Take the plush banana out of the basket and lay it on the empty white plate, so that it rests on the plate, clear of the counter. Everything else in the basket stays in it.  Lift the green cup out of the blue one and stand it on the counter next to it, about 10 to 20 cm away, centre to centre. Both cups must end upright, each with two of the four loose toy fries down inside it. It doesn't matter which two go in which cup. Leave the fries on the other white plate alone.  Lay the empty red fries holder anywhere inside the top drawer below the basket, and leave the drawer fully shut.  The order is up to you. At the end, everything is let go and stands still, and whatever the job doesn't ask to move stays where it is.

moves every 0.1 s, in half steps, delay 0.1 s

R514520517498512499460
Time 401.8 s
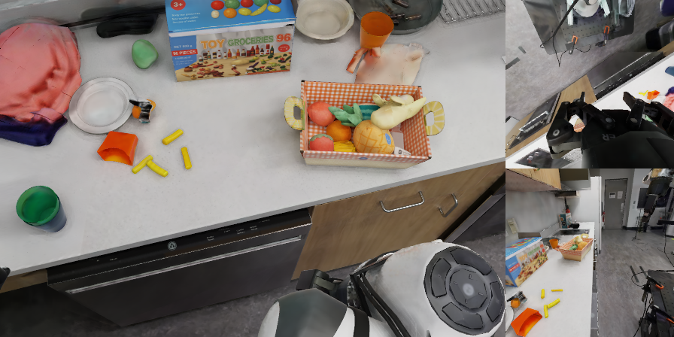C564 R530683288488598517407483531088e495621165

R526540533494522498460
R539560549492534498460
R548572556490540499460
R551578559488542498464
R553576560489542497475
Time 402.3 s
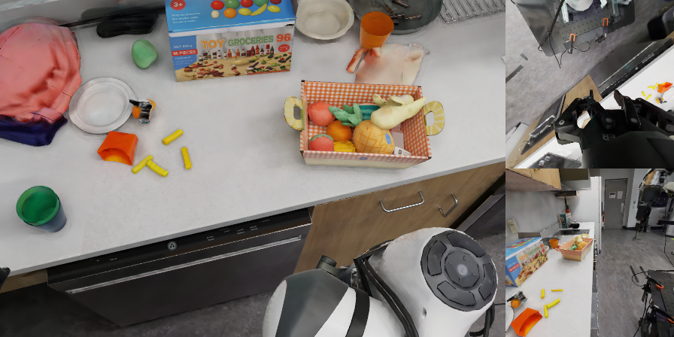C564 R535690294490598516412484544048e496617172

R552574562490540497485
R552570562492540498500
R552566564494540498500
R552562564496540501500
R551562566498538501500
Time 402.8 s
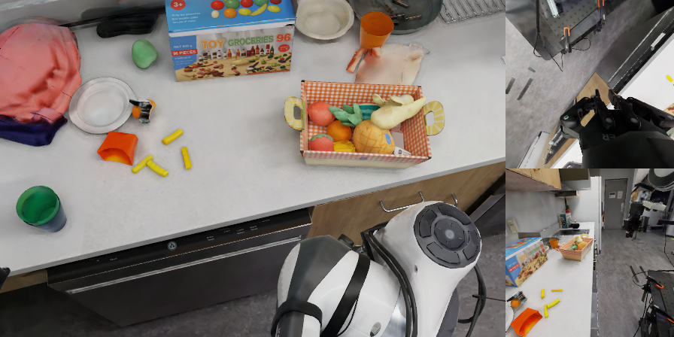C564 R543704304494599513424488564027e499610189

R551562567499536502500
R550564569503536503500
R550566569505534504500
R551566567505534504500
R551566567507532504500
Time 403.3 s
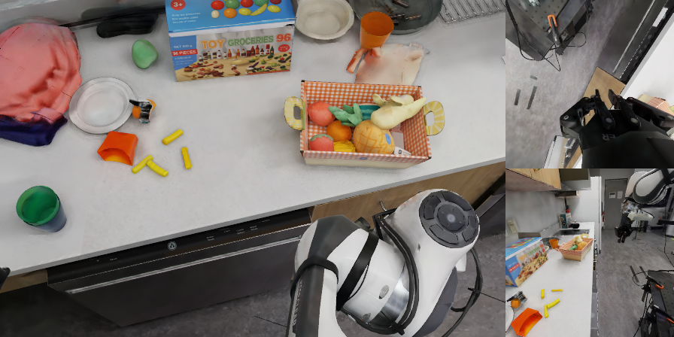C564 R551717314496599514439486578027e504606206

R553566568509532505500
R553568566511532503500
R556568565513530504500
R556568565513528504500
R558568563515526505500
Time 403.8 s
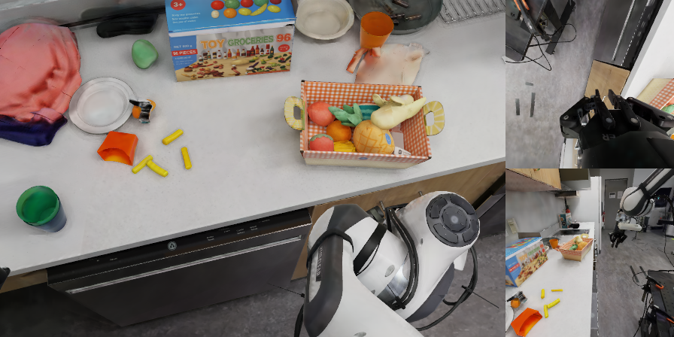C564 R559730324498598521454480586027e510607222

R558568565518524503500
R558570563520520502500
R558570563522518502500
R558570565523516501500
R557570567525514499500
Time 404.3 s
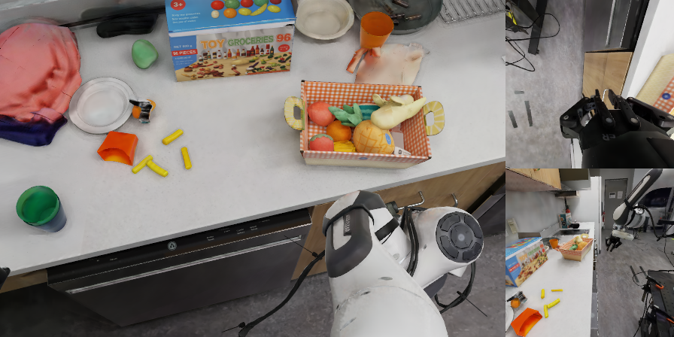C564 R568742334499594533468468589027e516611238

R560572566527514500500
R560572566529512500500
R561568562527510500500
R558560557526510497500
R551548553524508497500
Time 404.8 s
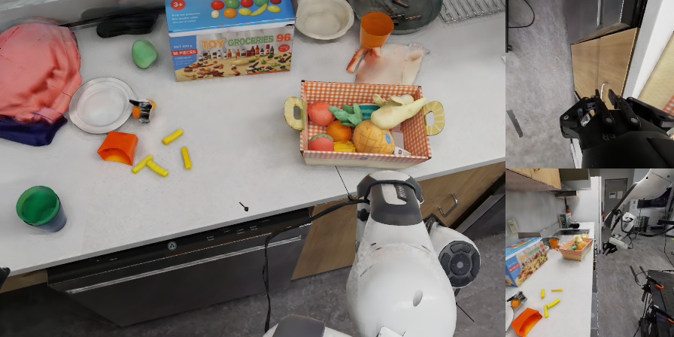C564 R576755343501588548477453585027e525620251

R538532541518506497500
R533524535516504496500
R528518531514504496500
R523514528513502498500
R522514525511502497500
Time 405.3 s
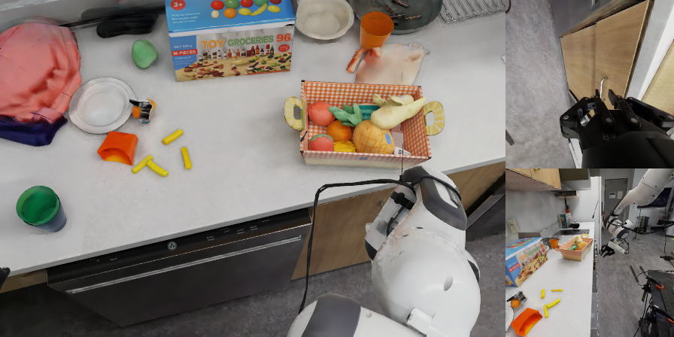C564 R581762348503582557480445581027e533626257

R520512523511502499500
R516512524511502499500
R516510522511502499500
R516510522511500499500
R516506517509500498500
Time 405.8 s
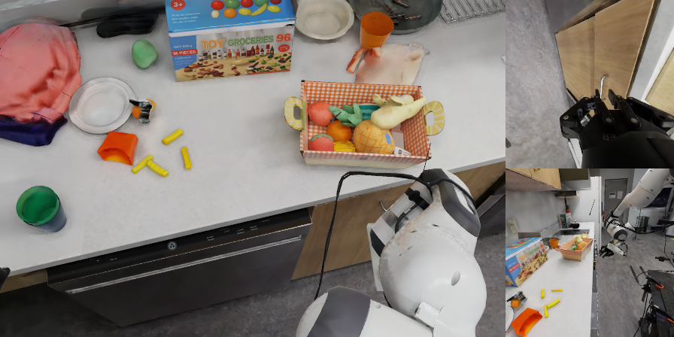C564 R583765351504580560481441579027e536629259

R512502514508500500500
R512498510506500500500
R510496509
R508496507
R508496507
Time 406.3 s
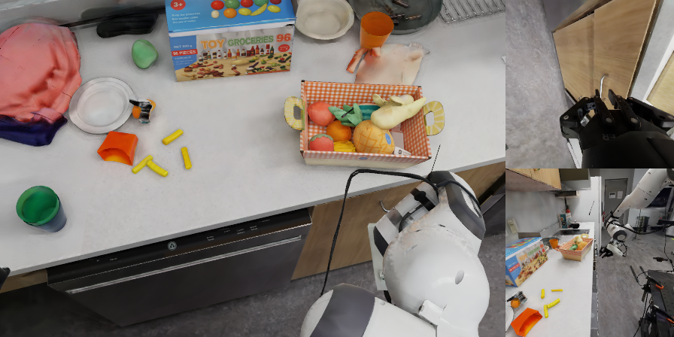C564 R584766352504578562481440578027e537631260

R507496504
R508498502
hold
hold
hold
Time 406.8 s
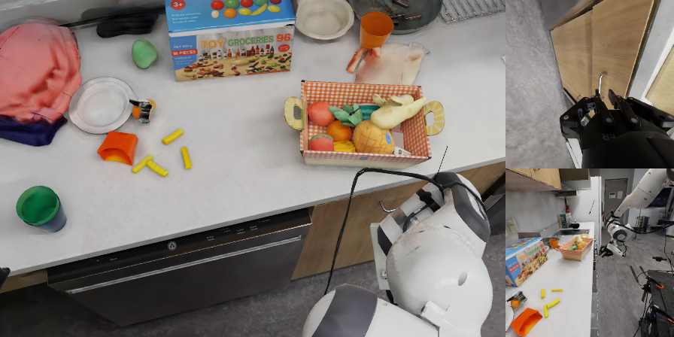C564 R585765353505577563480438576027e537631260

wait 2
R499518516
R502536534
R503554551
R505566560
R506574562
R511574562
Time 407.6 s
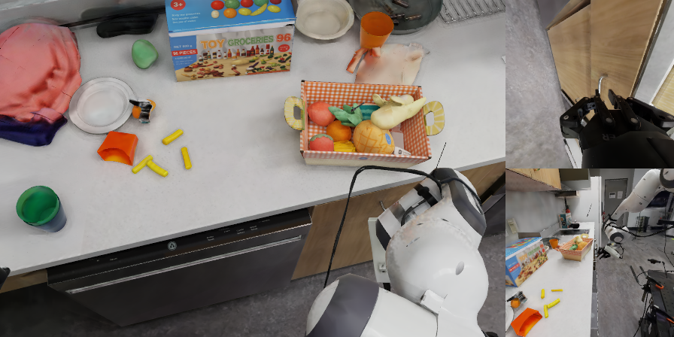C564 R585771359503577564481437576027e539637264

R512554543
R511534526
R511516512497504497500
R510502503497504495500
R508498500497502495472
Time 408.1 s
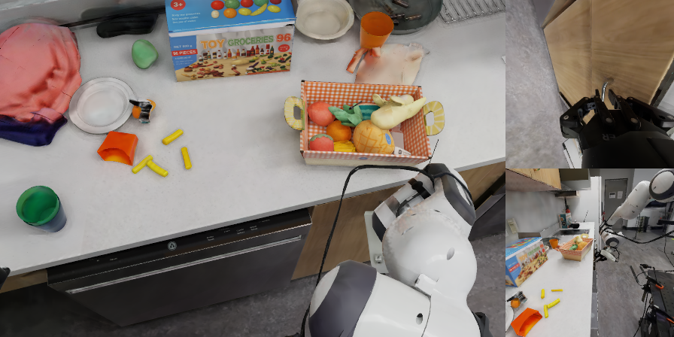C564 R586779365503576565481437575027e542645270

R505498497495502496472
R501500496495502496476
R498498499496500499486
R497496503498500499491
R497496503500500500491
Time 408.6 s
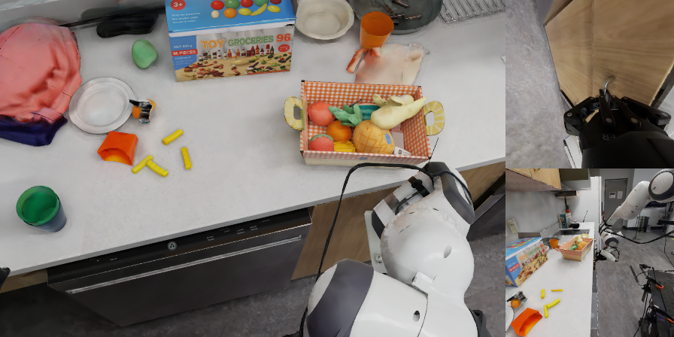C564 R587780365505577563480439576009e541646271

R500496492499500502491
R501496482
R509496457498500501491
R514496433496500501491
R522496406494500500491
R526496385490500499491
R531496369488500498491
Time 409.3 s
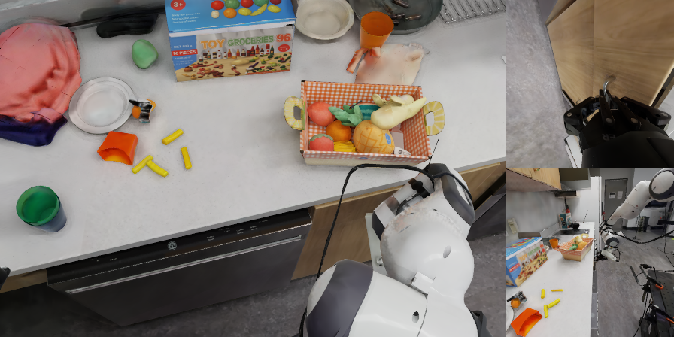C564 R588780362506578562480440577009e541644270

R533496362488498498491
R533496362488498498491
R533496362490498499491
R533496364490498497491
R532496366490496497491
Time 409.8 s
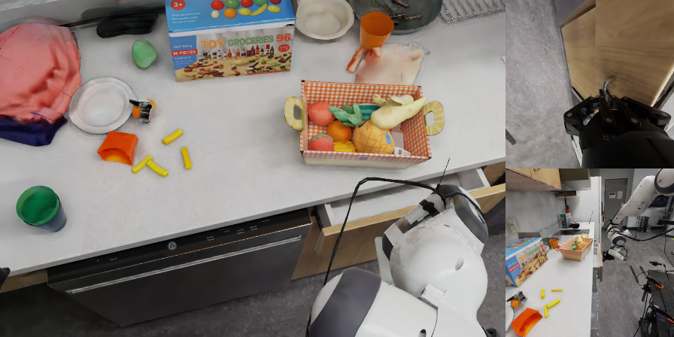C564 R592780346507582557480445581009e541639265

R530496371490496497491
R527496383490496499491
R523496396492498500491
R518496420
R514496431
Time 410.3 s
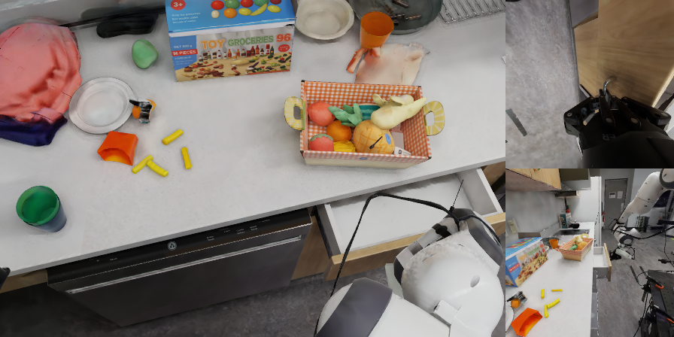C564 R596780330508585552479450584009e541634261

R512494439498498499491
R513494441
R513494441498496499491
R513494441
R513494443498496499491
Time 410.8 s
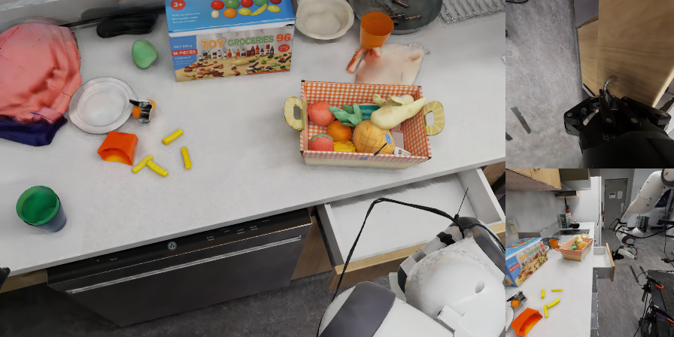C564 R597780325509586551479452585009e541633259

R513494443
R512494445
R511494451
R509494457
R508494461
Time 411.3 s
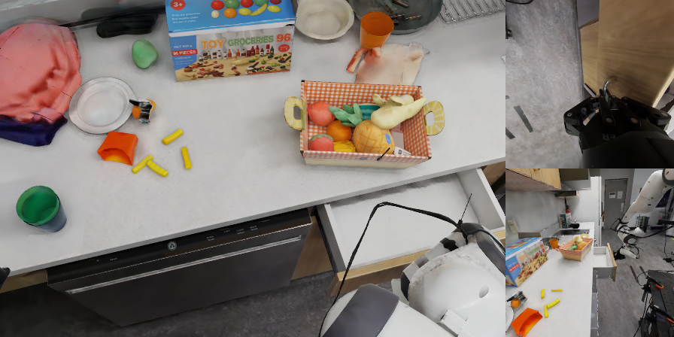C564 R598780322509586550479453586009e541632258

R507494464
R505494468
R504494474
R501494482
R501494490
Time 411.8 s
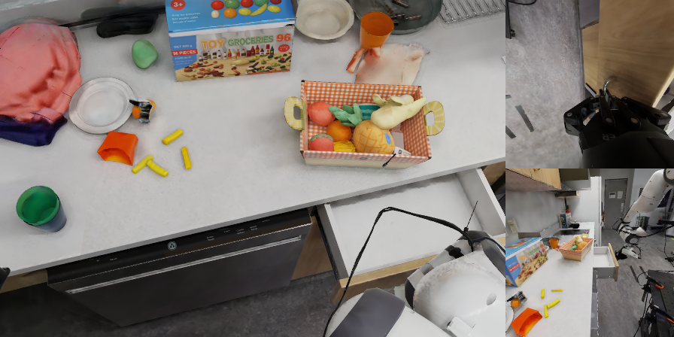C564 R599780318509586550479453586009e542632257

R498494499
R496494507
R495494511
R495494511
R498498501500500500517
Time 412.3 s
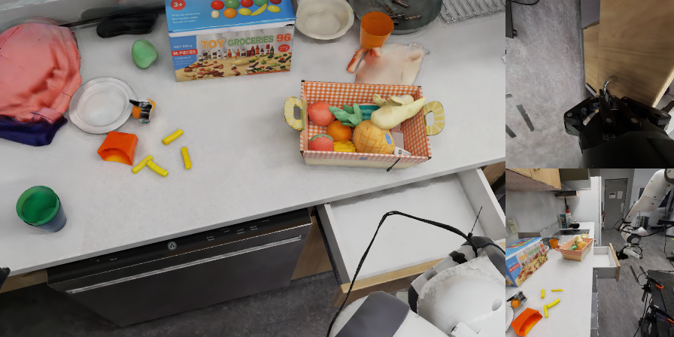C564 R599780316508586550478453586009e542631255

R503500490500500500517
R493456473494496500517
R481414459489492501507
R465388464480490502500
R459396475482494503500
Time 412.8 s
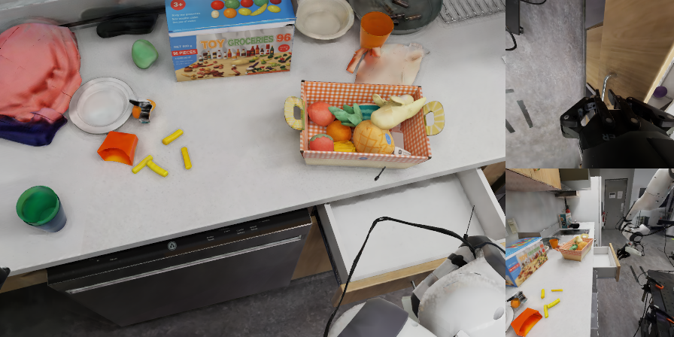C564 R600774313507588547472456586026e539627252

R450398485479492502500
R451424489479494502500
R439424496475492501540
R448450501482498503540
R433434507480494502540
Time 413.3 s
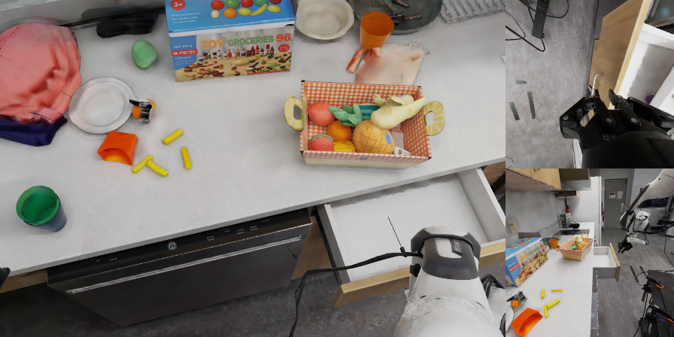C564 R594755310504593535463468587034e526615241

R426440516482494503540
R420440522483494501539
R411448532487496502529
R408460535491496502519
R409470538491498502509
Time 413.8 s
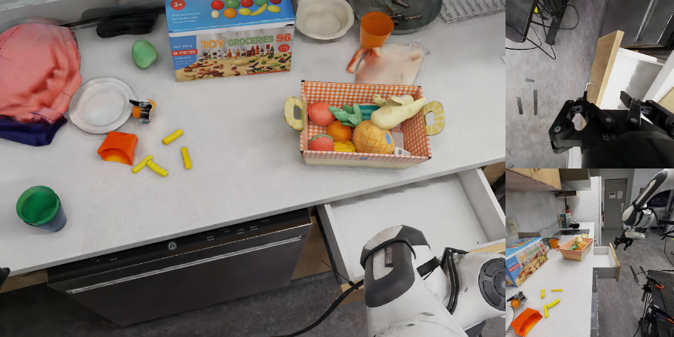C564 R581744313502597525455478587083e517610231

R413476541494498500500
R411476544494498500500
R411476546494498500500
R410476548494498500500
R410476548494498500500
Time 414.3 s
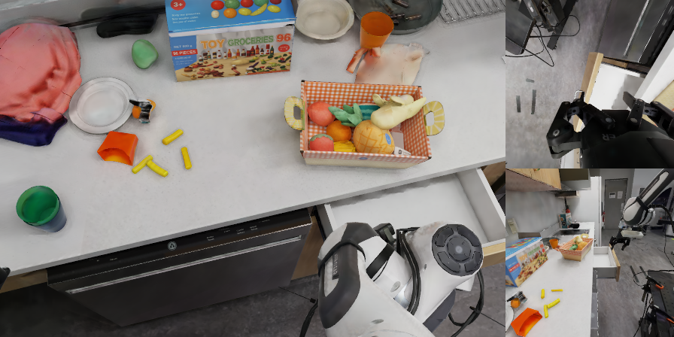C564 R565739319501598521450482585088e512608226

R410476548494498500500
R410474548494498500500
R410474550494498500500
R411472553494498500500
R412472557494498500500
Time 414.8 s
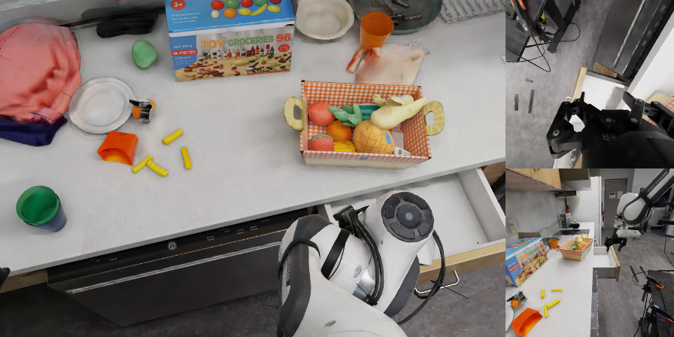C564 R548735325501598517445486582088e509607223

R411472559494498500500
R411474561494498500500
R410476563492498500500
R410480565492496500500
R409482567494496500500
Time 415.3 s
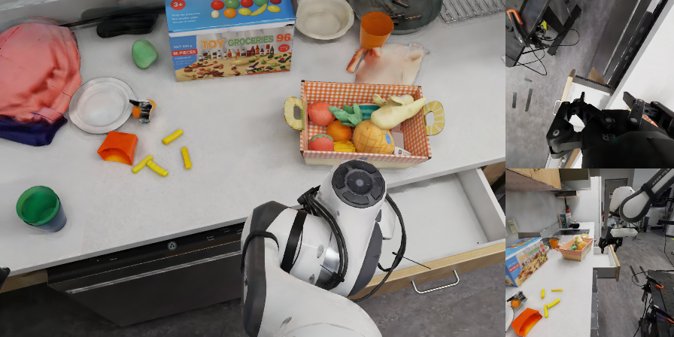C564 R532730331501599514440489580088e506607223

R408486569494496500500
R408492570494494500500
R405496574494494500500
R404500576494492500500
R404504578494492500500
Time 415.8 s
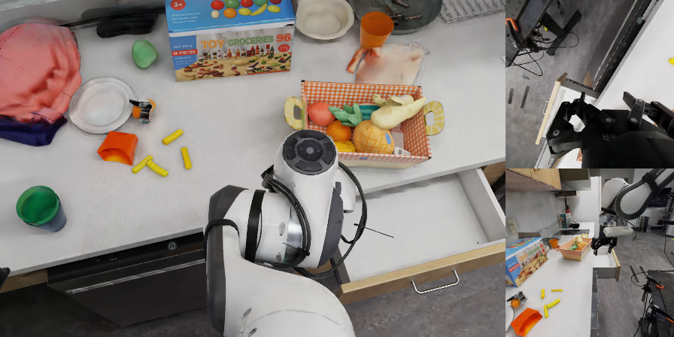C564 R516725338501599512434492575088e504607225

R401506579494492500500
R401508579494490500500
R399510580494490500500
R397514580494490500500
R396516582496490501500
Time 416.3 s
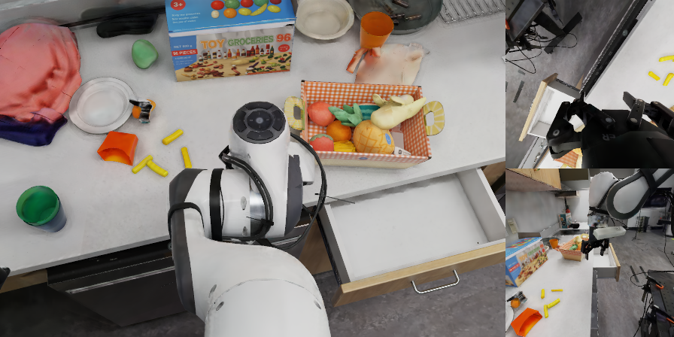C564 R501724346502600510427495568088e502608231

R396518582496488501500
R394520581496488501500
R394522581496488501500
R392524582496486501500
R392526582496486501500
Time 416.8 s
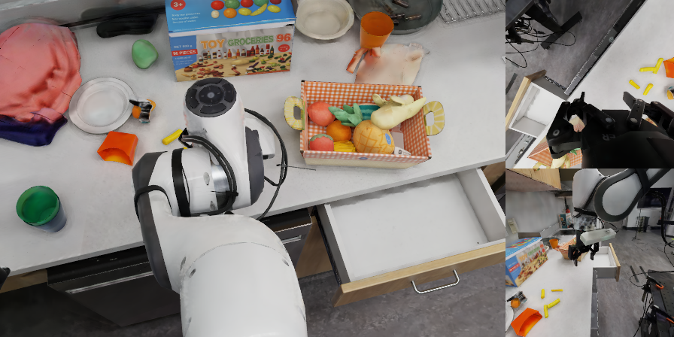C564 R485723355502600509420496559088e501611240

R392528582496486501500
R390530582498486501500
R390532582498486501500
R389534579498486501500
R389534579496486501500
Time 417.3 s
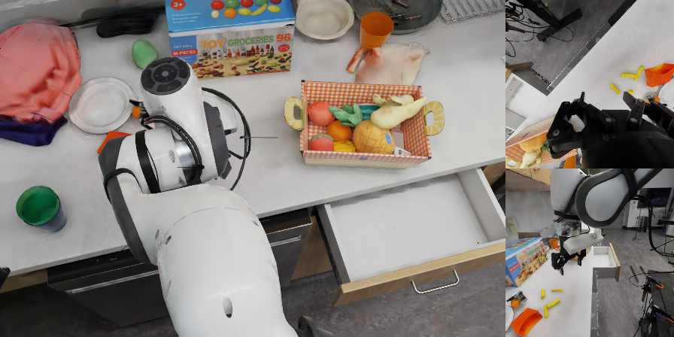C564 R470724365503599510412498548088e498616250

R387534579495484503500
R387534579497484503500
R387536579497482503500
R387538579498482501500
R385538576496480501500
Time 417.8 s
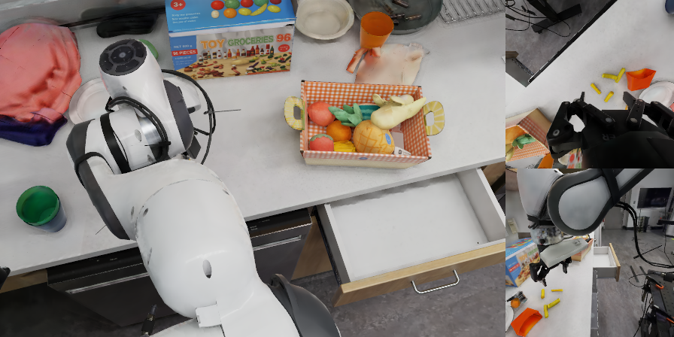C564 R454726374503599511407499538088e493623261

R385540576496480501500
R388540573495480503500
R398540568497484503500
R411540561497486503500
R434538547497492503500
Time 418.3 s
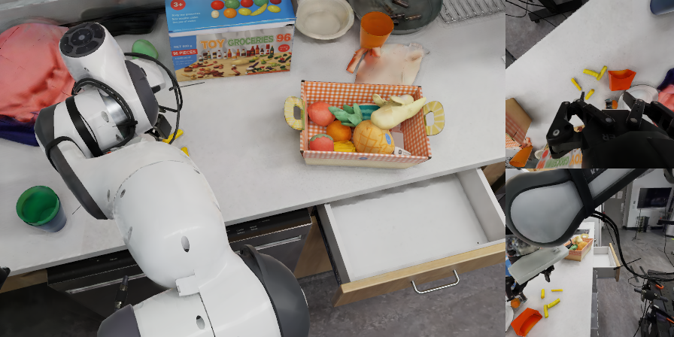C564 R439727383504599511404501526088e487632270

R440536540494492505500
R446534534494494505500
R447534532496494505500
R448534528497494503500
R449536524497494503500
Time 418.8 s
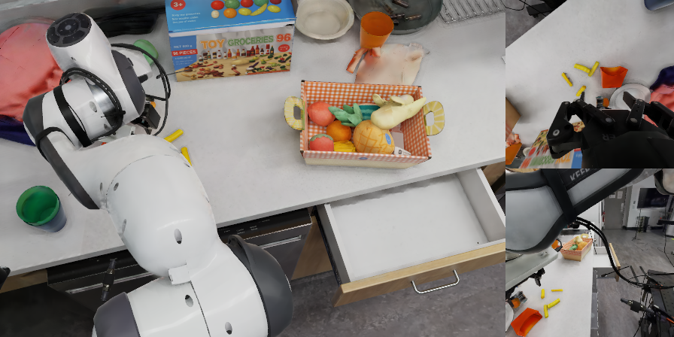C564 R434728388504599511402501522088e484639275

R449536522497496503500
R452536521497496503500
R454536522495496503500
R459536517494496505500
R464536516496498505500
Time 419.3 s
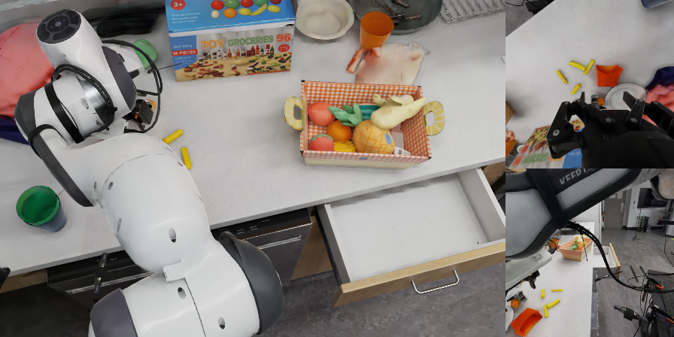C564 R430728391504599511402502519088e482642277

R467536513
R470534510
R470534508
R471534506
R474532505
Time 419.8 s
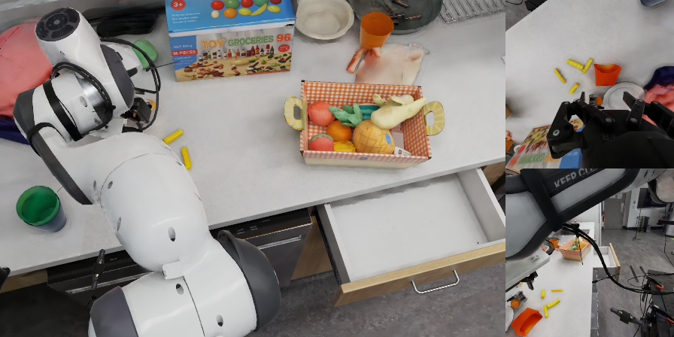C564 R429729392503599511402501518088e481644278

R481524507
R490514505
R496502505
R500496500
R499492498
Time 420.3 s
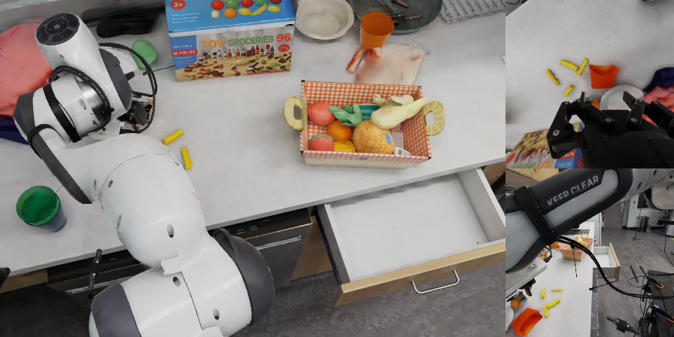C564 R426733393502599510402500517088e479648280

R499494496
R500498494
R500500494
R502500494
R502500494
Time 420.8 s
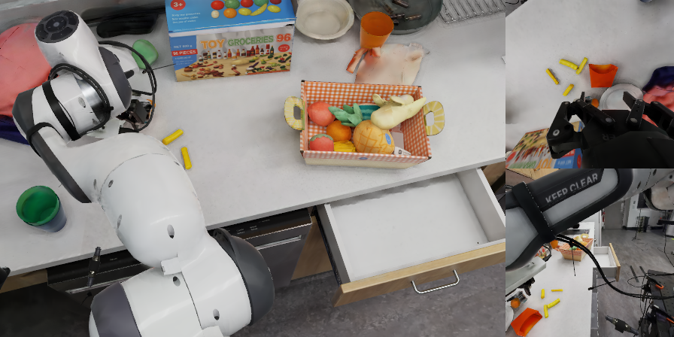C564 R426732393502599510402500518088e479649280

R502500494
R504500495
R504500495
R504500495
R504500495
R503498497
R503496497
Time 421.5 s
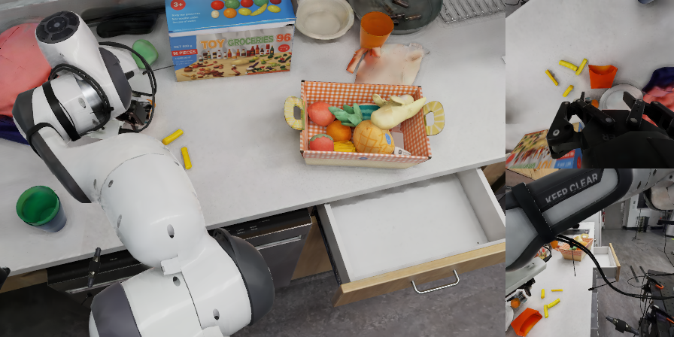C564 R425733392501600509402500518088e479649280

R502496499
R502496499
hold
hold
R501502502
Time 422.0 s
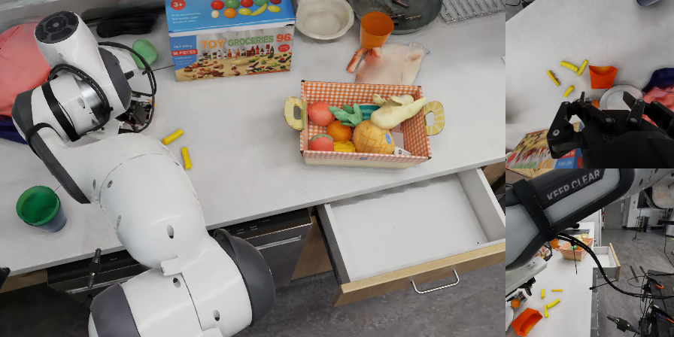C564 R426732392502600509402500518088e480648280

R501502504
R499502504
R499502504
R497502503
R497502503
R494528505
R494552505
R494550505
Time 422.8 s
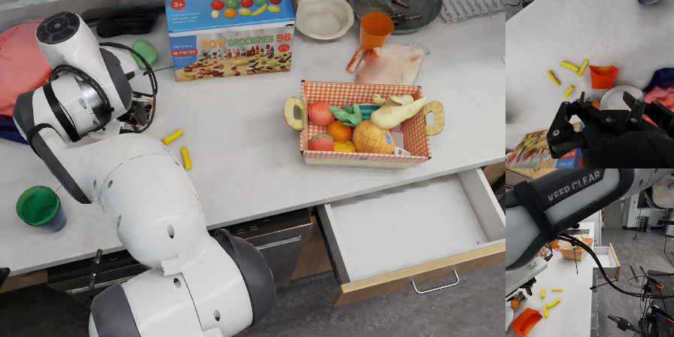C564 R426733392502600510402500518088e480648280

R491560502
R489558501
R488556498
R489542501
R489528495
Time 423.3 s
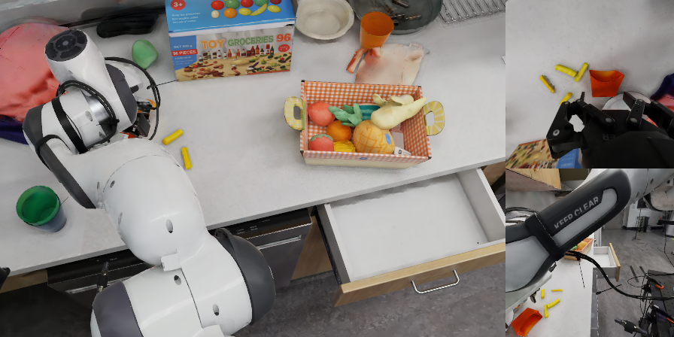C564 R426742391501600509402500518088e480649281

R489516488
R488510484
R491506481
R494502479
R494498477
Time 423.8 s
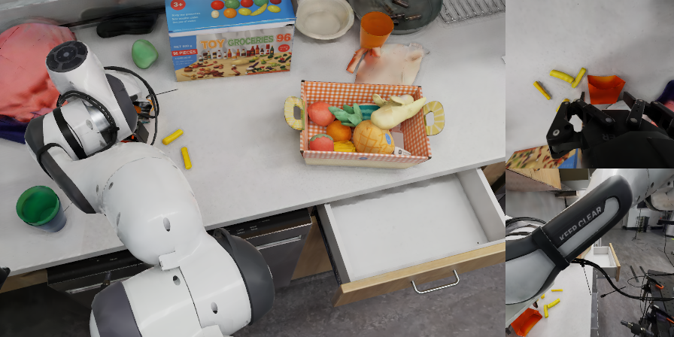C564 R424746388500600509402499518088e479649280

R496496478
R496496480
R496496486
R497496491
R497496495
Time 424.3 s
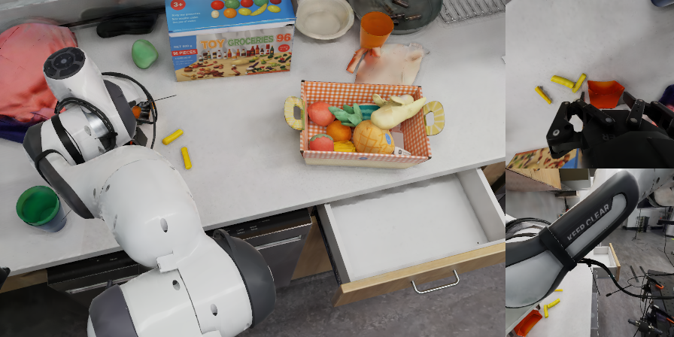C564 R424746385501600509402499518088e480646279

R497496497
R498496499
R498496499
R498496499
hold
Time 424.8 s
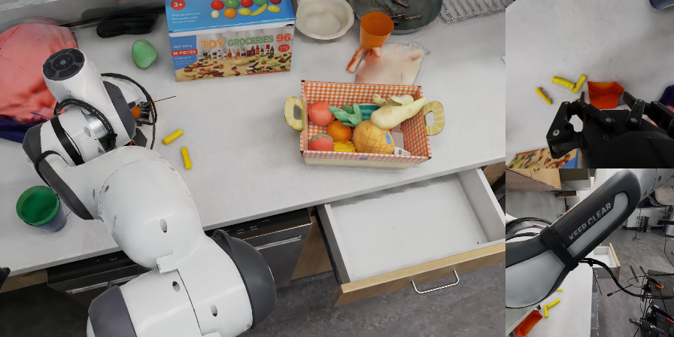C564 R424746385501600509402499518088e480646279

hold
hold
R503502503
R503502503
hold
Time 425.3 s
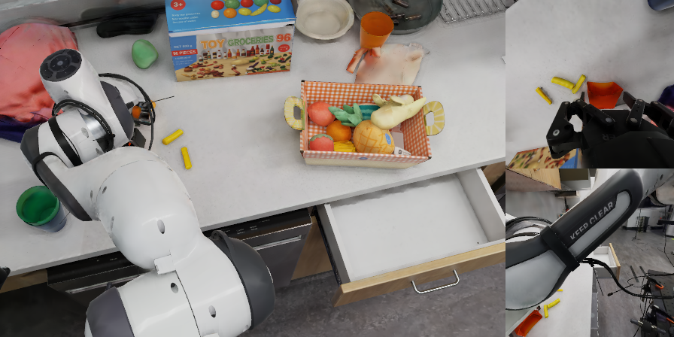C564 R423746385501600510402499518088e479645278

hold
hold
hold
R498500501500502500460
R498500501500502500460
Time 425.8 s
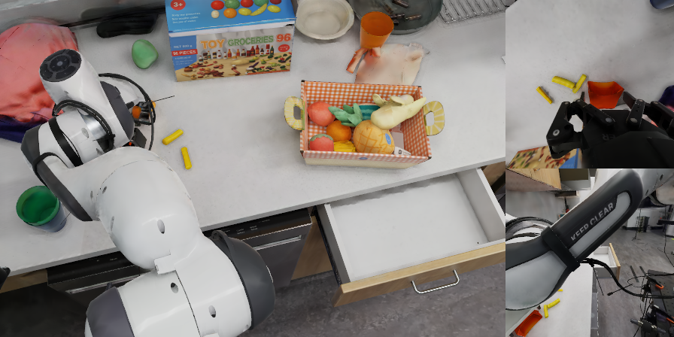C564 R424746385502600510402500518087e479645278

R498500501500502500460
R499500502500500500471
R499500502500500500473
R499500502500500500473
R504454499498500499473
R511406497
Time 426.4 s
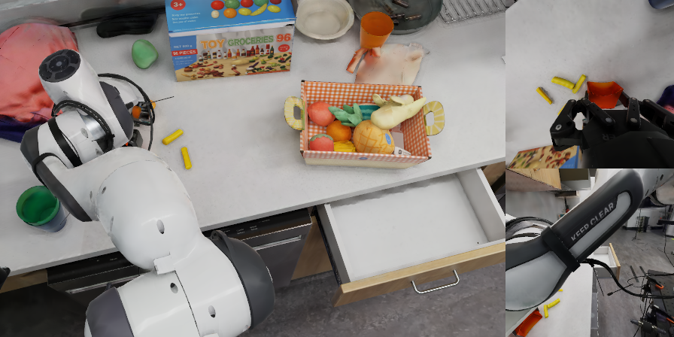C564 R423746385502599510402500519072e480644278

R544388480498498499490
R575384460
R596422443494496500490
R605460429491494502490
R598488425491492503490
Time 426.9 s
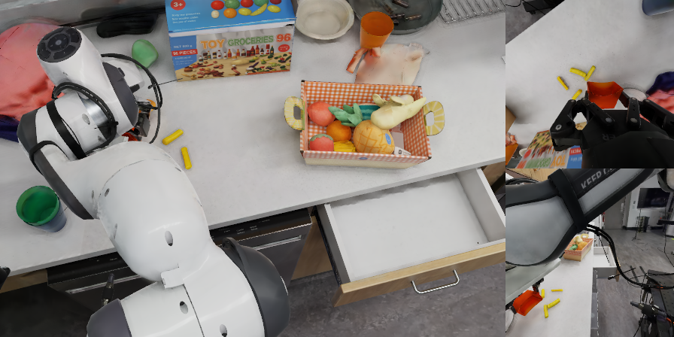C564 R433729385504599513402501520072e484636272

R589500425493492504490
R583502427494492507490
R579498430496492507490
R579494432496492507490
R582492435498492506490
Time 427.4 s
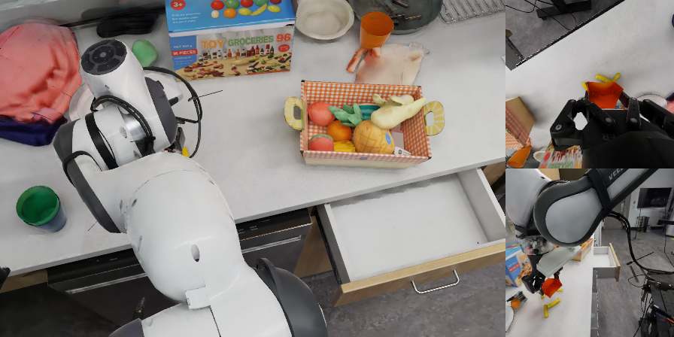C564 R451729375505599510402503519072e491625264

R579492438498492506490
R579492438498492506490
R579492438498492506490
R576490441498494506490
R576490441500494506490
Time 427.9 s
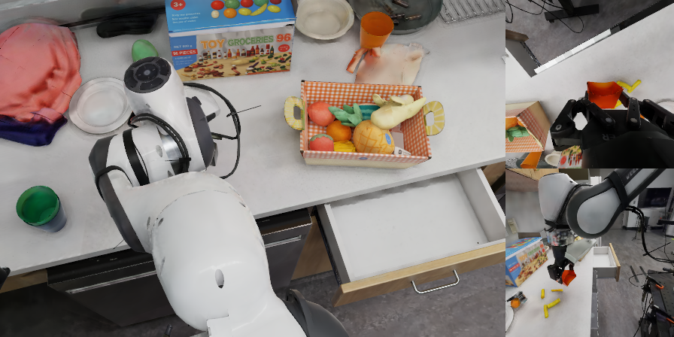C564 R467729367505599509402503518072e497618255

R575490443500492508490
R575490445500492506490
R577490446500492506490
R576490448500492506490
R572490448500492506490
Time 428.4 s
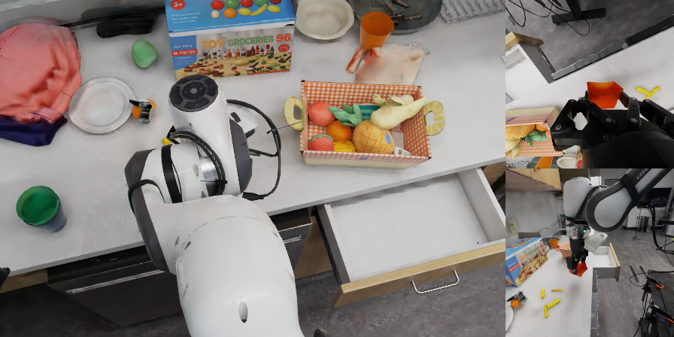C564 R484729358504600508402503517072e500614246

R573490451502492507490
R575490453502492507490
R574490455502492507490
R577492458503492505490
R578492463503492505490
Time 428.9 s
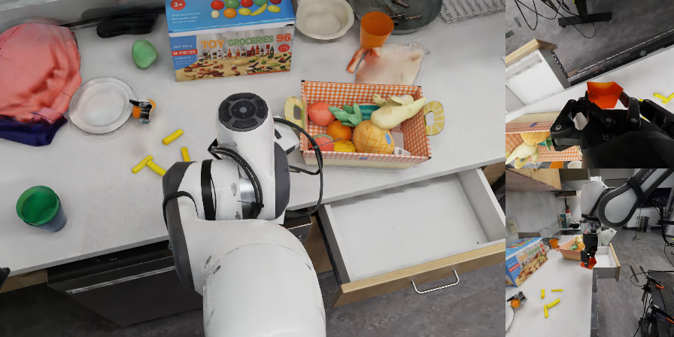C564 R500730350504600508401502516072e503610239

R575494466503492505490
R576496470503492505490
R578496475503492505490
R578498477503492505490
R579498482503492505490
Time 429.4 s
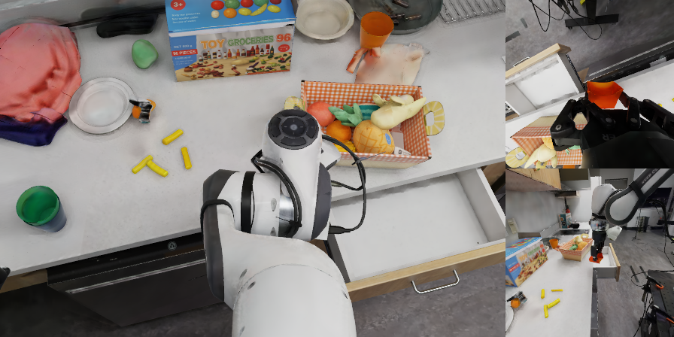C564 R518730344504600507401503515072e505609234

R581500487503492505490
R578500490503492505490
R581502495503492505490
R582504499503492505490
R580508503503492505490
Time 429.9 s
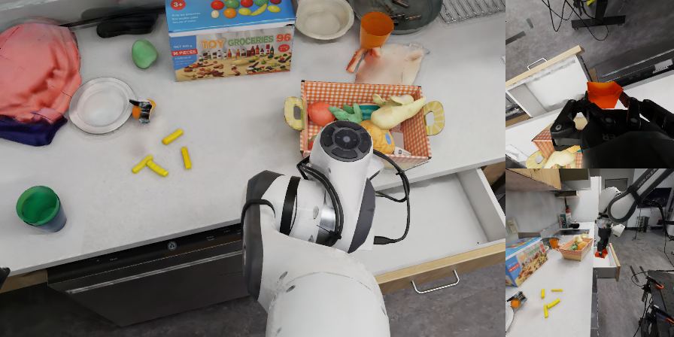C564 R535731339504600507401503515072e508609234

R583512510503492505490
R586516520503492505490
R586518526503492505490
R590520533503492505490
R592522536503492505490
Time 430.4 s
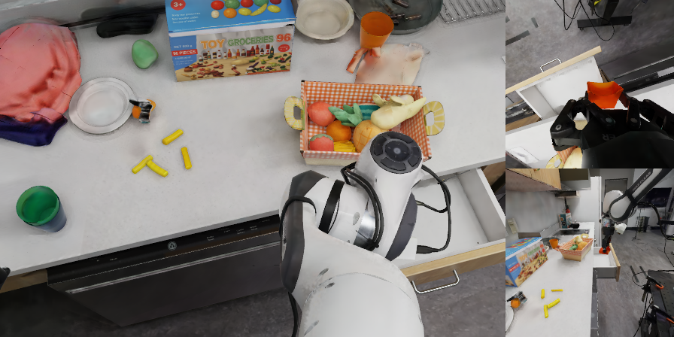C564 R551733336503600507401502514072e512610235

R591524538503492505490
R587538539503492505490
R582550539503492505490
R576558539503492505490
R562574537503492503490
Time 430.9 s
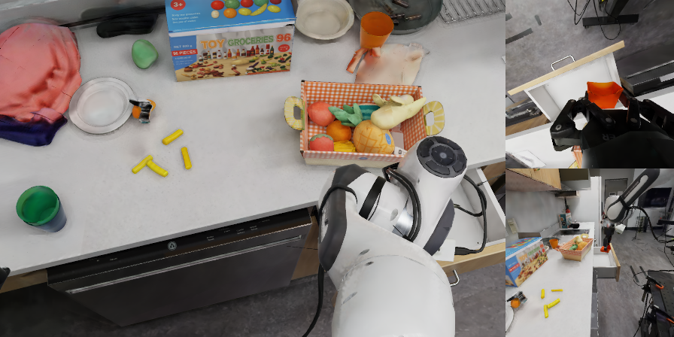C564 R568738337503600507401502513072e517613243

R549586538503494503490
R537592536503494503490
R523598534503494505490
R516600532503494505490
R509600532503494503490
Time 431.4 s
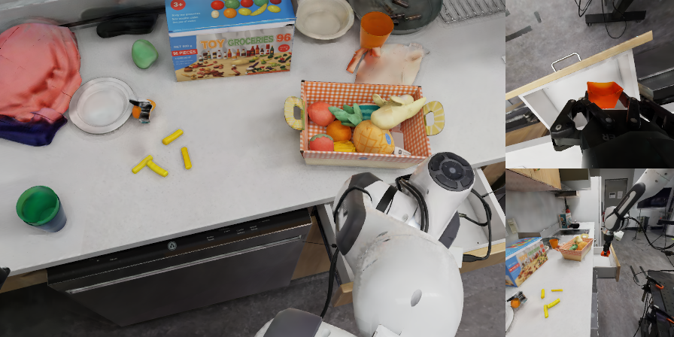C564 R575753338503600506401502512072e523620253

R507602531505494504490
R503602530505494504490
R503596530505494506490
R503572530505494506490
R503562532505494506490
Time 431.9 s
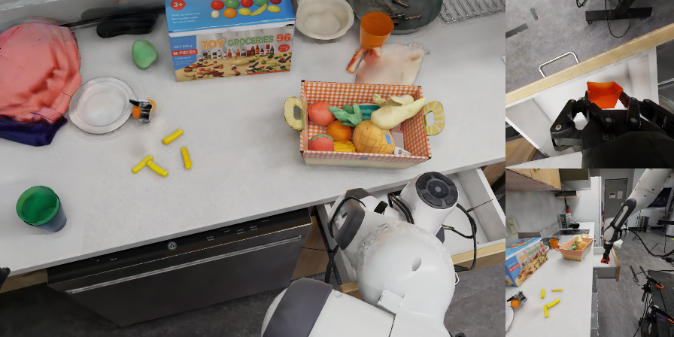C564 R576771338503600506401502512072e527627261

R503554532505496504490
R501548532505496504490
R500546529505496504490
R500540529505496506490
R500536527505496506490
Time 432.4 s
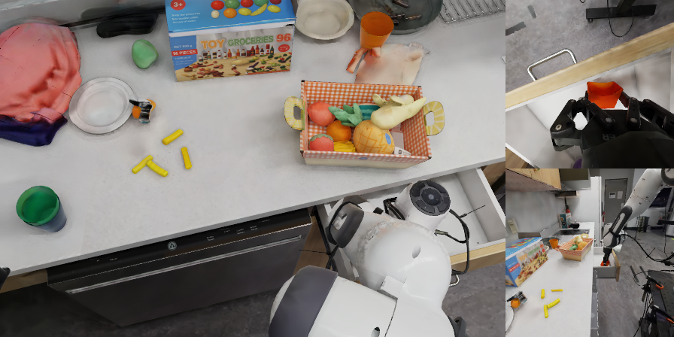C564 R576779338503600506401503512072e530632266

R500532527505496506490
R500530527507496506490
R500530527507496506490
R498528527505496504490
R499524525505496504490
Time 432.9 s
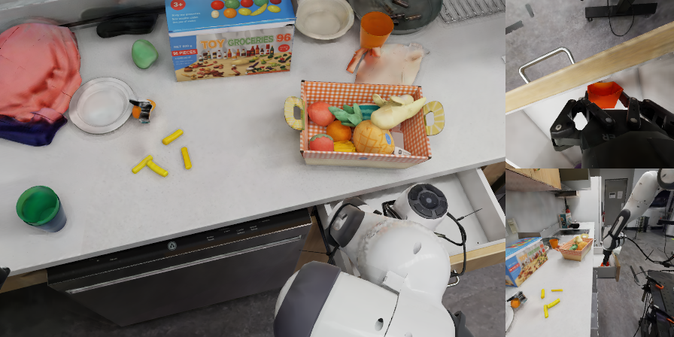C564 R576783339503600506401502512072e531635268

R498518527505496504490
R498512527505496504490
R498510527505496506490
R497510524505496506490
R497510524505496506490
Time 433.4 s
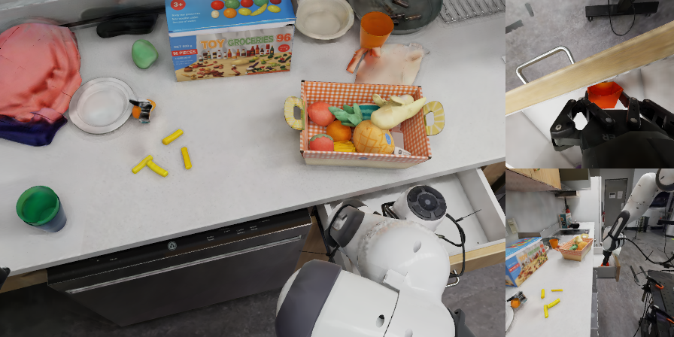C564 R576785339503600506401502512072e532636269

R498510520503496505490
R500508513
R500506506
hold
R497500497
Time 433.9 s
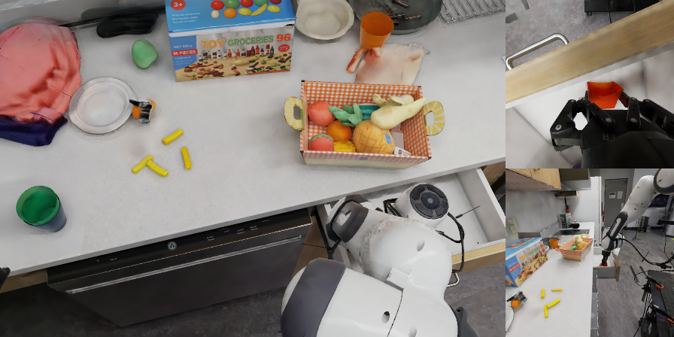C564 R576786342501600508401500510072e533638269

R495500494
R495500494
R495500494
R495498494
R495498494
R497498495
R497498495
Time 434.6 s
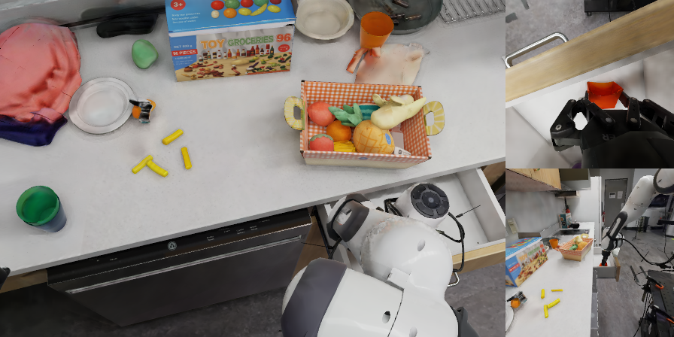C564 R576786342501600508400500510072e533638270

R497498495
R497498495
R497498495
R499498498
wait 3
R499498498501500498516
R499498498501500498516
R499498498501500498516
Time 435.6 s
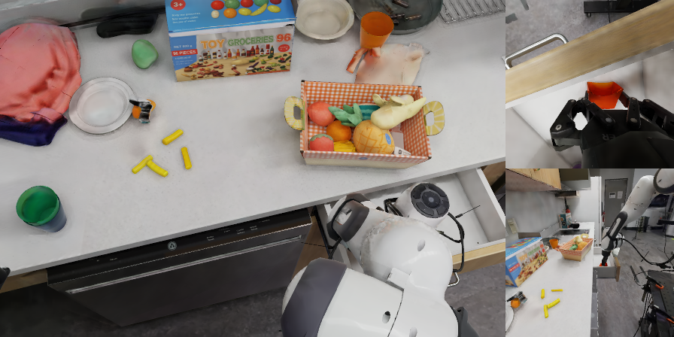C564 R576786342500600508400499510076e533638269

R500496500501500498509
R503446503
R505396506
R504352501
R501326496
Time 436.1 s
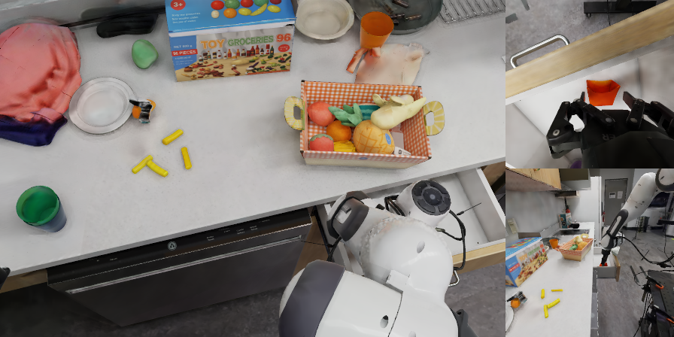C564 R576781343500600508400499509088e532635267

R503320482501500498500
R507326471501498498500
R520360448503494497500
R534394429507490498500
R545438413509484498500
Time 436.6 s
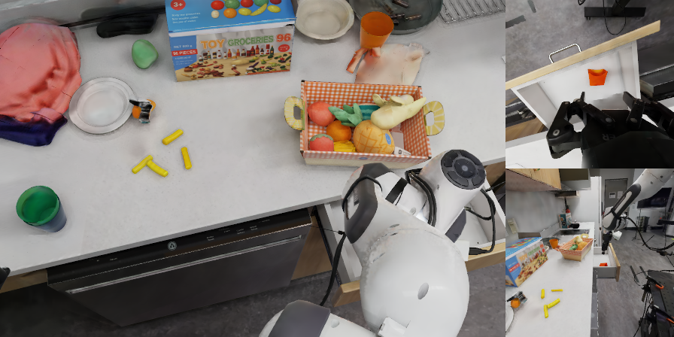C564 R577750342499599511400498508088e525620253

R550470404511482499500
R550490404514482502500
R549498412516482501500
R551502419519482499500
R552504424520480498500
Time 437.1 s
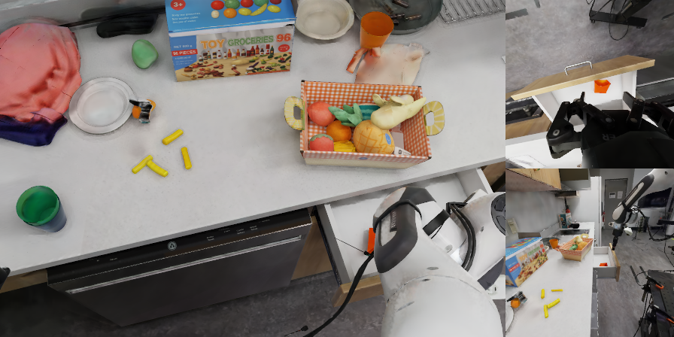C564 R585745324495599516400495498088e524614241

R552518432522480496500
R551532440525480495500
R545554461526482495500
R540574479526482495500
R536590498527484493500
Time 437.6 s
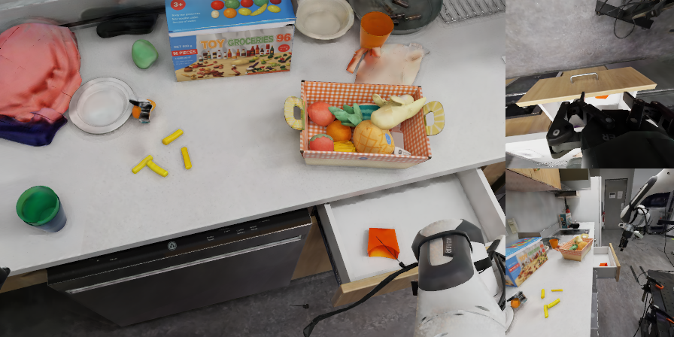C564 R591750311490595529401494485088e528614237

R534604512525486493500
R529606528523490494500
R530604540525490495500
R531576555520494496500
R532554562518496497500
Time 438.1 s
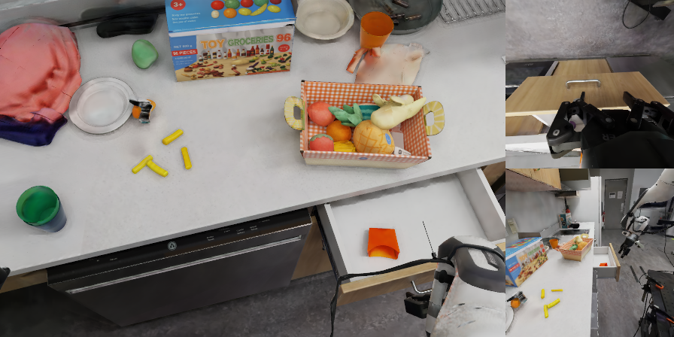C564 R591766312486589543403496476088e537620242

R530530559512500495500
R527516556510500495500
R525510549508502494500
R525508543507502496500
R521510548507502496500
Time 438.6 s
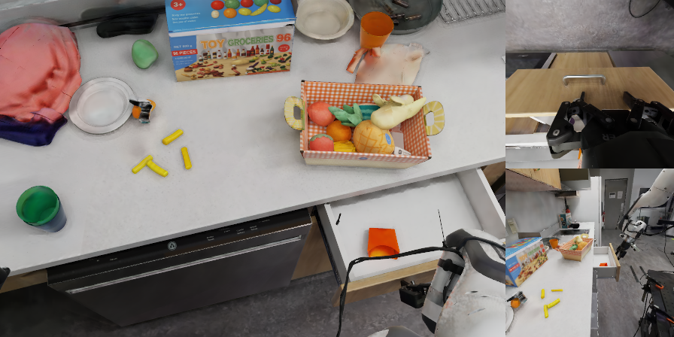C564 R590770319485586548403497474088e543625245

R517510561509502497500
R510508586513502498500
R505508608517502499500
R501508621519502499500
R499508629519502499500
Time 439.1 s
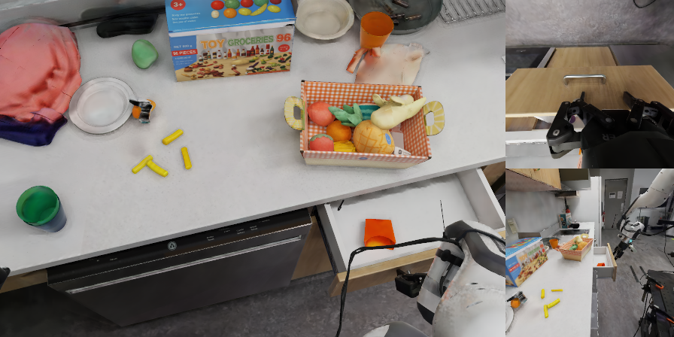C564 R589770327484584553403498475088e544627247

R499508629519502499500
R499508629519502499500
R499508629519502499500
R499510627519502499500
R499510627519502499500
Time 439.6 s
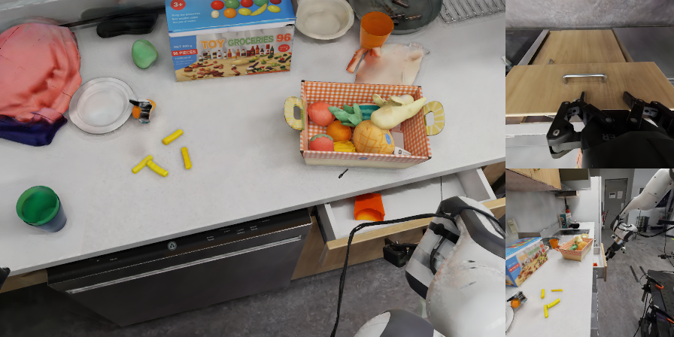C564 R584770345482577561403498475088e547632252

R499510627519502499500
R502510618515502498500
R505510610511502497500
R511510583506502495500
R514510573503504497500
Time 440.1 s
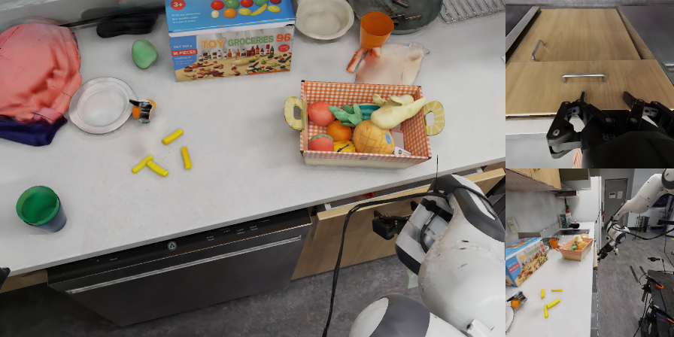C564 R580770361480572567404498473088e549638258

R516510565503506497500
R517510561501506498500
R518510551501506498500
R517510547501506498500
R518512543501506498500
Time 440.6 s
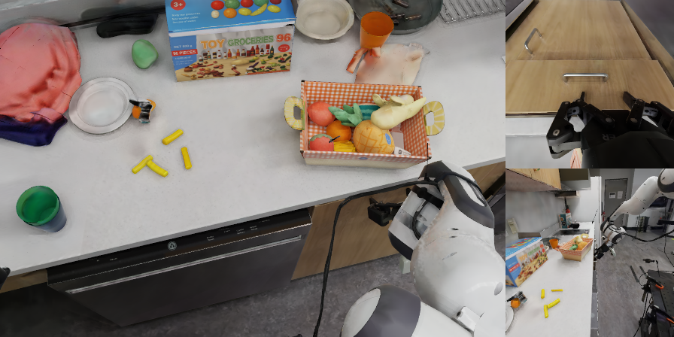C564 R578769369480571568404499473088e548641261

R518510545
R514510550
R511508555
R509508561
R507506561
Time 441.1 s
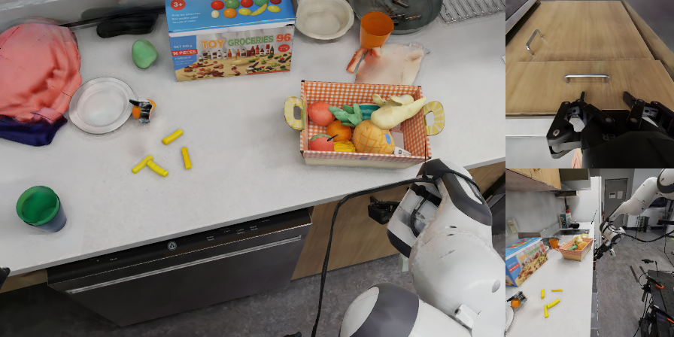C564 R579770369482572567403499475088e548642262

R505506560
R505506560
R505504560
R505504560
R505504560
R505504560
R505504560
R505504560
R509494534499508502500
R514482508495514503500
R518470480493522502500
R521456456491526503500
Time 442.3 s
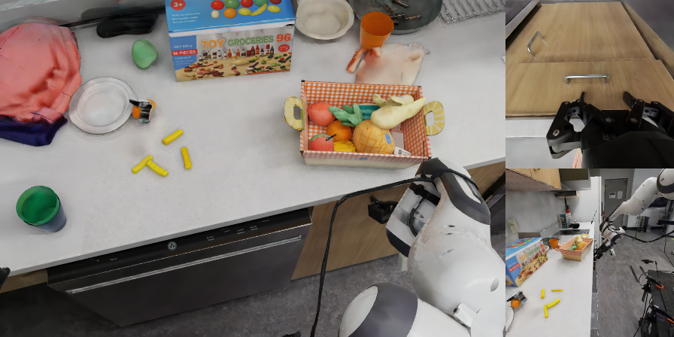C564 R580770369483572567403499477088e548641261

R522444434489530503500
R520438412485532502500
R520408412480538502482
R518380418478544504482
R511356443478544504485
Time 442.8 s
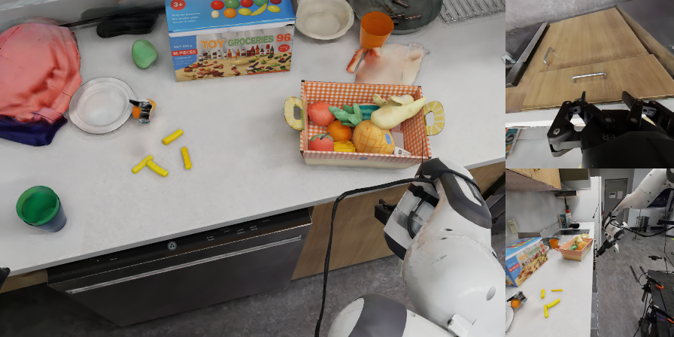C564 R583760361492576564400495493079e542632256

R503384461483534501500
R499384477483532501500
R500422479485526500500
R509416484485528502500
R510432486487524500500
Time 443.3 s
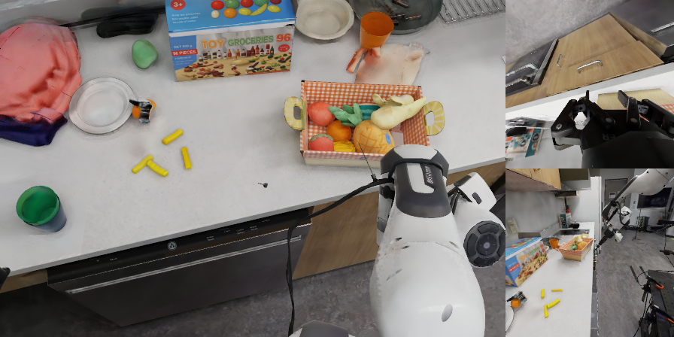C564 R582739357501582557401493512069e527619248

R509412490487528500500
R507428492489524501500
R499414502488526505500
R499430502489524503500
R499412510486530504500
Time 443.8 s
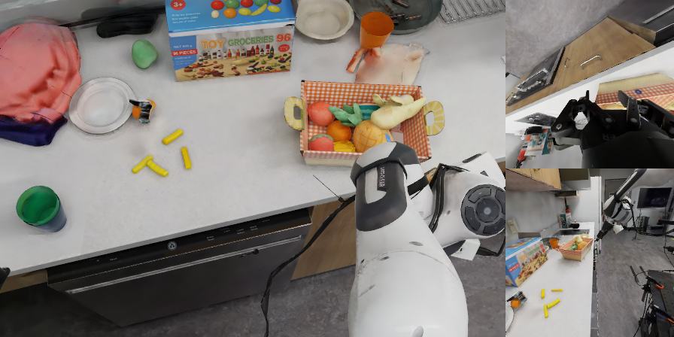C564 R583724357508586551404494526069e520614243

R501430511489524503500
R496430534487530502500
R492432556484534504500
R489446578484538504500
R487460592485536502500
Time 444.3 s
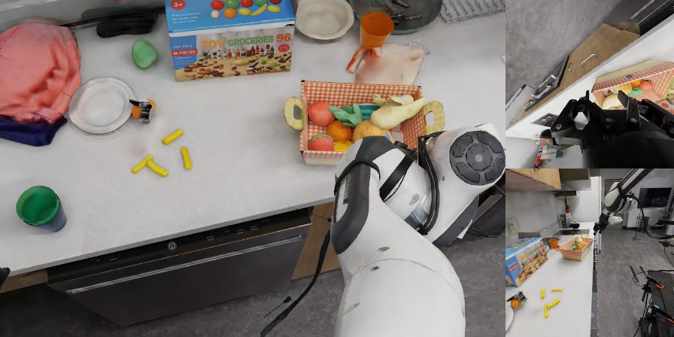C564 R578711361513590541409494542069e516612240

R492486602485534500500
R496506610486532498500
R501520609486530498500
R505524602489526497500
R510520591489522495500
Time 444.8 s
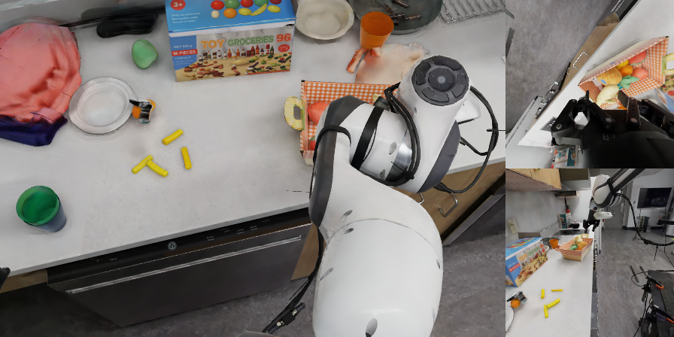C564 R571708375516594531419495558069e515616249

R519514568493516494500
R520510558493514494500
R520508550493512494500
R517506547493512494500
R516506544495510494500
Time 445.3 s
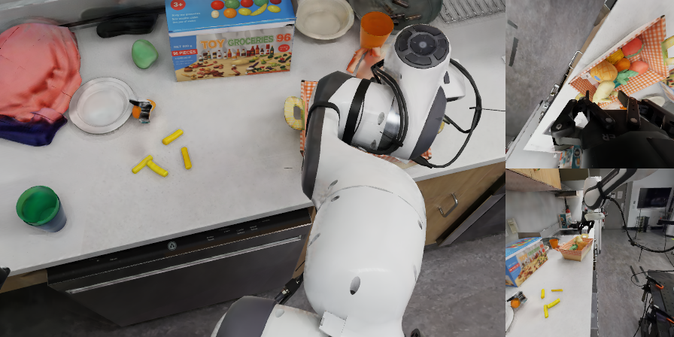C564 R569710383517595526423496564069e515621258

R515508542496510493500
R515510540496510493500
R513510539496510493500
R514510538496510493500
R516508532496508493500
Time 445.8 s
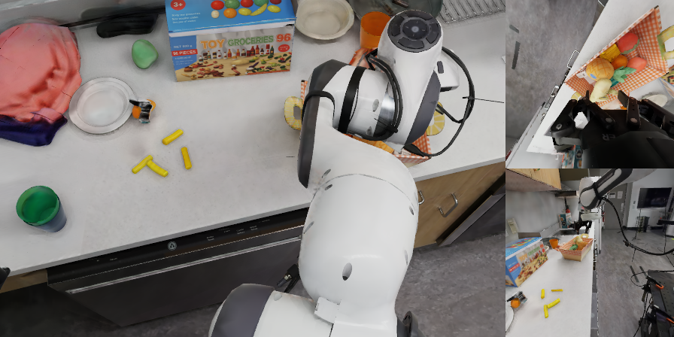C564 R568710387518595524426497567069e515624262

R519506527496506493500
R520506523498506493500
R521506519498504493500
R520506516498504493500
R518506516498504493500
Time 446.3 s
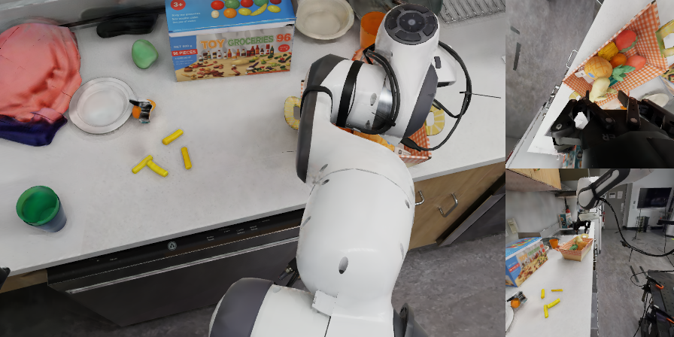C564 R568710389518596523426498568069e515626264

R514506515498504493500
R509506511
R504504507
hold
hold
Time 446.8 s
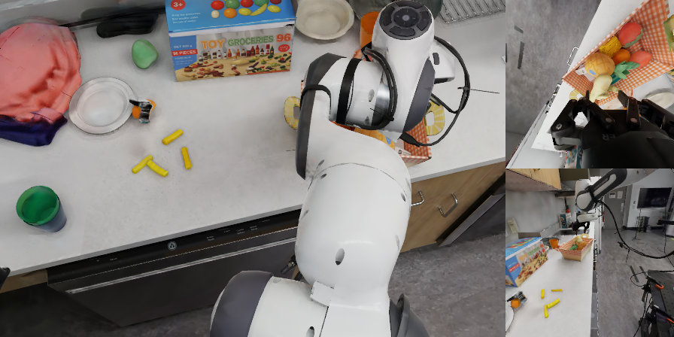C564 R570711391522595522428501569069e515628266

R501496496
R499496496
R497498495
R497498495
R497498495
R497500495
R497498497
R497498497
R497498497
R497498497
R497498497
R497500497
R497500497
R497500495
R499502496
R499502496
hold
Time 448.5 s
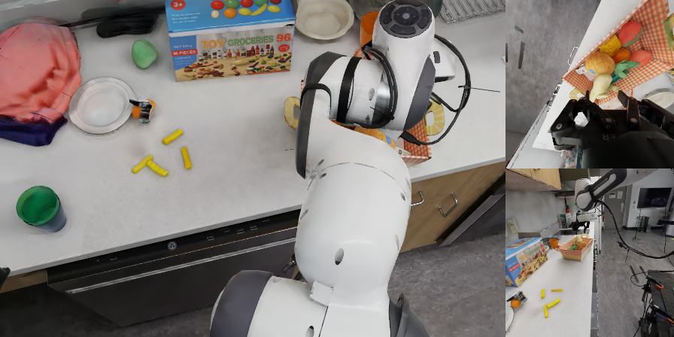C564 R570711391522595521428501569069e515628266

hold
hold
hold
hold
R496526505502502501500
R493552508502506501500
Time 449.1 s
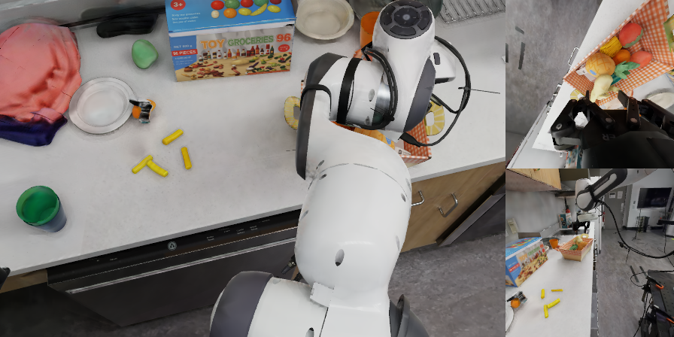C564 R570711391522595521428501569069e515628266

R493550510502506501500
R493558517504508501500
R497560524504508499500
R499560525504510499500
R501548525504508499500
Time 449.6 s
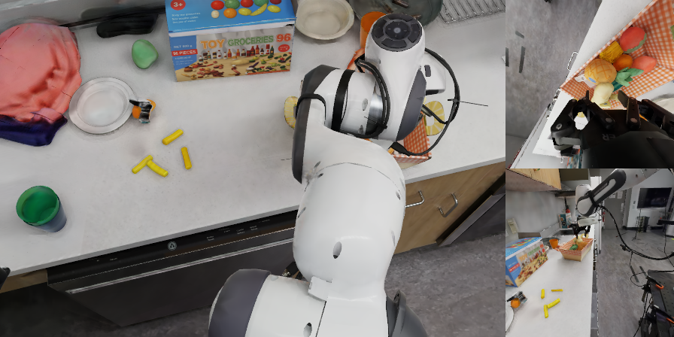C564 R568719390521596519430501571069e515628267

R507540527505506497500
R512532529505506497500
R516530530505506497500
R518528530505504497500
R520526531505504497500
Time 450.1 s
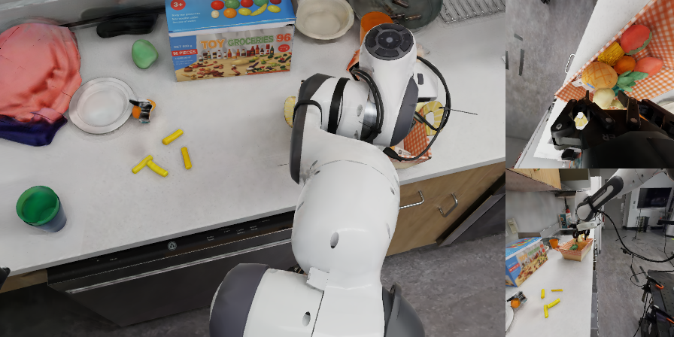C564 R567725390521596519431501573069e515631269

R519526533505504497500
R521524534505506497500
R523522534505506497500
R521516534505504497500
R522512532505504497500
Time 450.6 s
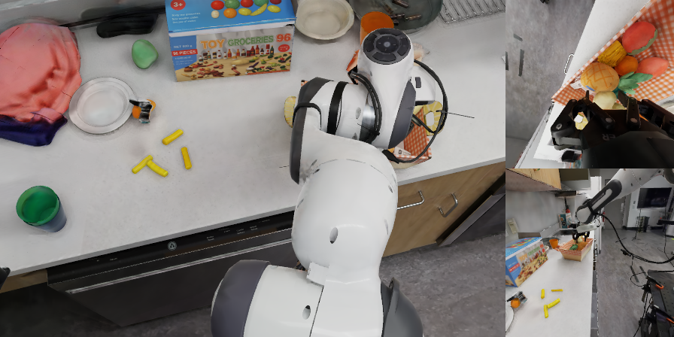C564 R568728391521596519432501573069e515632271

R520508531505504497500
R518508530505504497500
R519508529
R517508528
R515508525
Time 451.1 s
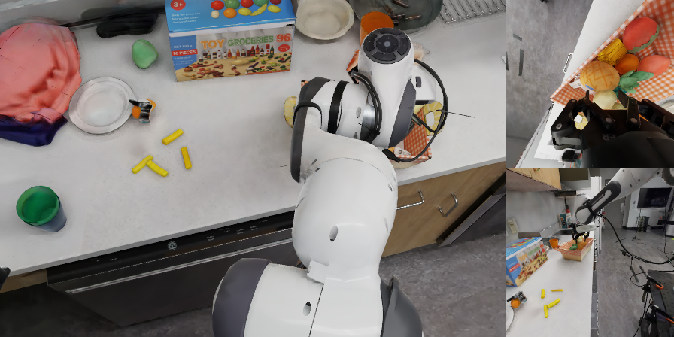C564 R568729392522596519432501573069e515633272

R511506520
R505502512
R503500505
R498496499
R497496497
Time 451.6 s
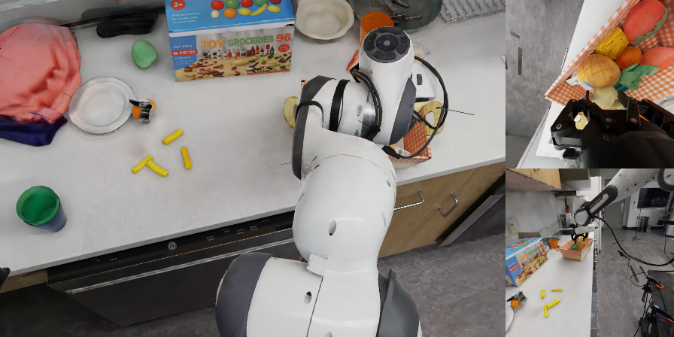C564 R571730396523595520433501574069e516636274

R497496495
R495498494
R495498494
R495498494
R495498494
R495498494
R497498495
R497498495
R497498495
R497498495
R498500493
R498500493
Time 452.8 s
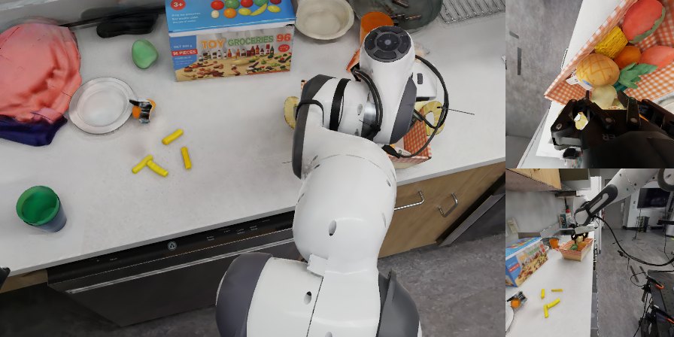C564 R570730396523595521433500574069e516636274

R498502493
R497502495
hold
hold
hold
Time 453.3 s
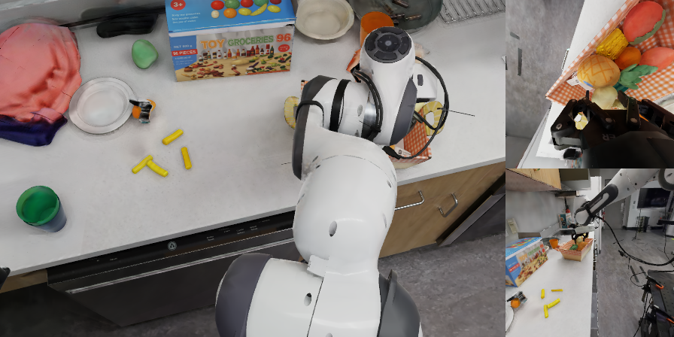C564 R570730395523595520433500575069e516636274

hold
hold
R499498502500498500460
R499498502500498500460
R499498502500498500460
R499500502500498500460
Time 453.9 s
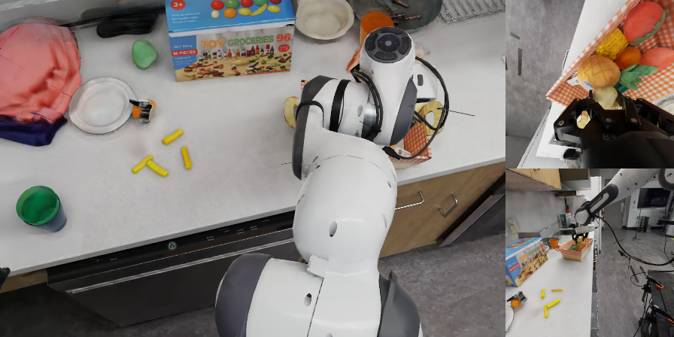C564 R570730395523595520433500574051e516635274

R499500502500500500469
R499502502499500502472
R499502502499500502472
R499502502500500500472
R499452498
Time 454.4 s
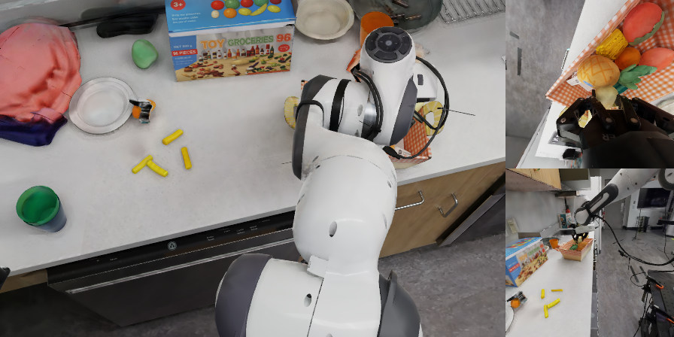C564 R570730395523595520433500574044e516635273

R495404496
R485360493
R480334492500498500490
R454366493501492498490
R437410496503486497490
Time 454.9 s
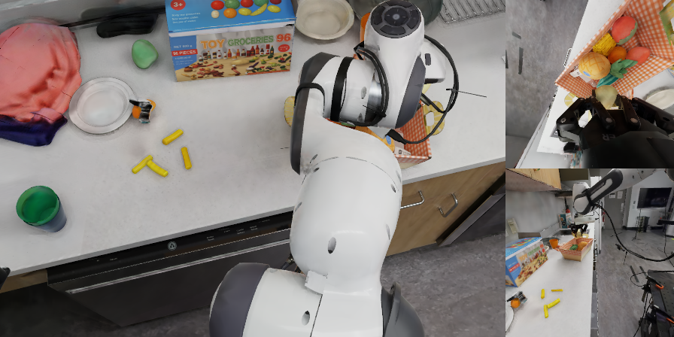C564 R567712395522595522432499573044e514630269

R419464499503482497490
R411502496501480496490
R414516495502480494490
R417516498506480493490
R420510497509480492490
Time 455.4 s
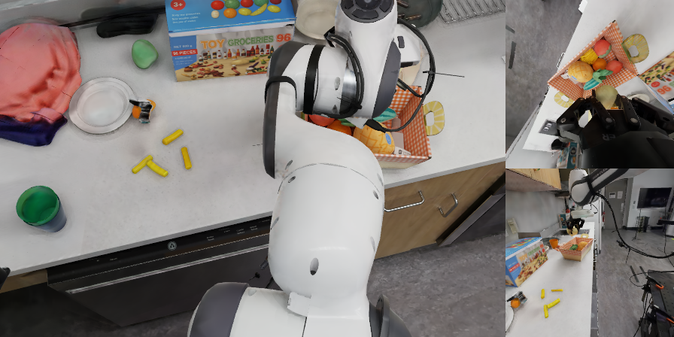C564 R550705395517595526424496565044e510624263

R420506497509480490490
R420504495509478490490
R418504496509478492490
R418504496509478492490
R420502497509480492490
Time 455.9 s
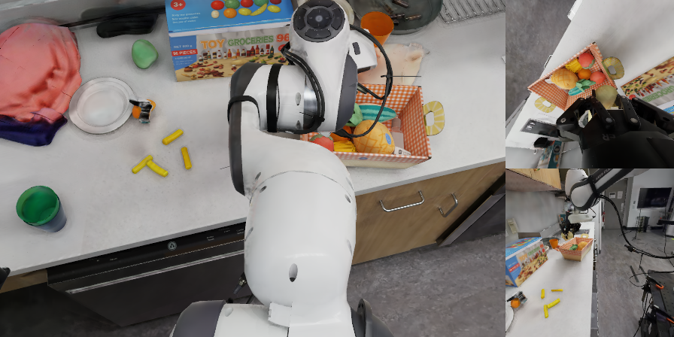C564 R532707396515594531416495554044e506621260

R421502499511480493490
R420502501511480493490
R420504501511478493490
R420504501511478493490
R420504503511478493490
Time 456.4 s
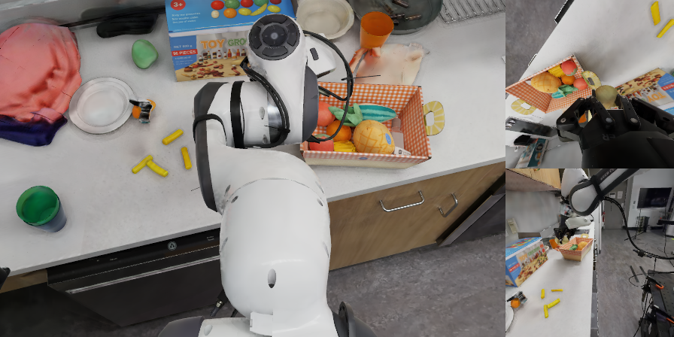C564 R514709396511592537410494542044e503619257

R420502503511478493490
R419502505511478493490
R419502505511480493490
R419502505511480493490
R417502506511480493490
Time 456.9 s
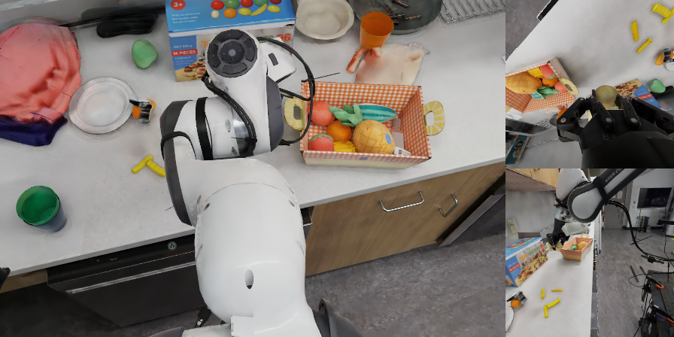C564 R496711396506591542405493529044e499619256

R417502506511478493490
R418502509510478495490
R417504511512478495490
R419506513512480495490
R418508515512480493490
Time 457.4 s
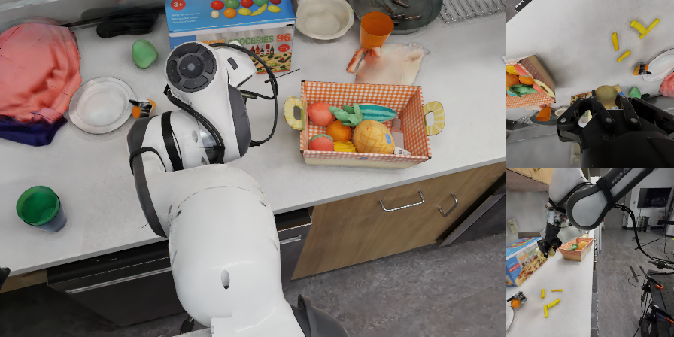C564 R478711396501589546401493515044e496619256

R415512518512478495490
R413514520512478495490
R412514522512478495490
R413514524512478495490
R410514527512478495490
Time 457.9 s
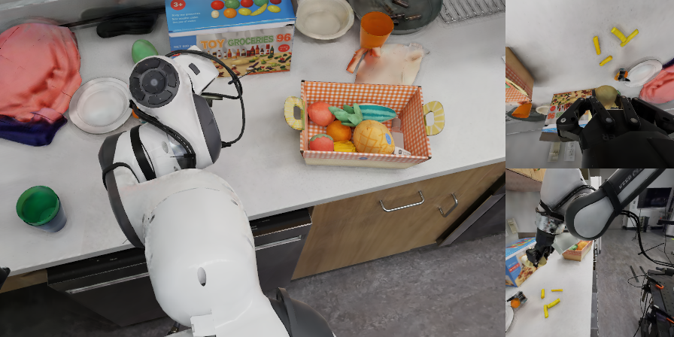C564 R461713395496587550400494502044e493620257

R410512529512478495490
R409510533512480495490
R407510537512480495490
R407510539512478495490
R405510538513478498490
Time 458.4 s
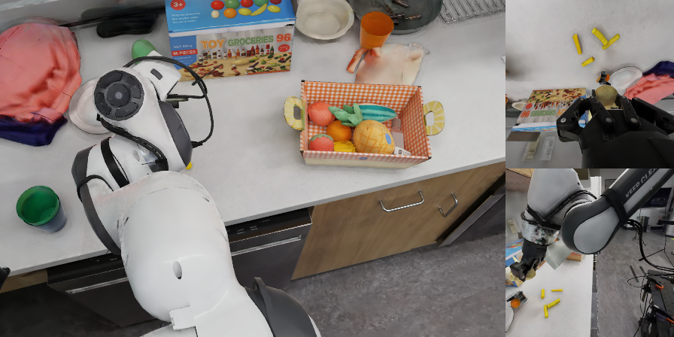C564 R443715394490585552401496488043e489622259

R405512538513478498490
R406518541513478498490
R406522543511480497490
R411536546511482497490
R416548552511482497490
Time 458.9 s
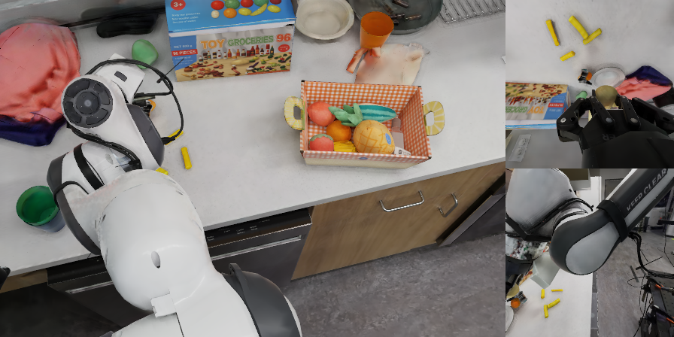C564 R426717395484583553403497475043e484627263

R430566558511486497490
R442578562511488499490
R460582563511494499490
R473578563509496498490
R482566559509498498490
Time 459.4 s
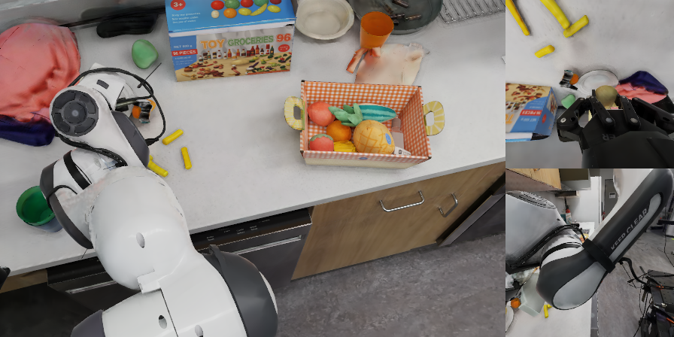C564 R415729399480582553405498468043e479635271

R489542551509498498490
R490532547509498498490
R492526541509500498490
R492526539509500498490
R493526538509500498490
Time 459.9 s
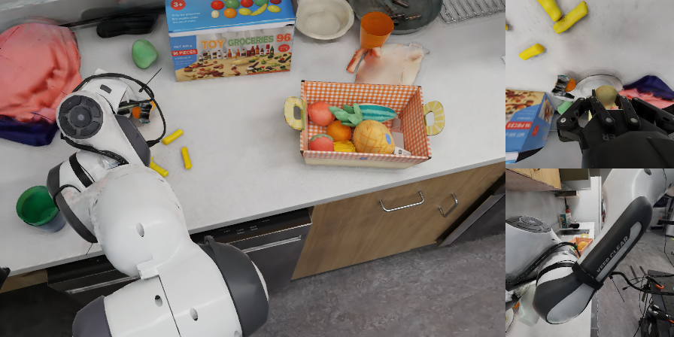C564 R413737403479582553406498467043e477642275

R493526536509500498490
R494526534507500498490
R494524534507500498490
R494524534507500498490
R497518530509500498490
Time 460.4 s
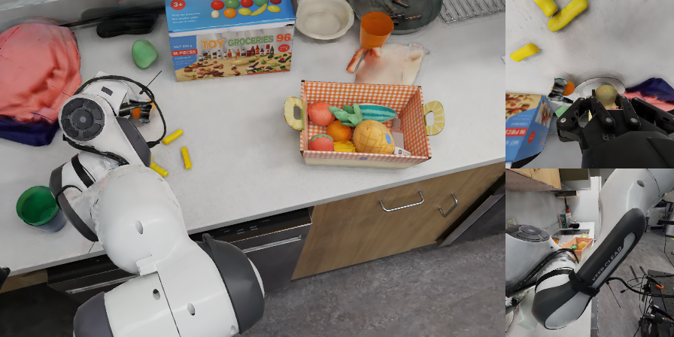C564 R413741404479582553406498467043e476645277

R498512529509500498490
R498508527507500498490
R497506524507500498490
R497504524507500498490
R498506522507500498490
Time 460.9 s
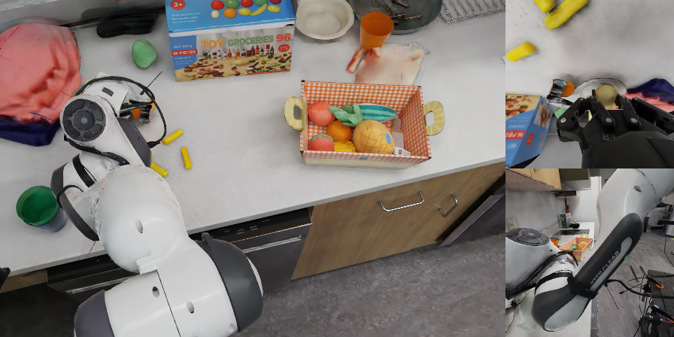C564 R412742405479582554406498467043e476647278

R498508520507500498490
R497506516
R497504510
R499500504
hold
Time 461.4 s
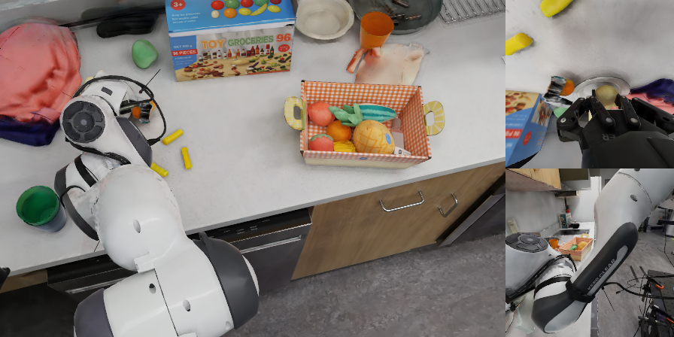C564 R412743408480580556406500466043e475650279

R502496499
R503496497
R503498497
R502498494
R502498494
R502498494
R502498494
R502498494
R502498494
R502498494
R502498494
R504498495
R504500495
R504500495
R503500497
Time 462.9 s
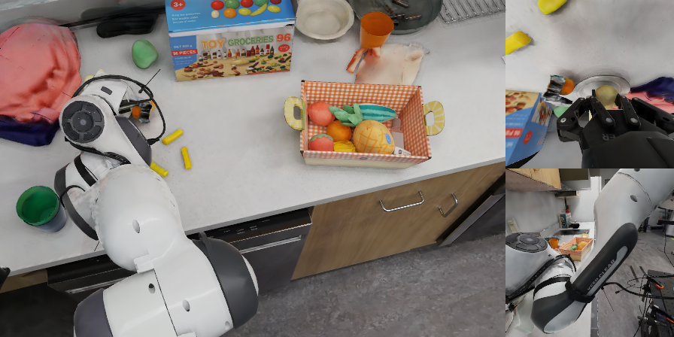C564 R412743408480580557406500467043e475650279

hold
hold
hold
hold
hold
R500500500500500500519
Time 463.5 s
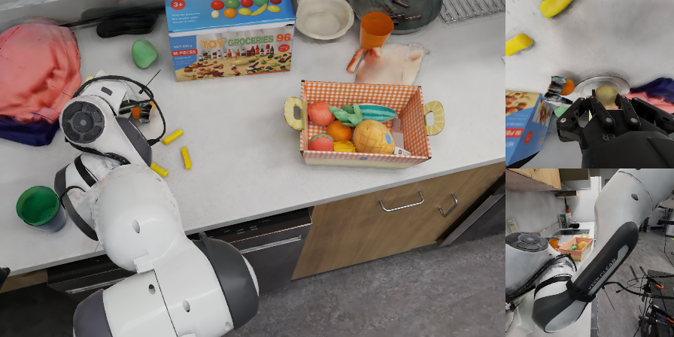C564 R412743408480580556406500467043e475649279

R500500500500500500519
R500500500500500500519
R500500500500500500511
R509462476
R517422449499498502500
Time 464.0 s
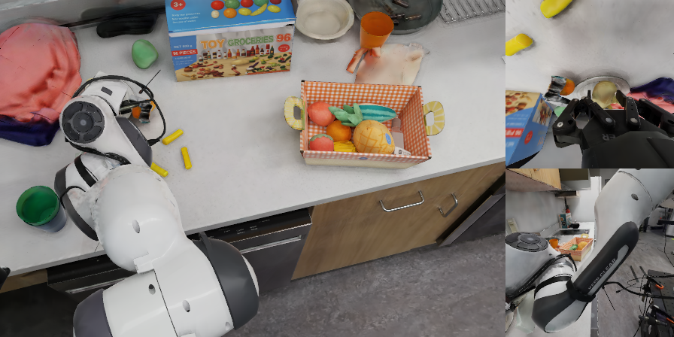C564 R412743408480580556406500467062e476648278

R521382435497484503500
R524356428496472507500
R517366424493458508478
R511390420491450508478
R493434410491448508482
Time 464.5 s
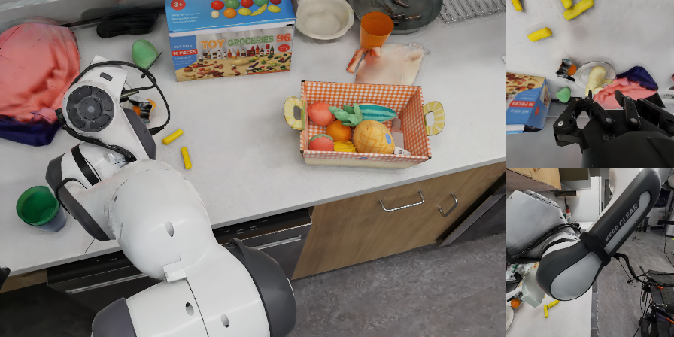C564 R414721400470579554411496456053e486635272

R476466405493450508493
R465490402493454508500
R462500403495456509500
R464500406495458509500
R468494413497460511500
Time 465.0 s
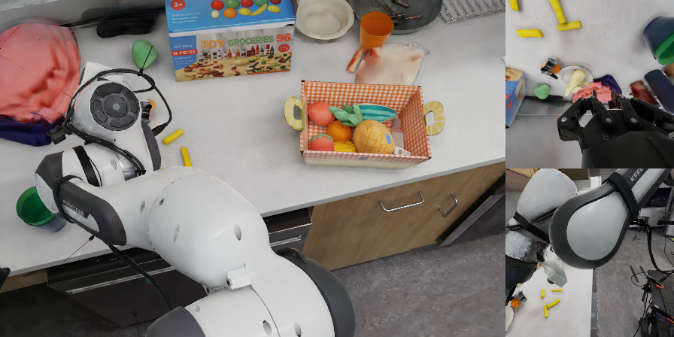C564 R408716382452579539428490432040e500628268

R468490417497460511500
R467488421496460513500
R466486431496462513500
R469484445497468516500
R472482460497474516500
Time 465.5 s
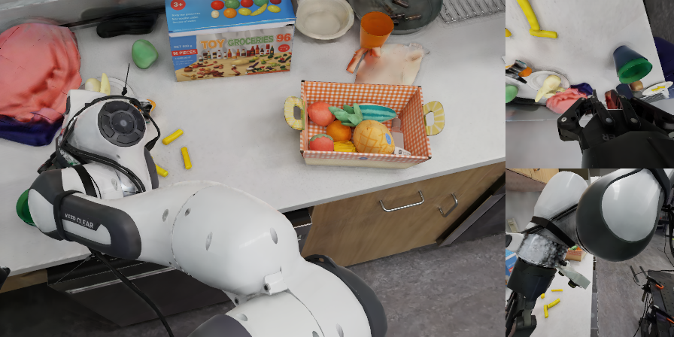C564 R402718363443579524447486417040e509627266

R480478484498482514500
R483476493500484515500
R484472497500486515500
R484472497500488515500
R487470500498490512500
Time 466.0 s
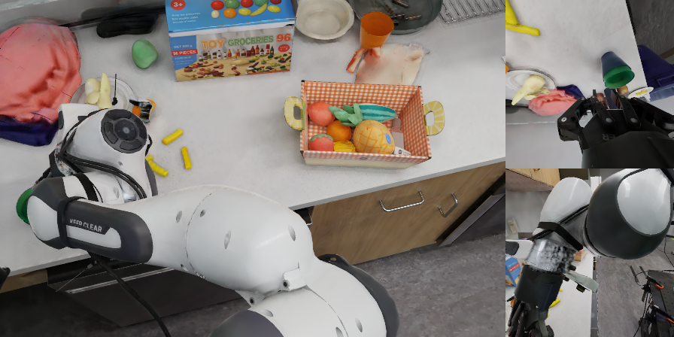C564 R399719355438577516457484411040e513628267

R488470505498490512500
R489468507498490512500
R489468507500492513500
R489468509500492513500
R492468514500494513500
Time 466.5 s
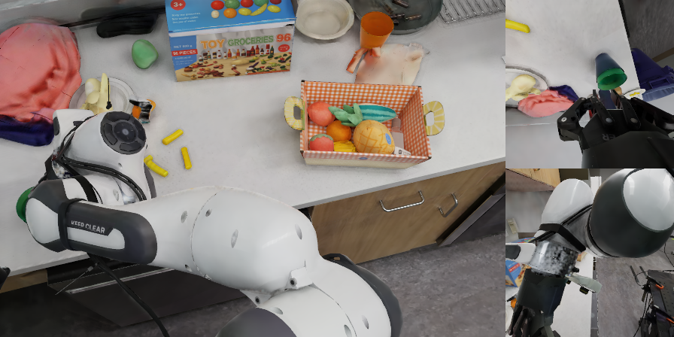C564 R397719351437577511462483409040e515629268

R494468519500496513500
R497466524500498513500
R498466527500498513500
R498466527501500511500
R498466527501500511500
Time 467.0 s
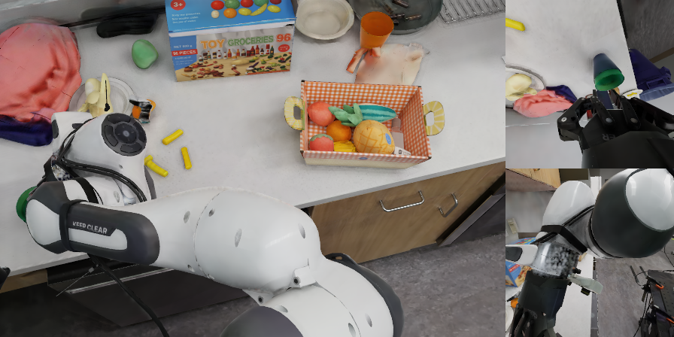C564 R396719350436576510464482408040e515630268

R498470527500500508500
R498476522500500506500
R496486513
R494494505
hold
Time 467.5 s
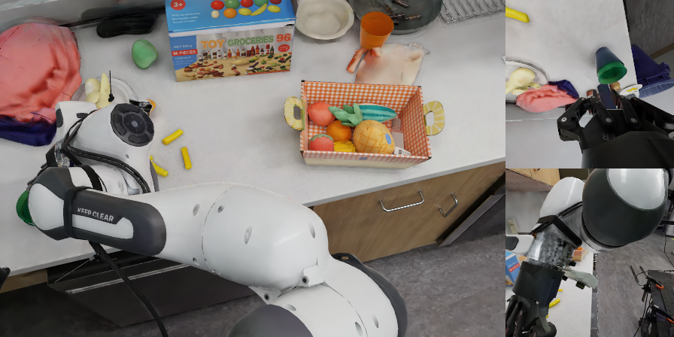C564 R397715353433573510465481408040e517630268

R499502498
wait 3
R500518500
R500532500
R498542499
R499540502
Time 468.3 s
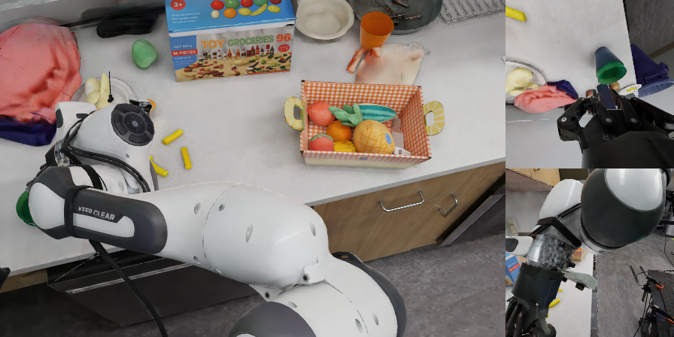C564 R396716353432573509466480408040e517631269

R499536504
R500532508
R500530508
R499530510
R500528508
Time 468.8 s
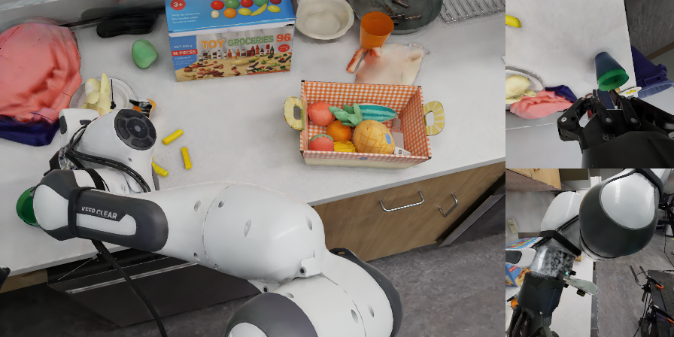C564 R396722352433573507466478408040e517633271

R500528508506502500500
R500526508506502500500
R500522508506502500500
R500516508506502500500
R500512508506504500500
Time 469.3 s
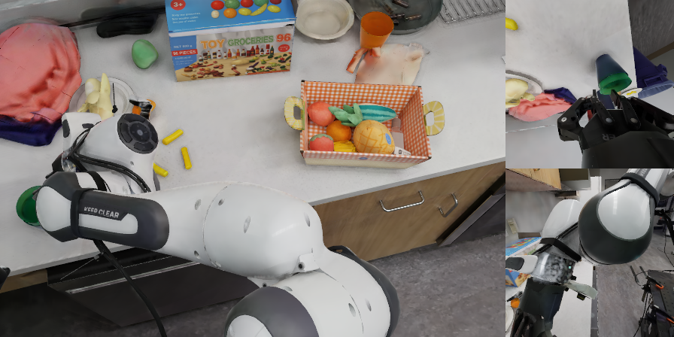C564 R396725352432573507467478408040e517635273

R502510509507504498500
R502510509505504497500
R502510507505504497500
R503510505
R501506502
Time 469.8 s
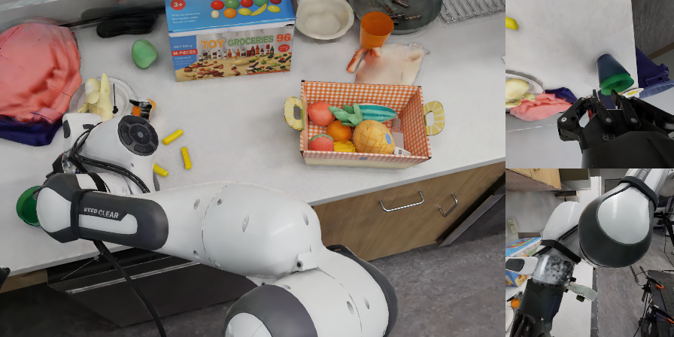C564 R395725353432573509466479408040e516635273

R502504499
R502502499
hold
hold
hold
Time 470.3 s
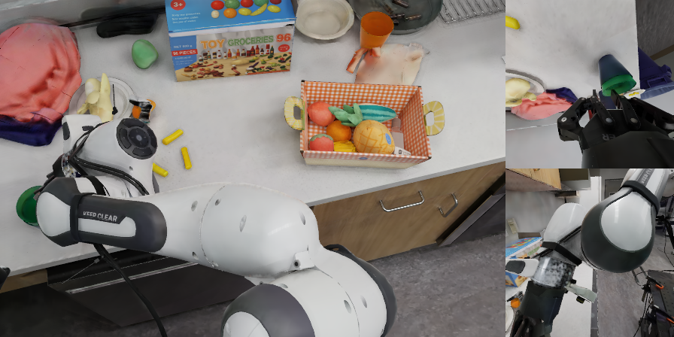C564 R395726353432573510466481408040e516635273

hold
hold
hold
hold
hold
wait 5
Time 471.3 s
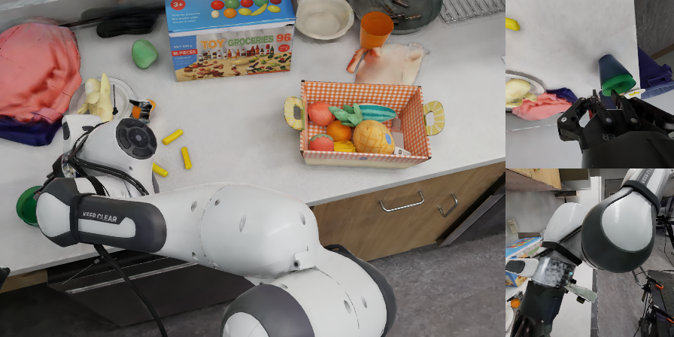C564 R396726353433573510465480408040e516635273

hold
hold
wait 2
R502500499500498500460
R502500499500498500460
R501500498500498500463
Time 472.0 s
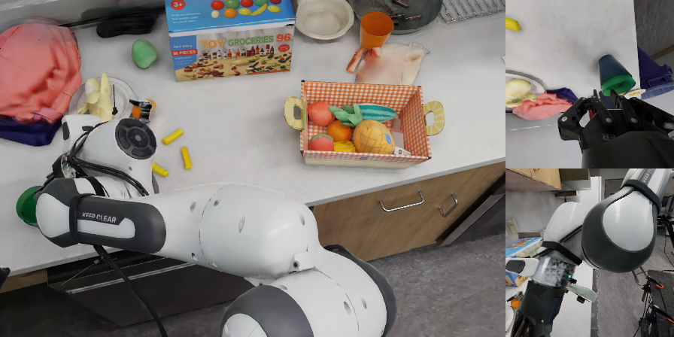C564 R396726353433573510465481408032e516635273

R501500498500498500474
R501500498500498500484
R501500498500498500495
hold
hold
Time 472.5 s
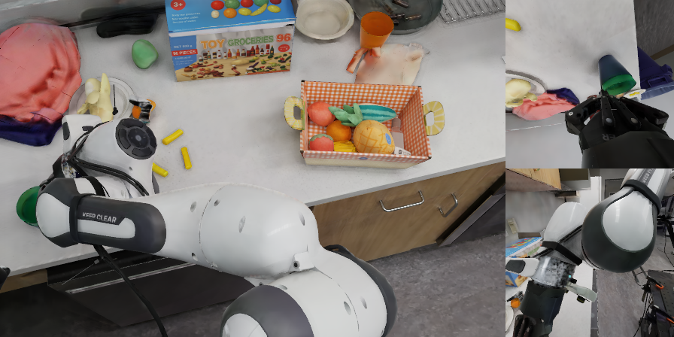C564 R396726353433573510465481408002e516634273

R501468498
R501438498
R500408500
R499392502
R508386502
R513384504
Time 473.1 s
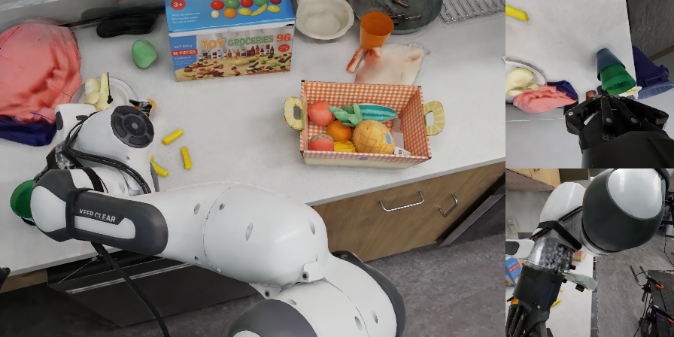C564 R396715353433574510467482407001e517631269

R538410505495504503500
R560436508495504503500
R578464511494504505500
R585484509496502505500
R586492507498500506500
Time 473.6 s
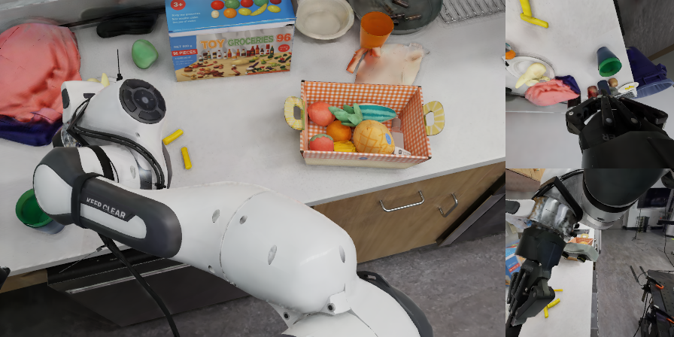C564 R406703354435575510465482408000e522625261

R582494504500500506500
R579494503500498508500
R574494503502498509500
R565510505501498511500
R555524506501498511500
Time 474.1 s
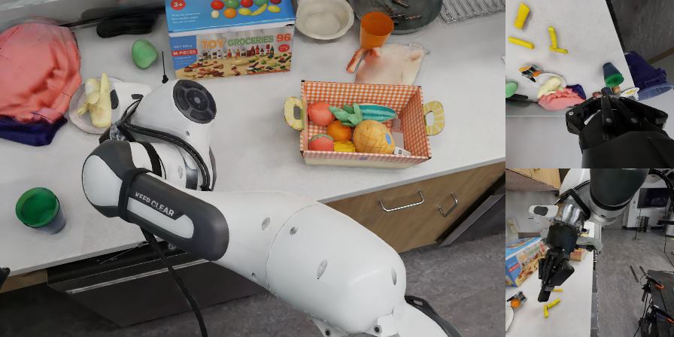C564 R425707355437577510463482409000e530624256

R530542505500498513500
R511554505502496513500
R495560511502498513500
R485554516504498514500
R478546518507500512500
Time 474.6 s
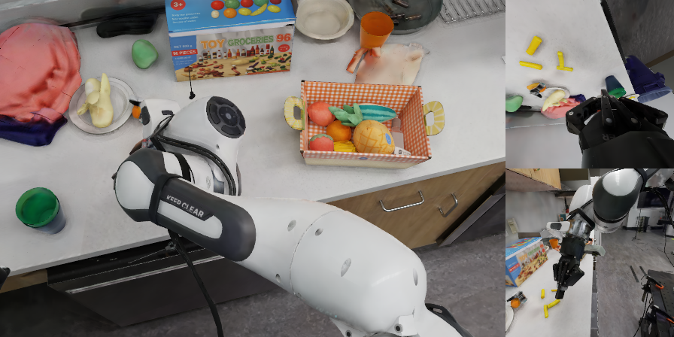C564 R434718353437577508464480409000e535627256

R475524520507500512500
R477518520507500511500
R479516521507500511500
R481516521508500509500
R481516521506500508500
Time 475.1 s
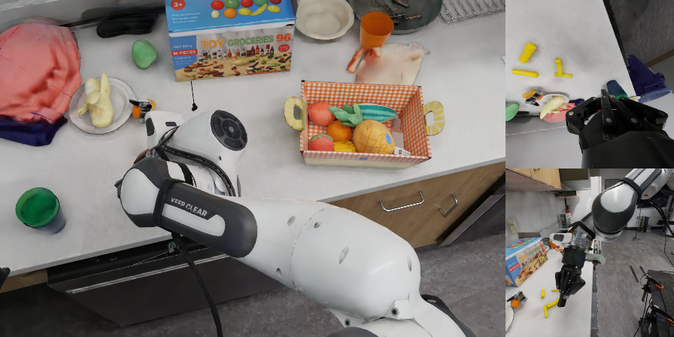C564 R433726353435576508465479409000e535630260

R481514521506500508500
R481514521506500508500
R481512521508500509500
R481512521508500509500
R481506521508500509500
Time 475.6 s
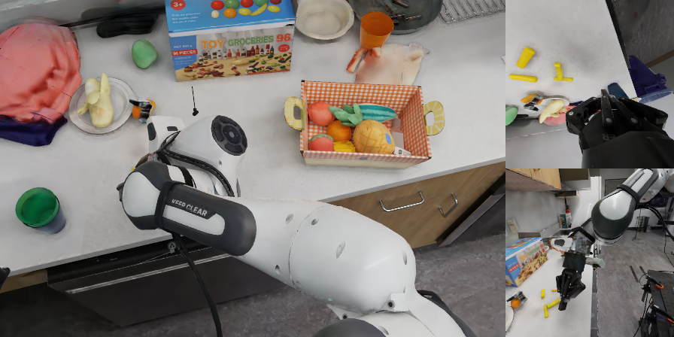C564 R433729353435576508465479409000e535631261

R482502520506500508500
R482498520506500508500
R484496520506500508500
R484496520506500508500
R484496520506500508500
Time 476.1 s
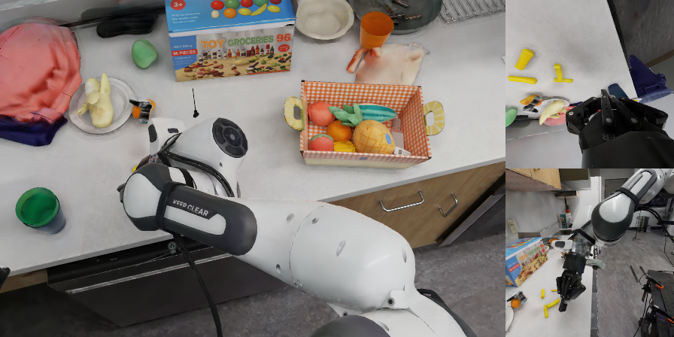C564 R433730353435576508465479409000e536632262

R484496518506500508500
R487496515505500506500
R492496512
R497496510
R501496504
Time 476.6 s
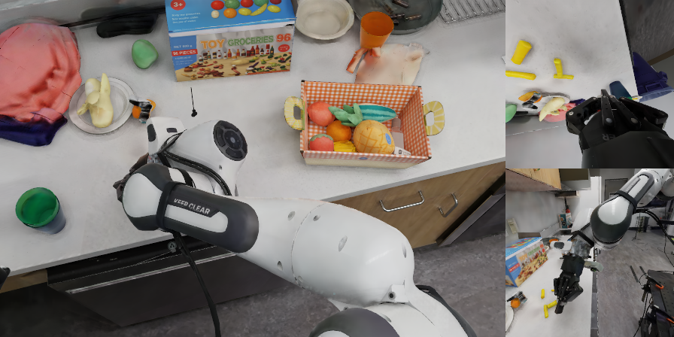C564 R430730355432573510465481408000e537634264

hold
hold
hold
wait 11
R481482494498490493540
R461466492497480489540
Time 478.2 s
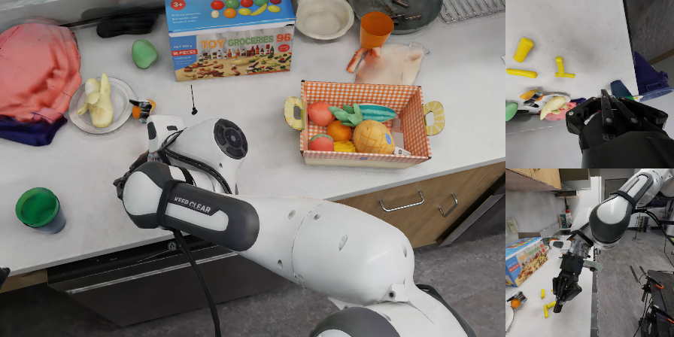C564 R430730356432573510466481408002e536634264

R443450495496472484537
R432438503497470482526
R429438506498470480517
R431446508498470480507
R430460510496470478500
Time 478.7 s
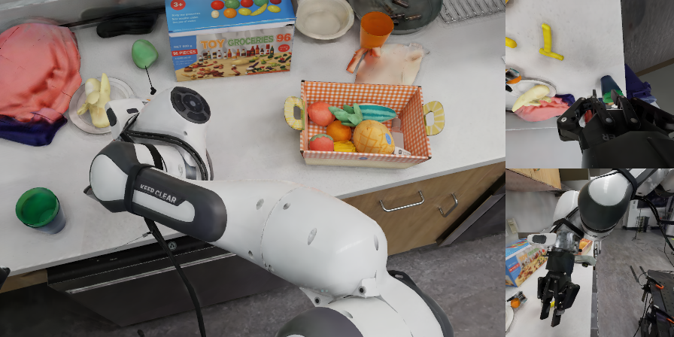C564 R419721353439579497483483403040e527631266

R430470510496470480500
R426482511496470480500
R423490512495470482500
R419502513494470484500
R415512512492472485500
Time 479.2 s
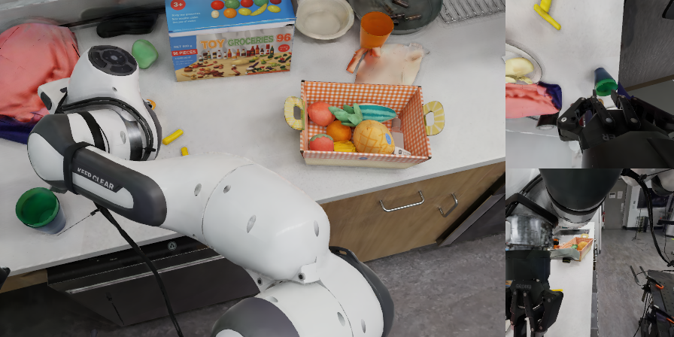C564 R405714351453587486502485401040e512632271

R437522515490482491500
R449544518489486495500
R461558518489488497500
R468566517489490497500
R475568515490492499500
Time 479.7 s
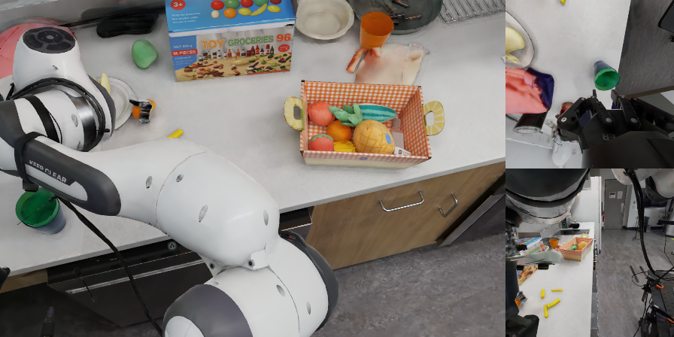C564 R394714351463591480514484402040e500637276

R484566512491496502500
R491560510493498504500
R497556510493498504500
R497552510494498505500
R495552511494498505500
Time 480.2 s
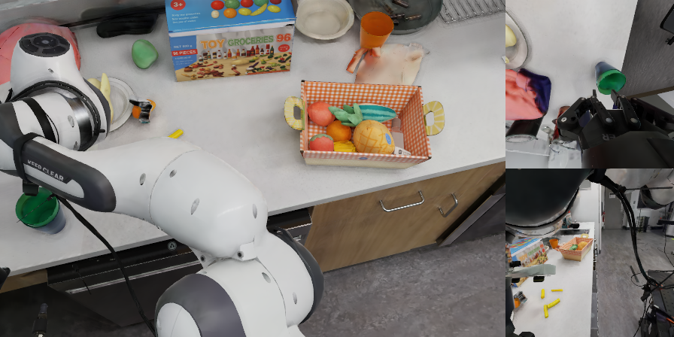C564 R392720351465591478515482403040e497642280

R493552510494498505500
R493552510
R491546510
R491540510
R490536512
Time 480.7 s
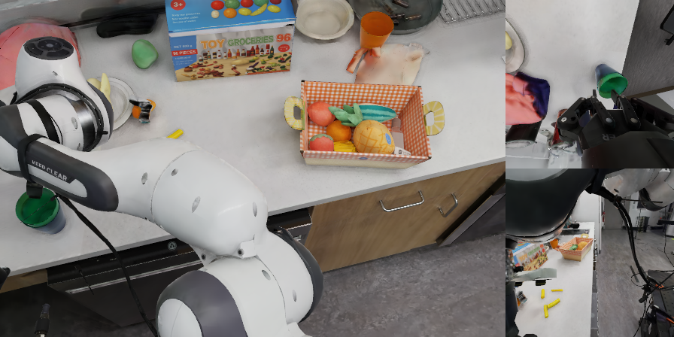C564 R393723351465591477515481403040e497643280

R490534512
R490536512
R491536510
R491532510
R491524508
R494510505
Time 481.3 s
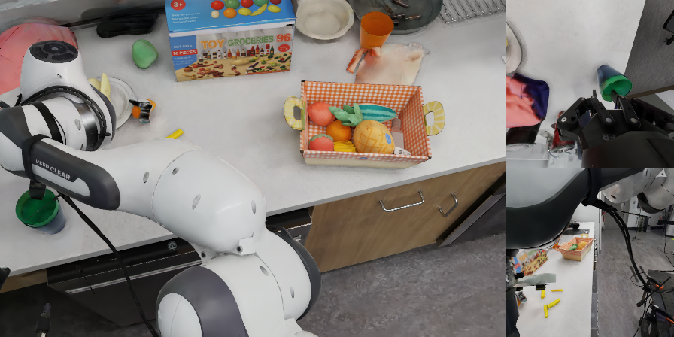C564 R392727352464590475516480403040e497645282

hold
R500492500
R501492498
R503494497
R504496495
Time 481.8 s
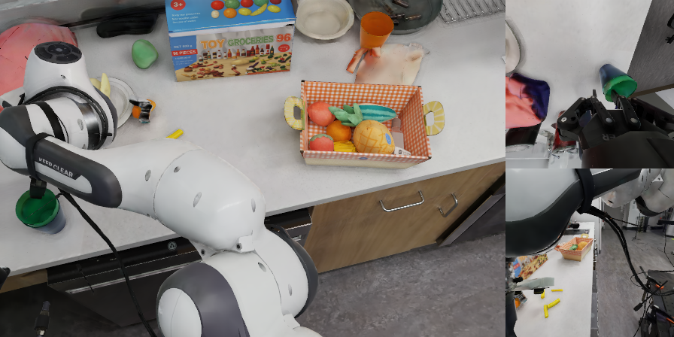C564 R391728353462589475516480403040e497647283

R506496495
R506496495
R506496495
R506498495
R506498495
R506500493
R506502493
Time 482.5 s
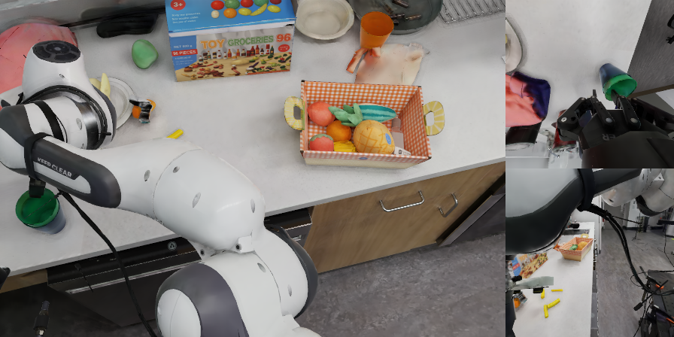C564 R391727353462589476516481403040e496647283

R506504493
R506502495
R505502497
R505500497
hold
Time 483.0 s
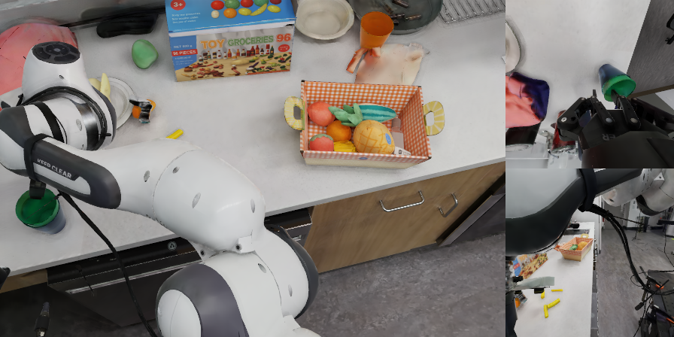C564 R391728353463590475517480403040e497646283

hold
hold
hold
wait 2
R499500498500502500460
R499500496500502500460
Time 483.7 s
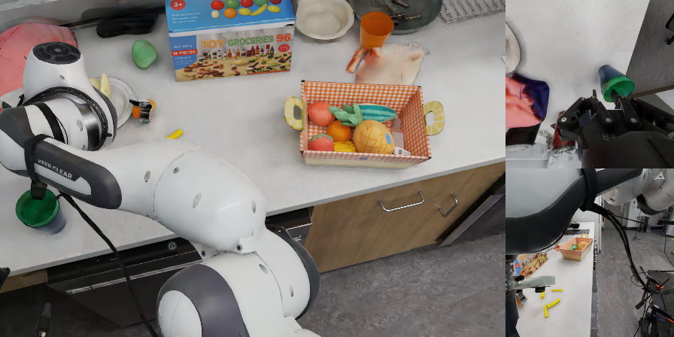C564 R392728352463590475517480403039e497646282

R499500498500502500463
R498498499500502500474
R498498501500502500484
R498498501500502500495
hold
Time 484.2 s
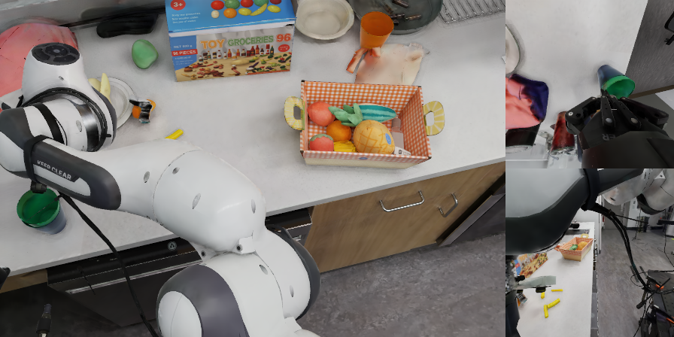C564 R392728352464590475516480403003e497646282

hold
R498474501
R498450501
R498426499
R498412499
R498404499
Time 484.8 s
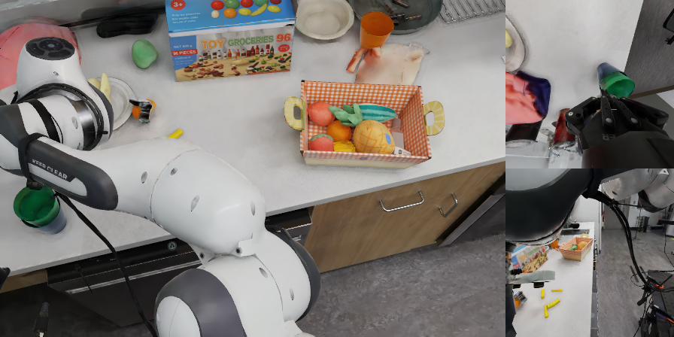C564 R392722352464591477515481403003e497643281

R498404499
R498408499
R496410501
R496436501496498505498
R493460502496498505497
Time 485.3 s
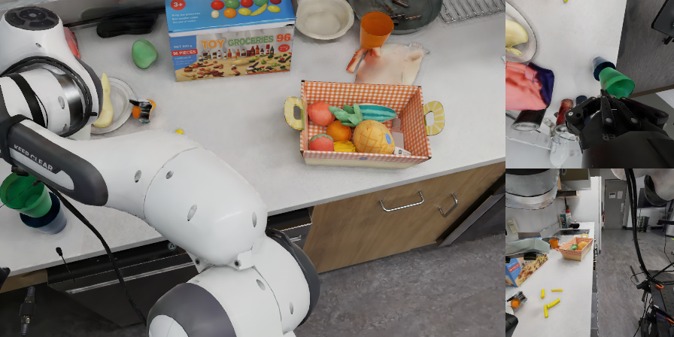C564 R393706352465591478515482403003e496639277

R491482502494498505498
R492492500494498505498
R491494502494498505498
R491494502494498505498
R491496503494498505498
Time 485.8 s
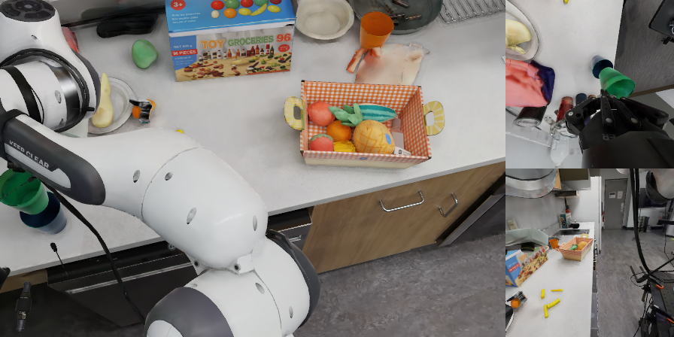C564 R393703352465591478515482403003e496638276

R492498506
R494504507
R496506505
R499506504
hold
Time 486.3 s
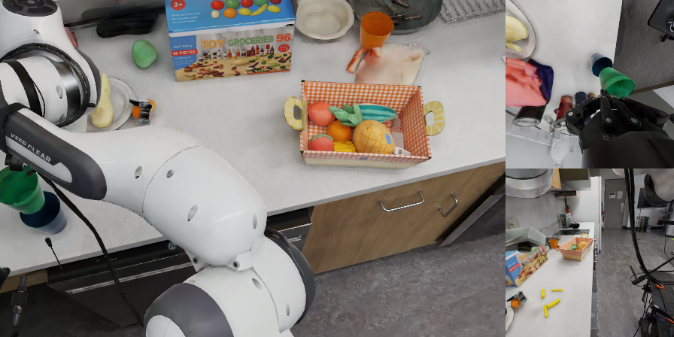C564 R392702352463590475515480403003e495639278

hold
hold
R502496499
hold
hold
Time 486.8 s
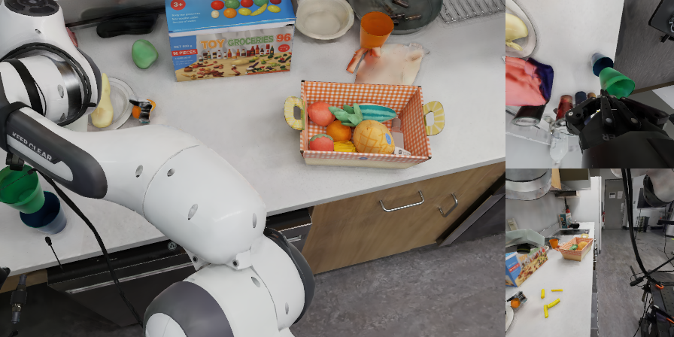C564 R391703352463589475516480403003e495640278

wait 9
R502504499
R501504498
R501504498
hold
hold
hold
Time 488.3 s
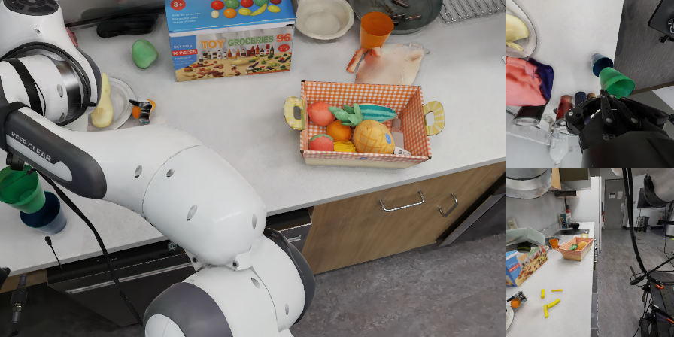C564 R392702352463590475516480403003e495639277

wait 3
R528500504502512501498
R557500507502522501498
R583502510502532501498
R598502508501538498498
R599502503501540498498
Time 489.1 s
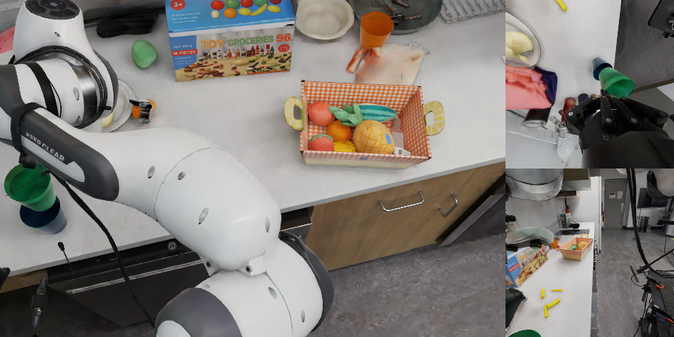C564 R399703354461589478509480402003e500635274

R593500497501542498498
R586500492501542498498
R584500490503540497498
R582502491503540497498
R579504493503538497498
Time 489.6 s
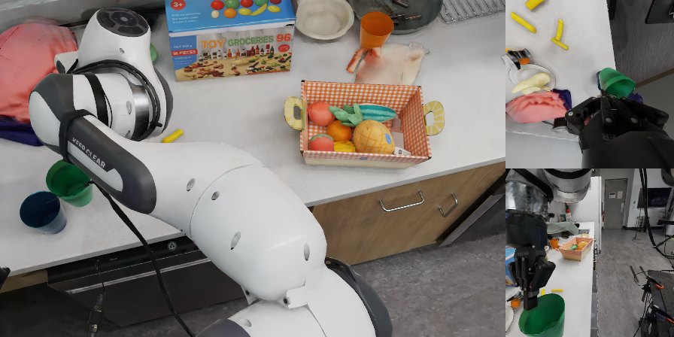C564 R419704356456589487485479403003e509625264

R567524493503534497498
R554542493503530497498
R525562493502520499498
R504576493502514501498
R487576496502508501498
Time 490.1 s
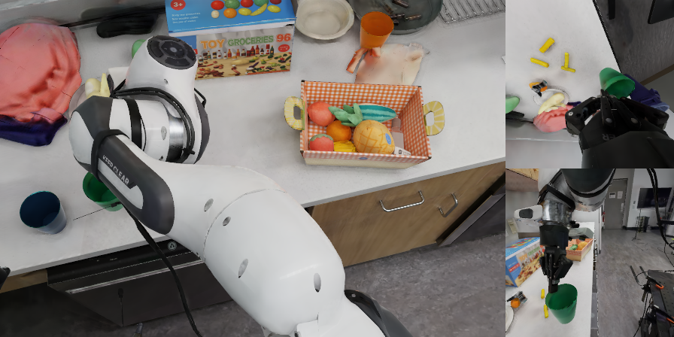C564 R434712356457590495468480408003e512619256

R477566499
R470554503
R464532508
R464526510
R466524511505496504498
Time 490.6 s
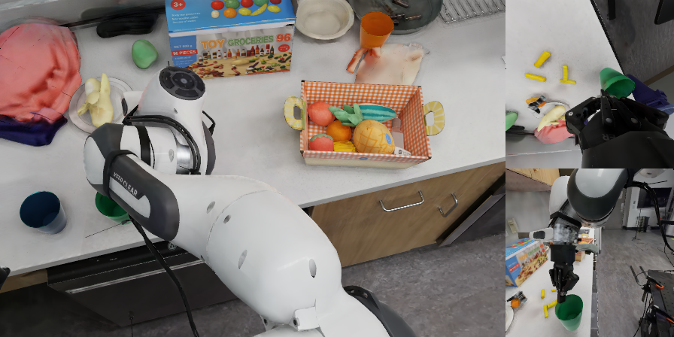C564 R436724354457590496464479409003e513620258

R467524511506496502498
R467524511506496502498
R467520511504496501498
R466518511503496503498
R466518511503494503498
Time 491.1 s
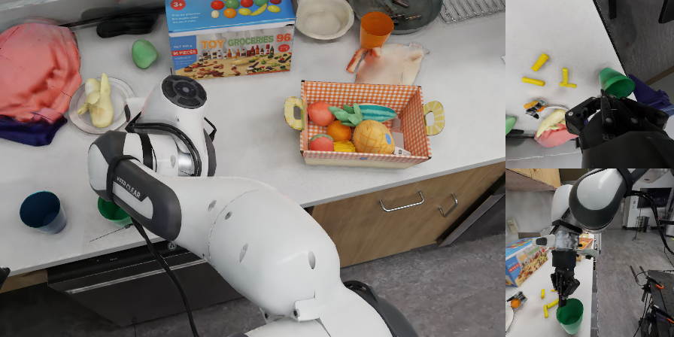C564 R436729354457590497463479409003e513622259

R465518512506494502498
R465512512506494502498
R466506511506494502498
R466502511504496501498
R466500511504496501498
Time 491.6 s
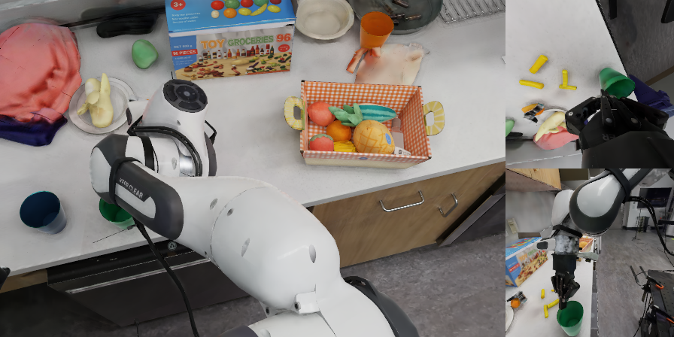C564 R436731354457590497463479409003e514623261

R466500511506496502498
R466498511506496502498
R468498509
R475496507
R486498506
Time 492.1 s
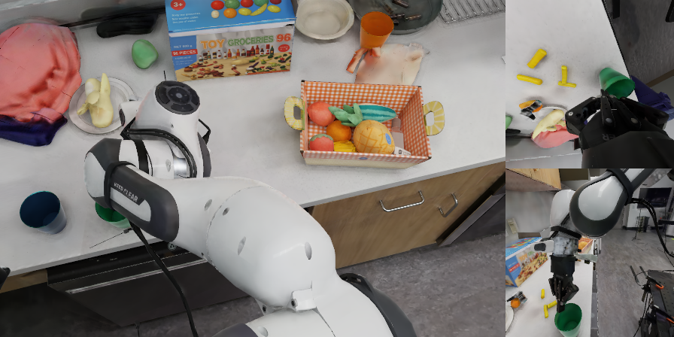C564 R433732355457590498465482408003e513623262

R494498507
R499498504
hold
hold
R503498497
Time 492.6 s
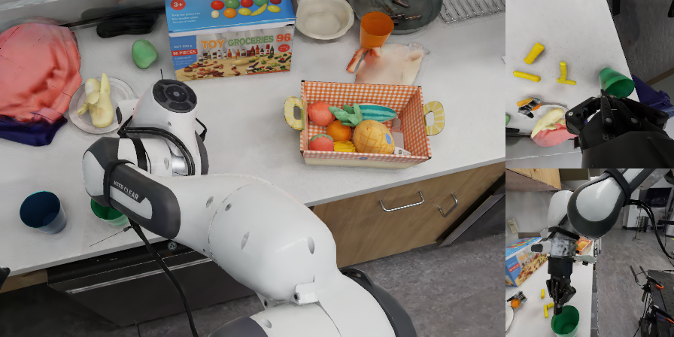C564 R431732356456590498465481408003e514625263

R505498497
R505498497
R503498497
R503498497
R502500494
R502500494
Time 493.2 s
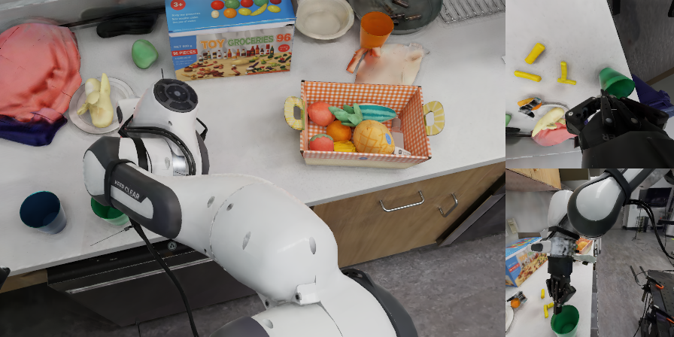C564 R431731356456590498465481408003e514625263

R504500495
R504500495
R504500495
R504500495
R503500497
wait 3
R502498499498498499538
R502498499498498499538
R502498501500500500534
R501496502500500500524
R505456506502500501514
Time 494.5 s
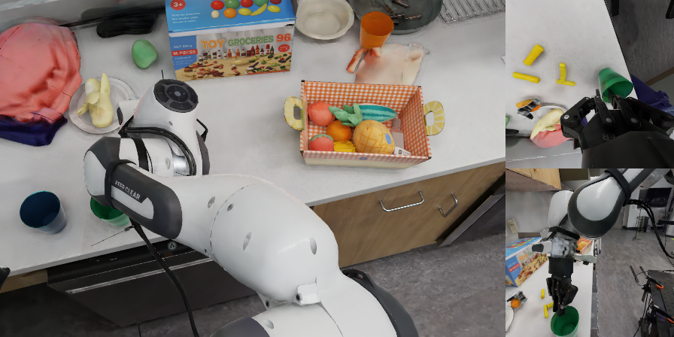C564 R431732355456590497465480408030e514624263

R508416509502502501505
R523424528508508500500
R539448543514514502500
R546494549516518503500
R547526552517520505500
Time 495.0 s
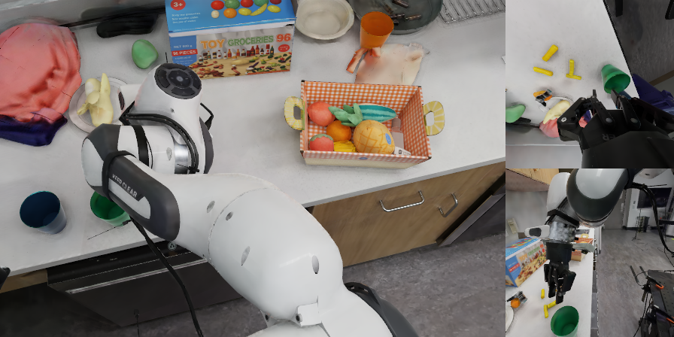C564 R436722360458591503462485409040e514621258

R545552553519520506500
R543564551521520506500
R538572549521518506500
R532578547519514506500
R520582537515510505500
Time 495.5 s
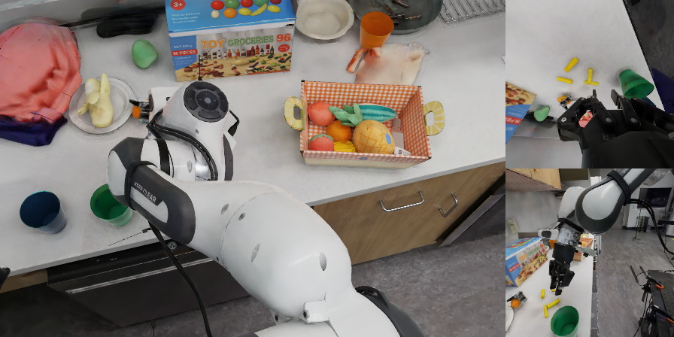C564 R446729368458589518451495413040e515622259

R508582530511506503500
R498574522510502503500
R490556518508500502500
R489548516508498502500
R490542514506498502500
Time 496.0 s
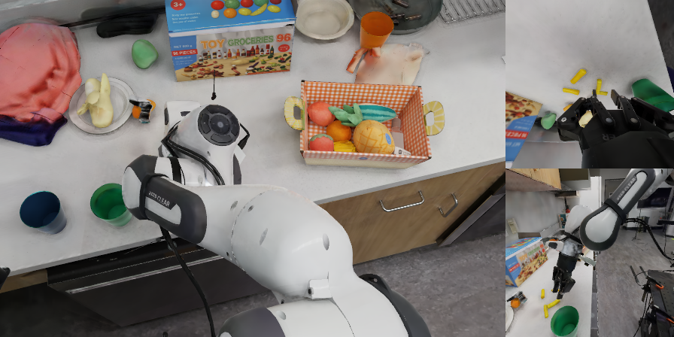C564 R449739371459588524447498415040e517626264

R492542512506498502500
R492542512
R490542512
R491542510
R491540510
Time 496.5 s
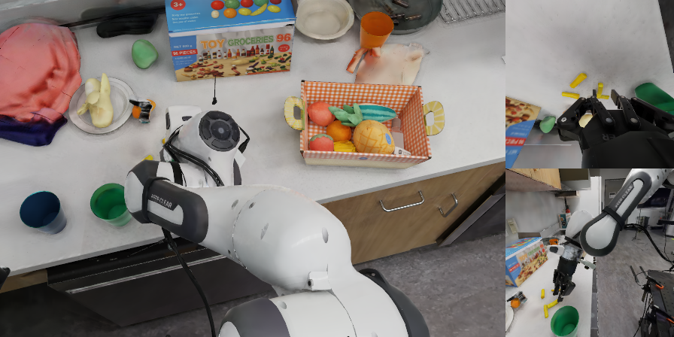C564 R449743371459588524447498415040e517628266

R491538510
R491532510
R491526510
R491522510
R493520510
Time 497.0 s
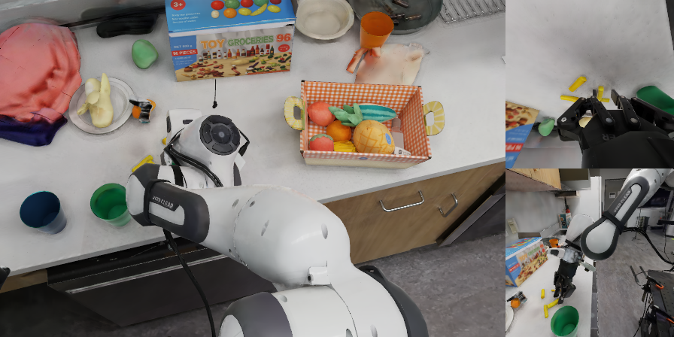C564 R449746371458588524447498415040e517629267

R493520508
R494514507
R496508505
R498500506
R501498504
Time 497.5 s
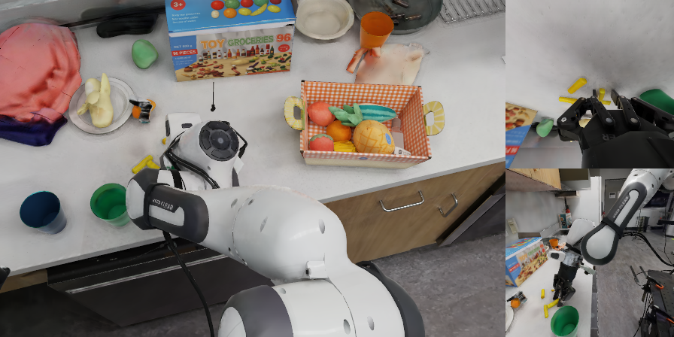C564 R448749372458587526448500415040e517631269

R501498502
hold
hold
hold
hold
R501498498498500499460
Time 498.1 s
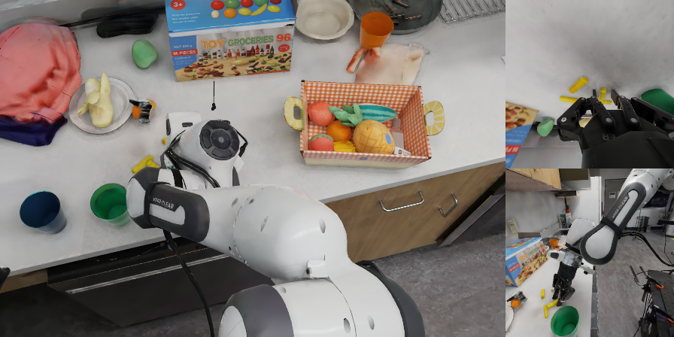C564 R448749373458587526447500415040e517631269

R501498498498500499460
R501498498498500499464
R501500498498500499474
R501500496498500499485
R501500498498500499488
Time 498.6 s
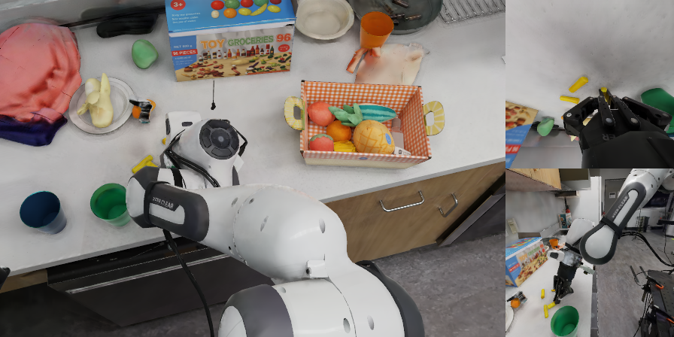C564 R448748373458587526448500415012e517631269

R501500498500500500488
R501500498500500500488
R499460496494510498490
R497422491487518496490
R494406486477530493490
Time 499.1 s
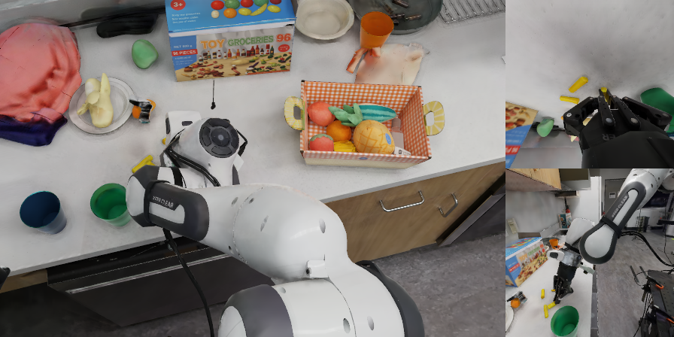C564 R448748373458587525447498415012e516630269

R489402480472540489490
R489412476470546489490
R487426473468550488490
R488438471467550490490
R490446472467552492490
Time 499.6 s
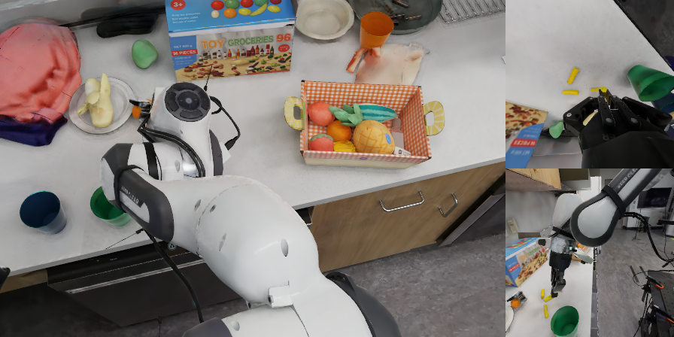C564 R445733370469593517429489430012e508623262

R490452472467552492490
R489456474467550490490
R485460473467550490490
R483464472467548490490
R481468471468548488490
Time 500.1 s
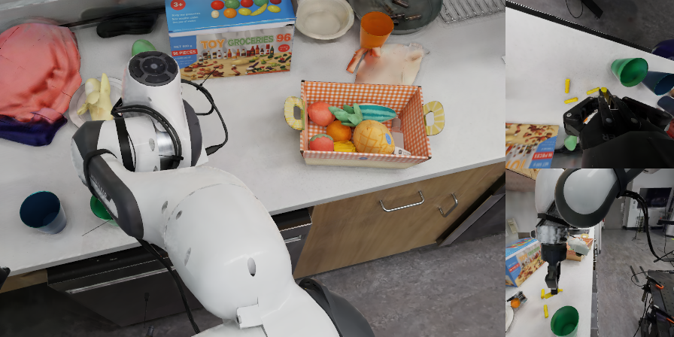C564 R443725365477597504412481457012e501620259

R481472471468548488490
R478476470468548488490
R475482472466548490490
R471488472466548490490
R468494474465548492490
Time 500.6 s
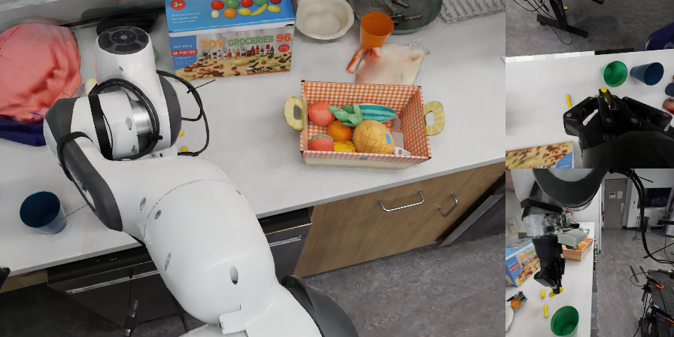C564 R440718358484598489402483488012e498621259

R462500474465550492490
R459502471464550493490
R457504470466548496490
R456504472469542499490
R459504475473536500490
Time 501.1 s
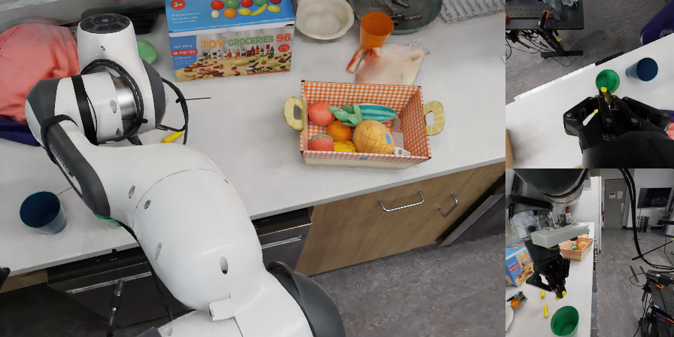C564 R436717352487596474402492519012e495624263

R462506480477532501490
R466506481480528502490
R467506484482524503490
R470506483483522501490
R470504483483522501490
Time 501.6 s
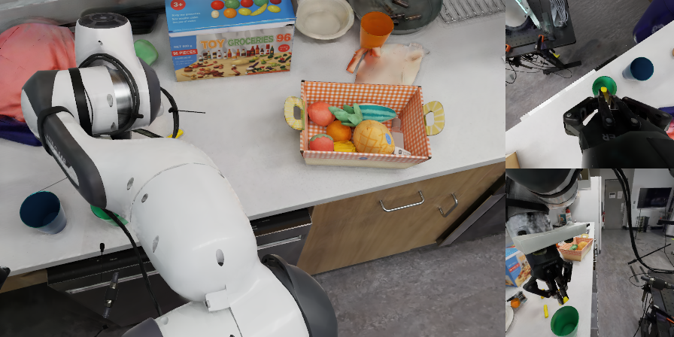C564 R432717348485593467406498535012e494626266

R471504485485520502490
R474504490488514505490
R479504494490510505490
R482504497492508506490
R482504497494508507490
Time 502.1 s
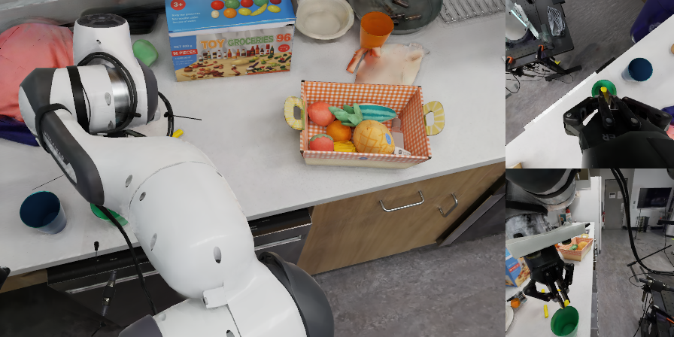C564 R431717346485592463409501541012e493627267

R482504497494506507490
R486504498494504505490
R490504499
R494502500
hold
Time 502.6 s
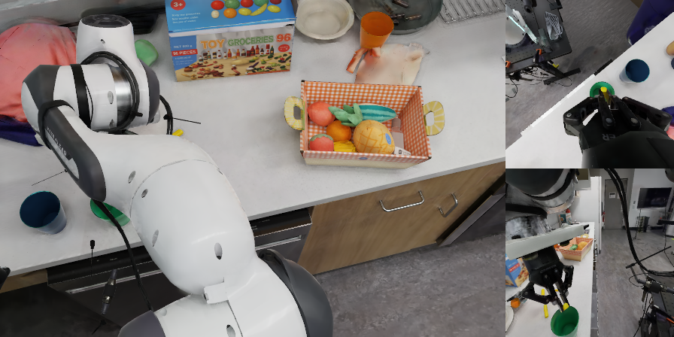C564 R428718346481590461410500543012e493628268

hold
hold
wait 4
R502524501
R500548500
R498572499
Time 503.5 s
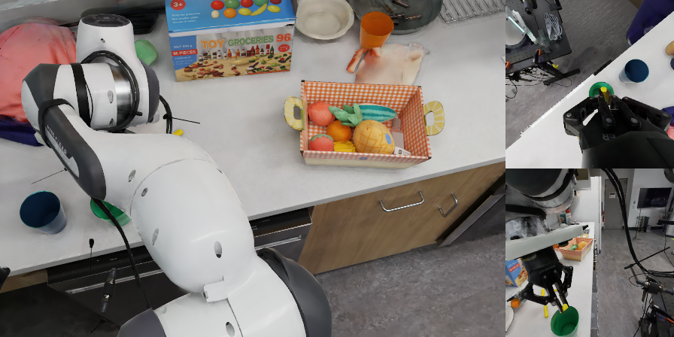C564 R428718346481590460410500543012e493629268

R498588501
R497596503
R499596504
R501568504506498500490
R503542503508496500490
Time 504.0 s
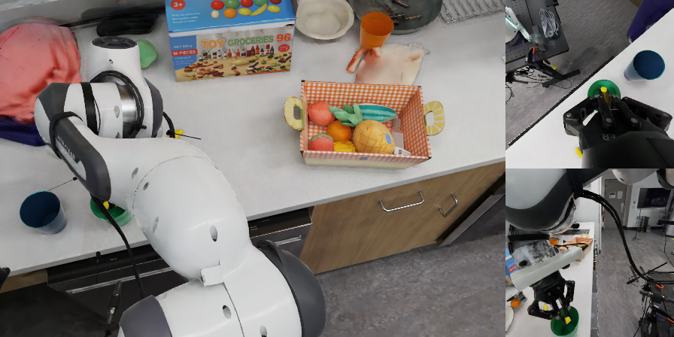C564 R427732346481589458411502545012e492633272

R505520506508496500514
R507508504508494500512
R507506504509494498512
R507506504509494498500
R511462505509494498500
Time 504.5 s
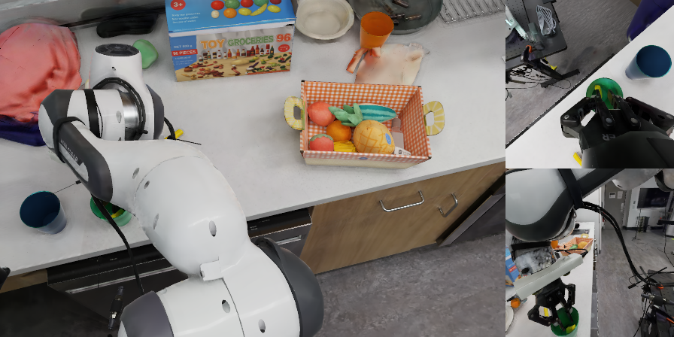C564 R427735346480589459411501545024e492634273

R513416506504496499500
R517390520505500497500
R522378530503504497500
R527420548504512495516
R530470561504520493516
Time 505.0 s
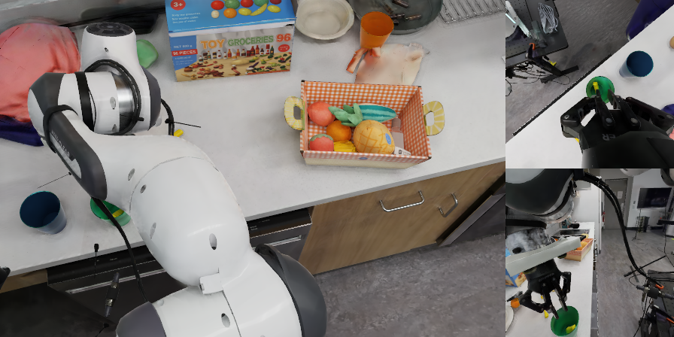C564 R428722350481591464410498544025e492631270

R530514567502524492513
R527540571503526490500
R520554579505526491500
R515560584507526492500
R511560583507526492500
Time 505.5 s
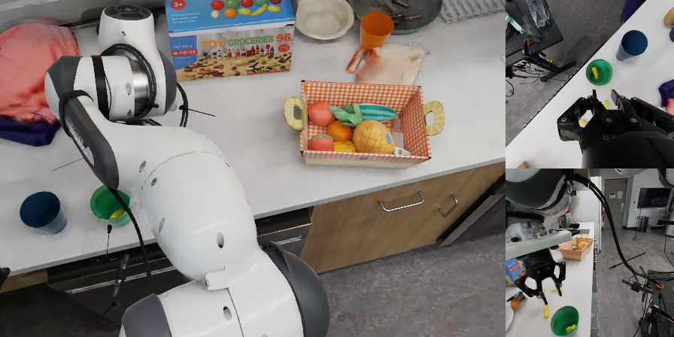C564 R435723361480594471416499555040e493633272

R511560583507528492500
R512562579507528492500
R512564577507526492500
R508568563506522493500
R503568547504516495500
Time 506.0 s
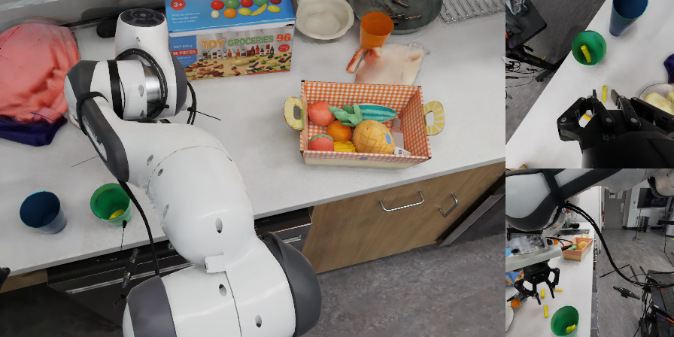C564 R439733373480596479425499566040e492640277

R500564535501512496500
R497546524499510496500
R496538520499508498500
R497532518501508498500
R497530516501506498500
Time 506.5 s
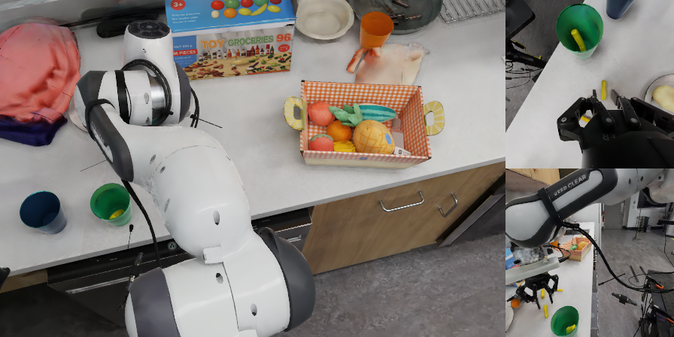C564 R439742377481596481428499569040e491645281

R498530512499506498500
R497532510499506498500
R497532510499506498500
R497532510
R499528510
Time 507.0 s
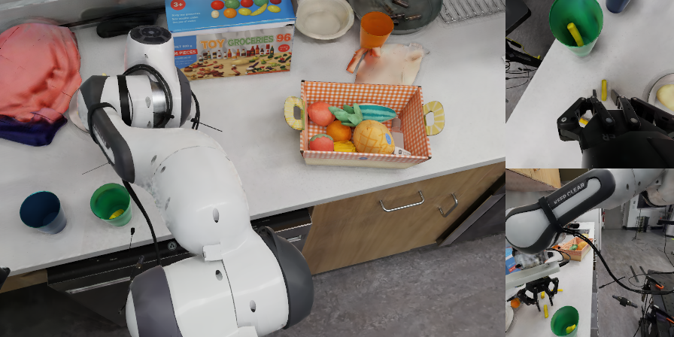C564 R439746378480596481428499569040e490646282

R500522508
R500516508
R500512508
R500510508
R498510508
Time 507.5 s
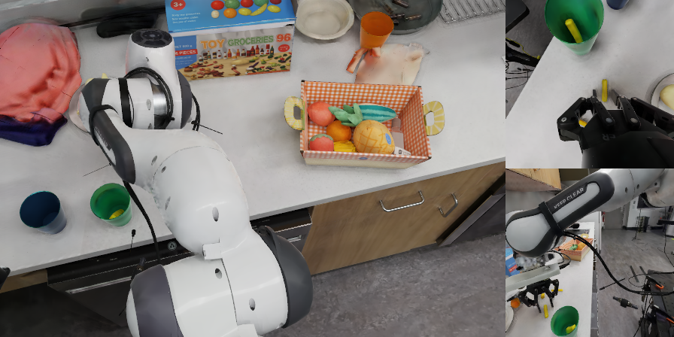C564 R439748378480596481428499570040e490647282

R498510508
R498508508
R498504506
hold
hold
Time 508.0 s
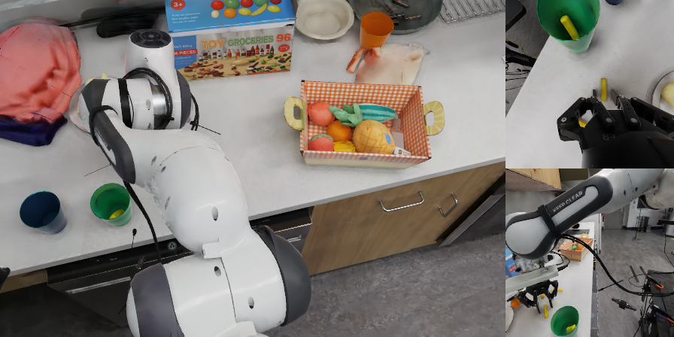C564 R439749379481596482430500571040e490648283

hold
R499500496
R499500496
R499500496
R499500496
R499500496
R499500496
R499500496
R501500496
R501500496
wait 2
R501500498500500500460
R501500498500500500460
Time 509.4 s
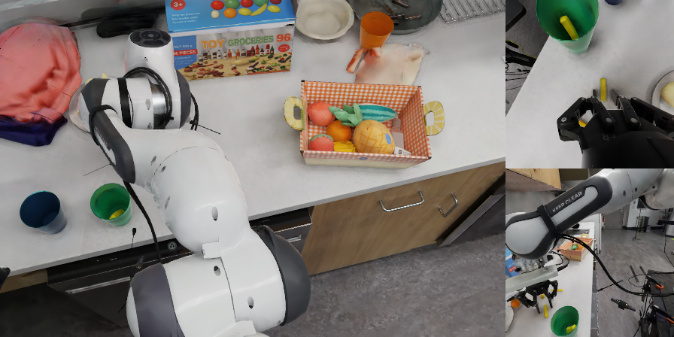C564 R439749379481596481430500571038e490649283

R501500498500500500464
R503502497500500500474
R503502497500500500485
R502502499500500500489
R502502499500500500489
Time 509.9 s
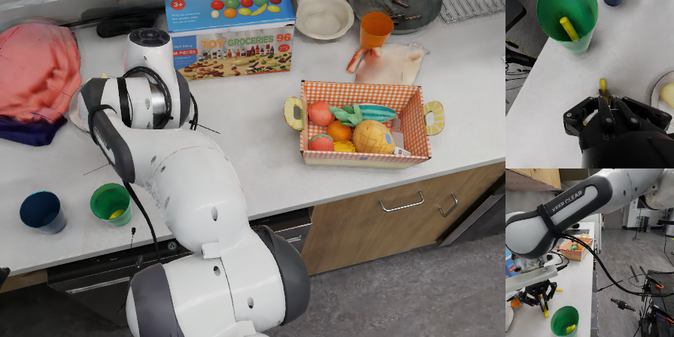C564 R438749379481596481430500571011e490648282

R502502499500500500489
R502464494504492499490
R501424490511484497490
R499406483520472496490
R495396475528462496490
R493402467533458495490
R494416463535456494490
R496430457537454494490
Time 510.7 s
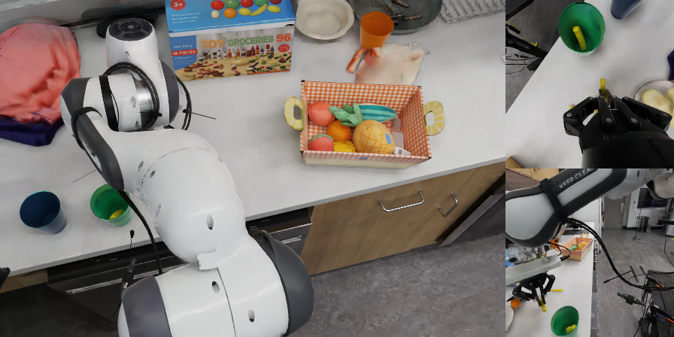C564 R437737378486598490419494559011e490640277

R499438456537452494490
R500442452537452494490
R500444450537452494490
R498446449537452494490
R499448448537452494490
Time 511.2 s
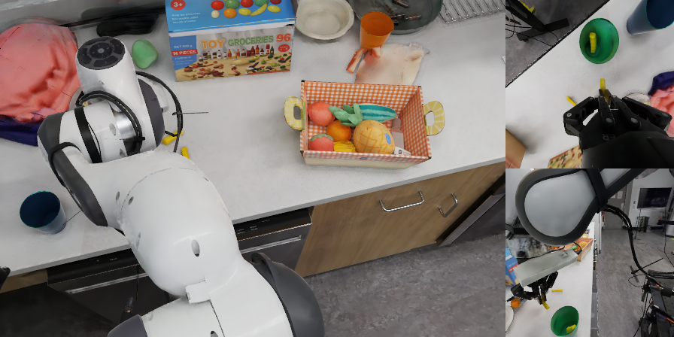C564 R434729373490599507406488533011e491627265

R500450446537454494490
R500452446537454494490
R498456443537454494490
R498458443539454495490
R499462441540454493490
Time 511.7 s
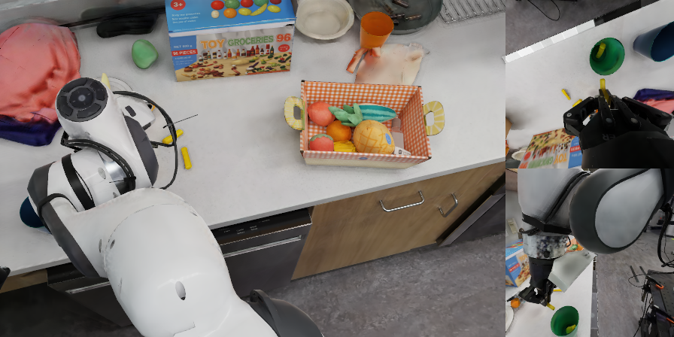C564 R431724365489597524401487505011e492618253

R499464441540454493490
R499468441537456494490
R500470446533460493490
R501470454529466494490
R503472463526470495490
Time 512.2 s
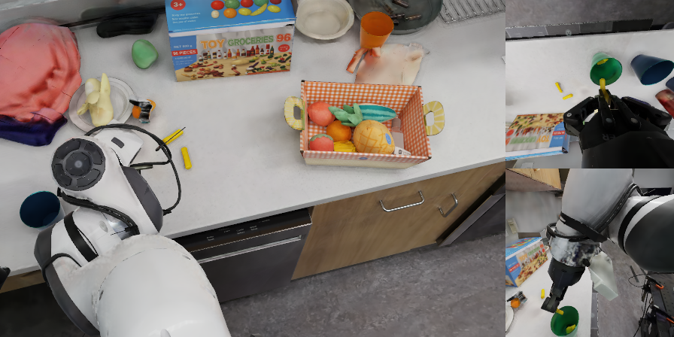C564 R429722355484591538403492478011e492612242

R502472473524476497490
R502472478521478498490
R501472482520480498490
R501472484518482497490
R500472485518482497490
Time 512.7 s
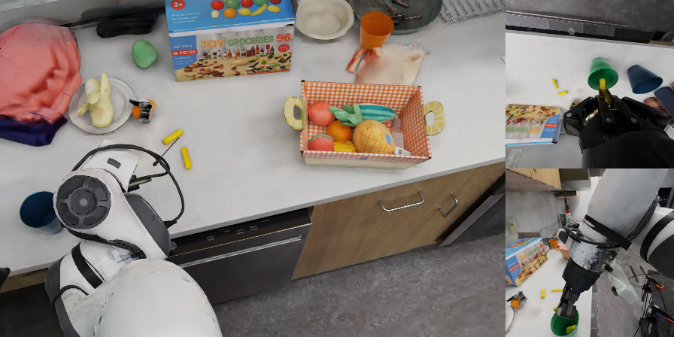C564 R428722350480588544406496465011e493611238

R501472490515486498490
R504470495513490500490
R504470499510494501490
R503470503510494501490
R503470505510494501490
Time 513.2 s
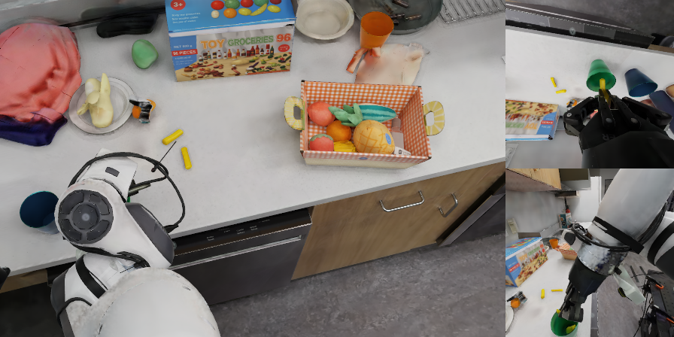C564 R427723348479586546408498461011e493610236

R505470506510494501490
R505476504508496500490
R504482501
R502492499
hold
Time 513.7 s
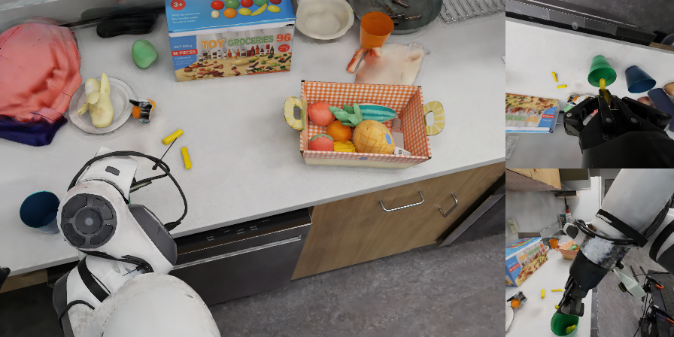C564 R428719348478584549409500458011e493609234

hold
R498504501
R497502503
R497502503
R497502503
R497502503
R497502503
R497502503
R497502503
R497502503
R497502503
R497502503
R497502503
R497500503
R497500503
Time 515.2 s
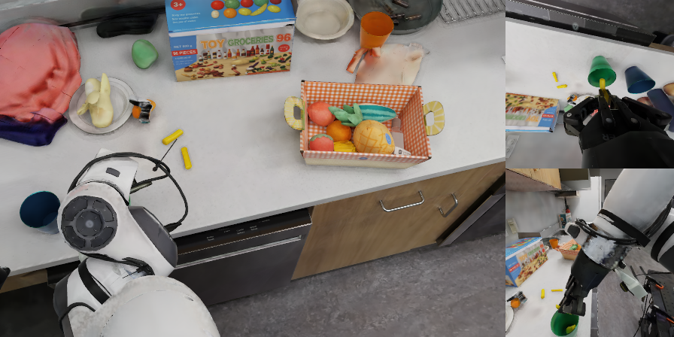C564 R428719348477584549409500458011e493609233

R497498503
hold
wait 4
R501522498
R501542498
R500562500
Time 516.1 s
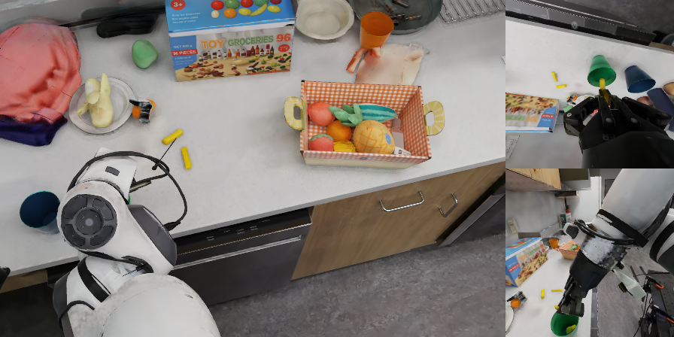C564 R427720348477584549409500458011e493610235

R502574501
R501578502
R497576503
R494552505
R494528505
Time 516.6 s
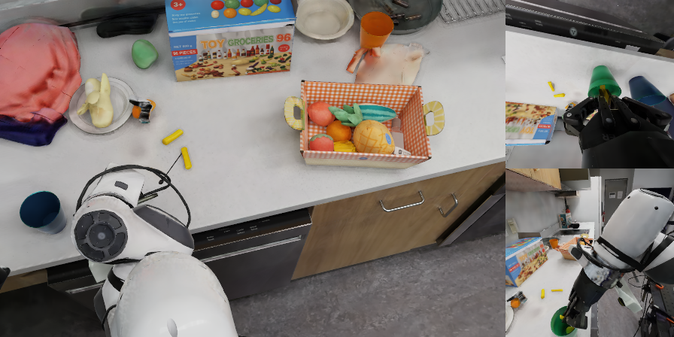C564 R428732348477584549409500458011e493613243

R494508505500502500514
R497496503502502501513
R499494502502502501513
hold
R504452493
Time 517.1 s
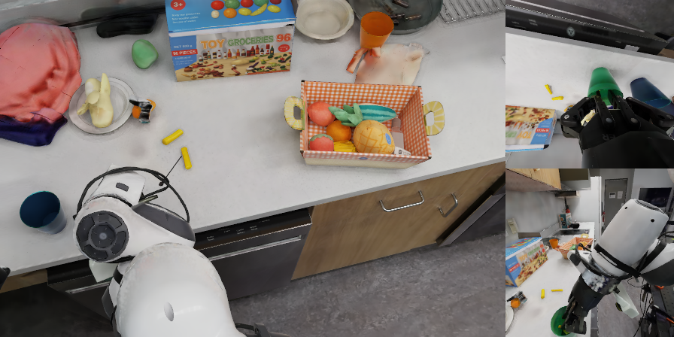C564 R427735348477584549409499458024e491614246

R505410489
R510410488
R527412485498488485500
R542424485495478474500
R547454497493468467508
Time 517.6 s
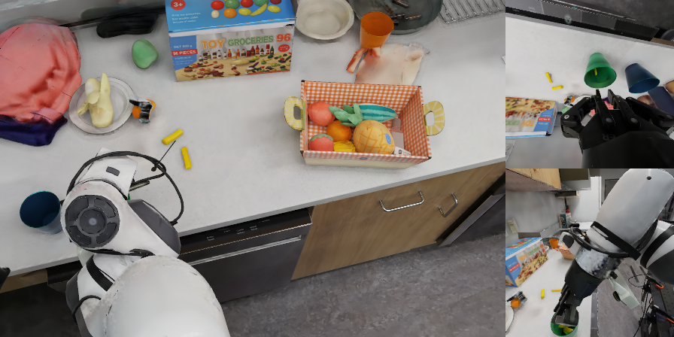C564 R425722351475583549409498458024e493611240

R545476511492460464508
R539498522490456464506
R533512531488454465500
R526520537488452465500
R519524541487452467500
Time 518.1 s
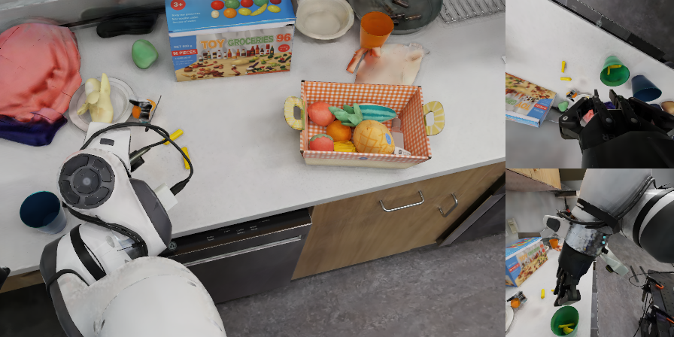C564 R433717354484589542423515438033e494610237

R516526544487452467500
R517526547488452465500
R519526548489452466500
R521524548489452466500
R523526549488452465500
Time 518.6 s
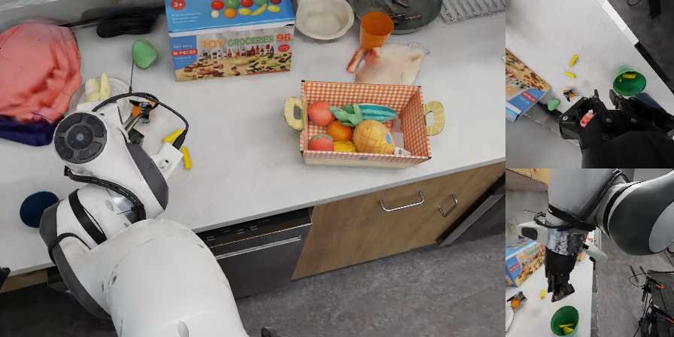C564 R436720362493594534446525419032e494614246

R523524549488450465500
R522524551488450465500
R520526550487452467500
R520526550487452467500
R517526547487452467500
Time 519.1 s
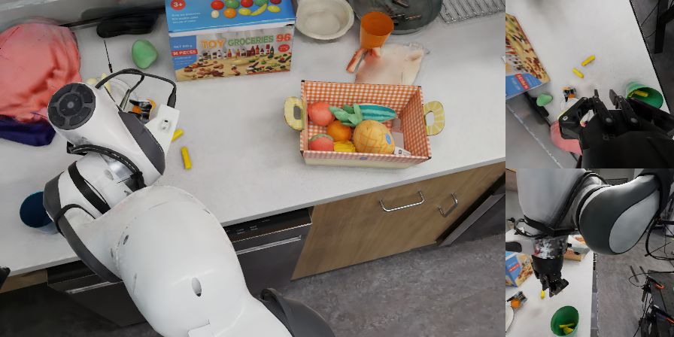C564 R441724370504596529476529407032e494619255

R517526547488452465500
R517526547488452465500
R517526547488452465500
R517526547488452465500
R519526548488452465500
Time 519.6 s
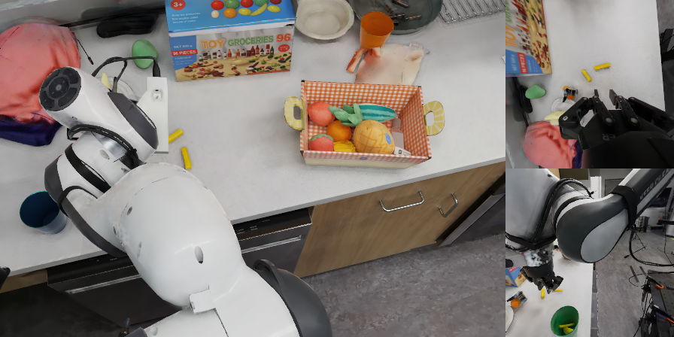C564 R445728378517595527509526404032e492626264

R519526548488452465500
R519526548488452465500
R519526548488452465500
R520530546488454465500
R520534546486454464500
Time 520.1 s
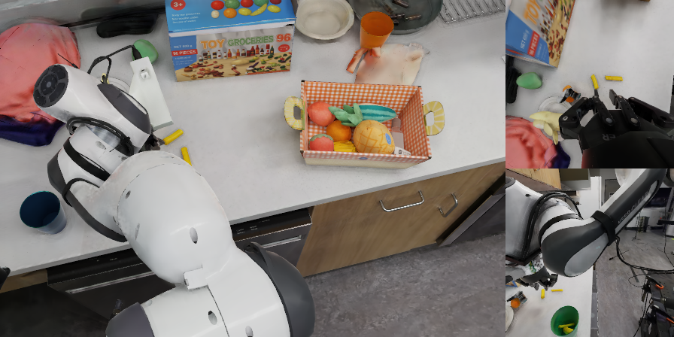C564 R449732387529591529540516410032e489633271

R517546541486458469500
R514552536487464473500
R512552529490472478500
R509548517492480485500
R505540510493488489500
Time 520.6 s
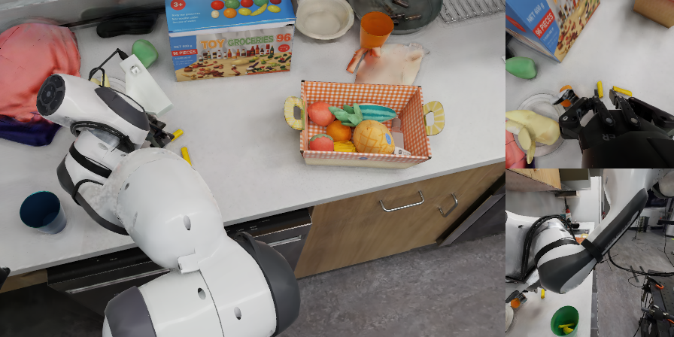C564 R452740393537587533560504420032e486640276

R502532507493492494500
R501526504495494496500
R501522504497494497500
R501522502496494499500
R499522504496494499500
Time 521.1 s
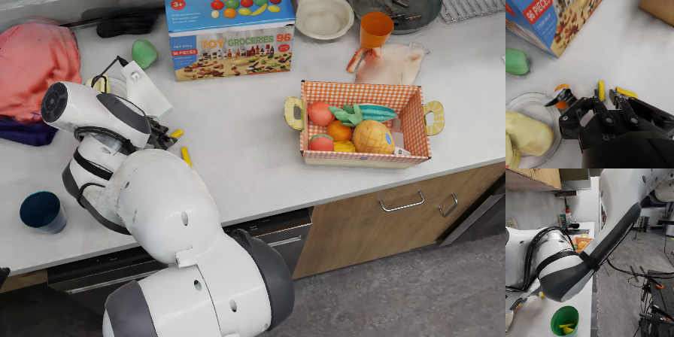C564 R452745394539586532562501422032e485643279

R499524504496494499500
R496518505498494499500
R496514505
R496508505
R497506503
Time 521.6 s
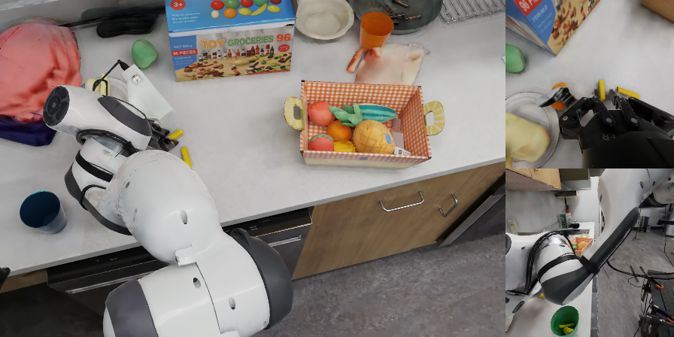C564 R453748394540586532563500422032e485645279

R497504503
R499506502
R499504502
hold
hold
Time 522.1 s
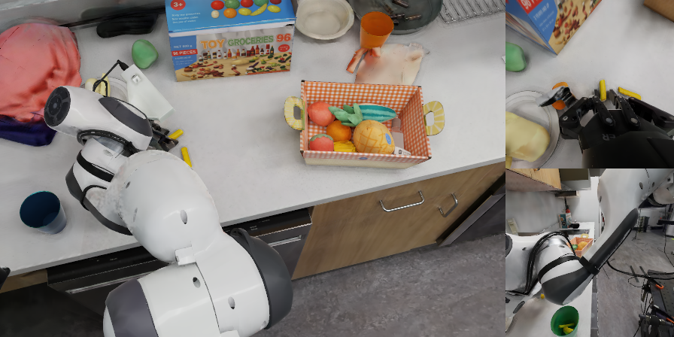C564 R452748394539586533564500423032e485645279

hold
hold
hold
R499502498499502502468
R499502498499502502468
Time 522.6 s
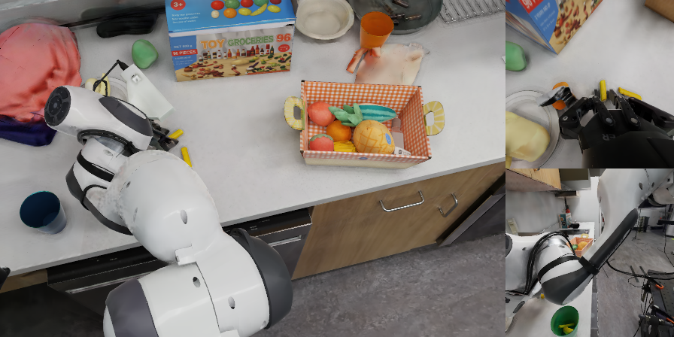C564 R452748394539586533564500423031e485645280

R499502498498502501472
R499502498498502501482
R499502496498502501488
R499502496498500501488
R499502496498500501488
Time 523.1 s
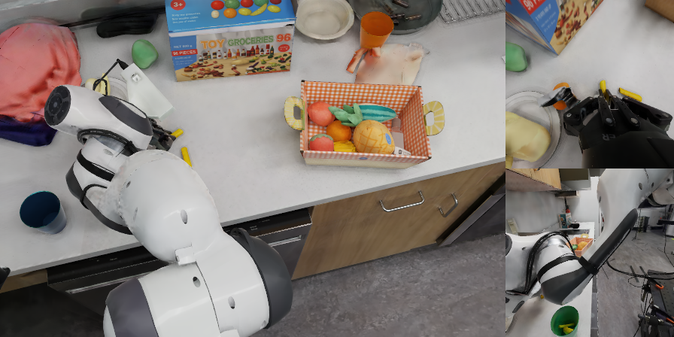C564 R452748395539586533564500423012e485645280

R499502496
R489460486493498504490
R482416478489496509490
R462386459478492516490
R453366442471488520490
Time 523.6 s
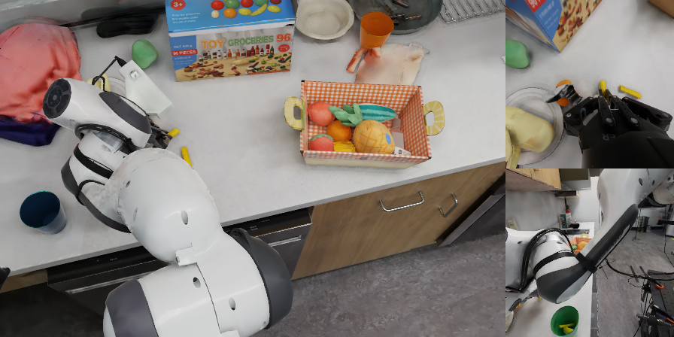C564 R450745394535589530565500424012e485644279

R451374433468486522490
R453394434469486520490
R457418435470486518490
R457436435470486518490
R452446436470486518490
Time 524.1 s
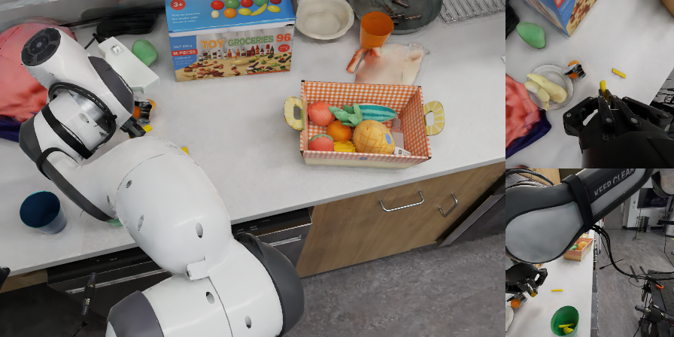C564 R438726384519597514572497430012e488637275

R451448435469486520490
R447452434469486520490
R445456433469486520490
R442466435471486520490
R440476436471486520490
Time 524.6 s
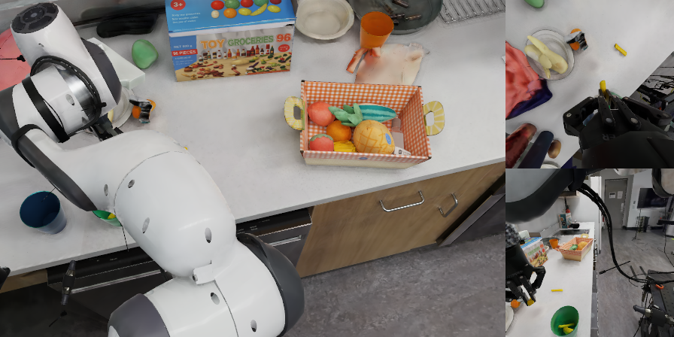C564 R426719372504600496578494438012e488637275

R439484438471488520490
R439490438471488520490
R439494438471488520490
R439496438471488520490
R439496438471488520490
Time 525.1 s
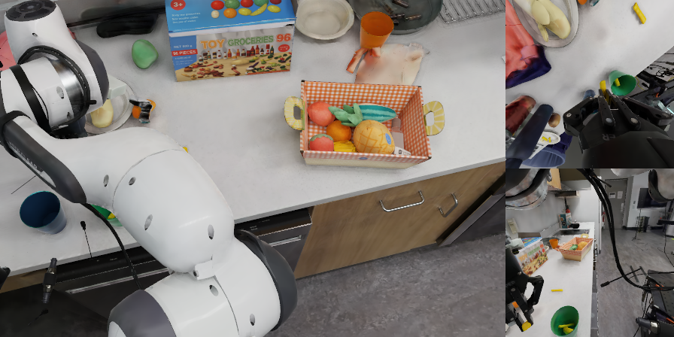C564 R413717360491597479583496445012e487640277

R439494438471488519490
R444494442474488517490
R451494448476488516490
R459492456480490513490
R475492472485492508490
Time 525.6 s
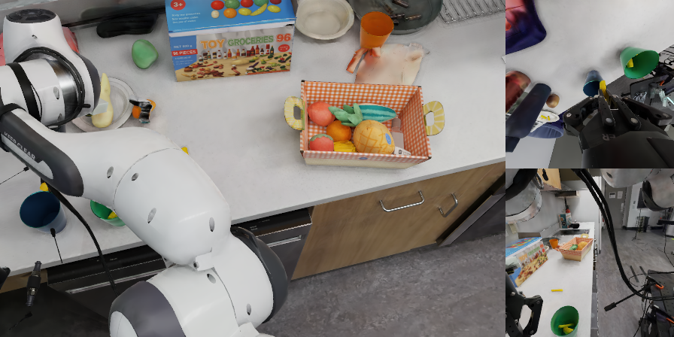C564 R401718349481591463587498452012e485645280

R482490476488494507490
R485488479490494505490
R485488479491496503490
R487488480491496503490
R489490480493496502490
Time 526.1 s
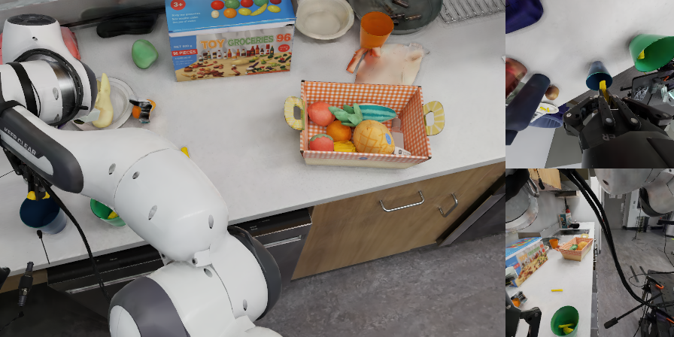C564 R396719345478587456589500454012e484648281

R491490481493496502490
R493490481493496502490
R494488484493496502490
R500488487494496500490
R502488492
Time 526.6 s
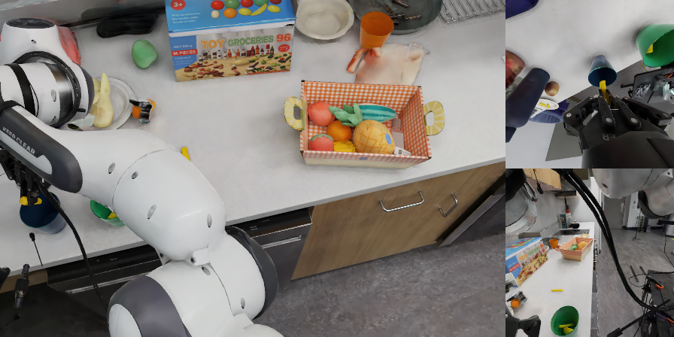C564 R393719342476585452589501455012e483649282

R506490493
R506490495
R507488496
R508488494
R506490495
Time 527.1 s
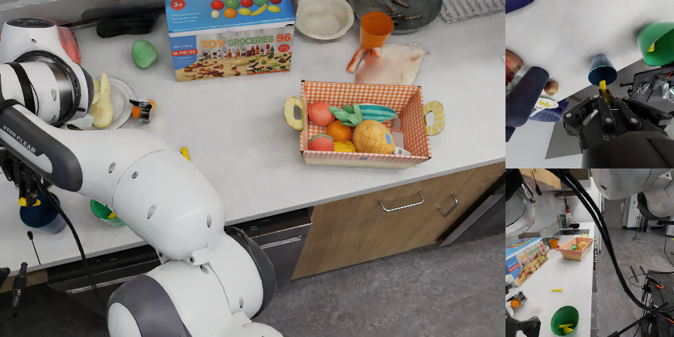C564 R393719342476584451590500456012e483650282

R505494497
R504498499
R504500501
R504502501
R504502501
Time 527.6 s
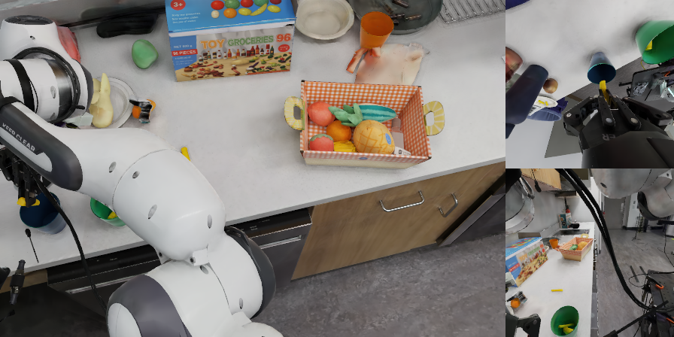C564 R393717341476583450590500457012e483650282

R504502501
R504502501
R504502501
R502502501
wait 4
R500524500
R500548500
R500570500
R499586502
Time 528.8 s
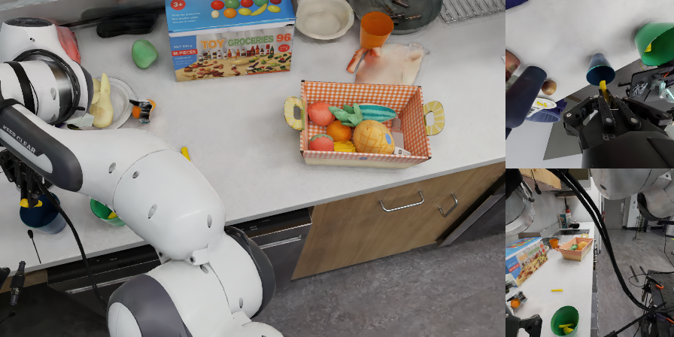C564 R393720341478584450590499457012e483651283

R499592504
R501592504
R502564507
R502540507505498504490
R504518507507498504514
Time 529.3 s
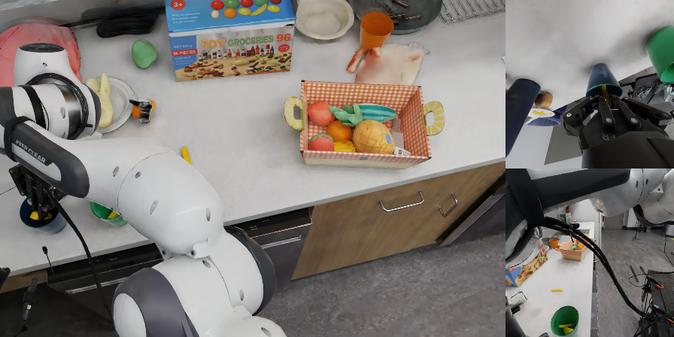C564 R393734340478583449590497456012e483655285

R504506507507498504512
R504504507505498504512
R505504506506496502500
R508454507
R510406509
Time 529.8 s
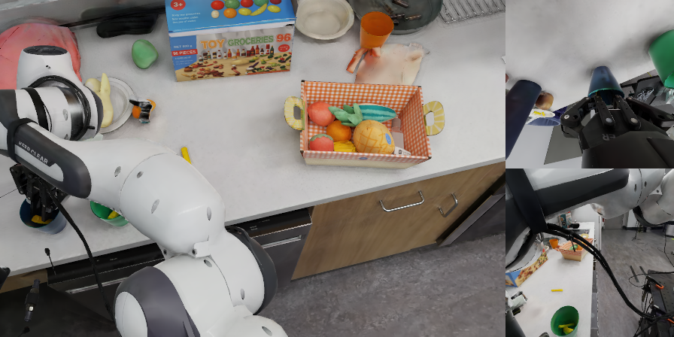C564 R393735341477583450590499456024e483655285

R524384518502512499500
R539378524501526498500
R549410523496542499516
R559448518492552498516
R561480514492558500513
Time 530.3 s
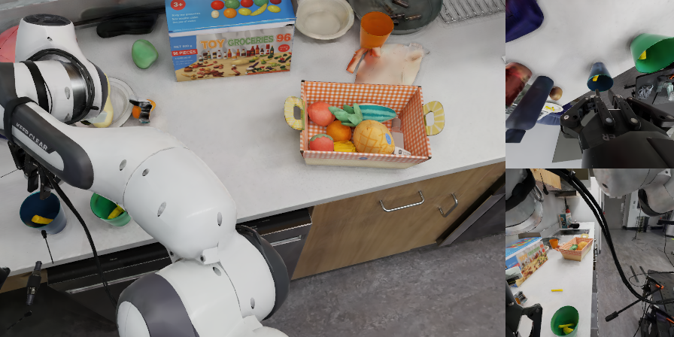C564 R398718348472586457585501447032e487647281

R559498511492560498500
R556500508492562498500
R554498508493562496500
R554494508495562496500
R553492510495562496500
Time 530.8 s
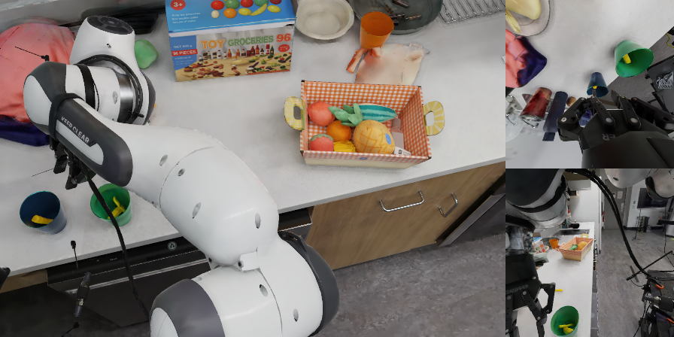C564 R409718354458585468561500421040e499636276

R553492510497562497500
R553492512497562497500
R553494512497562497500
R550494513497562497500
R550496515497562497500
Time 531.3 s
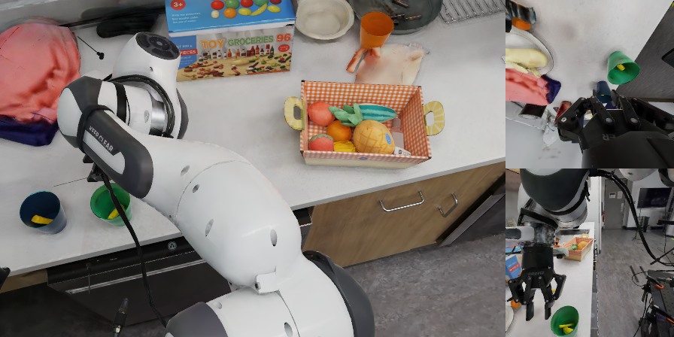C564 R421719359450585484530500405040e504627267

R548496514496562499500
R545496516496562499500
R543496515496562499500
R543498517496560499500
R541498516496560501500
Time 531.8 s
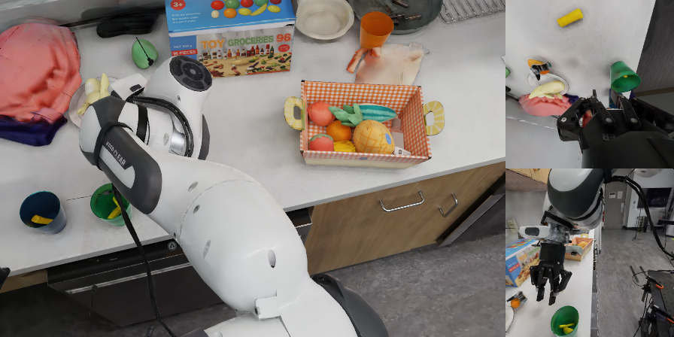C564 R432722365449586503494500400040e505621260

R539500516496560501500
R539502518495562503500
R536504519497562503500
R532506518497560503500
R530508519497560503500
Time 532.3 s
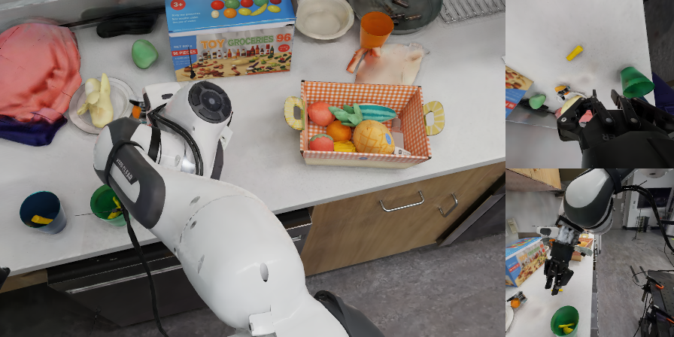C564 R444725370454587521459500409040e504618256

R526508518497560503500
R525510520497560503500
R525512520497560503500
R527516523497558503500
R527518523498558501500
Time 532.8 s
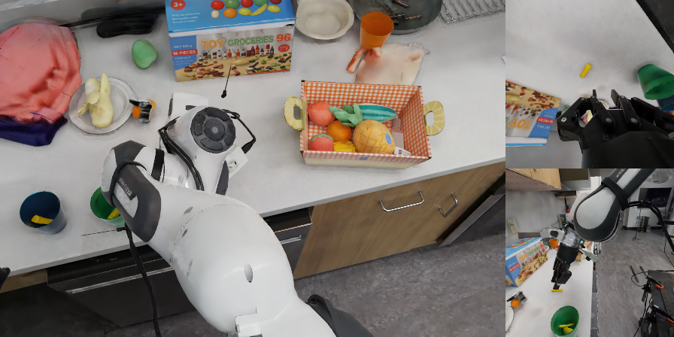C564 R454730374465587536428501430040e502618255

R525524522498558501500
R522530523498558501500
R513544520497550503500
R504554520499540504500
R496560520499532504500
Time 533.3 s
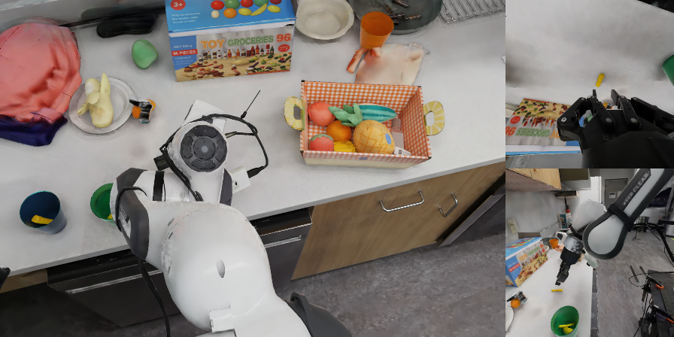C564 R464735378481587546409502458040e497619256

R487548517499520504500
R479544515497512503500
R473538513497506503500
R473536513
R473534515
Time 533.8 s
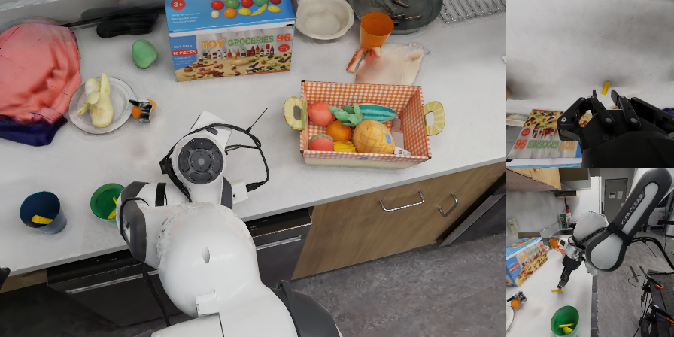C564 R466742378485587547405501468040e494622259

R473532515
R470532516
R470530516
R470530516
R470524516
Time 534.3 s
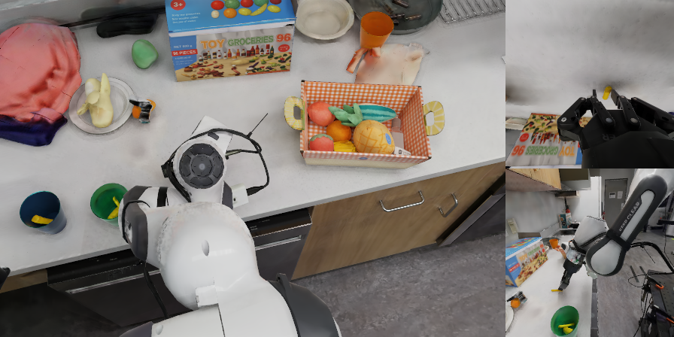C564 R467746378486587547405501468040e494623261

R470520518
R468514517
R468512517
R468510517
R468510517
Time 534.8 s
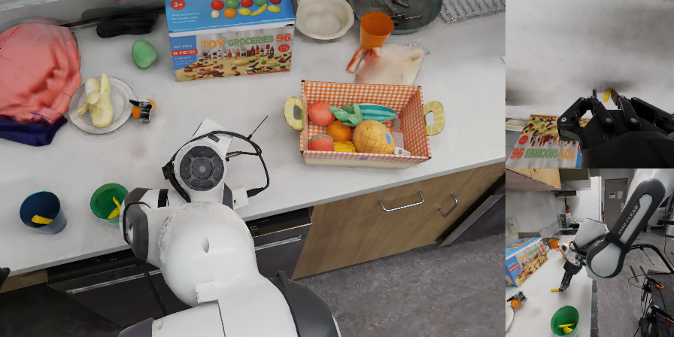C564 R467747378486587547405502468040e493624263

R470510516
R478510512
R488506507
R498502501
R501500498
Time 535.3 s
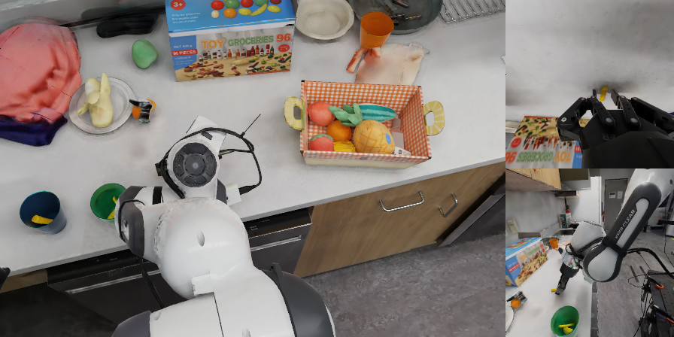C564 R462749381484587547405500469040e492626265

R504500495
R504500495
R504500495
R504500495
R504500495
R504500495
R504500495
R504500495
R504500495
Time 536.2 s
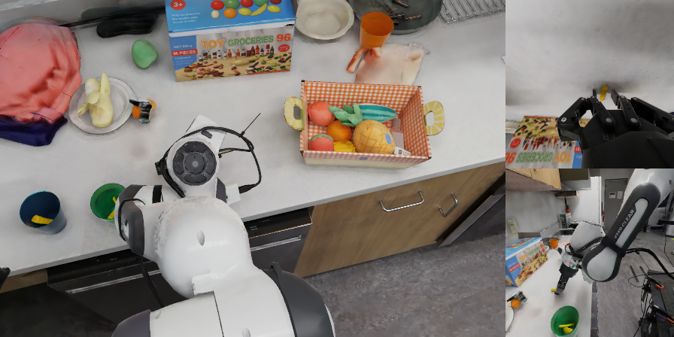C564 R462749381484587547405500469040e492626265

R504500495
R504500495
R502500494
R502500494
R502500494
R502500494500502500460
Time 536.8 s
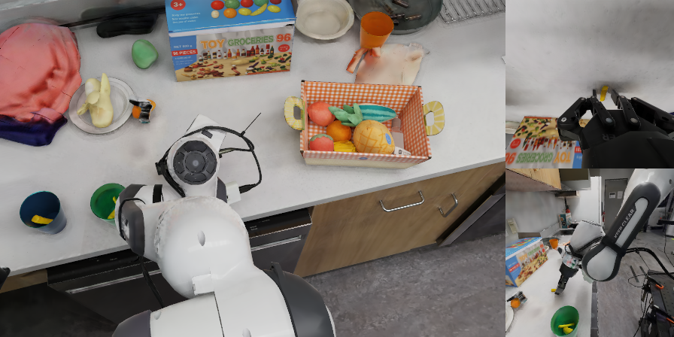C564 R462749381484587546405500469040e492626265

R502500494500502500460
R501500496500502500463
R497502495500500500474
R495502496502500501485
R494502498502500501487
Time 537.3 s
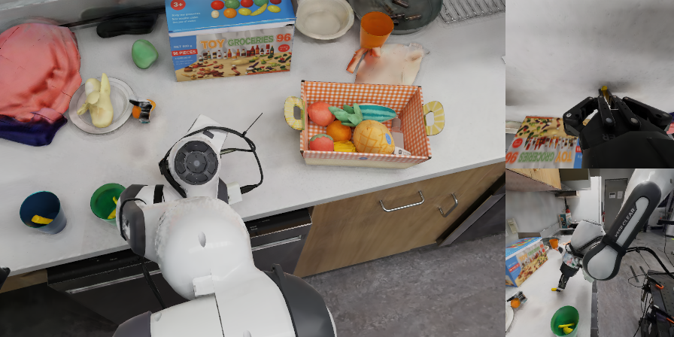C564 R463748380485587546405500469013e492625264

R494502498502500501487
R494502498502500501487
R483458493494504500490
R472414488485508502490
R454388478472516502490
R440366476464520502490
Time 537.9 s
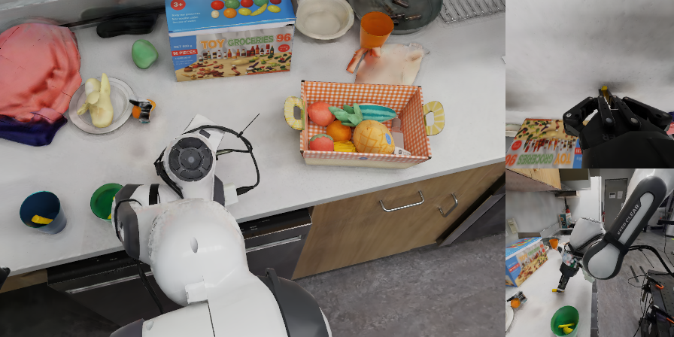C564 R461746378486590542404498472013e491624262

R436372477461524503490
R435388479461524503490
R438410484462524501490
R438426485462524501490
R433438488462522501490
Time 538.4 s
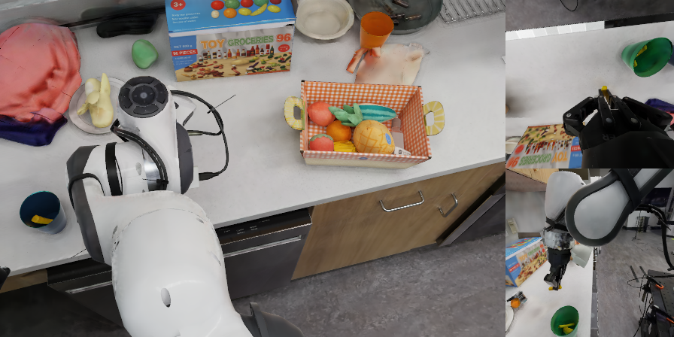C564 R449727368488597519401490487013e488618252

R426444490460522501490
R415454491460522502490
R404462492461524505490
R396472492460524507490
R391478488460522509490
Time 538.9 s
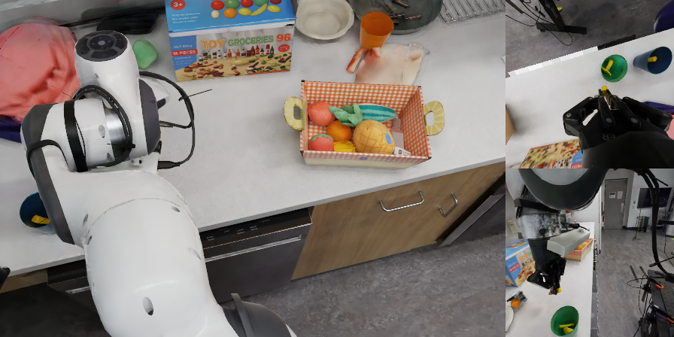C564 R438718359490599494401491505013e485620255

R389484488460522509490
R387490487462522509490
R387494487462520509490
R386496484462520509490
R386496484462520509490
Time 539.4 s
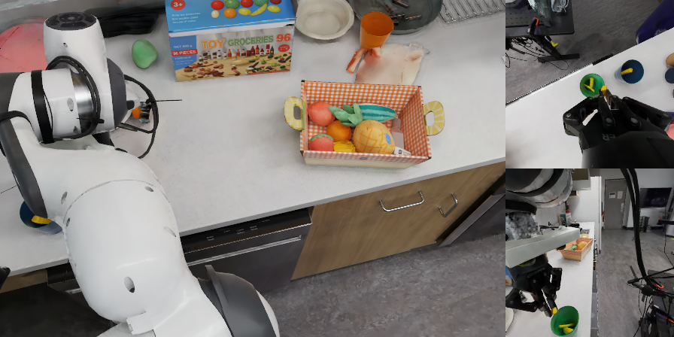C564 R422717351487595471403493522013e479628263

R386496483462520509490
R390494484464520510490
R401494489467518511490
R412492494474516511490
R434490503483510509490
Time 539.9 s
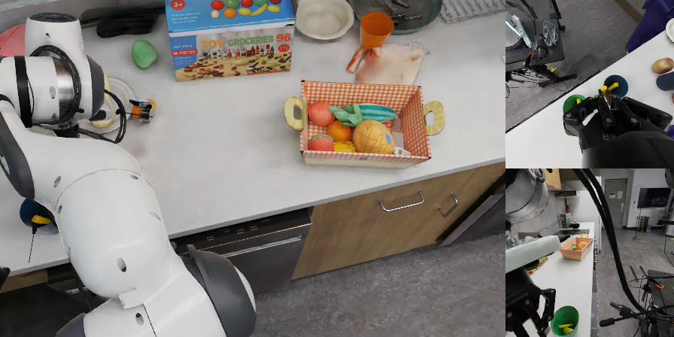C564 R406718344481586452406499535013e474639271

R444488504484508510490
R449486503486506511490
R449484502486508511490
R453486503488506511490
R455486503488506511490
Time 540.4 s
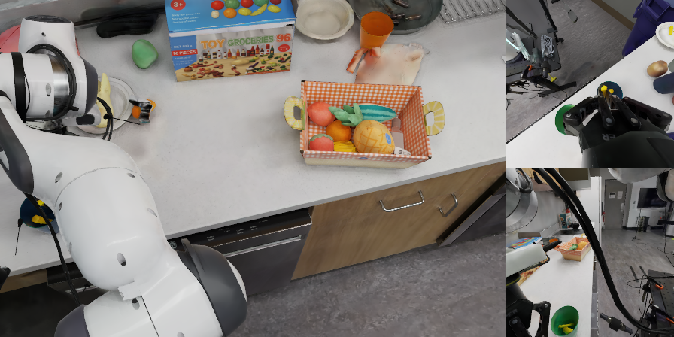C564 R400719341478581446408502540013e471646275

R459486504490506512490
R459486504490506512490
R461486503490506512490
R467484505491504510490
R472484508493502510490
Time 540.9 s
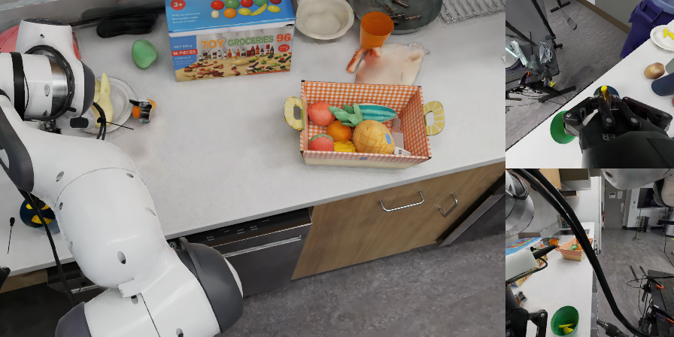C564 R396719340476579443410503543013e470648276

R476484510495502511490
R478484512497502511490
R478484510497502510490
R480484511497502510490
R482486511499500510490
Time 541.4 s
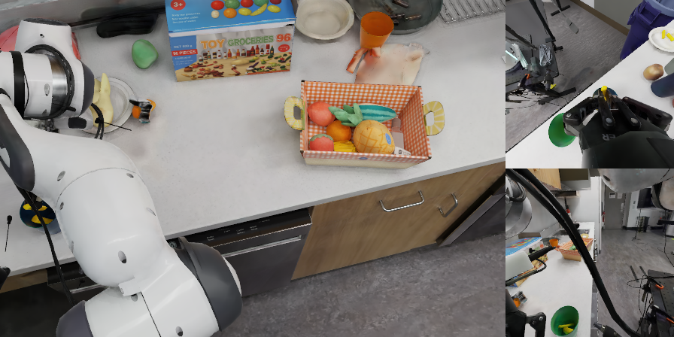C564 R395719340475577442410504543013e470650277

R488488513500500508490
R493490510
R496492505
R498496501
hold
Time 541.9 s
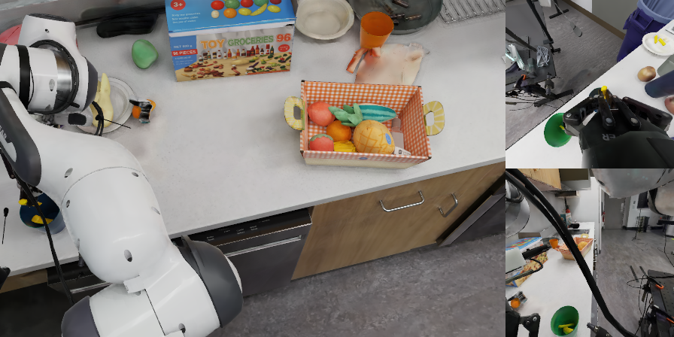C564 R393717341472576441410500544013e470653279

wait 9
R502502499
R504502499
hold
hold
hold
hold
hold
hold
hold
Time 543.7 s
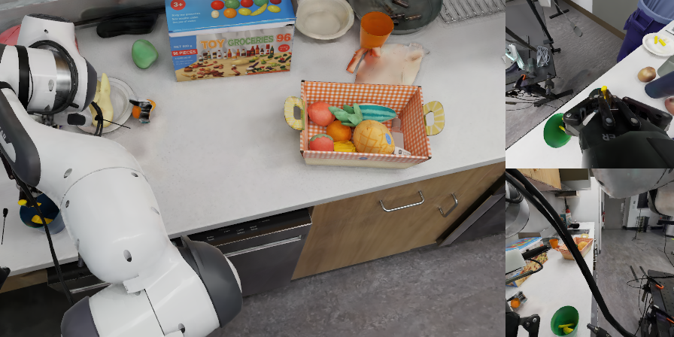C564 R393717341472576441410500543013e470653279

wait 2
R500520500
R500542500
R500564500
R497576503
R497582503
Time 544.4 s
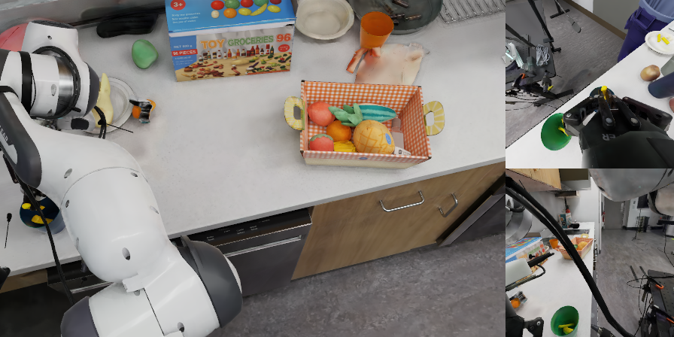C564 R393722340472575440410501543013e470653279

R496584505
R494564507
R493542508
R493522510504500499514
R492512512504502499512
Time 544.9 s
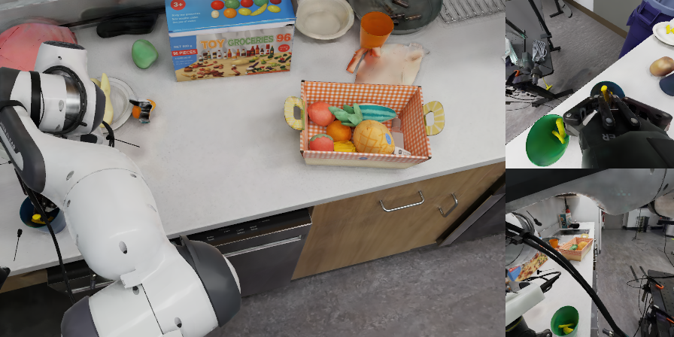C564 R394732340472575440410501543013e469654279

R492510512504502499512
R493508510
R497466511
R500424515
R506392523510500495500
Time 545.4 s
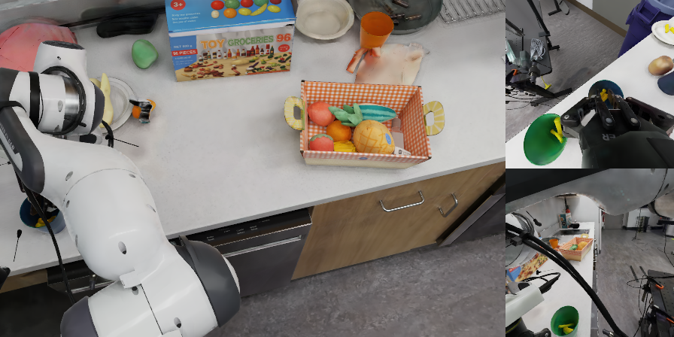C564 R393732341472576441410500543024e469654279

R515374527516500488500
R522392532526502483540
R524418532534502479540
R518452518524504482540
R508478507512504487540
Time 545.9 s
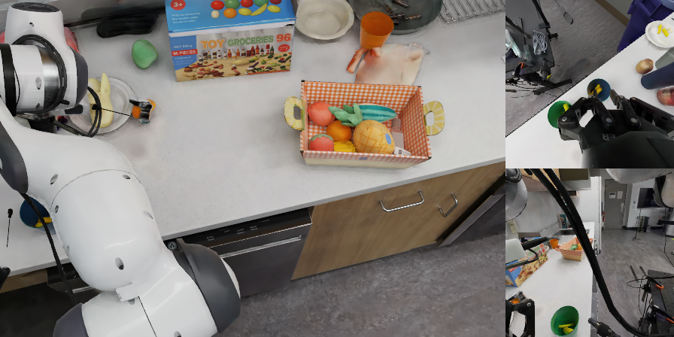C564 R395714348477586454409498542042e469649276

R506498495502506492540
R507508496499506496531
R507508498499506496521
R506504495499506496511
R504498495
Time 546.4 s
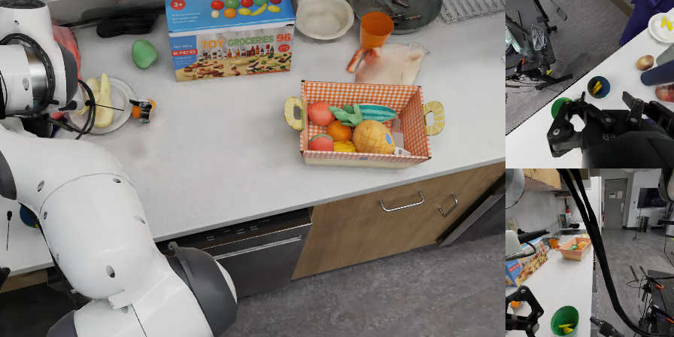C564 R396713348480588457409499542087e469646274

R502494494
R499494496
R499496498
hold
hold
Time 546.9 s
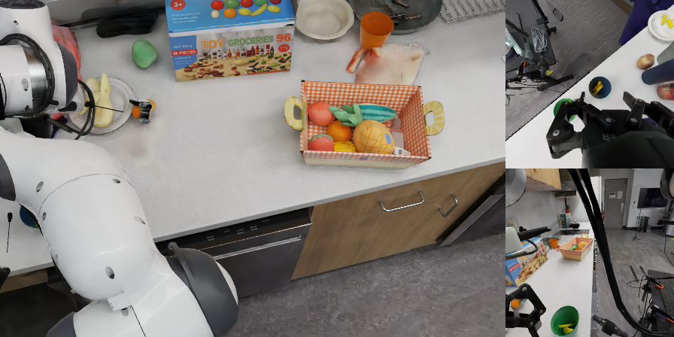C564 R396712348480588458410501544088e469645273

hold
hold
hold
hold
hold
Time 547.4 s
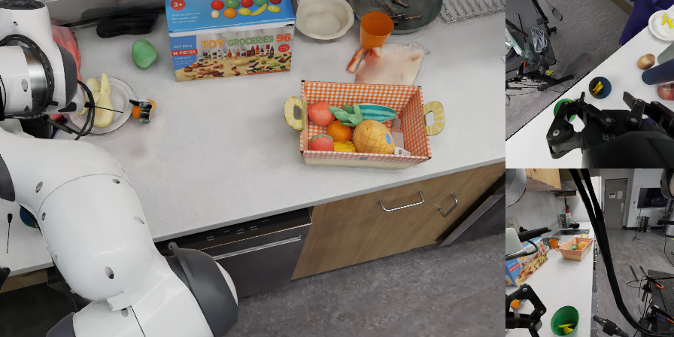C564 R396713348480588458410501544088e469645273

hold
hold
hold
hold
hold
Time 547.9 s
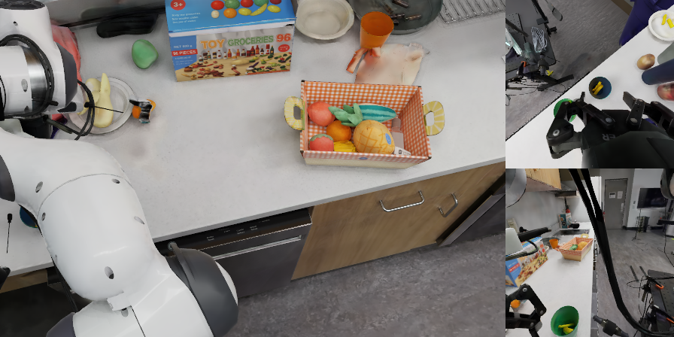C564 R396713348480588458410501544088e469645273

hold
hold
hold
hold
hold
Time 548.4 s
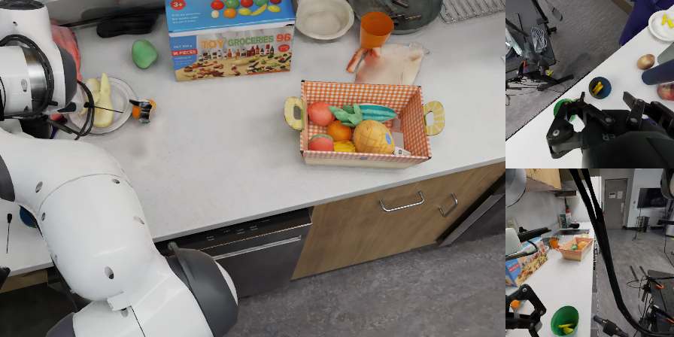C564 R396713347480588458410501544088e469645273

done
